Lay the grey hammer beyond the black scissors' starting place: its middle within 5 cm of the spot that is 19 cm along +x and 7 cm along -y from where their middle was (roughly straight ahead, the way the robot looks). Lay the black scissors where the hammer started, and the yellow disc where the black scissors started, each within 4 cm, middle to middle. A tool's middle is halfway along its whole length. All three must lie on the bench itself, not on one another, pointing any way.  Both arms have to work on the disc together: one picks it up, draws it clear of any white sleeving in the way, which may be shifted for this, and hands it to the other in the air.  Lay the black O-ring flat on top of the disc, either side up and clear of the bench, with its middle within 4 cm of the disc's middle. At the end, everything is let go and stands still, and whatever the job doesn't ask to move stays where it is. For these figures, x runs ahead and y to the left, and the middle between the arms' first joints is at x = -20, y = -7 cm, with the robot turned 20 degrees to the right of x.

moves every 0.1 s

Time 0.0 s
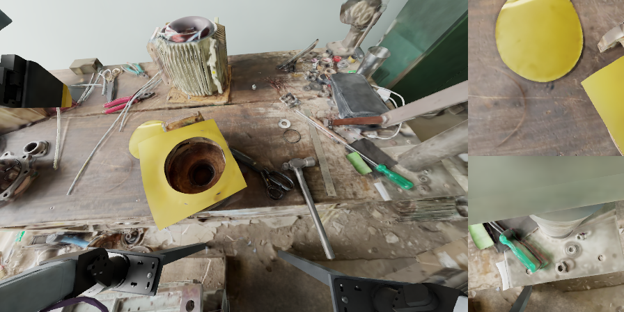C562 R624540282502589545600502491093 L418542300505589545600500491093

R492504495
R483508490501499500500
R472511483502498500492
R465506479504497498492
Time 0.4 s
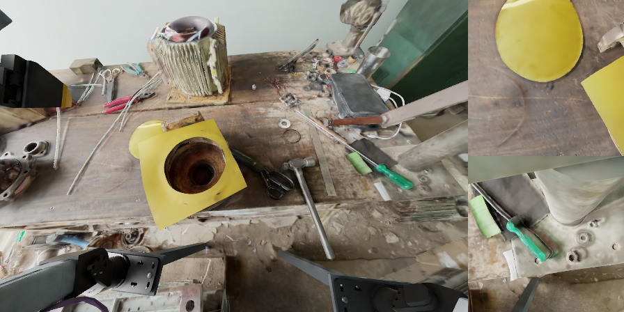C562 R621545279499591542599505491090 L418542300505589545600500491093

R464501481506497497495
R464503483506497498493
R465507484505497499493
R463511483505498501500
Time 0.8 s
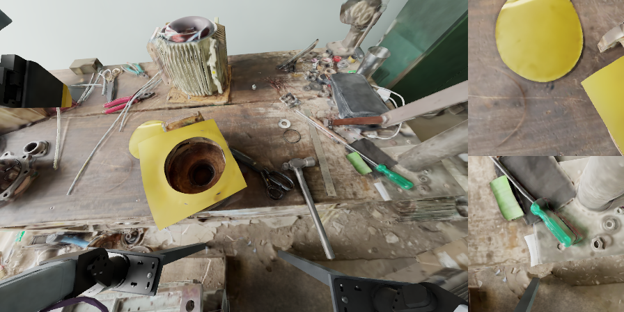C562 R608549271499589545600503496079 L418542300505589545600500491093

R474505489505499501500
R473506491505499501493
R469509494505498501493
R461516491505498502500
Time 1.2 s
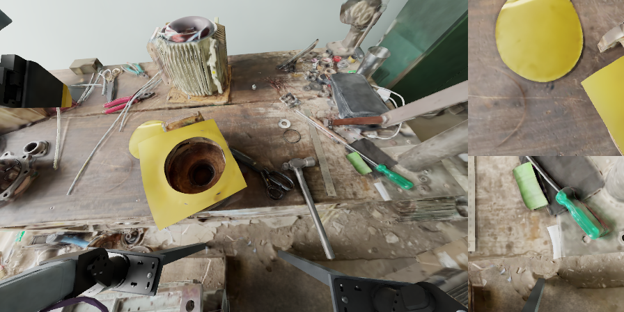C562 R598554267496588547600504500073 L418542300505589545600500491093

R460516493505499501493
R463516496505500500493
R466518500505501500500
R470520505504503501493
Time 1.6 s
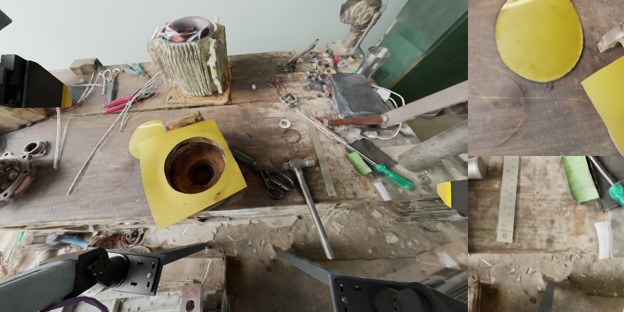C562 R584561265491587548600505508065 L418542300505589545600500491093

R472520509505505500493
R473520513506506500500
R475520516507506500493
R476519518507507501494
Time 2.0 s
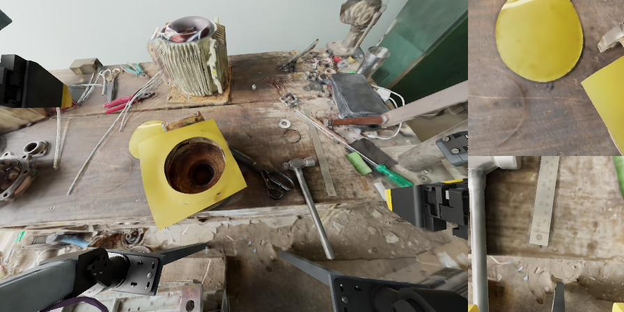C562 R571571266488588547599506514055 L418542300505589545600500491093

R477517521508507501500
R487508518508508501500
R486508520508508501493
R483511522508507501493
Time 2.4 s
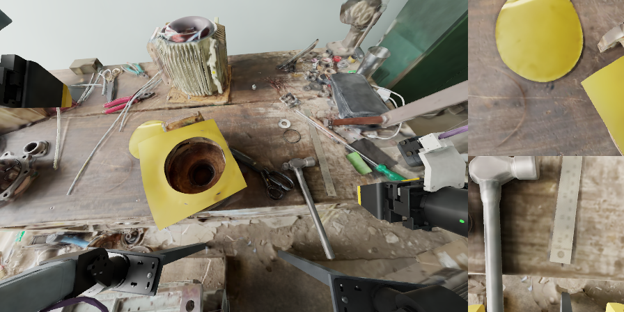C562 R564577270488586550599506513049 L418542300505589545600500491093

R474519523507504501500
R483514519506504501500
R484512522507505501494
R482511524508504502494
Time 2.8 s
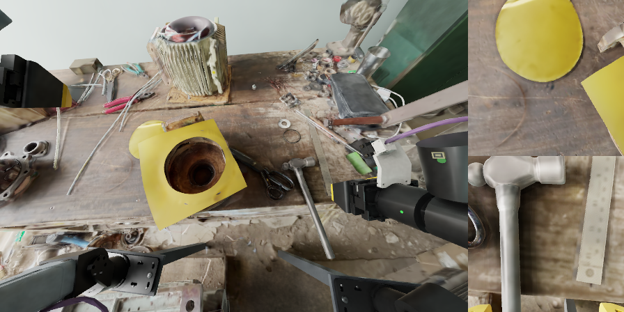C562 R557585273488586550599506515043 L418542300505589545600500491093

R477513524508503502500
R481511521507503502500
R485507520507504502495
R487503519508504502495
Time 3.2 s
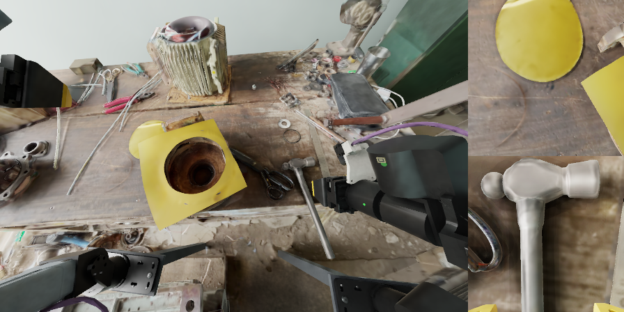C562 R550591277487585551599506516038 L418542300505589545600500491093

R488503517507503502500
R490504513506503501500
R493502512505503501500
R494501511505503501500
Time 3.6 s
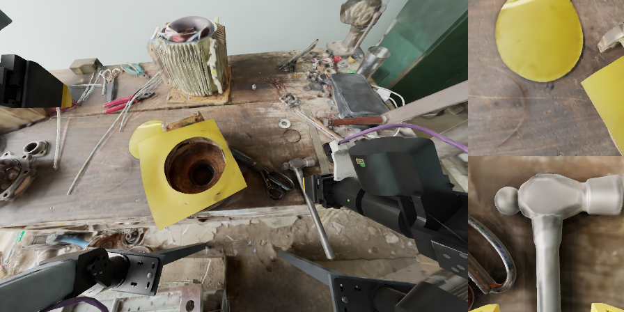C562 R547593280486584553598506516037 L418542300505589545600500491093

R497500509504503501500
R497501508504502500500
R496502507504502500500
R495504507503502500500
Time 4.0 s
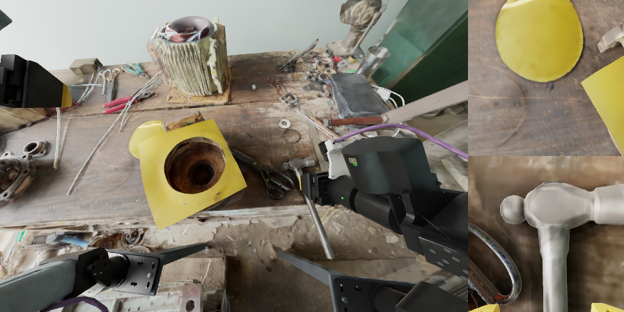C562 R545594281485583554598507517037 L418542300505589545600500491093

R497502506503502500500
R499499506503503500500
R501498505503503500500
R501498504503503500500
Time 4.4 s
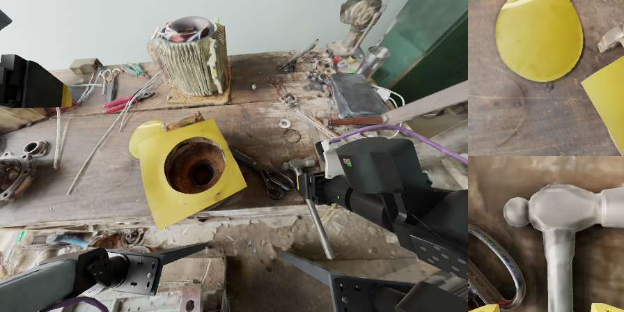C562 R545595282485583554598507517037 L418542300505589545600500491093

R501498504503502500500
R502498504502502500500
R501499503
R501499502
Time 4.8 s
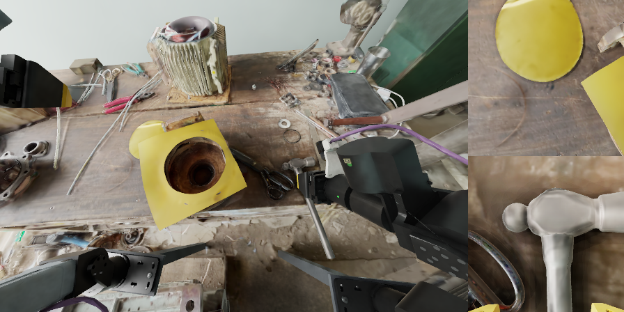C562 R545594283486582555599507516037 L418542300505589545600500491093

hold
hold
hold
hold
R500508505
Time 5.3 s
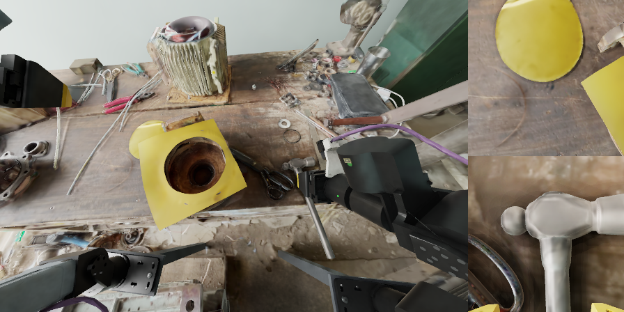C562 R545594283486582556599507515037 L418542300505589545600500491093

R500515511
R499522516
R498521518
R497515518503497501500
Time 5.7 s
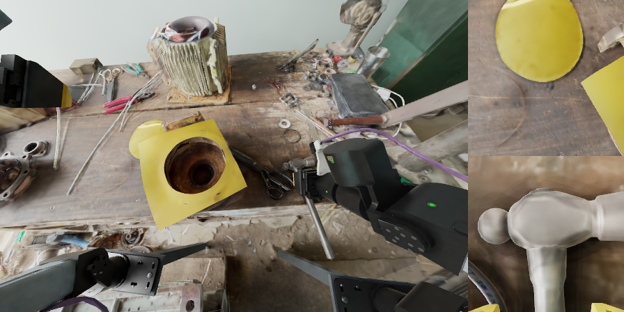C562 R545601286489584554599505513037 L418542300505589545600500491093

R495511514503496502500
R495510510503496502500
R495510506502496502500
R495507504501496502500
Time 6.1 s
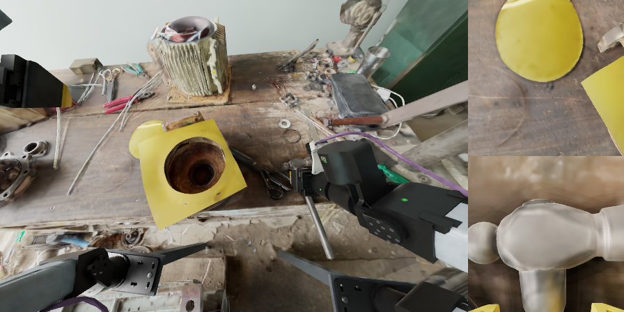C562 R545606289489582556599505512037 L418542300505589545600500491093

R496506503501496502500
R496506503501496502500
R497507501500496501500
R497508500500496501500
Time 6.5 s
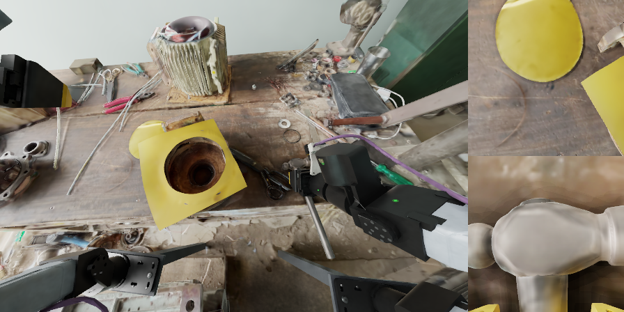C562 R545608289488582556599505513037 L418542300505589545600500491093

R497508500500496501500
R497506500500496501500
R497503501499496501500
R497503499499496500500
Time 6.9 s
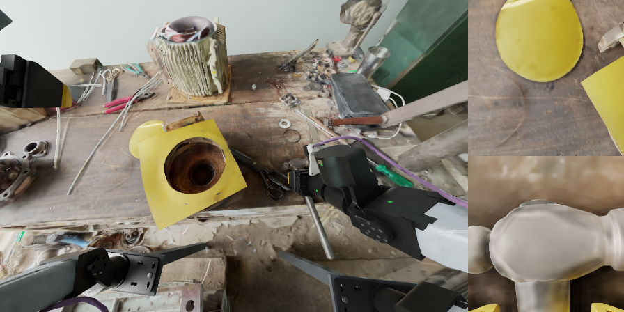C562 R545609290488581557599506513037 L418542300505589545600500491093

R497503498498496500500
R497503498498496500500
R498503498498496500500
R498503498498496500500
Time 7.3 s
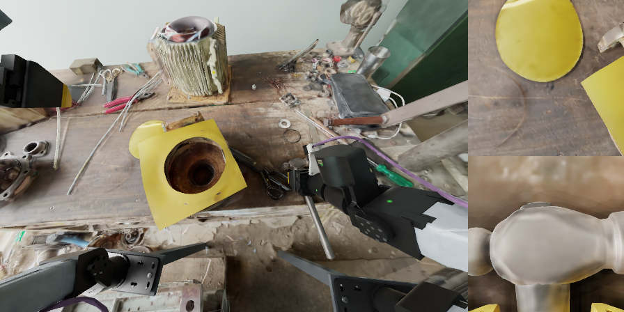C562 R545610290488581558599506513037 L418542300505589545600500491093

R499503498498497500500
R499502497
R499502497
R499502497
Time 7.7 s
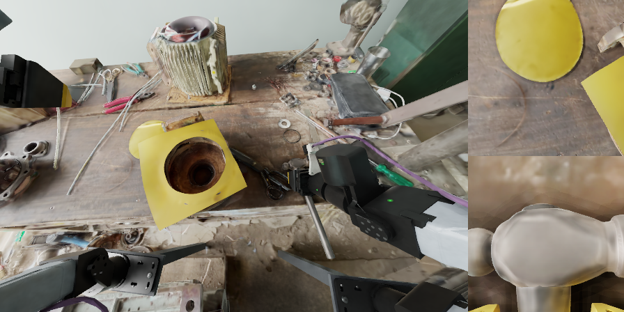C562 R545610290487581557599506515037 L418542300505589545600500491093

R499502497
R499502497
R499502497
R499502497
R500502497499500500471
R501502498499500500471
R502501500500501499487
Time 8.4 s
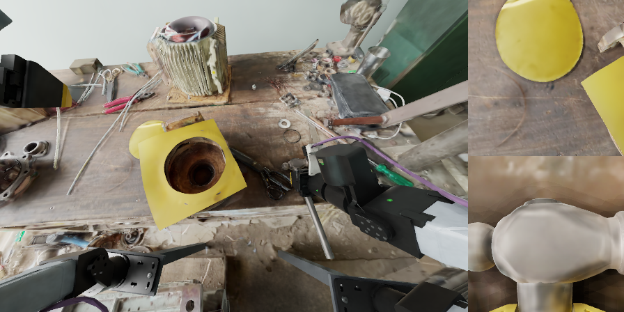C562 R544610290486581556599506516020 L418542300505589545600500491093

R502500500500501500489
R501500499500501500489
R501500500500501500489
R501490500
R502479500
R498465505
R495452509
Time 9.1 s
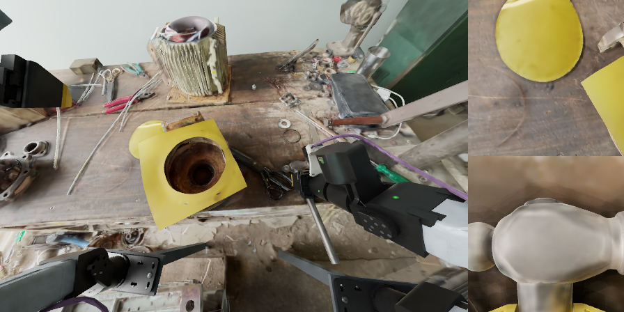C562 R545610288487585552598506516020 L418542300505589545600500491093

R484449526505499502490
R474447543510498504490
R467447555515497506490
R463453560516496506490
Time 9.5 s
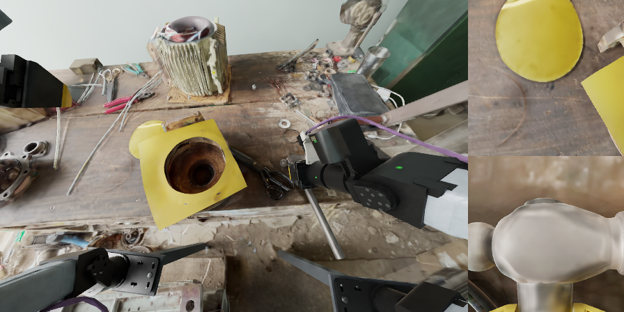C562 R541603292488589544598504518020 L418542300505589545600500491093

R463457559515496506490
R462457561515496505490
R470458551515497506490
R477459540516498506490
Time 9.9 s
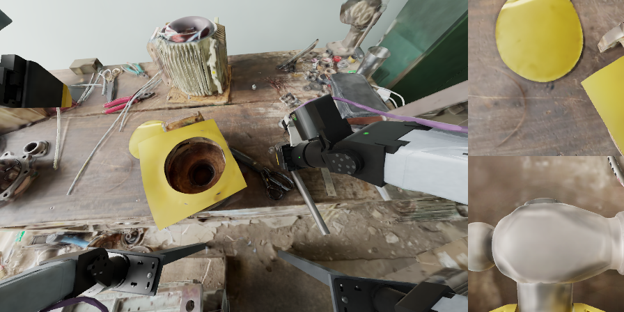C562 R534602302486589543597505522020 L418542300505589545600500491093

R478460543516497506490
R474462553515497505490
R468460567516496506490
R473457559518497507490
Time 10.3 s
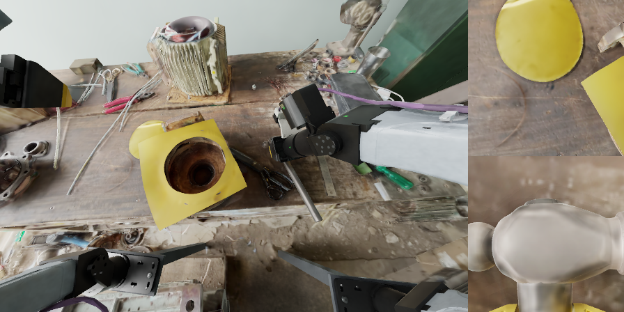C562 R529602309485590540597505525020 L418542300505589545600500491093

R480456545518498507490
R484460547517498507490
R481462559517497507490
R482461558517498507490
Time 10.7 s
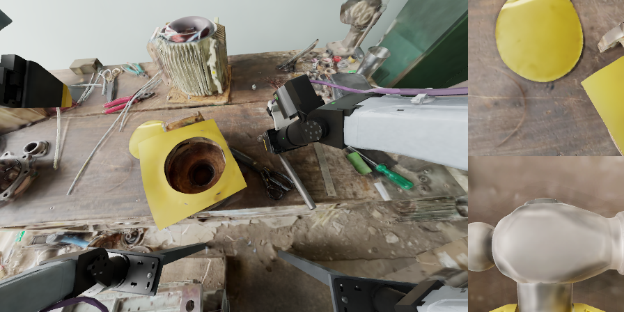C562 R527603314483591539596505528020 L418542300505589545600500491093

R481459563518498507490
R484457550518498507490
R481459558518497507490
R481461563517497506490
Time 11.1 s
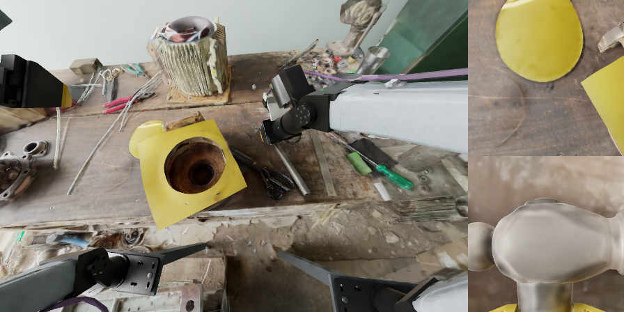C562 R525603322482590540595506530020 L418542300505589545600500491093

R483461558517498506490
R483460561517497507490
R487458548517498506490
R483458557517497506490
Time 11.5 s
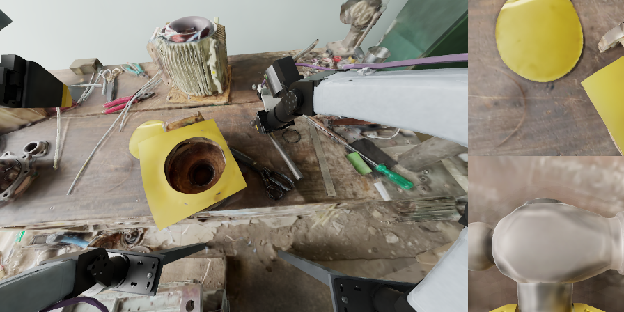C562 R522605333480590539594506533020 L418542300505589545600500491093

R482459563517496506490
R480460570517496507490
R485459558517497507490
R490458541516498506490
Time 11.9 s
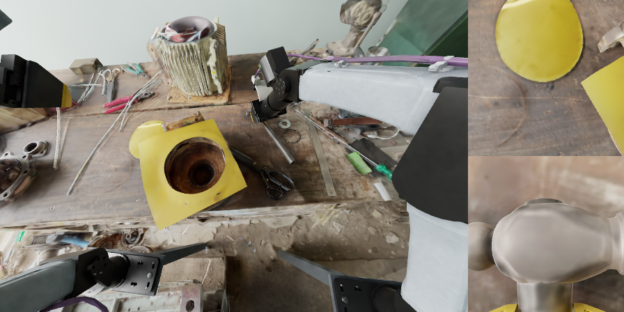C562 R518606345478589540593507536020 L418542300505589545600500491093

R489458542514497505490
R484458555515496506490
R483457555517497507490
R487457553517497506490
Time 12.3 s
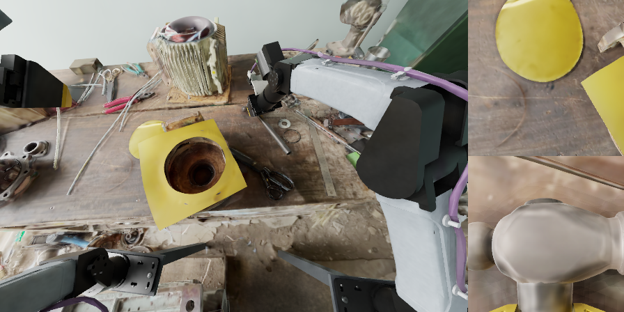C562 R515607353476589539592508539020 L418542300505589545600500491093

R491466543514498505490
R489472544515498505490
R491474536515498505490
R493475528514499505490
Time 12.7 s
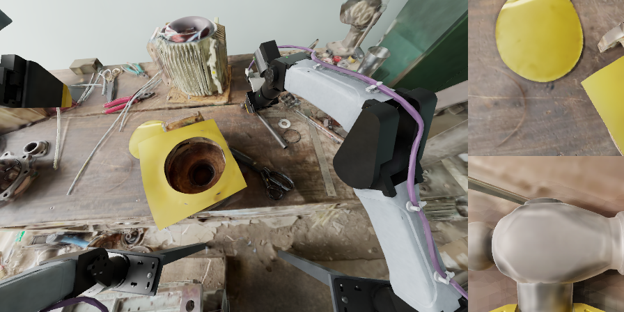C562 R514609359475588540591507541020 L418542300505589545600500491093

R495479524513499505490
R495483523513500505490
R495485523513500505490
R496488521512500504490
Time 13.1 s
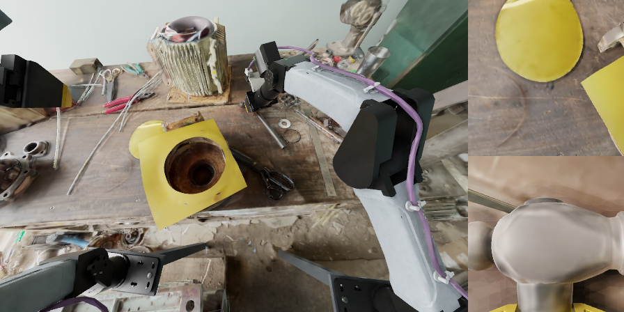C562 R513609361473587542591508542020 L418542300505589545600500491093

R497490518510500503490
R499490515509501503490
R499493514508501503490
R500496513507501502490
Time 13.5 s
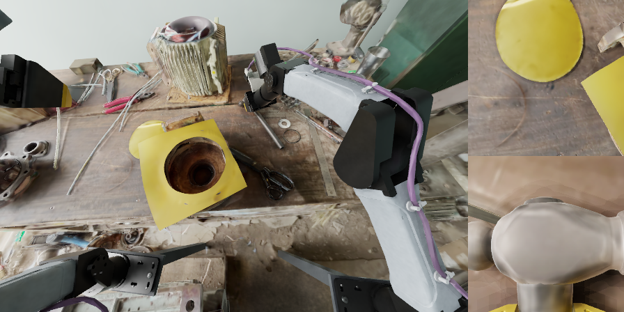C562 R512610362472585545590508542020 L418542300505589545600500491093

R501495511506501501490
R501495510505501501490
R501495510505501501490
R501495510505501501490
R501495510505501501490
R501495510505501501490
R501495509505501501490
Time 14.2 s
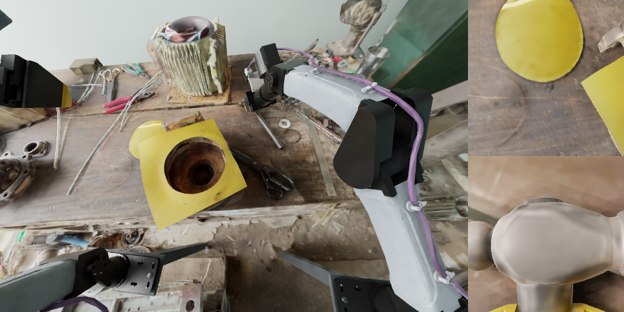C562 R512610363471584546590508542020 L418542300505589545600500491093

R501495509505501501490
R501495508505501501490
R502495508504501501515
R501495508504501501515
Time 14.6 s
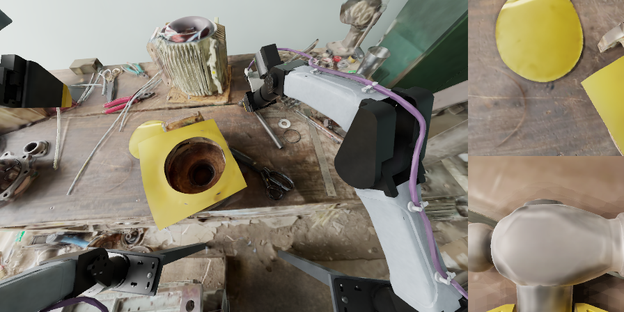C562 R512610364471583547590508542028 L418542300505589545600500491093

R502495507504501501512
R501497504
hold
R499494500
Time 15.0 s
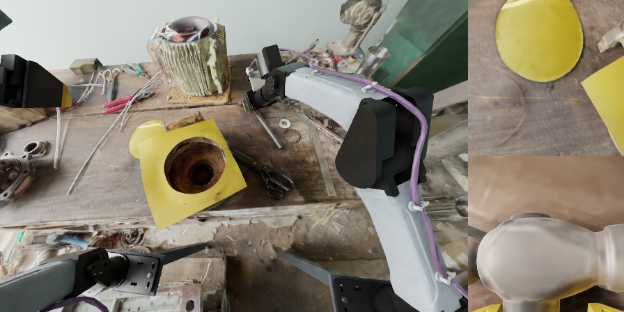C562 R513610365471582549590507542034 L418542300505589545600500491093

R498484499
R498474499
R501462493500498500500
R503453486500497500500
R509460470498494499500
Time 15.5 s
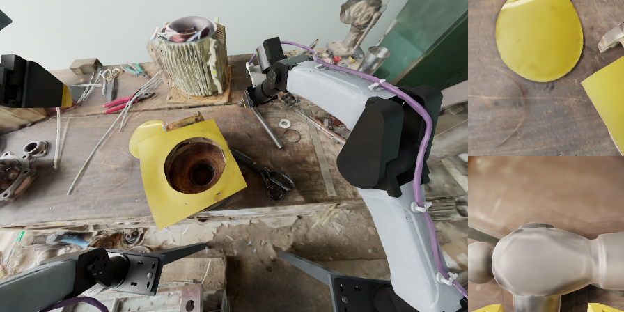C562 R513605364471582549590507543034 L418542300505589545600500491093

R513461459499492499500
R513463456500490501500
R509465461503488503506
R505468463504487504506
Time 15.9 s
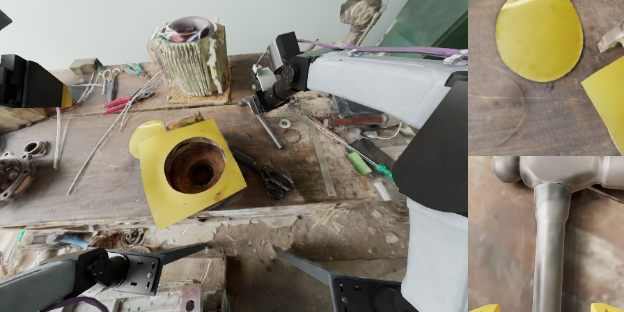C562 R519599349469585543587506549038 L418542300505589545600500491093

R503472460504487504500
R499475458504486505500
R495475457504486505500
R493475458504486505500
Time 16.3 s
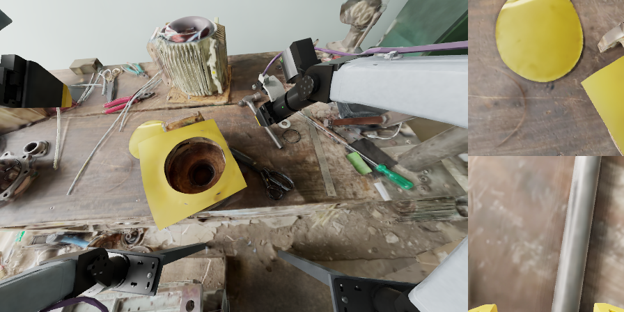C562 R522597335464585539581507558039 L418542300505589545600500491093

R489477457504486505505
R488480455503486505505
R484482453502486504500
R482483451502486504500
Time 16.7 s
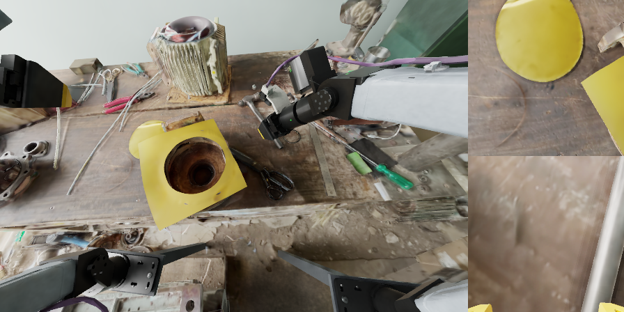C562 R522595324460585536575508565044 L418542300505589545600500491093

R483484452502486504500
R486485455502487504500
R488486466501490504500
R489487471501491504505
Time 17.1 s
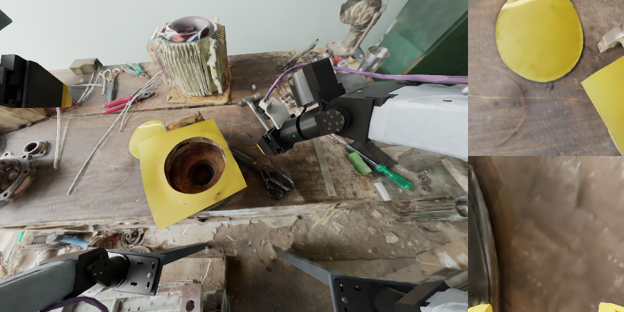C562 R519594310456584531567508573045 L418542300505589545600500491093

R490489475501492504505
R491490474500492504500
R491489477500493504500
R491489480501493504500
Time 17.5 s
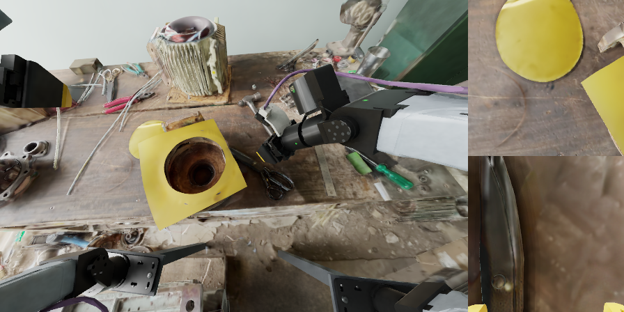C562 R519593305454584529564508576048 L418542300505589545600500491093

R492489482501494503500
R492490485500495503500
R492490485500495503500
R493491484500495503500
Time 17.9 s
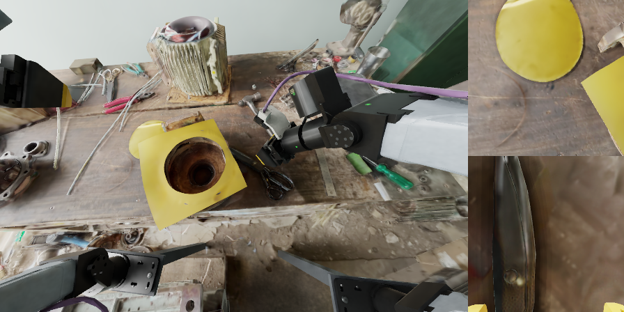C562 R518593303453584529562508578048 L418542300505589545600500491093

R493491481500495503500
R493491484500495503500
R493490488500496503500
R494491491500496503500
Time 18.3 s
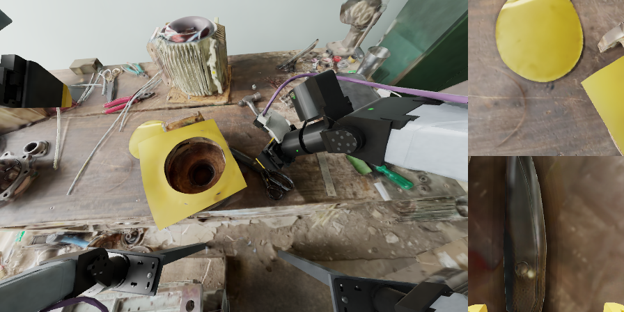C562 R518593301453584528561508579048 L418542300505589545600500491093

R494491491499497503500
R494491491499497503500
R494491491499497503500
R496492492499497503500
R498495493
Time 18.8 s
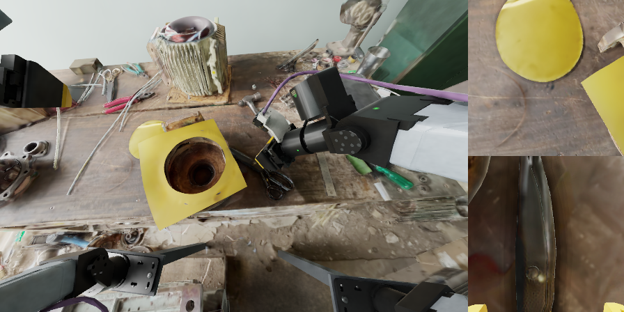C562 R516590300450582528559509580048 L418542300505589545600500491093

R500500495
R501503496
R502504496
R502503498
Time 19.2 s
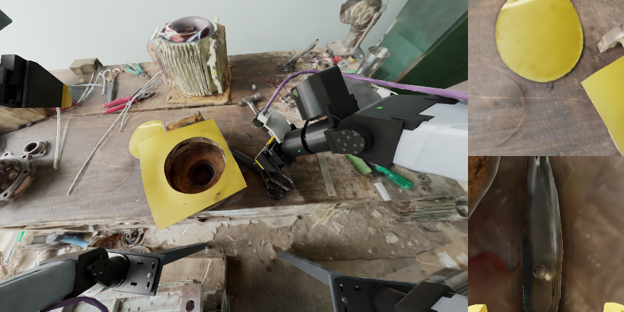C562 R516590299449582526558510581048 L418542300505589545600500491093

R501503499
R501502499
hold
hold
hold
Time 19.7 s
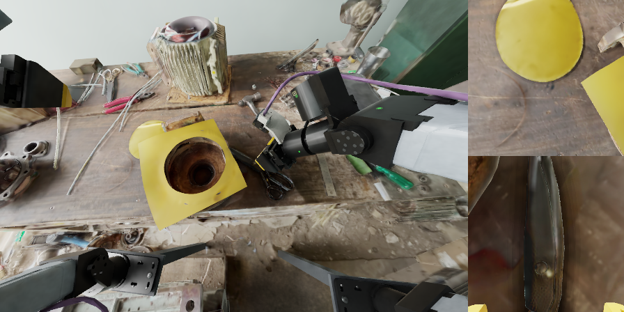C562 R516590298449582526558511581048 L418542300505589545600500491093

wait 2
R494509503501500500500
R488517506
R480527510503499500500
R476534515503500500500
R478536516503501499500
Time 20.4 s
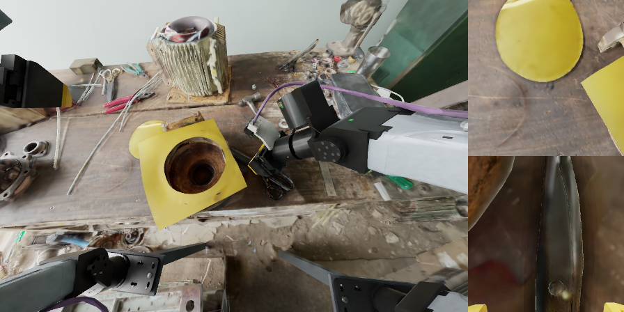C562 R512596298448582524555510583048 L418542300505589545600500491093

R485531517504502499500
R490524517504504500500
R493521516504504500500
R495518513503505500500
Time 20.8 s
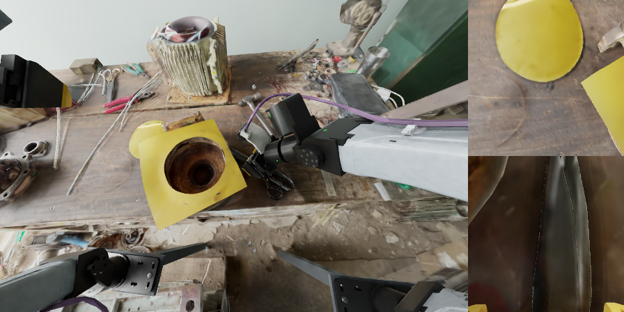C562 R508603299448582524553509584048 L418542300505589545600500491093

R497518511502504500500
R499517510501505499500
R500518510501505499500
R500518509501505499500
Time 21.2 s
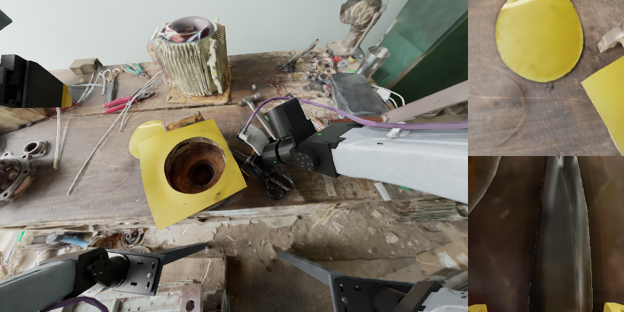C562 R507605300448581525553508584048 L418542300505589545600500491093

R501519508501504499500
R500519508501504499500
R500517508500504499500
R500514508500504499500
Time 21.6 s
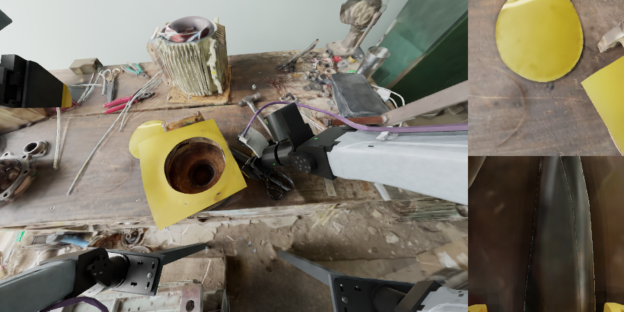C562 R507608300448581525553508584048 L418542300505589545600500491093

R500511508501504499500
R500510508501504499500
R500510508501504499500
R501509506500504499500
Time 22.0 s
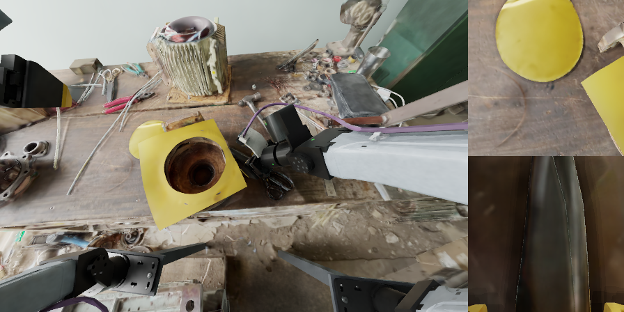C562 R507610301449582526555507583048 L418542300505589545600500491093

R501505504
R500501503
hold
hold
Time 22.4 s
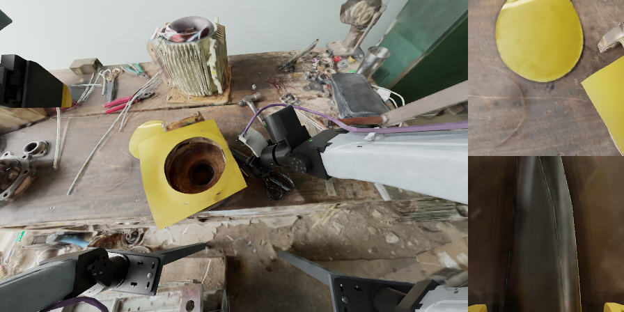C562 R507610302449582528557507582048 L418542300505589545600500491093

hold
hold
R500501499500499500467
R500500499500499500467
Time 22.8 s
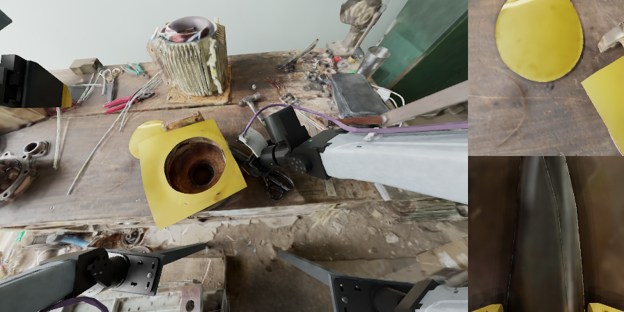C562 R507610302449582528557507582034 L418542300505589545600500491093

R500500499500499500483
R500500500500499500482
R500500500500500500482
R502494501
R503488502
R505482504
R507475505
R509468507
R511461510
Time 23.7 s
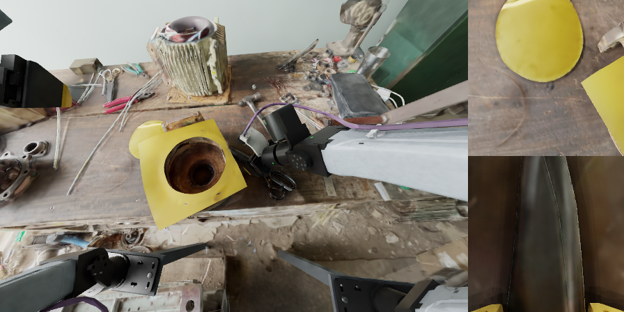C562 R508611302451583526557508582034 L418542300505589545600500491093

R512456509503501502490
R510451508505502504490
R510451504506508505490
R512454502506514505490
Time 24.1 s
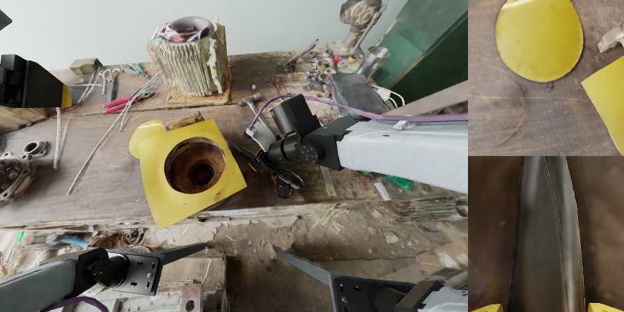C562 R513605302454584527561508579034 L418542300505589545600500491093

R517462497505521504490
R522470492504525503490
R523473492504528503490
R520471495506529503490
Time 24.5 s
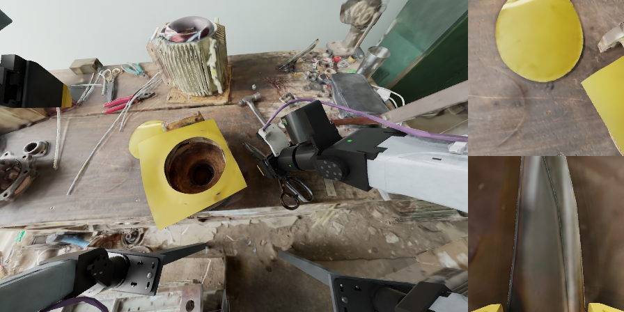C562 R520603297461586534574508566034 L418542300505589545600500491093

R519469498507530504490
R520469500508530504490
R522472500508531504490
R524475499508531504490
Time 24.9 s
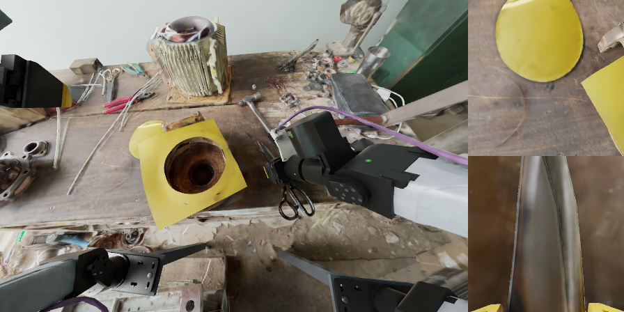C562 R525601294472586543589506546034 L418542300505589545600500491093

R525478497507531504490
R527480497507532503490
R528481497506532503490
R529483496506532502490
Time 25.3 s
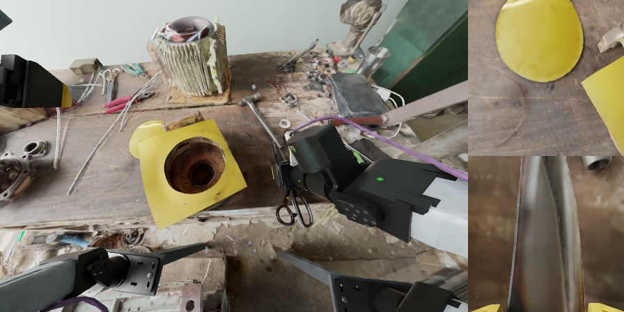C562 R532601290487585551598505517034 L418542300505589545600500491093

R531485495506532502490
R532486494506532502490
R532487494506532501490
R532487494506532501490
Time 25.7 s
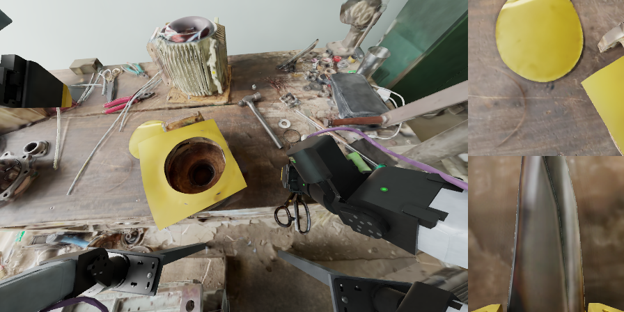C562 R539602288500585553600504493034 L418542300505589545600500491093

R531488494507531501490
R531490494506531500490
R527492494506527500490
R523493496506523499490
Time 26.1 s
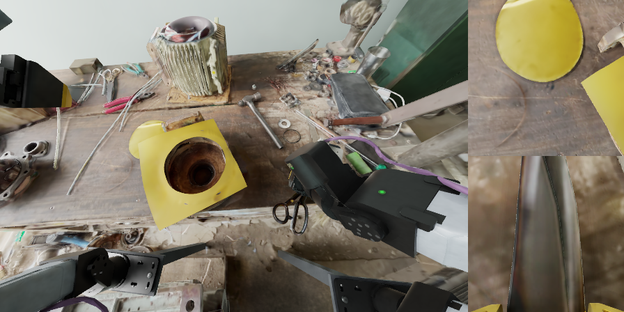C562 R545602286515584552594505465034 L418542300505589545600500491093

R518498498505516499490
R516503498504511498490
R514506498503507497490
R511504501504505498490
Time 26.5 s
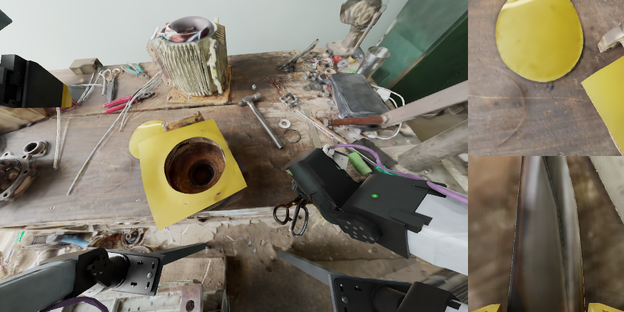C562 R548606283520585550591504458034 L418542300505589545600500491093

R507498506506504499490
R505496508507504499490
R504497508507504499490
R504499508506504499490
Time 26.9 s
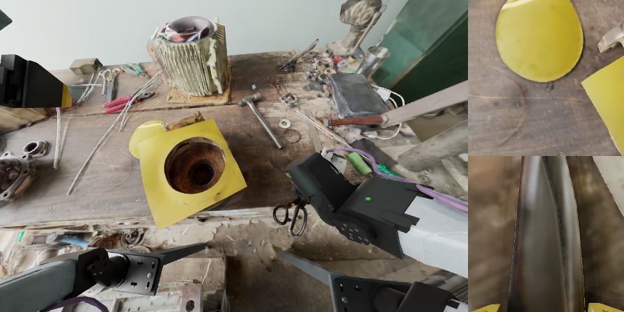C562 R549608283520584550590504457034 L418542300505589545600500491093

R505498507505504499490
R505494507506503499490
R504491507506503499490
R505491506505503499490
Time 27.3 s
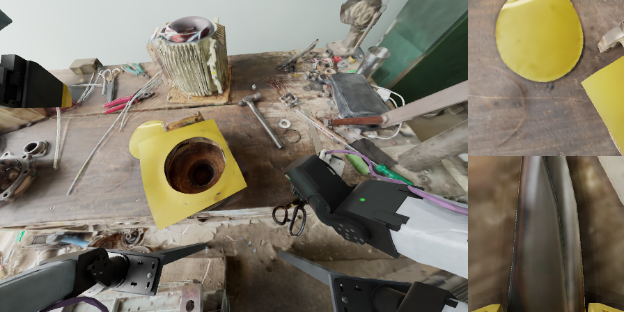C562 R549610283520584550590504457034 L418542300505589545600500491093

R505490507505503499490
R505490507505503499490
R503490506505503499490
R502491505504502500490
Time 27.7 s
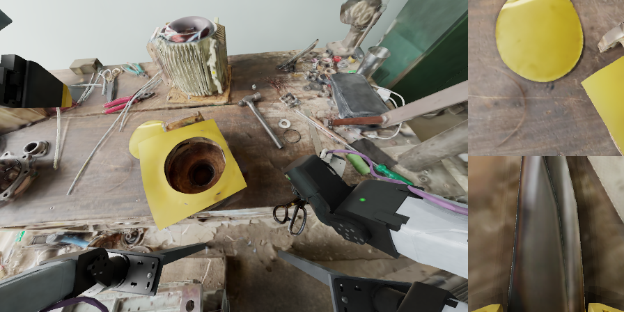C562 R550610284522583551590503456034 L418542300505589545600500491093

R501492504503502500490
R499493503
R499494503
R498495502
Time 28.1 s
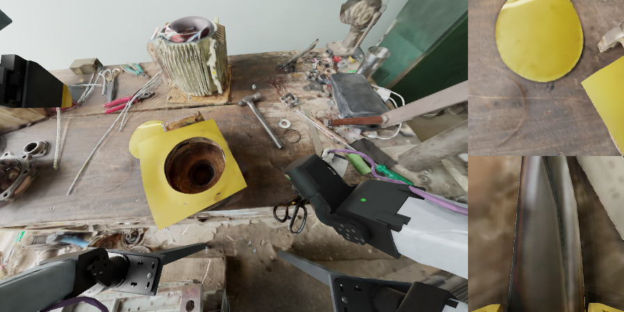C562 R550609284523582553589504455034 L418542300505589545600500491093

R498496502
R498497501
R499498501
hold
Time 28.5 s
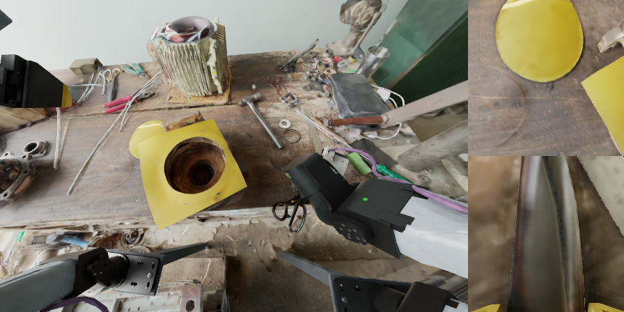C562 R550608285522582553589505455034 L418542300505589545600500491093

hold
hold
hold
hold
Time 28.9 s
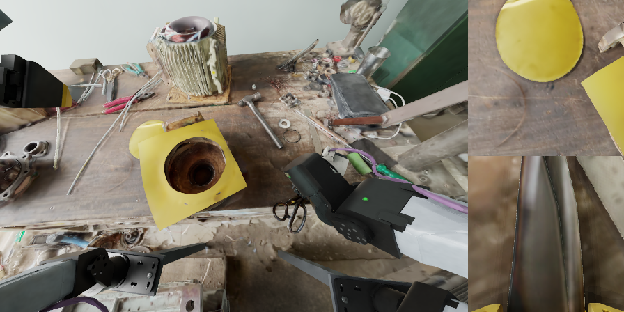C562 R550608285523582553589505455034 L418542300505589545600500491093

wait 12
R500500499500502500490
R501500499500504500490
R502500498500508500490
R504501497500511500490
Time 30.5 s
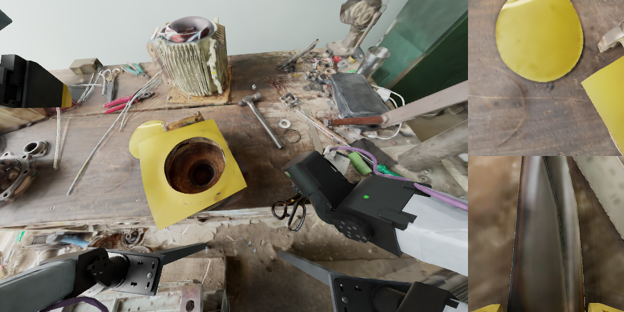C562 R550607285523582553588506453034 L418542300505589545600500491093

R508502495500517499490
R510505492499521498490
R512508489498525497490
R514509487497527496490
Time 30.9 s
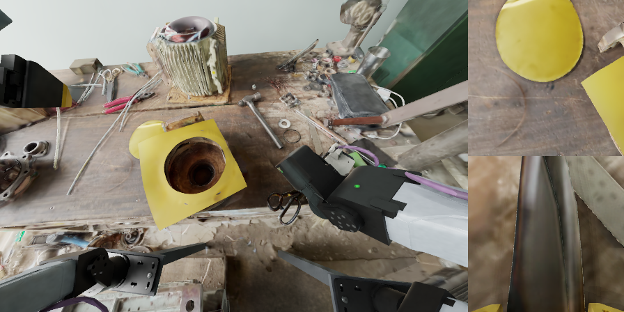C562 R550605286529582550578509439034 L418542300505589545600500491093

R515509486497528496490
R517508485497528495490
R517508485497525495490
R516509484496523494490
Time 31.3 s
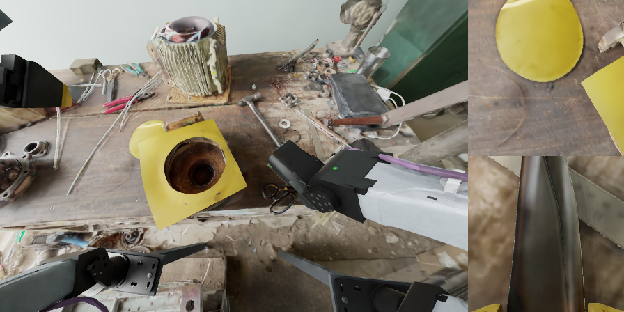C562 R551605285540583540558511419034 L418542300505589545600500491093

R515509485496517494490
R515509486496513493490
R514509487495509493490
R513509488495508493490
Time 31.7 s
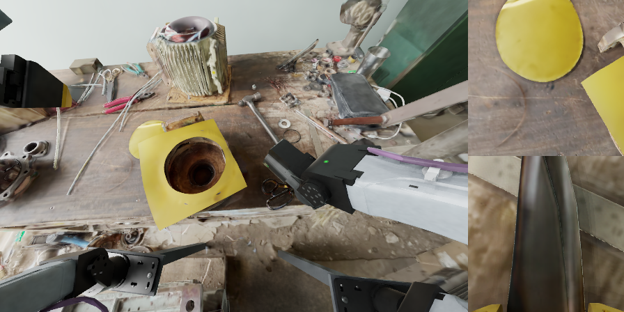C562 R552605284544583535547512413034 L418542300505589545600500491093

R512511489495506493490
R513514488495504493490
R513514488494502493490
R512516488494501493490
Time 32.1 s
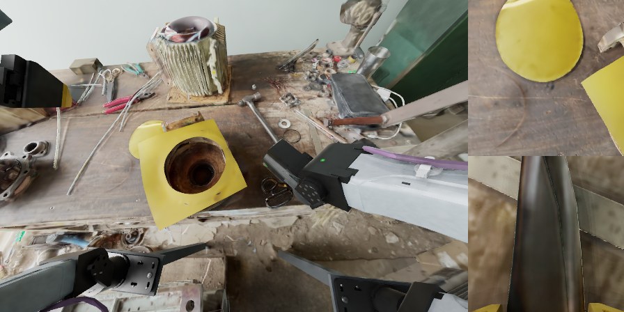C562 R552606284545583534545512411034 L418542300505589545600500491093

R512519488494501493490
R511519488494501493490
R511517488494501493490
R512515488495501493490
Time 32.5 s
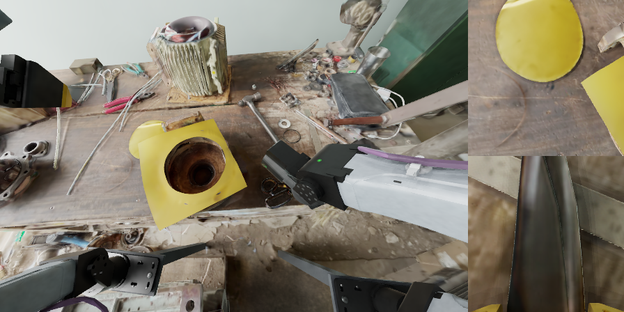C562 R552607284545583534545511411034 L418542300505589545600500491093

R512514488495501493490
R512514488495501493490
R512514488495501493490
R511512490495501494490
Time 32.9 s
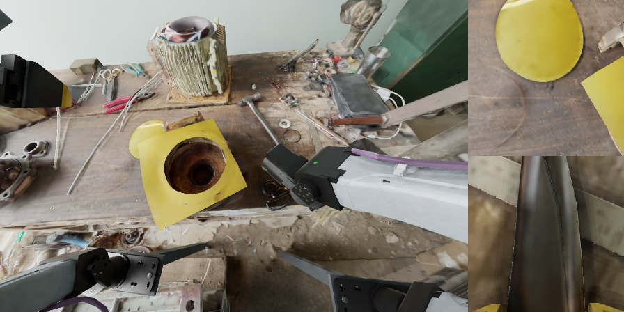C562 R553609283548582531544508411034 L418542300505589545600500491093

R508506493497500496490
R505501497
R503500497
R503500498
R503500498
R504500498
R503500498
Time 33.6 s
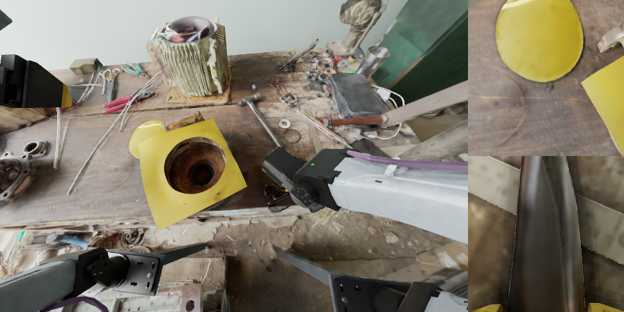C562 R554610282549582530544506410034 L418542300505589545600500491093

R503500498
R502500497
R502500497
R502500498
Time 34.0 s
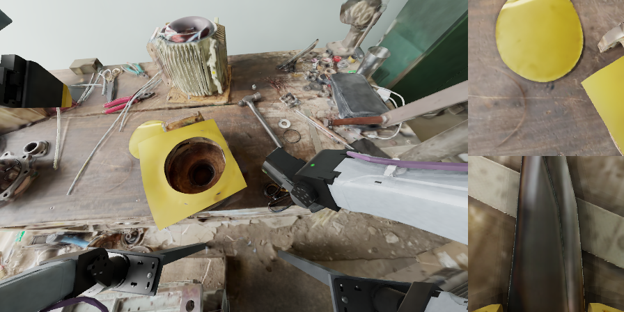C562 R554610282550581530544507410034 L418542300505589545600500491093

R501500498
R501500498
R501500498499500499514 L499504500500498498500
R501500498499500499511 L499507499500495496500
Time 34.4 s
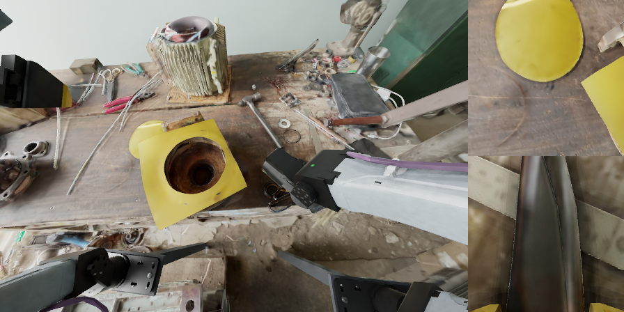C562 R555610282550581530544506410035 L418542300505589545600500491093

R500490498499500500508 L498515499500490493493
R497479501 L496518499501485489493
R492468503501499504500 L496519500503481486491
R485458505503498506500 L497519502505479484494
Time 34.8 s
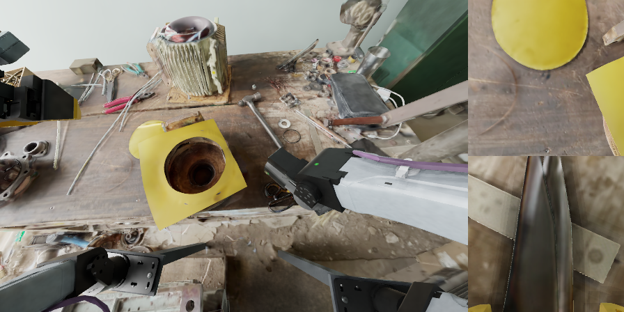C562 R557608280553580528544502410045 L416550298505591541600493503084

R476461506504493512500 L498520503505478483491
R470469504505489517500 L498520504506478482494
R465477502504485521500 L497519506506477482492
R459483502504484524500 L497519506506477482494
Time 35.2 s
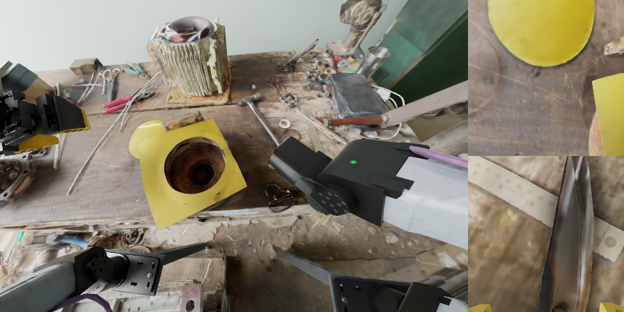C562 R552597281543583536551511414045 L415559296509590542595479525074

R455487504504482526500 L498519507506477482491
R450488507505482528500 L498519507506478482494
R449485511506481529504 L499519507506478483492
R447482515507480530500 L499518508506477483494
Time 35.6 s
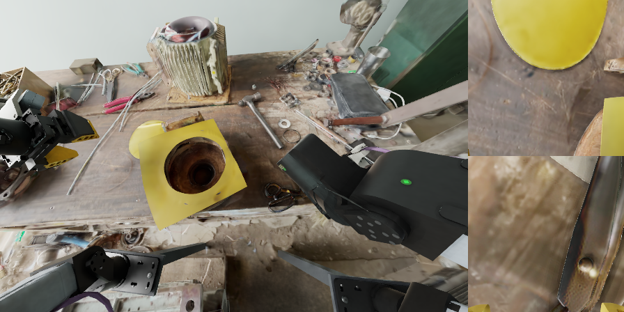C562 R545594279523588542560522423046 L414568296513589545582465545063

R447479518507480531500 L500518510506477483491
R447476521507479531500 L500518511506477482494
R448473525508479532500 L501518512506477482492
R449470527509479532500 L502518513506477482494
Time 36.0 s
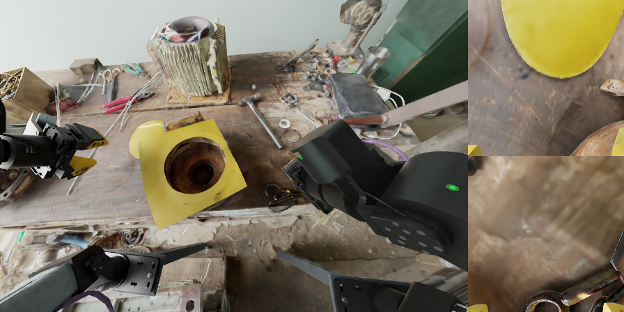C562 R536590282496589545566537434048 L414579296516586548561453564052

R449467528510478532500 L503517515506476483491
R448463529512478533500 L503516516506476483494
R448459530513477534505 L505516518506476483492
R448457530513477534505 L506516519506476483494
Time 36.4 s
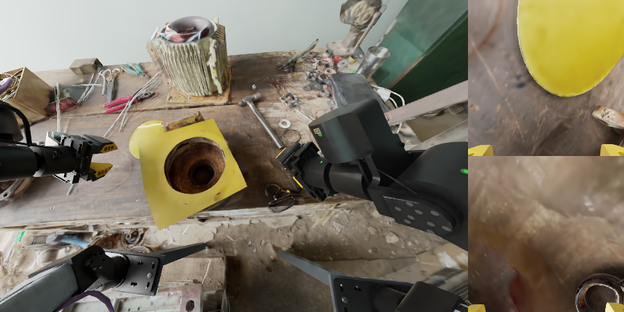C562 R530588287474586545566549443050 L414587298516584551539447575042

R448454530514476534500 L508516520506477483491
R448453530514475534500 L509517520505477483494
R448453530515475533500 L508516519505479484493
R448450531516475534500 L506516518504480485500
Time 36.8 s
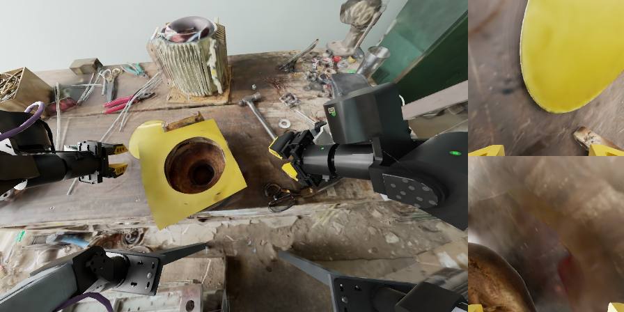C562 R522584292448575540560566454052 L417595301517581556510442581031

R448443532517475534500 L506519517504485490500
R456444527517480529500 L504512515504490494500
R457441527518480529500 L505516514504494498500
R458441526519479530500 L503513514504496500500
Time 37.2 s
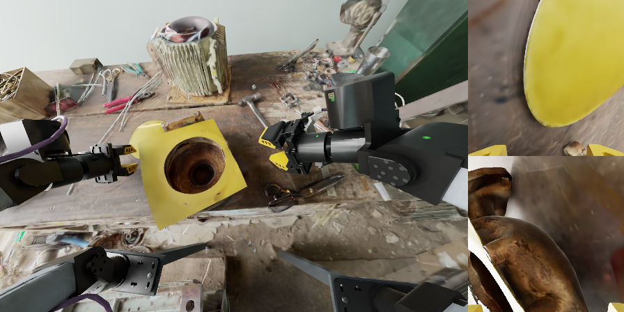C562 R516580296432564536552576462052 L419600304519579558499441581030

R457440530519477532500 L504515512504497500500
R458439529519476533505 L502509509503498501500
R459435527520475534505 L500502508504498501500
R460434524520475534500 L499499506503498501500
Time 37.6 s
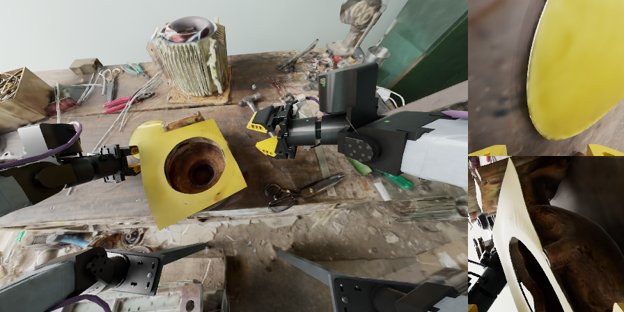C562 R507575305415545527538588473057 L421603306519578560498440580030

R464435521519477533500 L499500504
R471440514518480528500 L499501502
R476443510517481525500 L499502502
R480446508516483523500 L500502501
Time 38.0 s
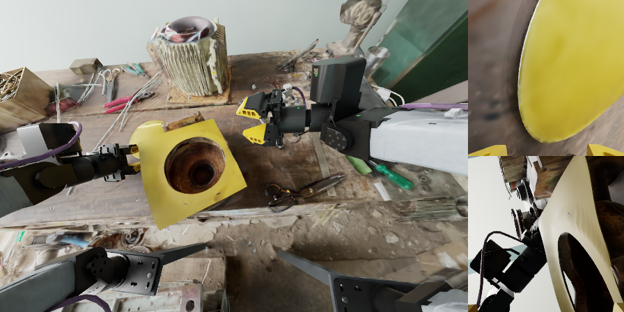C562 R500569310406527519523595480057 L420603307518577561497439579030

R482450509516484521500 L500502501
R485455506515485519500
R489459503514487516500
R490459502514487515500
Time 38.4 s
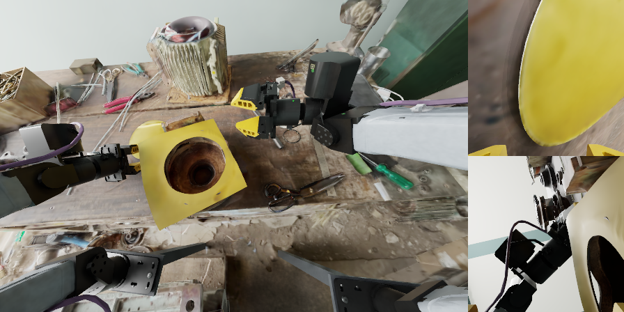C562 R497565312402517514514598483057 L420604307517577561497439579030

R491460502515487514500
R491462503515487514500
R492465501514488513500
R494468499513489512500
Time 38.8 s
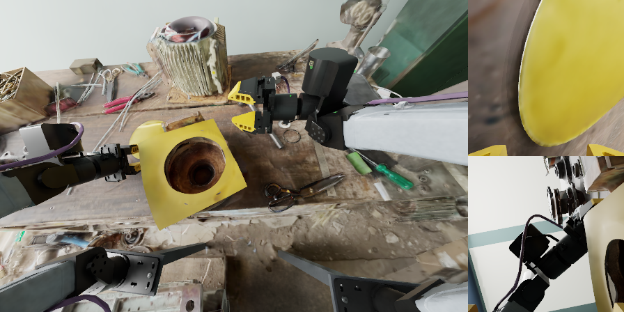C562 R495563314401510511509599486057 L420604307517577561497439579030

R495469498513490510500
R496470497513490509500
R497471497513491508500
R498473496513491507500
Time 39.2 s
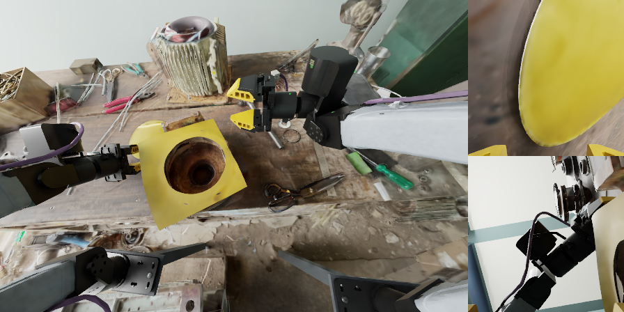C562 R494561315401507509506599487057 L420604307517577561497439579030

R498475496512492507500
R498477496512493506500
R499482495510494505500
R499487496508496504500
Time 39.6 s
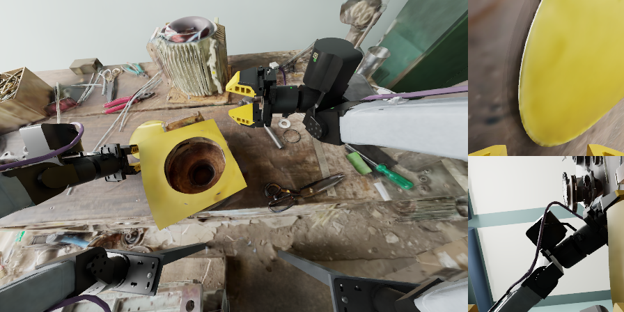C562 R494557314400503504503600493057 L420604307517577561497439579030

R500492498506498503500
R500495499504499502500
R500497500
hold
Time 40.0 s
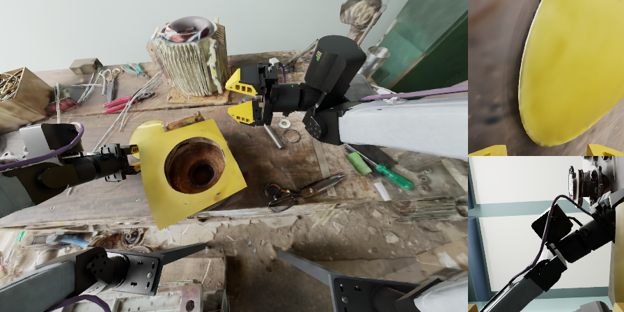C562 R494555313400500502500600498057 L420604307517577561497439579030

hold
hold
hold
hold
R500501502
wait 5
L498502498500500500495
L496504497500500500495
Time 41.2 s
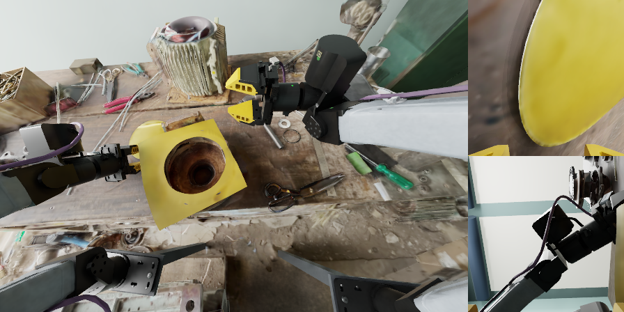C562 R494555313400500502500600498057 L420604307517577561497439579028

L494506496
L495507496
L495508498
L497507500
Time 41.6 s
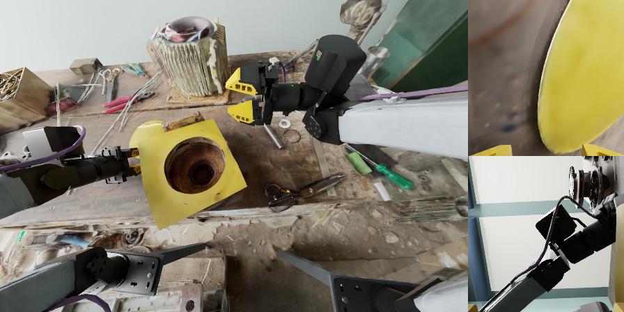C562 R494555313400500502500600498057 L420606306517579559496440580026

L498507501
L498506501503501501500
L498504502503501501500
L498502502503501501500
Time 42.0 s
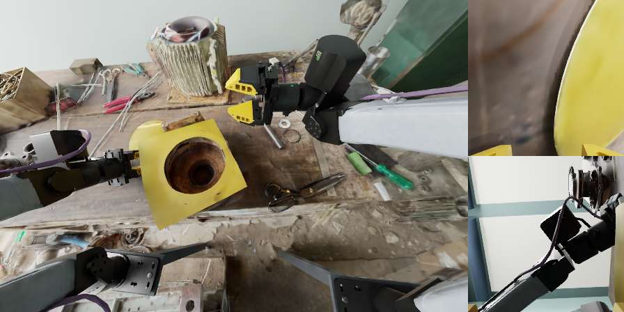C562 R494555313400501502501600497057 L420608305517579559496441580026

L498502502503501501500
L498503502
L498504501
L498503501
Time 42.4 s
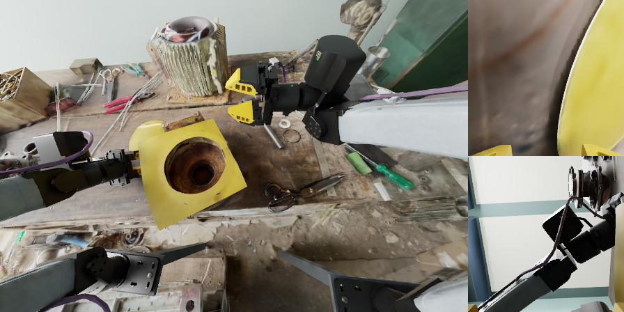C562 R494555313400501502501600497057 L419609306517579560496440580026

L498503501
L498503501
L498504500
L498506499
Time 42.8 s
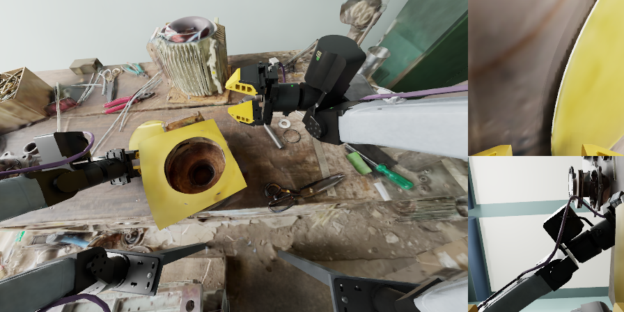C562 R494555313400501502501600497057 L419609307516577561496439579026

L499507497
L500500500500500500500
L500500500
hold
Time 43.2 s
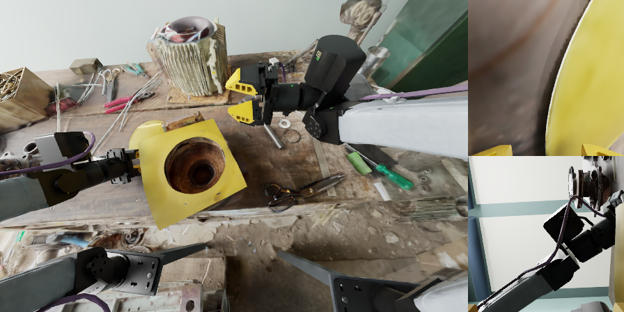C562 R494555313400501502501600497057 L419609307516577562497438578026

hold
L498500506
L498500512
L498500518
L499500520
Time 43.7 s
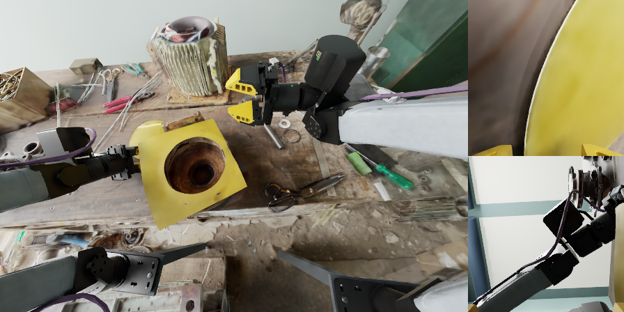C562 R494555313400501502501600497057 L419609311517577562496438578025

L499498518507500500500
L500496514513500501500
L500493510518499501495
L500491509522499501495
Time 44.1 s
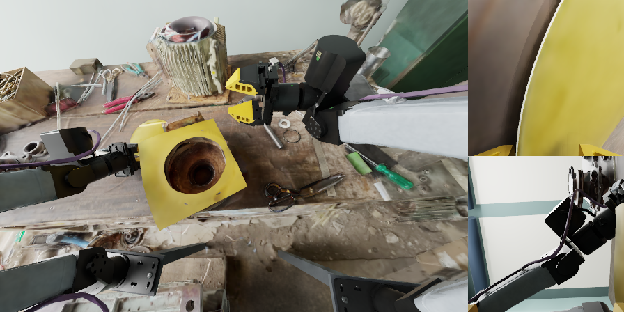C562 R494555313400501502501600497057 L418609314516572568497432573023

L500488508523500501489
L500485509524500500492
L500482509521501499490
L501478509519501499494
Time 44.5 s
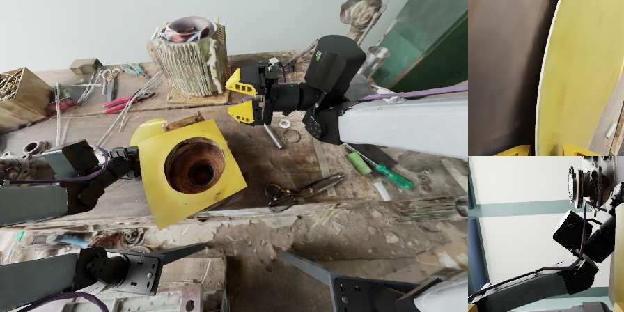C562 R494555313400501502501600497057 L419608315514558580497419559008

L501474509517501499491
L501473508515502500494
L501470505513502500500
L502471500510502499500
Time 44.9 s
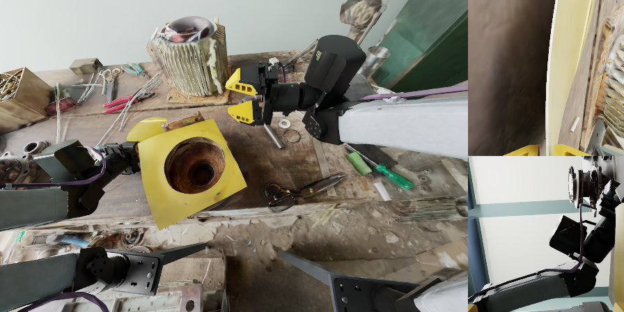C562 R494555313400501502501600497057 L418601318513547587498412547001

L502478498507502499500
L502488497504502498500
L502496496
L502497496
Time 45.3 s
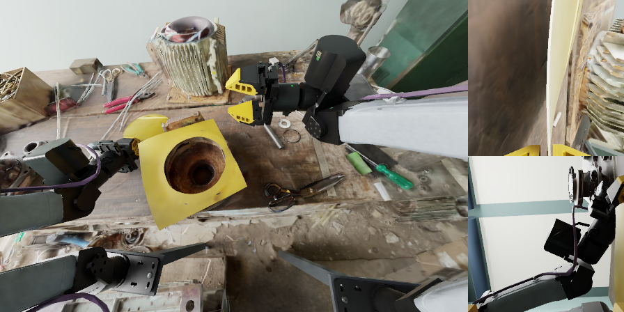C562 R494555313400501502501600497057 L418597318513543589499410544001

L502497496
L502496497
L501496498
L501495499
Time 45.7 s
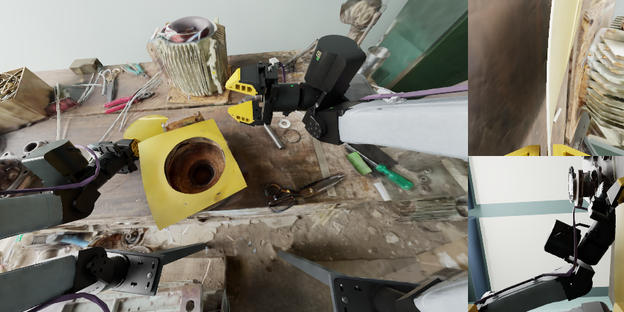C562 R494555313400501502501600497057 L419597317515543589498410544001

L501497500
hold
hold
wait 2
L497490501
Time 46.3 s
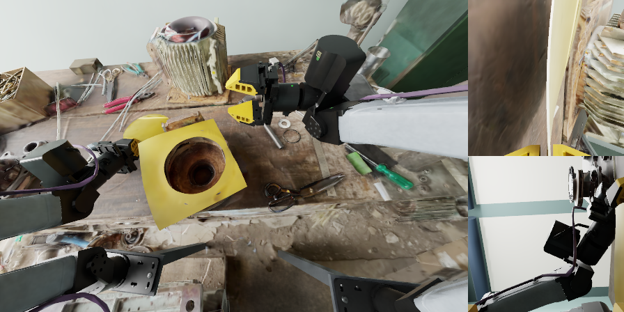C562 R494555313400501502501600497057 L419596317516542589498410543001

L494481502501502500499
L490463504503504500499
L489449509504506499499
L493439512504508500499
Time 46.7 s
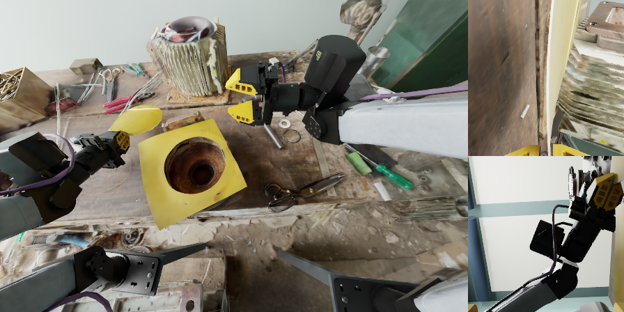C562 R494555313400501502501600497057 L415584319517537591496408538001

L499438511503510500499
L509442506501511499499
L516445501501511498499
L527458493501511498499
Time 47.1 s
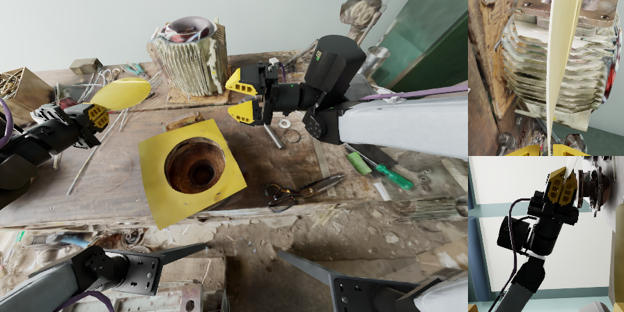C562 R494555313400501502501600497057 L415565321524531592498405533001

L534469487501510499499
L538479484501509498499
L541485483501508498499
L539490482501506498499
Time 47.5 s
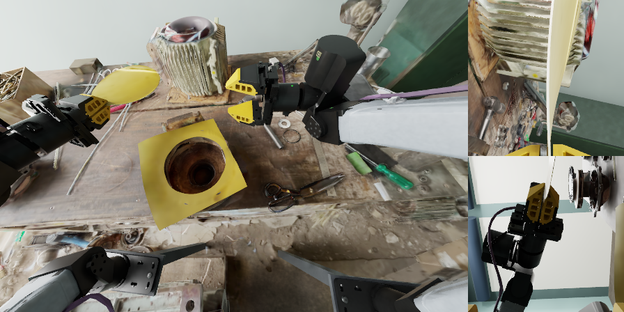C562 R494555313400501502501600497057 L429555316536526590501404527001

L537497481501503498499
L535502481500501498499
L533503482500499499499
L530501484500499499499
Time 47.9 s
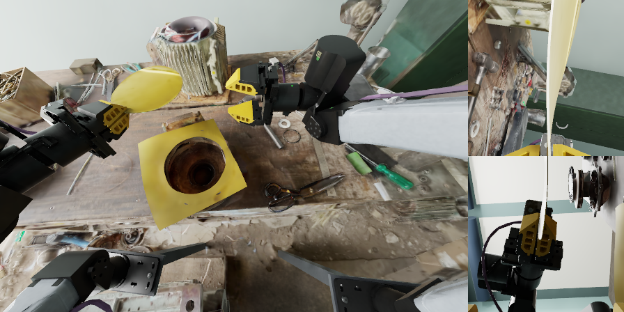C562 R494555313400501502501600497057 L442553309544522587501403524001

L528500485500498499499
L525501488500496500499
L522502491500496500499
L511503496500494500499
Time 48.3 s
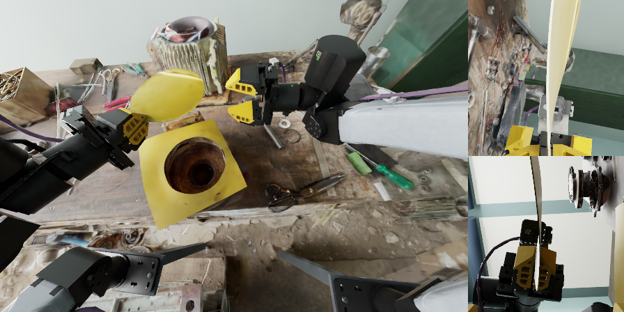C562 R494555313400501502501600497057 L456552301550520584502402522001

L506504501500492500499
L505503502500492501499
L508500502501494501499
L506498504502494500499
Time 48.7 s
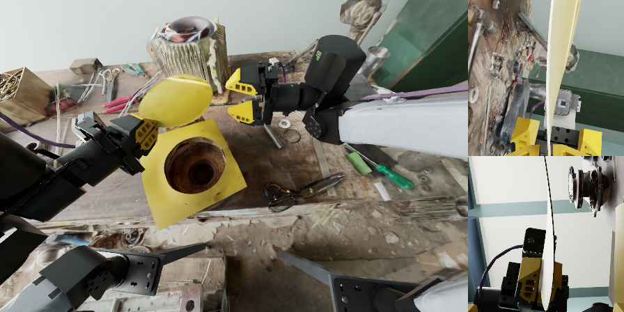C562 R494555313400501502501600497057 L460554300549521585502403523001

L504498505502494500499
L502496505503494500499
L503495506503495499499
L504495506503495499499
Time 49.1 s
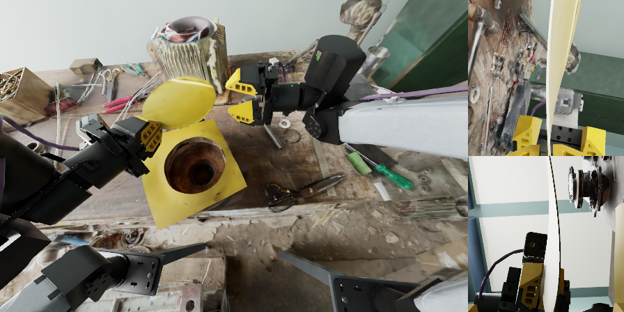C562 R494555313400501502501600497057 L462554299548522585502403524001

L506495506503496499499
L505494505503496499499
L501493506504495499499
L499492506504495499499
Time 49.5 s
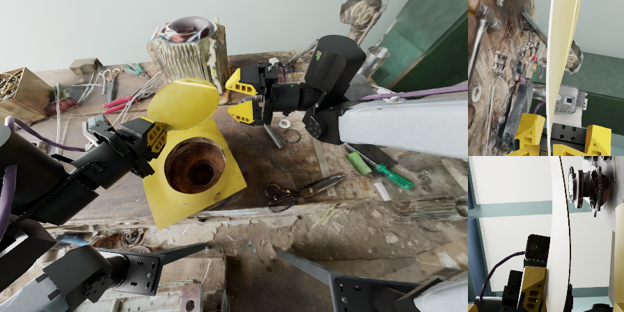C562 R494555313400501502501600497057 L464555299548523585502403524001

L498492506504496499500
L499492506504497499499
L499493505504497499499
L500494504503497499499
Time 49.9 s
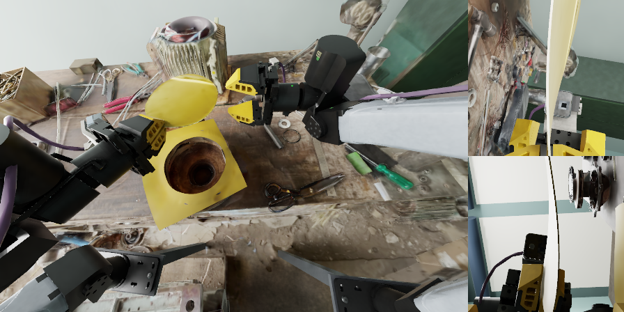C562 R494555313400501502501600497057 L463554300546520587501403522001

L500495503
L500497502
L499499501
hold
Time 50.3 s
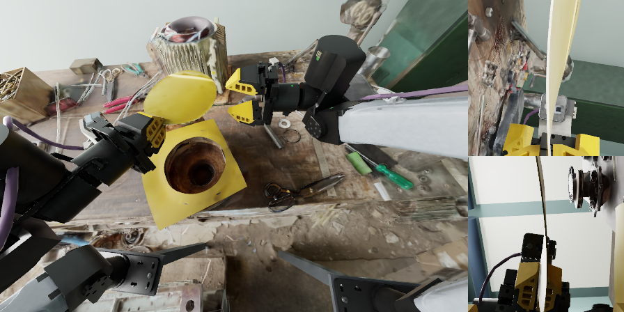C562 R494555313400501502501600497057 L463553301544519588501402521001

hold
hold
R491501503
R483501506
R482502506
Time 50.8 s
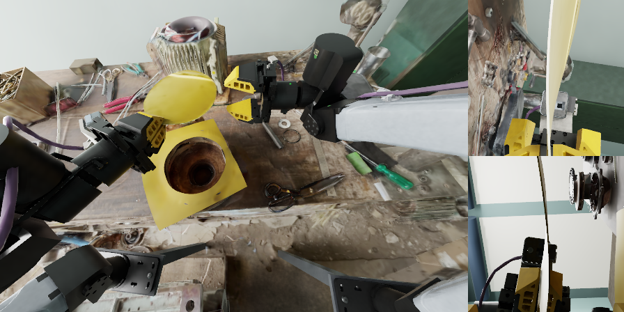C562 R493555315400500502500600498057 L463553301544519588501402521001

R480502503
R481502501
R482501502
R484502502
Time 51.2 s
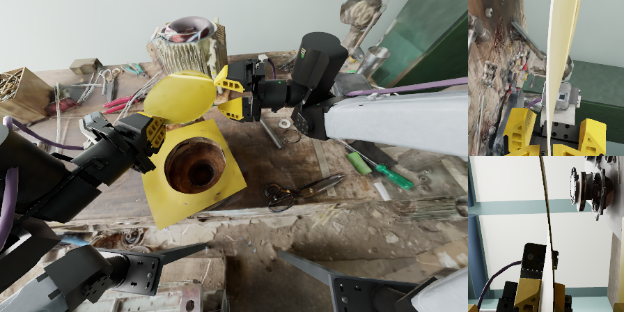C562 R488554316400500501500600499057 L463553301544519588501402521001

R486503502
R489504501
R489503501
R488503501
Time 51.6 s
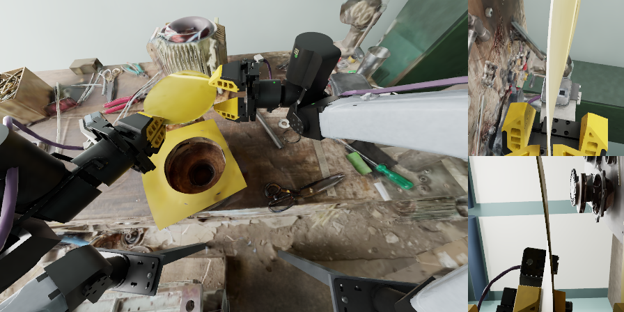C562 R485554316400500501500600499057 L463553301544519588501402521001

R487502501
R489503501
R492503501
R494503501
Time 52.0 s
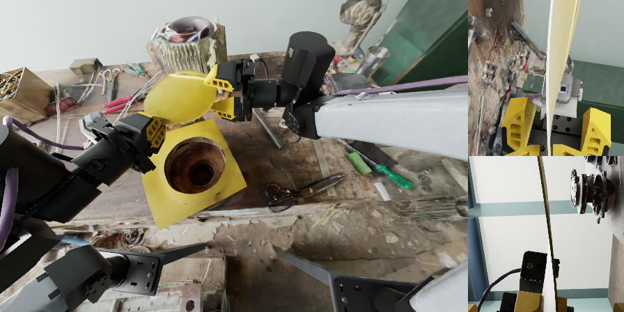C562 R483554316400500502500600499057 L463553301544519588501402521001

R495503501
R495503500
R495503500
R496503500
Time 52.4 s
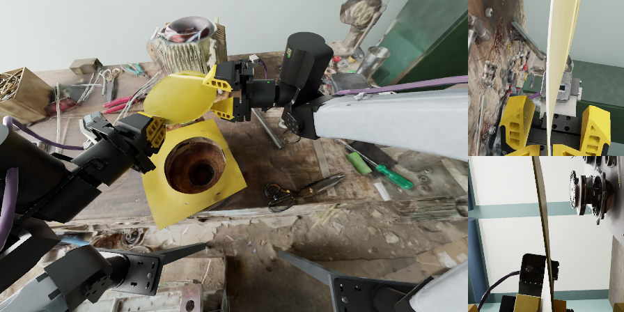C562 R483554316400500502500600498057 L463553301544519588501402521001

R497502500
hold
hold
hold
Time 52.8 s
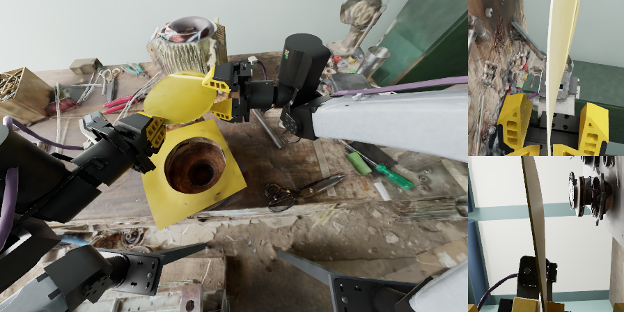C562 R482555316400501503501600497057 L463553301544519588501402521001

hold
R500499499501500500460
R500499499501500500460
R500500499501500500463
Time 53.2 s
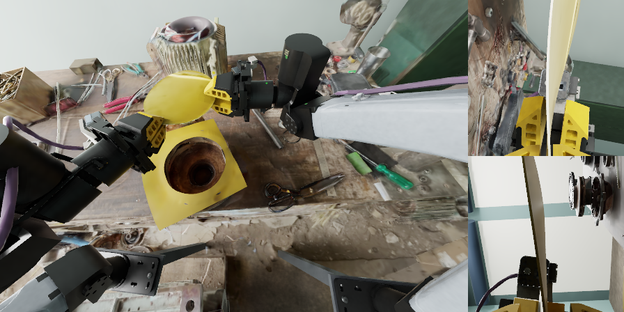C562 R482555316400501503501600497018 L463553301544519588501402521001

R501500499501500500483
R501500500
R501499499
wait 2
L500500500500500501526
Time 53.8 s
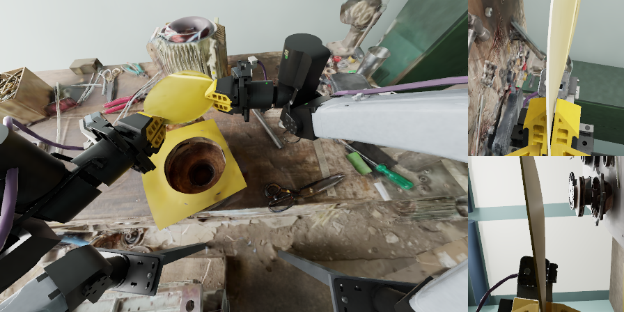C562 R482555316400501503501600497001 L463553301544519588500402521005

L500500500500500500526
L500500500500500500517
hold
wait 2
L493497487
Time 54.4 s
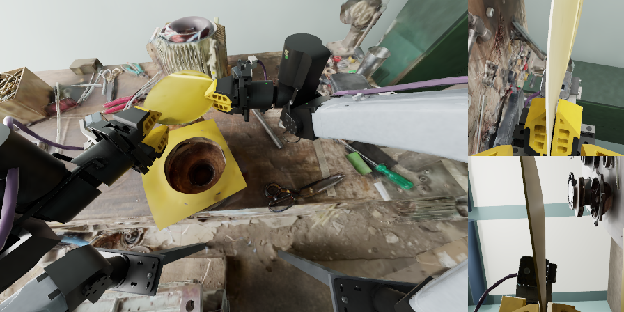C562 R482555316400501503501600498001 L463554301544520588500402522025

L486494474
L487495474
R511499500 L485498471
R522499500 L484505470496500503500
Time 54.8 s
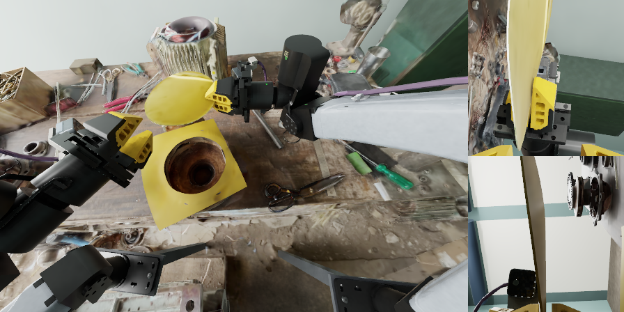C562 R482557316400502503502600497001 L459548292546515588498402518025

R529495500500505499500 L485509474495499503500
R535485503503510499500 L487507479496499503500
R530475503506515498500 L491504489497498502500
R524471505509520497500 L494504496497498502500
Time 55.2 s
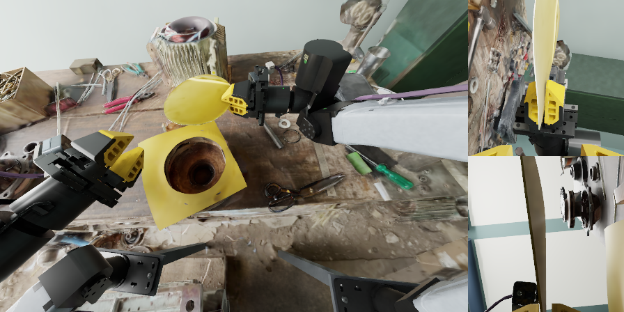C562 R491557317401505513504600495001 L456551286546519587501402521025

R520476508508524496500 L496498498
R520483512506526495500 L497493499
R520486515505527494500 L497491499
R520486516505528494500 L497490499502498498500
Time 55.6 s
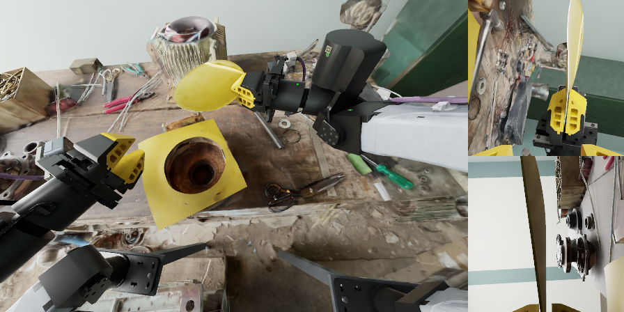C562 R497553320407509536509600499001 L456552286545521587502403522025

R519485514505528494500 L498491499
R520484512506528494500 L498495499
R521485512506529494500 L499498500
R522486512506529493500
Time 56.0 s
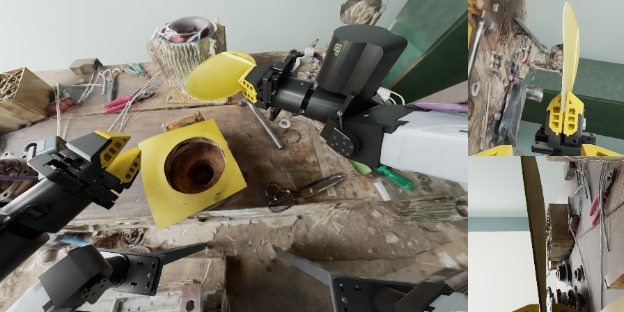C562 R501551322420513559515599499001 L455550286544519588501402521025

R521488511506529493500
R522489510506529494500
R522491509506529494500
R523491509506530494500
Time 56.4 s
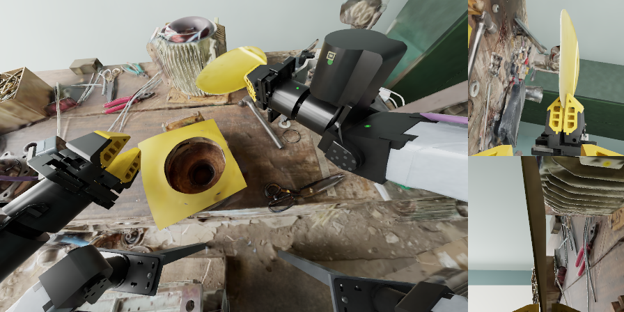C562 R504551325439516578522597498001 L455550286544519588500402521025

R527502507502520495500
R532512504497510497500
R529524498494500498500
R524529495493495499500
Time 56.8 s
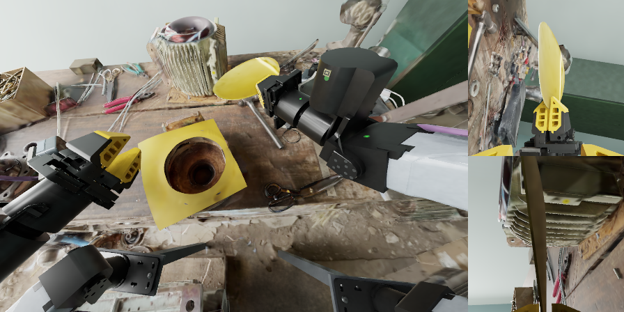C562 R511558326450522584527596491001 L455550286544519588500402521025

R512531490493490501500
R501516489496490503500
R499516490497488504500
R500520491497488504500
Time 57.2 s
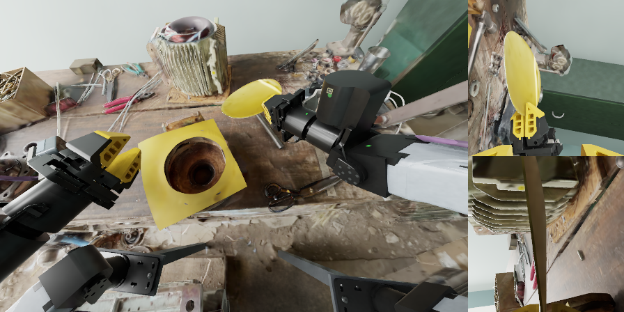C562 R515569323445531578529594483001 L455550286544519588500402521025

R503530491495487504500
R500524494497489503500
R499526493496488503500
R499527492497487503500
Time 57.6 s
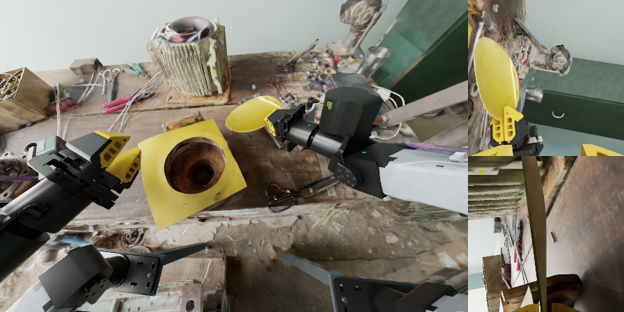C562 R518580320438537569530593477001 L455550286544519588500402521025

R502533491496487503500
R501526493497489503500
R501523486497486503500
R501518481499484504500
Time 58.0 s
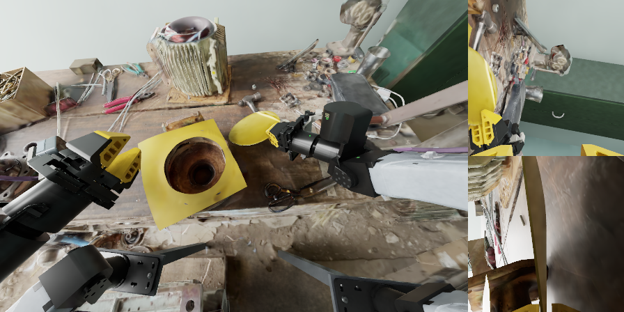C562 R521590317432541561531591472001 L455550286544519588500402521025

R502515482500485504500
R502513477501484504500
R500506476503483504500
R500501478504484505500
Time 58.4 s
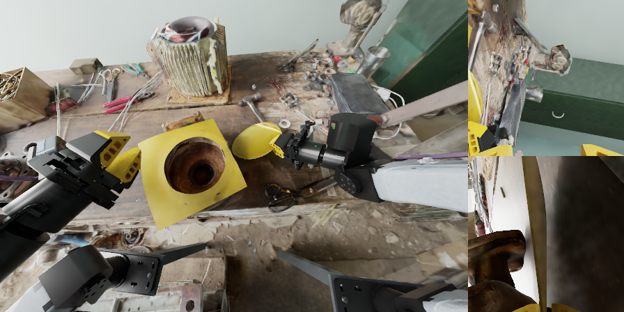C562 R523596310425542551532591473001 L455550286544519588500402521025

R500497480504485505500
R499494483505487504500
R499494484505488504500
R499492486505490504500
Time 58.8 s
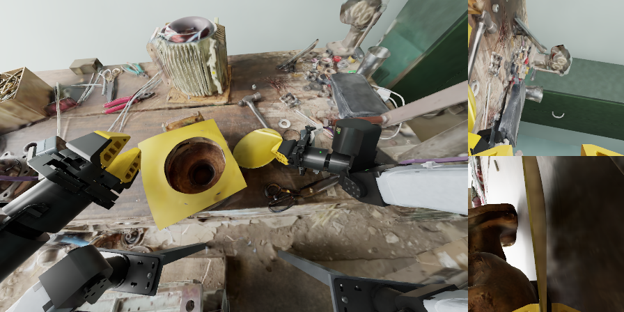C562 R524598305420540544533591476001 L455550286544519588500402521025

R499491487504491504500
R499491489504492504500
R499490489504492503500
R500490489504492503500
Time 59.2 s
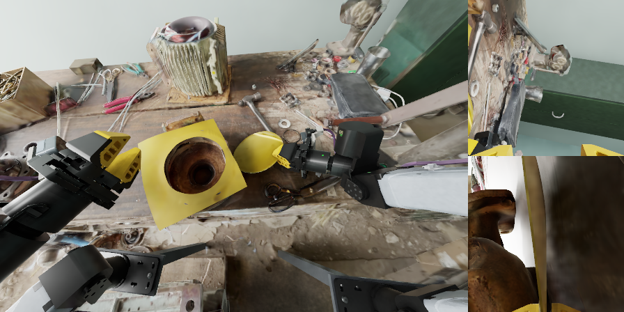C562 R525598303418539541533592478001 L455550286544519588500402521025

R499490490504493503500
R499490492503494503500
R499489494503495503500
R499489496503496503500
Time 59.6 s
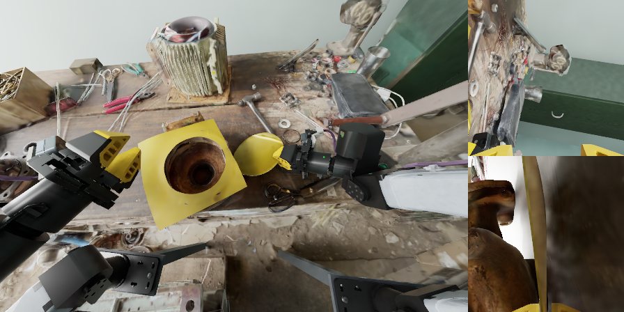C562 R525598301416539539533592480001 L455550286544519588500402521025

R499489496503497503500
R499490497502497503500
R499490498502497502500
R499493500502498502500
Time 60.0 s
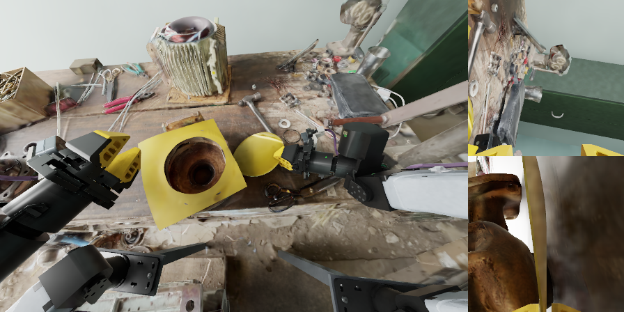C562 R525596300415536538532593482001 L455550286544519588500402521025

R499496500
hold
hold
hold
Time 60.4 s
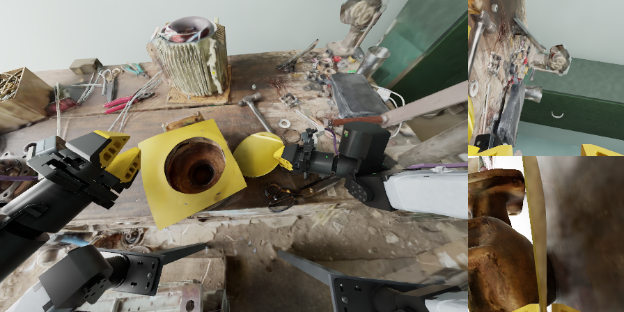C562 R525595300414536537531593482001 L455550286544519588500402521025

R500499502
R500499502
R500499502
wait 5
R496506499500502499500
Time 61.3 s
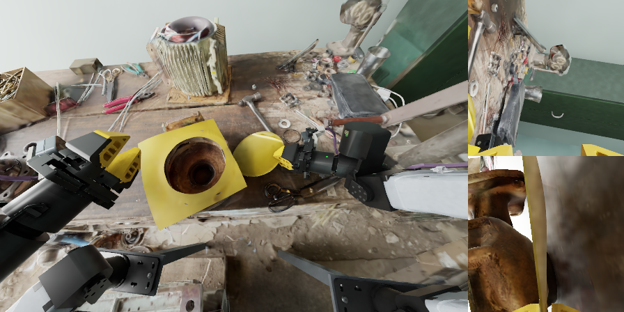C562 R525595300414535537531594483001 L455550286544519588500402521025

R491511497501505499500
R492515497500505498500
R494521495497505497500
R498522497495504494514
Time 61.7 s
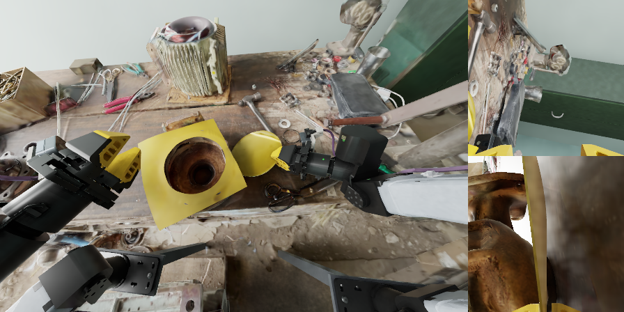C562 R523596300415534541531594486003 L455550286544519588500402521025

R500521497493504491507
R502522496490503486509
R502523496488502482500
R502519498489501480511
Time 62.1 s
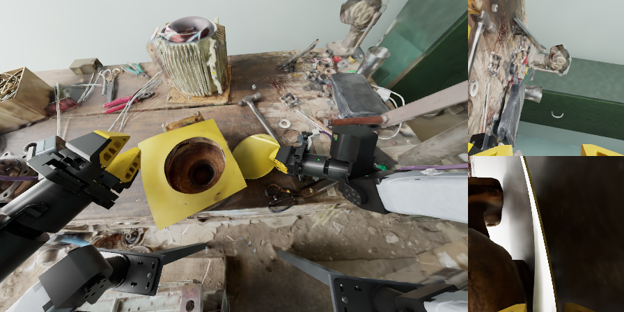C562 R523600300419543540538590480013 L455550286544519588500402521025

R503518497490501478507
R505523493488501477509
R506527491487501477506
R507524490488501480505
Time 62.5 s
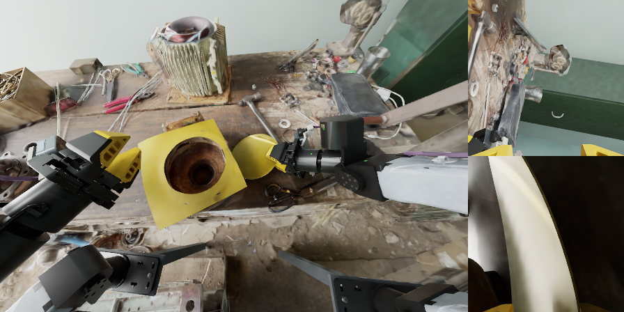C562 R522602301429560536554580474025 L455550286544519588500402521025

R508521490490501482500
R512518488492501486500
R515516487494501490500
R516512487495500493500
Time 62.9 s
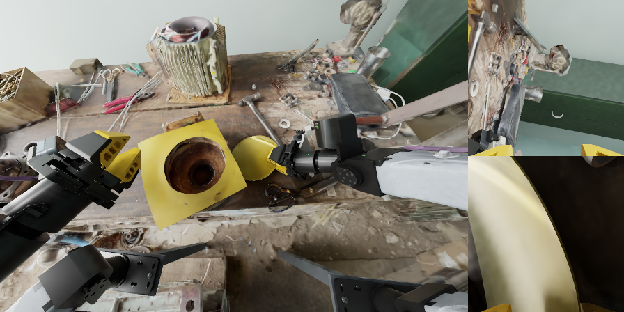C562 R523605300434568533561574470026 L455550286544519588500402521025

R517508486496500494500
R519501485496500495500
R518495483496500495500
R516487482495500496500
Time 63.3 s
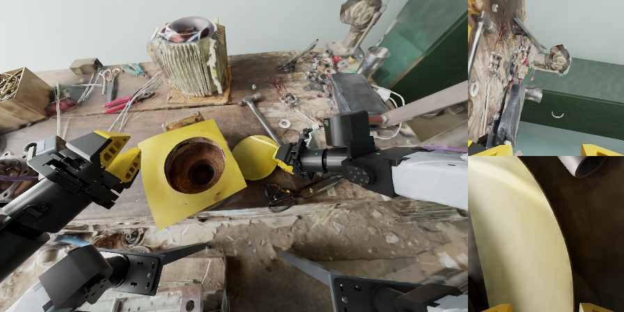C562 R527602299436568535562573471026 L455550286544519588500402521025

R514483481494499496500
R510491483494499497500
R510493493497501497500
R508494500500502497500
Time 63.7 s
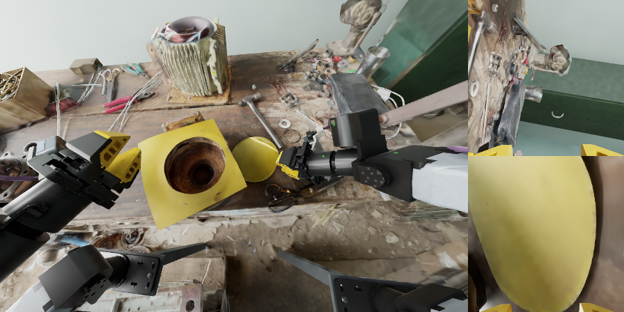C562 R528600294435571529563571469026 L455550286544519588500402521025

R508494503501502497500
R508494504501503498500
R508494504501503498500
R507494505501503498500
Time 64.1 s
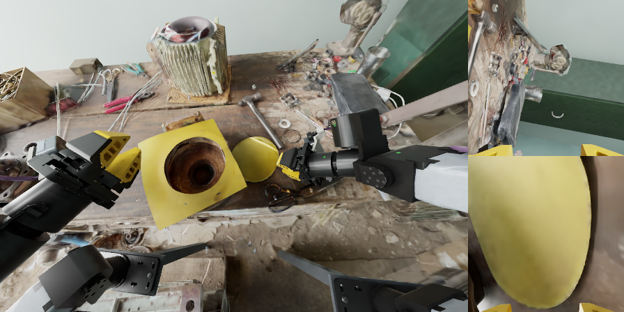C562 R529600293435571527564570468026 L455550286544519588500402521025

R506494507502503498500
R505494508503503498500
R505494508503503499500
R505494509503503499500
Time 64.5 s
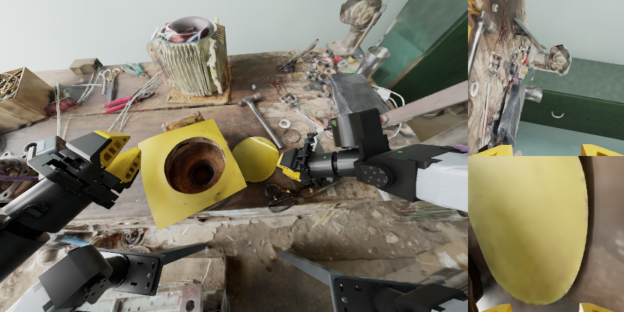C562 R529600292436572527564569468026 L455550286544519588500402521025

R494494507503503499500
R483495505503503499500
R474486512504498495500
R466477519504493492500
R468471526501488487500
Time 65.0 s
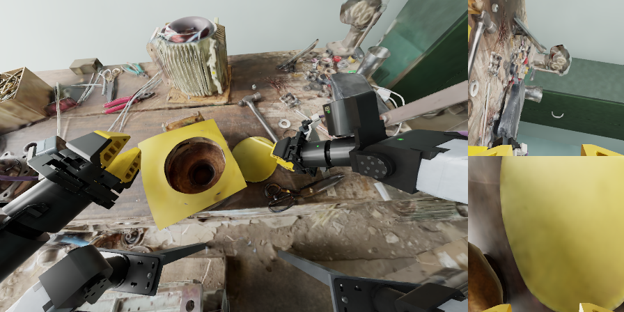C562 R524593297437571531566570473026 L455550286544519588500402521025

R476481526496485482500
R489506519489482477500
R496523513486480474500
R501534498485484478500
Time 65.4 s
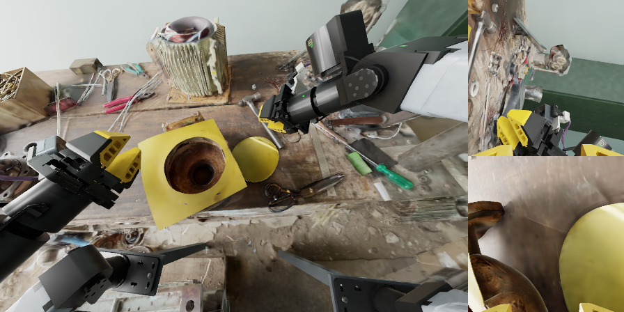C562 R516577315442576531576563488026 L455550286544519588500402521025

R505539499485484478500
R508541504485483478500
R506538510487484481500
R513542512488483480500
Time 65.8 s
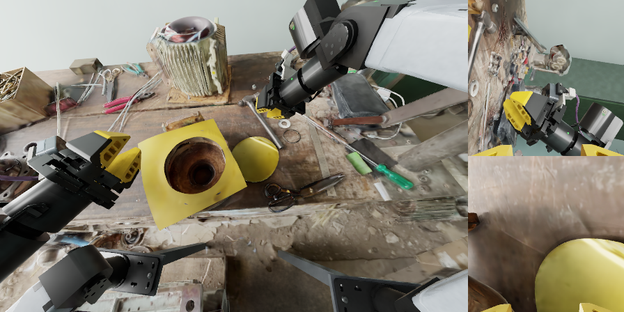C562 R517578325453585522587549499026 L455550286544519588500402521025

R520545509487482479500
R516542503487484482500
R523545497487483480496
R531547491485481478500
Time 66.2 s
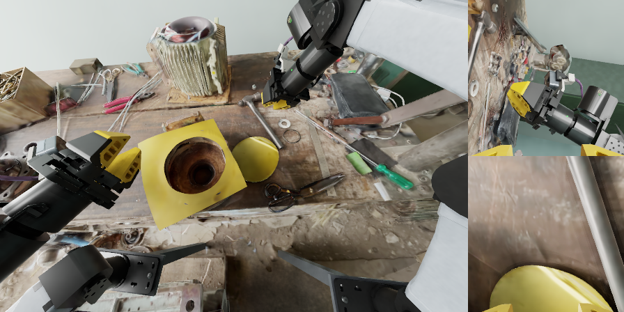C562 R523581333463591517593535510024 L455550286544519588500402521025

R538547490486480477500
R545549485486480477500
R540547477485483480500
R537544477486483482500
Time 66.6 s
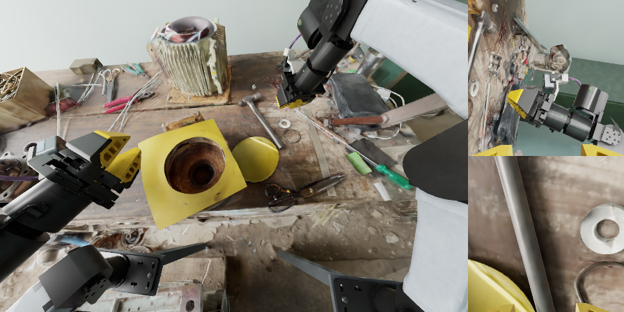C562 R535585336476596513595521521023 L455550286544519588500402521025

R532542479487484483500
R530543480487485484500
R524542478486487486500
R520540478486489488500
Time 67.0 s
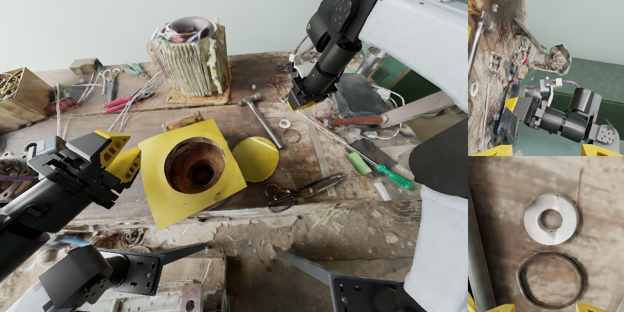C562 R546588336488599512594508533023 L455550286544519588500402521025

R516537478486490490500
R513535479486491491500
R511533480487492492500
R509532479487493492500
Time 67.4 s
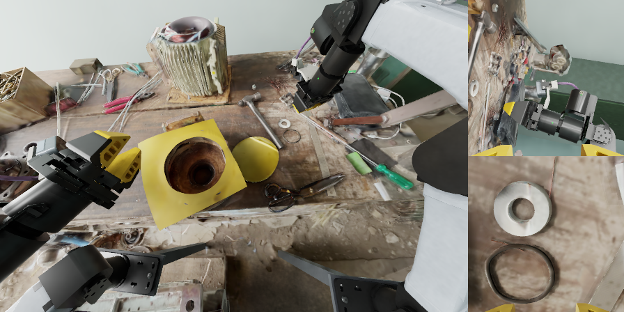C562 R551590336493599511592503539023 L455550286544519588500402521025

R508533479486494493500
R507531479487495493500
R508530480487495493500
R506530480487495494500
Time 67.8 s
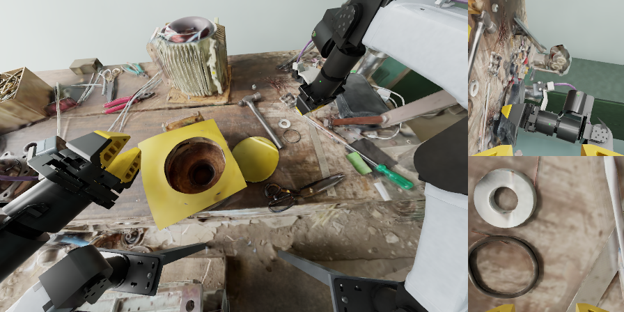C562 R554591335496599510591500542023 L455550286544519588500402521025

R503528480488496495500
R500528480487497496500
R498528480488497496500
R497525482489498497500
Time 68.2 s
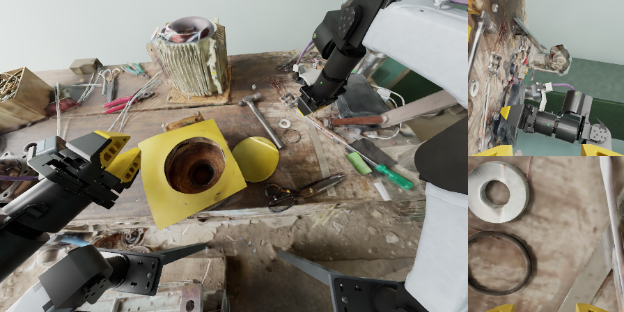C562 R555592335498600508590499543023 L455550286544519588500402521025

R497525482488498497500
R497522484490498498500
R498520487491499498500
R498516490493499498500
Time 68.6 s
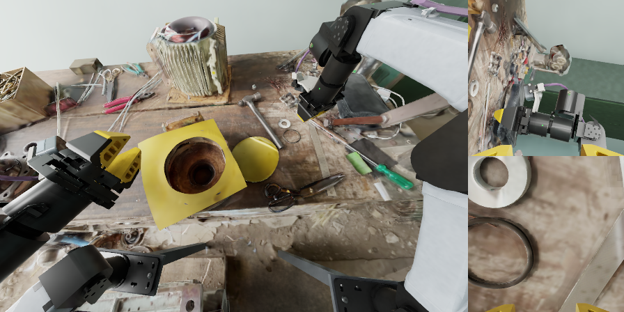C562 R555595332499600503590500543023 L455550286544519588500402521025

R498510494496499499500
R497503497
R498499499
R499498500
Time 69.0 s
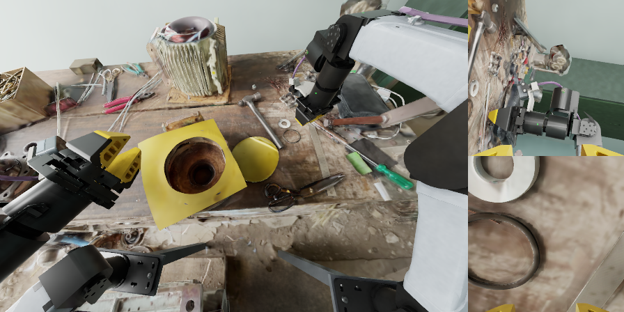C562 R555598330500600499590501544023 L455550286544519588500402521025

R500498500
R500498500
R500498501
R500497501
R500497501
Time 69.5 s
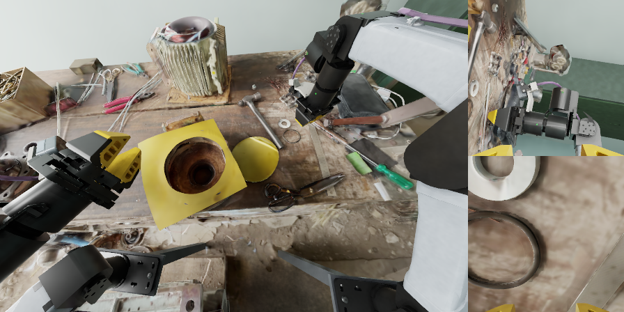C562 R555599330500600498590501544023 L455550286544519588500402521025

R500497502
R499496502
R500496502
R499496502
R499496502
R500496502
R500496502
R500496502
R497506503501497500500
R494515503501494500500
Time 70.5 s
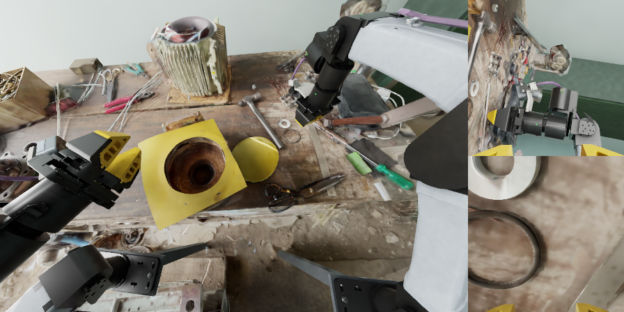C562 R555599330500600498590501544023 L455550286544519588500402521025

R494516503501494500500
R495520502500495500495
R496519503501497500495
R497521503501497500500
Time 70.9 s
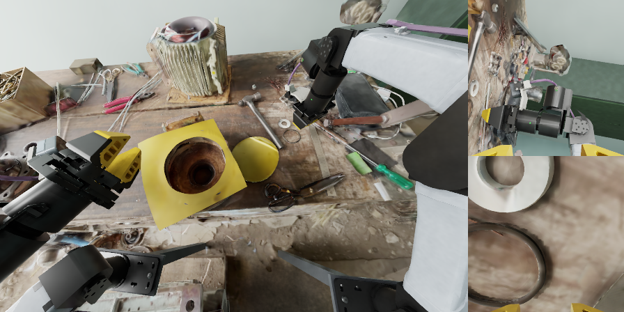C562 R554604330500600498587501549019 L455550286544519588500402521025

R497518502
R497515503
R498514504
R498515502
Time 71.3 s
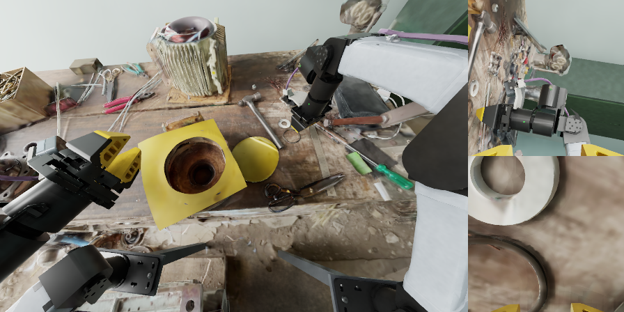C562 R553606330500600499587500550019 L455550286544519588500402521025

R499513501
R499514501
R499515501
R499514501
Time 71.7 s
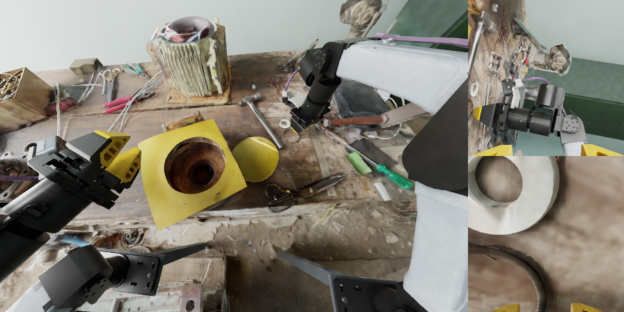C562 R553608330500600500587500550019 L455550286544519588500402521025

R499513500
R499511500
R499510499
R499510499
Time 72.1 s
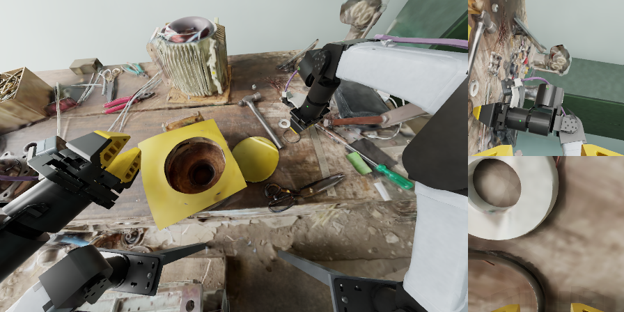C562 R553609331500600500587500550019 L455550286544519588500402521025

R499510499
R499509499
R500509498
R500509498
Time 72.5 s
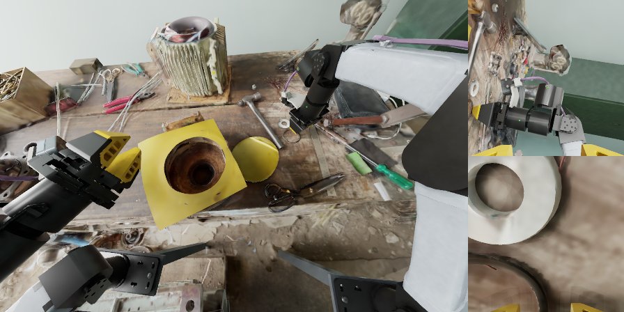C562 R553610331500600500586500550019 L455550286544519588500402521025

R501508498
R500506499
R500503499
R500501500
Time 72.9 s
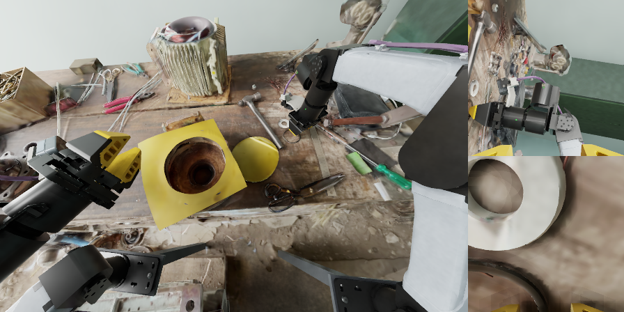C562 R553611330500600499586500550019 L455550286544519588500402521025

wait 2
R500501500
R500503500
R500503500
R501502500
R501502500500500500482
R501502500500500500482
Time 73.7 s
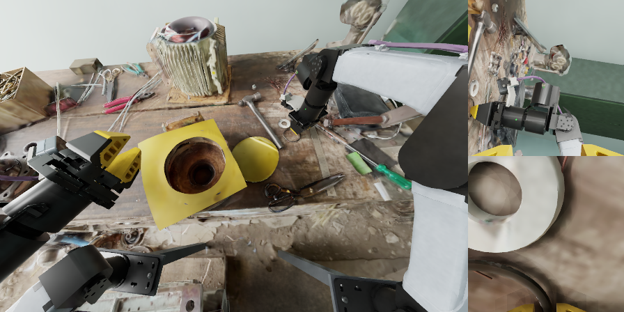C562 R553611331500600499586500550005 L455550286544519588500402521025

R500502499500500500495
R500502499
R501502499
R500493498
R501485498
R500472499
R500460499
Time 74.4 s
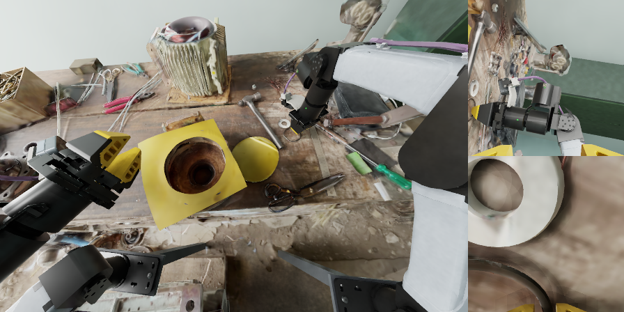C562 R553609331500600499586500550005 L455550286544519588500402521025

R500463500
R501475496
R502486492497500500496
R502489492
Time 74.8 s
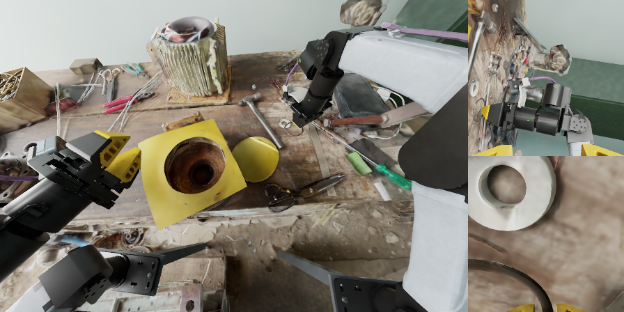C562 R553604332500600500586500550005 L455550286544519588500402521025

R501489495
R501489497
R501489498
R500491500
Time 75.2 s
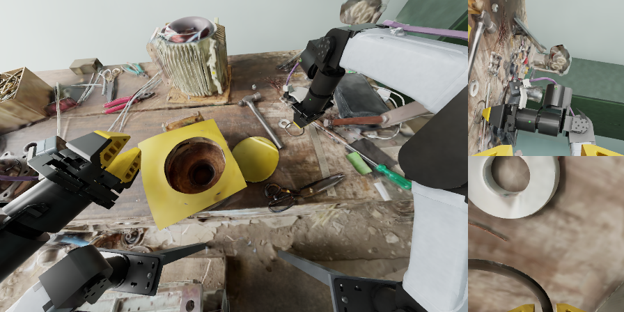C562 R553603330501600498586500551005 L455550286544519588500402521025

R500493500
R500494501
R500495502
R500496501
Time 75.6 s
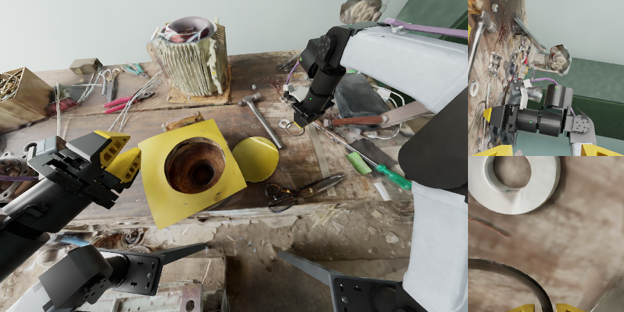C562 R553602330501600498586501551005 L455550286544519588500402521025

R500497501
R500497501
R500497501
R500497501
R500497501
R500497501
R500497501
R500497501
R500497501
R500498501
R500499500
hold
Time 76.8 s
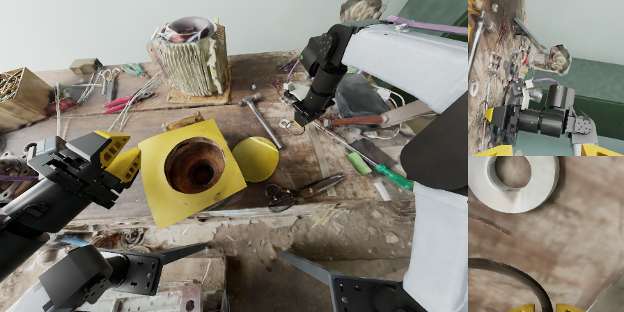C562 R553601330500600499586500551005 L455550286544519588500402521025

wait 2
R500502500
R500502500
R497493500
R495483500
R486468496
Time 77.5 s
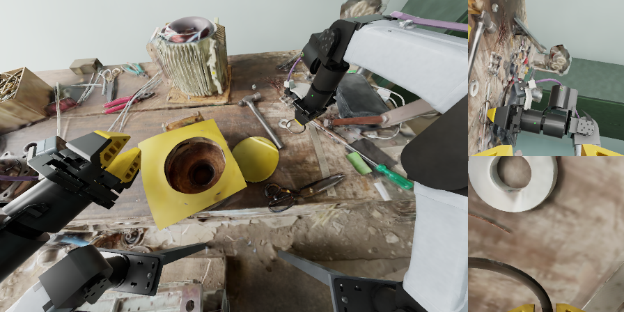C562 R553598331500600501586500551005 L455550286544519588500402521025

R477459491
R467474479496501499496
R462493469493502498496
R466509465491504498496
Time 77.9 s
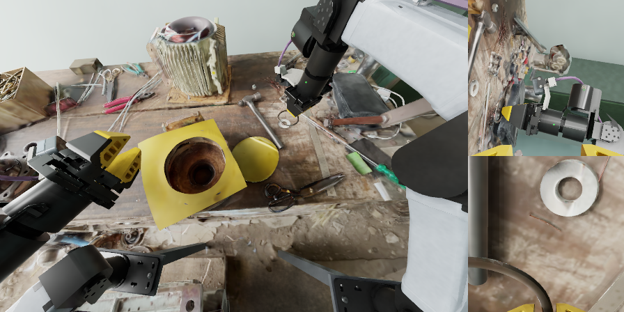C562 R542589328499600503584499554005 L455550286544519588500402521025

R469515467493505498496
R471514472497506499496
R470514479501506500496
R467516484503505501496
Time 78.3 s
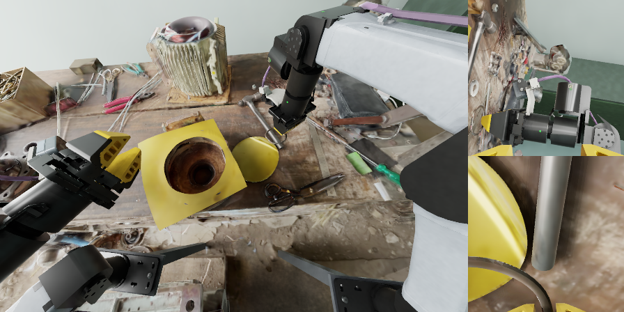C562 R534593318502600496584501554005 L455550286544519588500402521025

R465518486503505502496
R467519487503505502496
R471520489503505501496
R475518492503506501496
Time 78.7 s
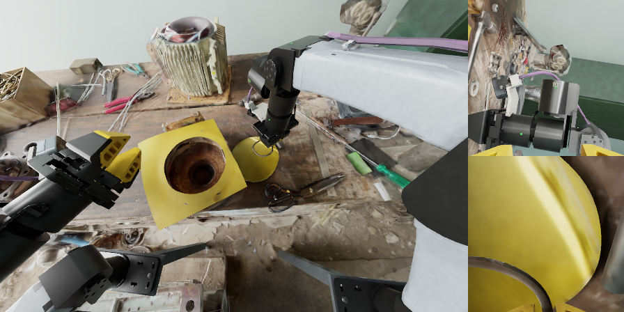C562 R524600311502600496584501554005 L455550286544519588500402521025

R479515495503506502496
R487514499503505502496
R493514502502505501496
R495513503502504501496
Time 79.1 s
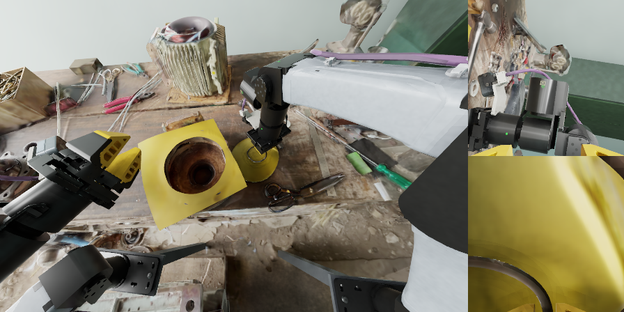C562 R520605309502600497585500553005 L455550286544519588500402521025

R495511504502504501496
R497512502501503500496
R497512501501503500496
R497511501
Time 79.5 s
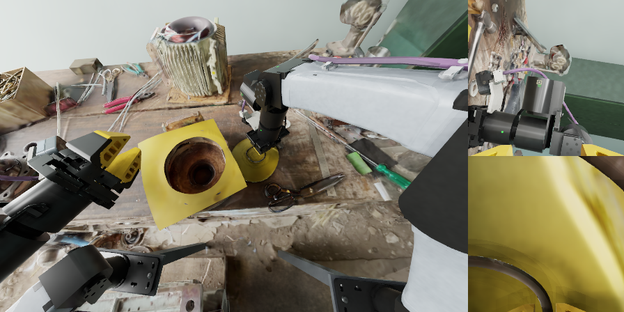C562 R519607309500600499585500552005 L455550286544519588500402521025

R498512500
R497512501
R498511500
R498509500
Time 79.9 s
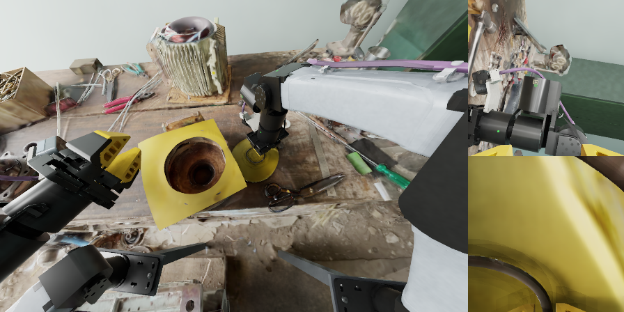C562 R519608310500600499585500552005 L455550286544519588500402521025

R498508500
R498508499499503499496
R499508499499503499496
R499508499499503499496
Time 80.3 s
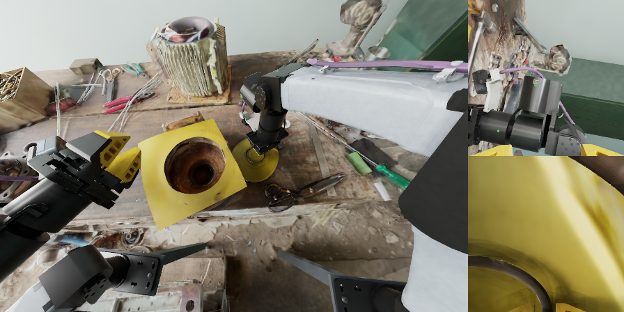C562 R519609310500600500586500551005 L455550286544519588500402521025

R499508499
R499507498
R500507498
R501507499
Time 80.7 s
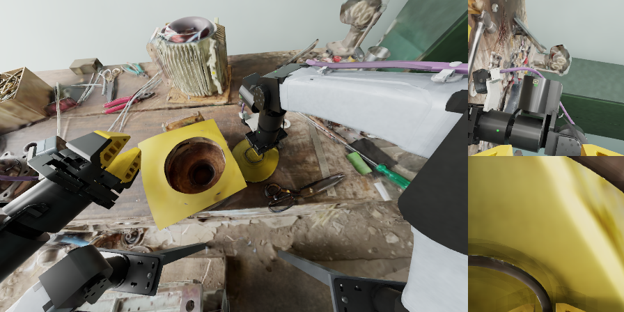C562 R518609310499600500587500550005 L455550286544519588500402521025

R502507499
R502507499
R502506499
R502505499
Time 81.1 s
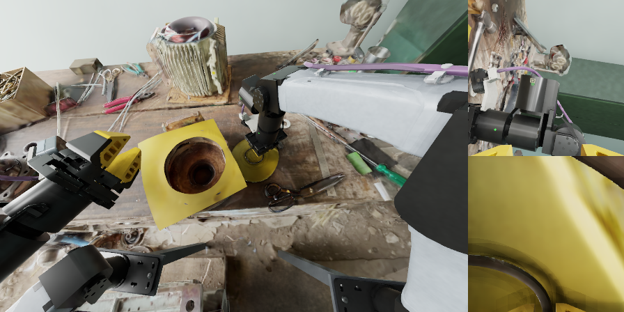C562 R518610309500600499587500550005 L455550286544519588500402521025

R502502500
hold
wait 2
R501500501500500500514
R500500501500500500511
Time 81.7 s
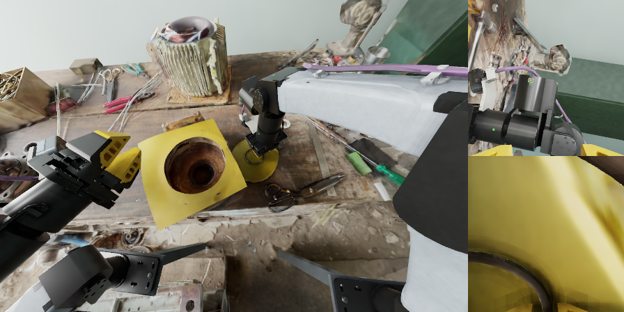C562 R519610309501600499587500550007 L455550286544519588500402521025

R500500500500499500508
hold
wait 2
R500489501
R500479501
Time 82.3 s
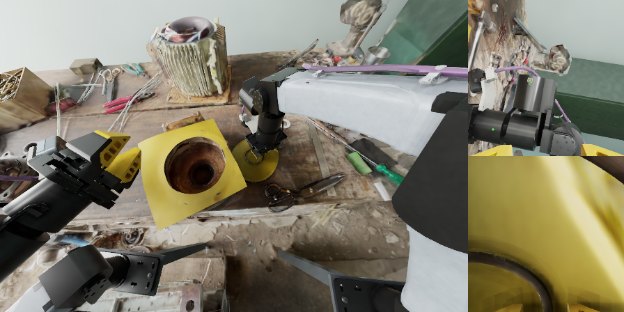C562 R519610309501600499587500550016 L455550286544519588500402521025

R505464500
R510451499
R517447495500499500508
R523444495500499500508
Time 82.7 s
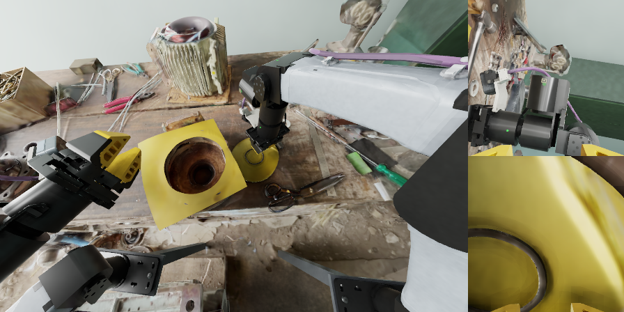C562 R520604310502600497587500550021 L455550286544519588500402521025

R522448495501500501507
R517452496
R510462495502498502500
R505469495502498501500
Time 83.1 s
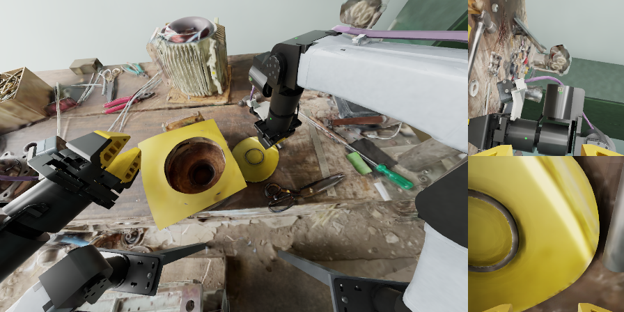C562 R525597309502600496587500549025 L455550286544519588500402521025

R503473497503498502500
R502474498503499502500
R502474499503499502500
R502474499504499502500
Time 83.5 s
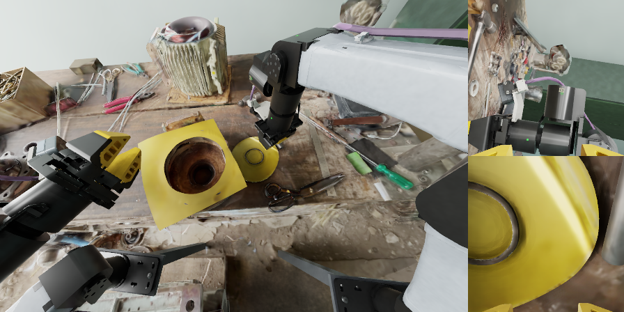C562 R525596309502600495587500550025 L455550286544519588500402521025

R501476500504499502500
R501483500503499502500
R501493500
R501502500
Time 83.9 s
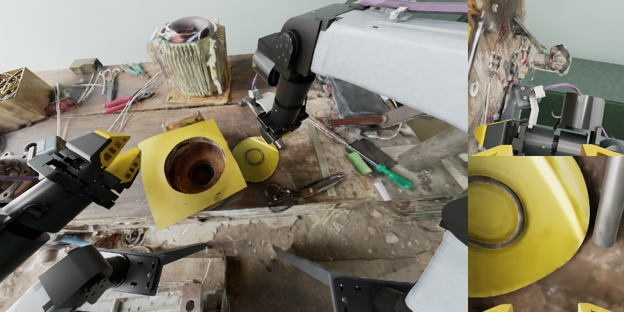C562 R525589309500600500586500551025 L455550286544519588500402521025

R501505500
R500505500
R500505500
R500505500
R499505500
R499505500
R500505500
R500505500
R499504500
R500504500
R500504500
R500504500
R500504500
R499504500
R499504499
R499504500
R499503500
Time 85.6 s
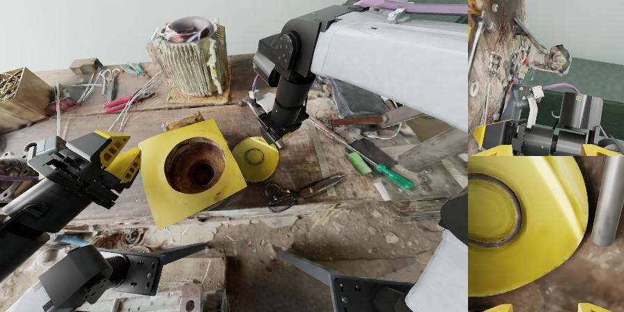C562 R525590309500600499586500551025 L455550286544519588500402521025

R499502500
hold
hold
hold
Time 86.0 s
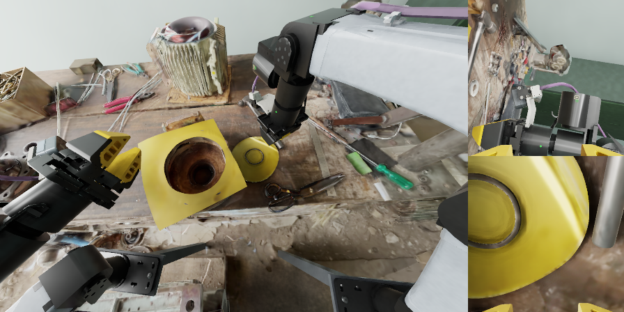C562 R525590309501600499586500551025 L455550286544519588500402521025

hold
hold
hold
hold
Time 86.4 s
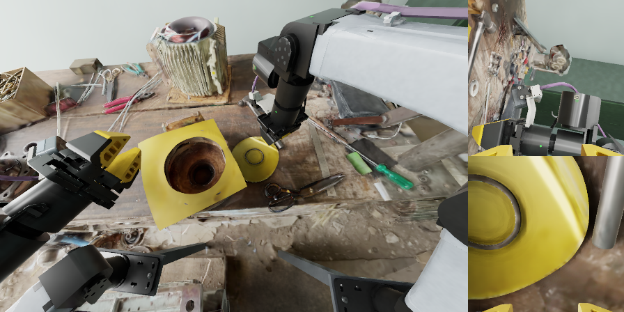C562 R525590309501600499586500551025 L455550286544519588500402521025

done
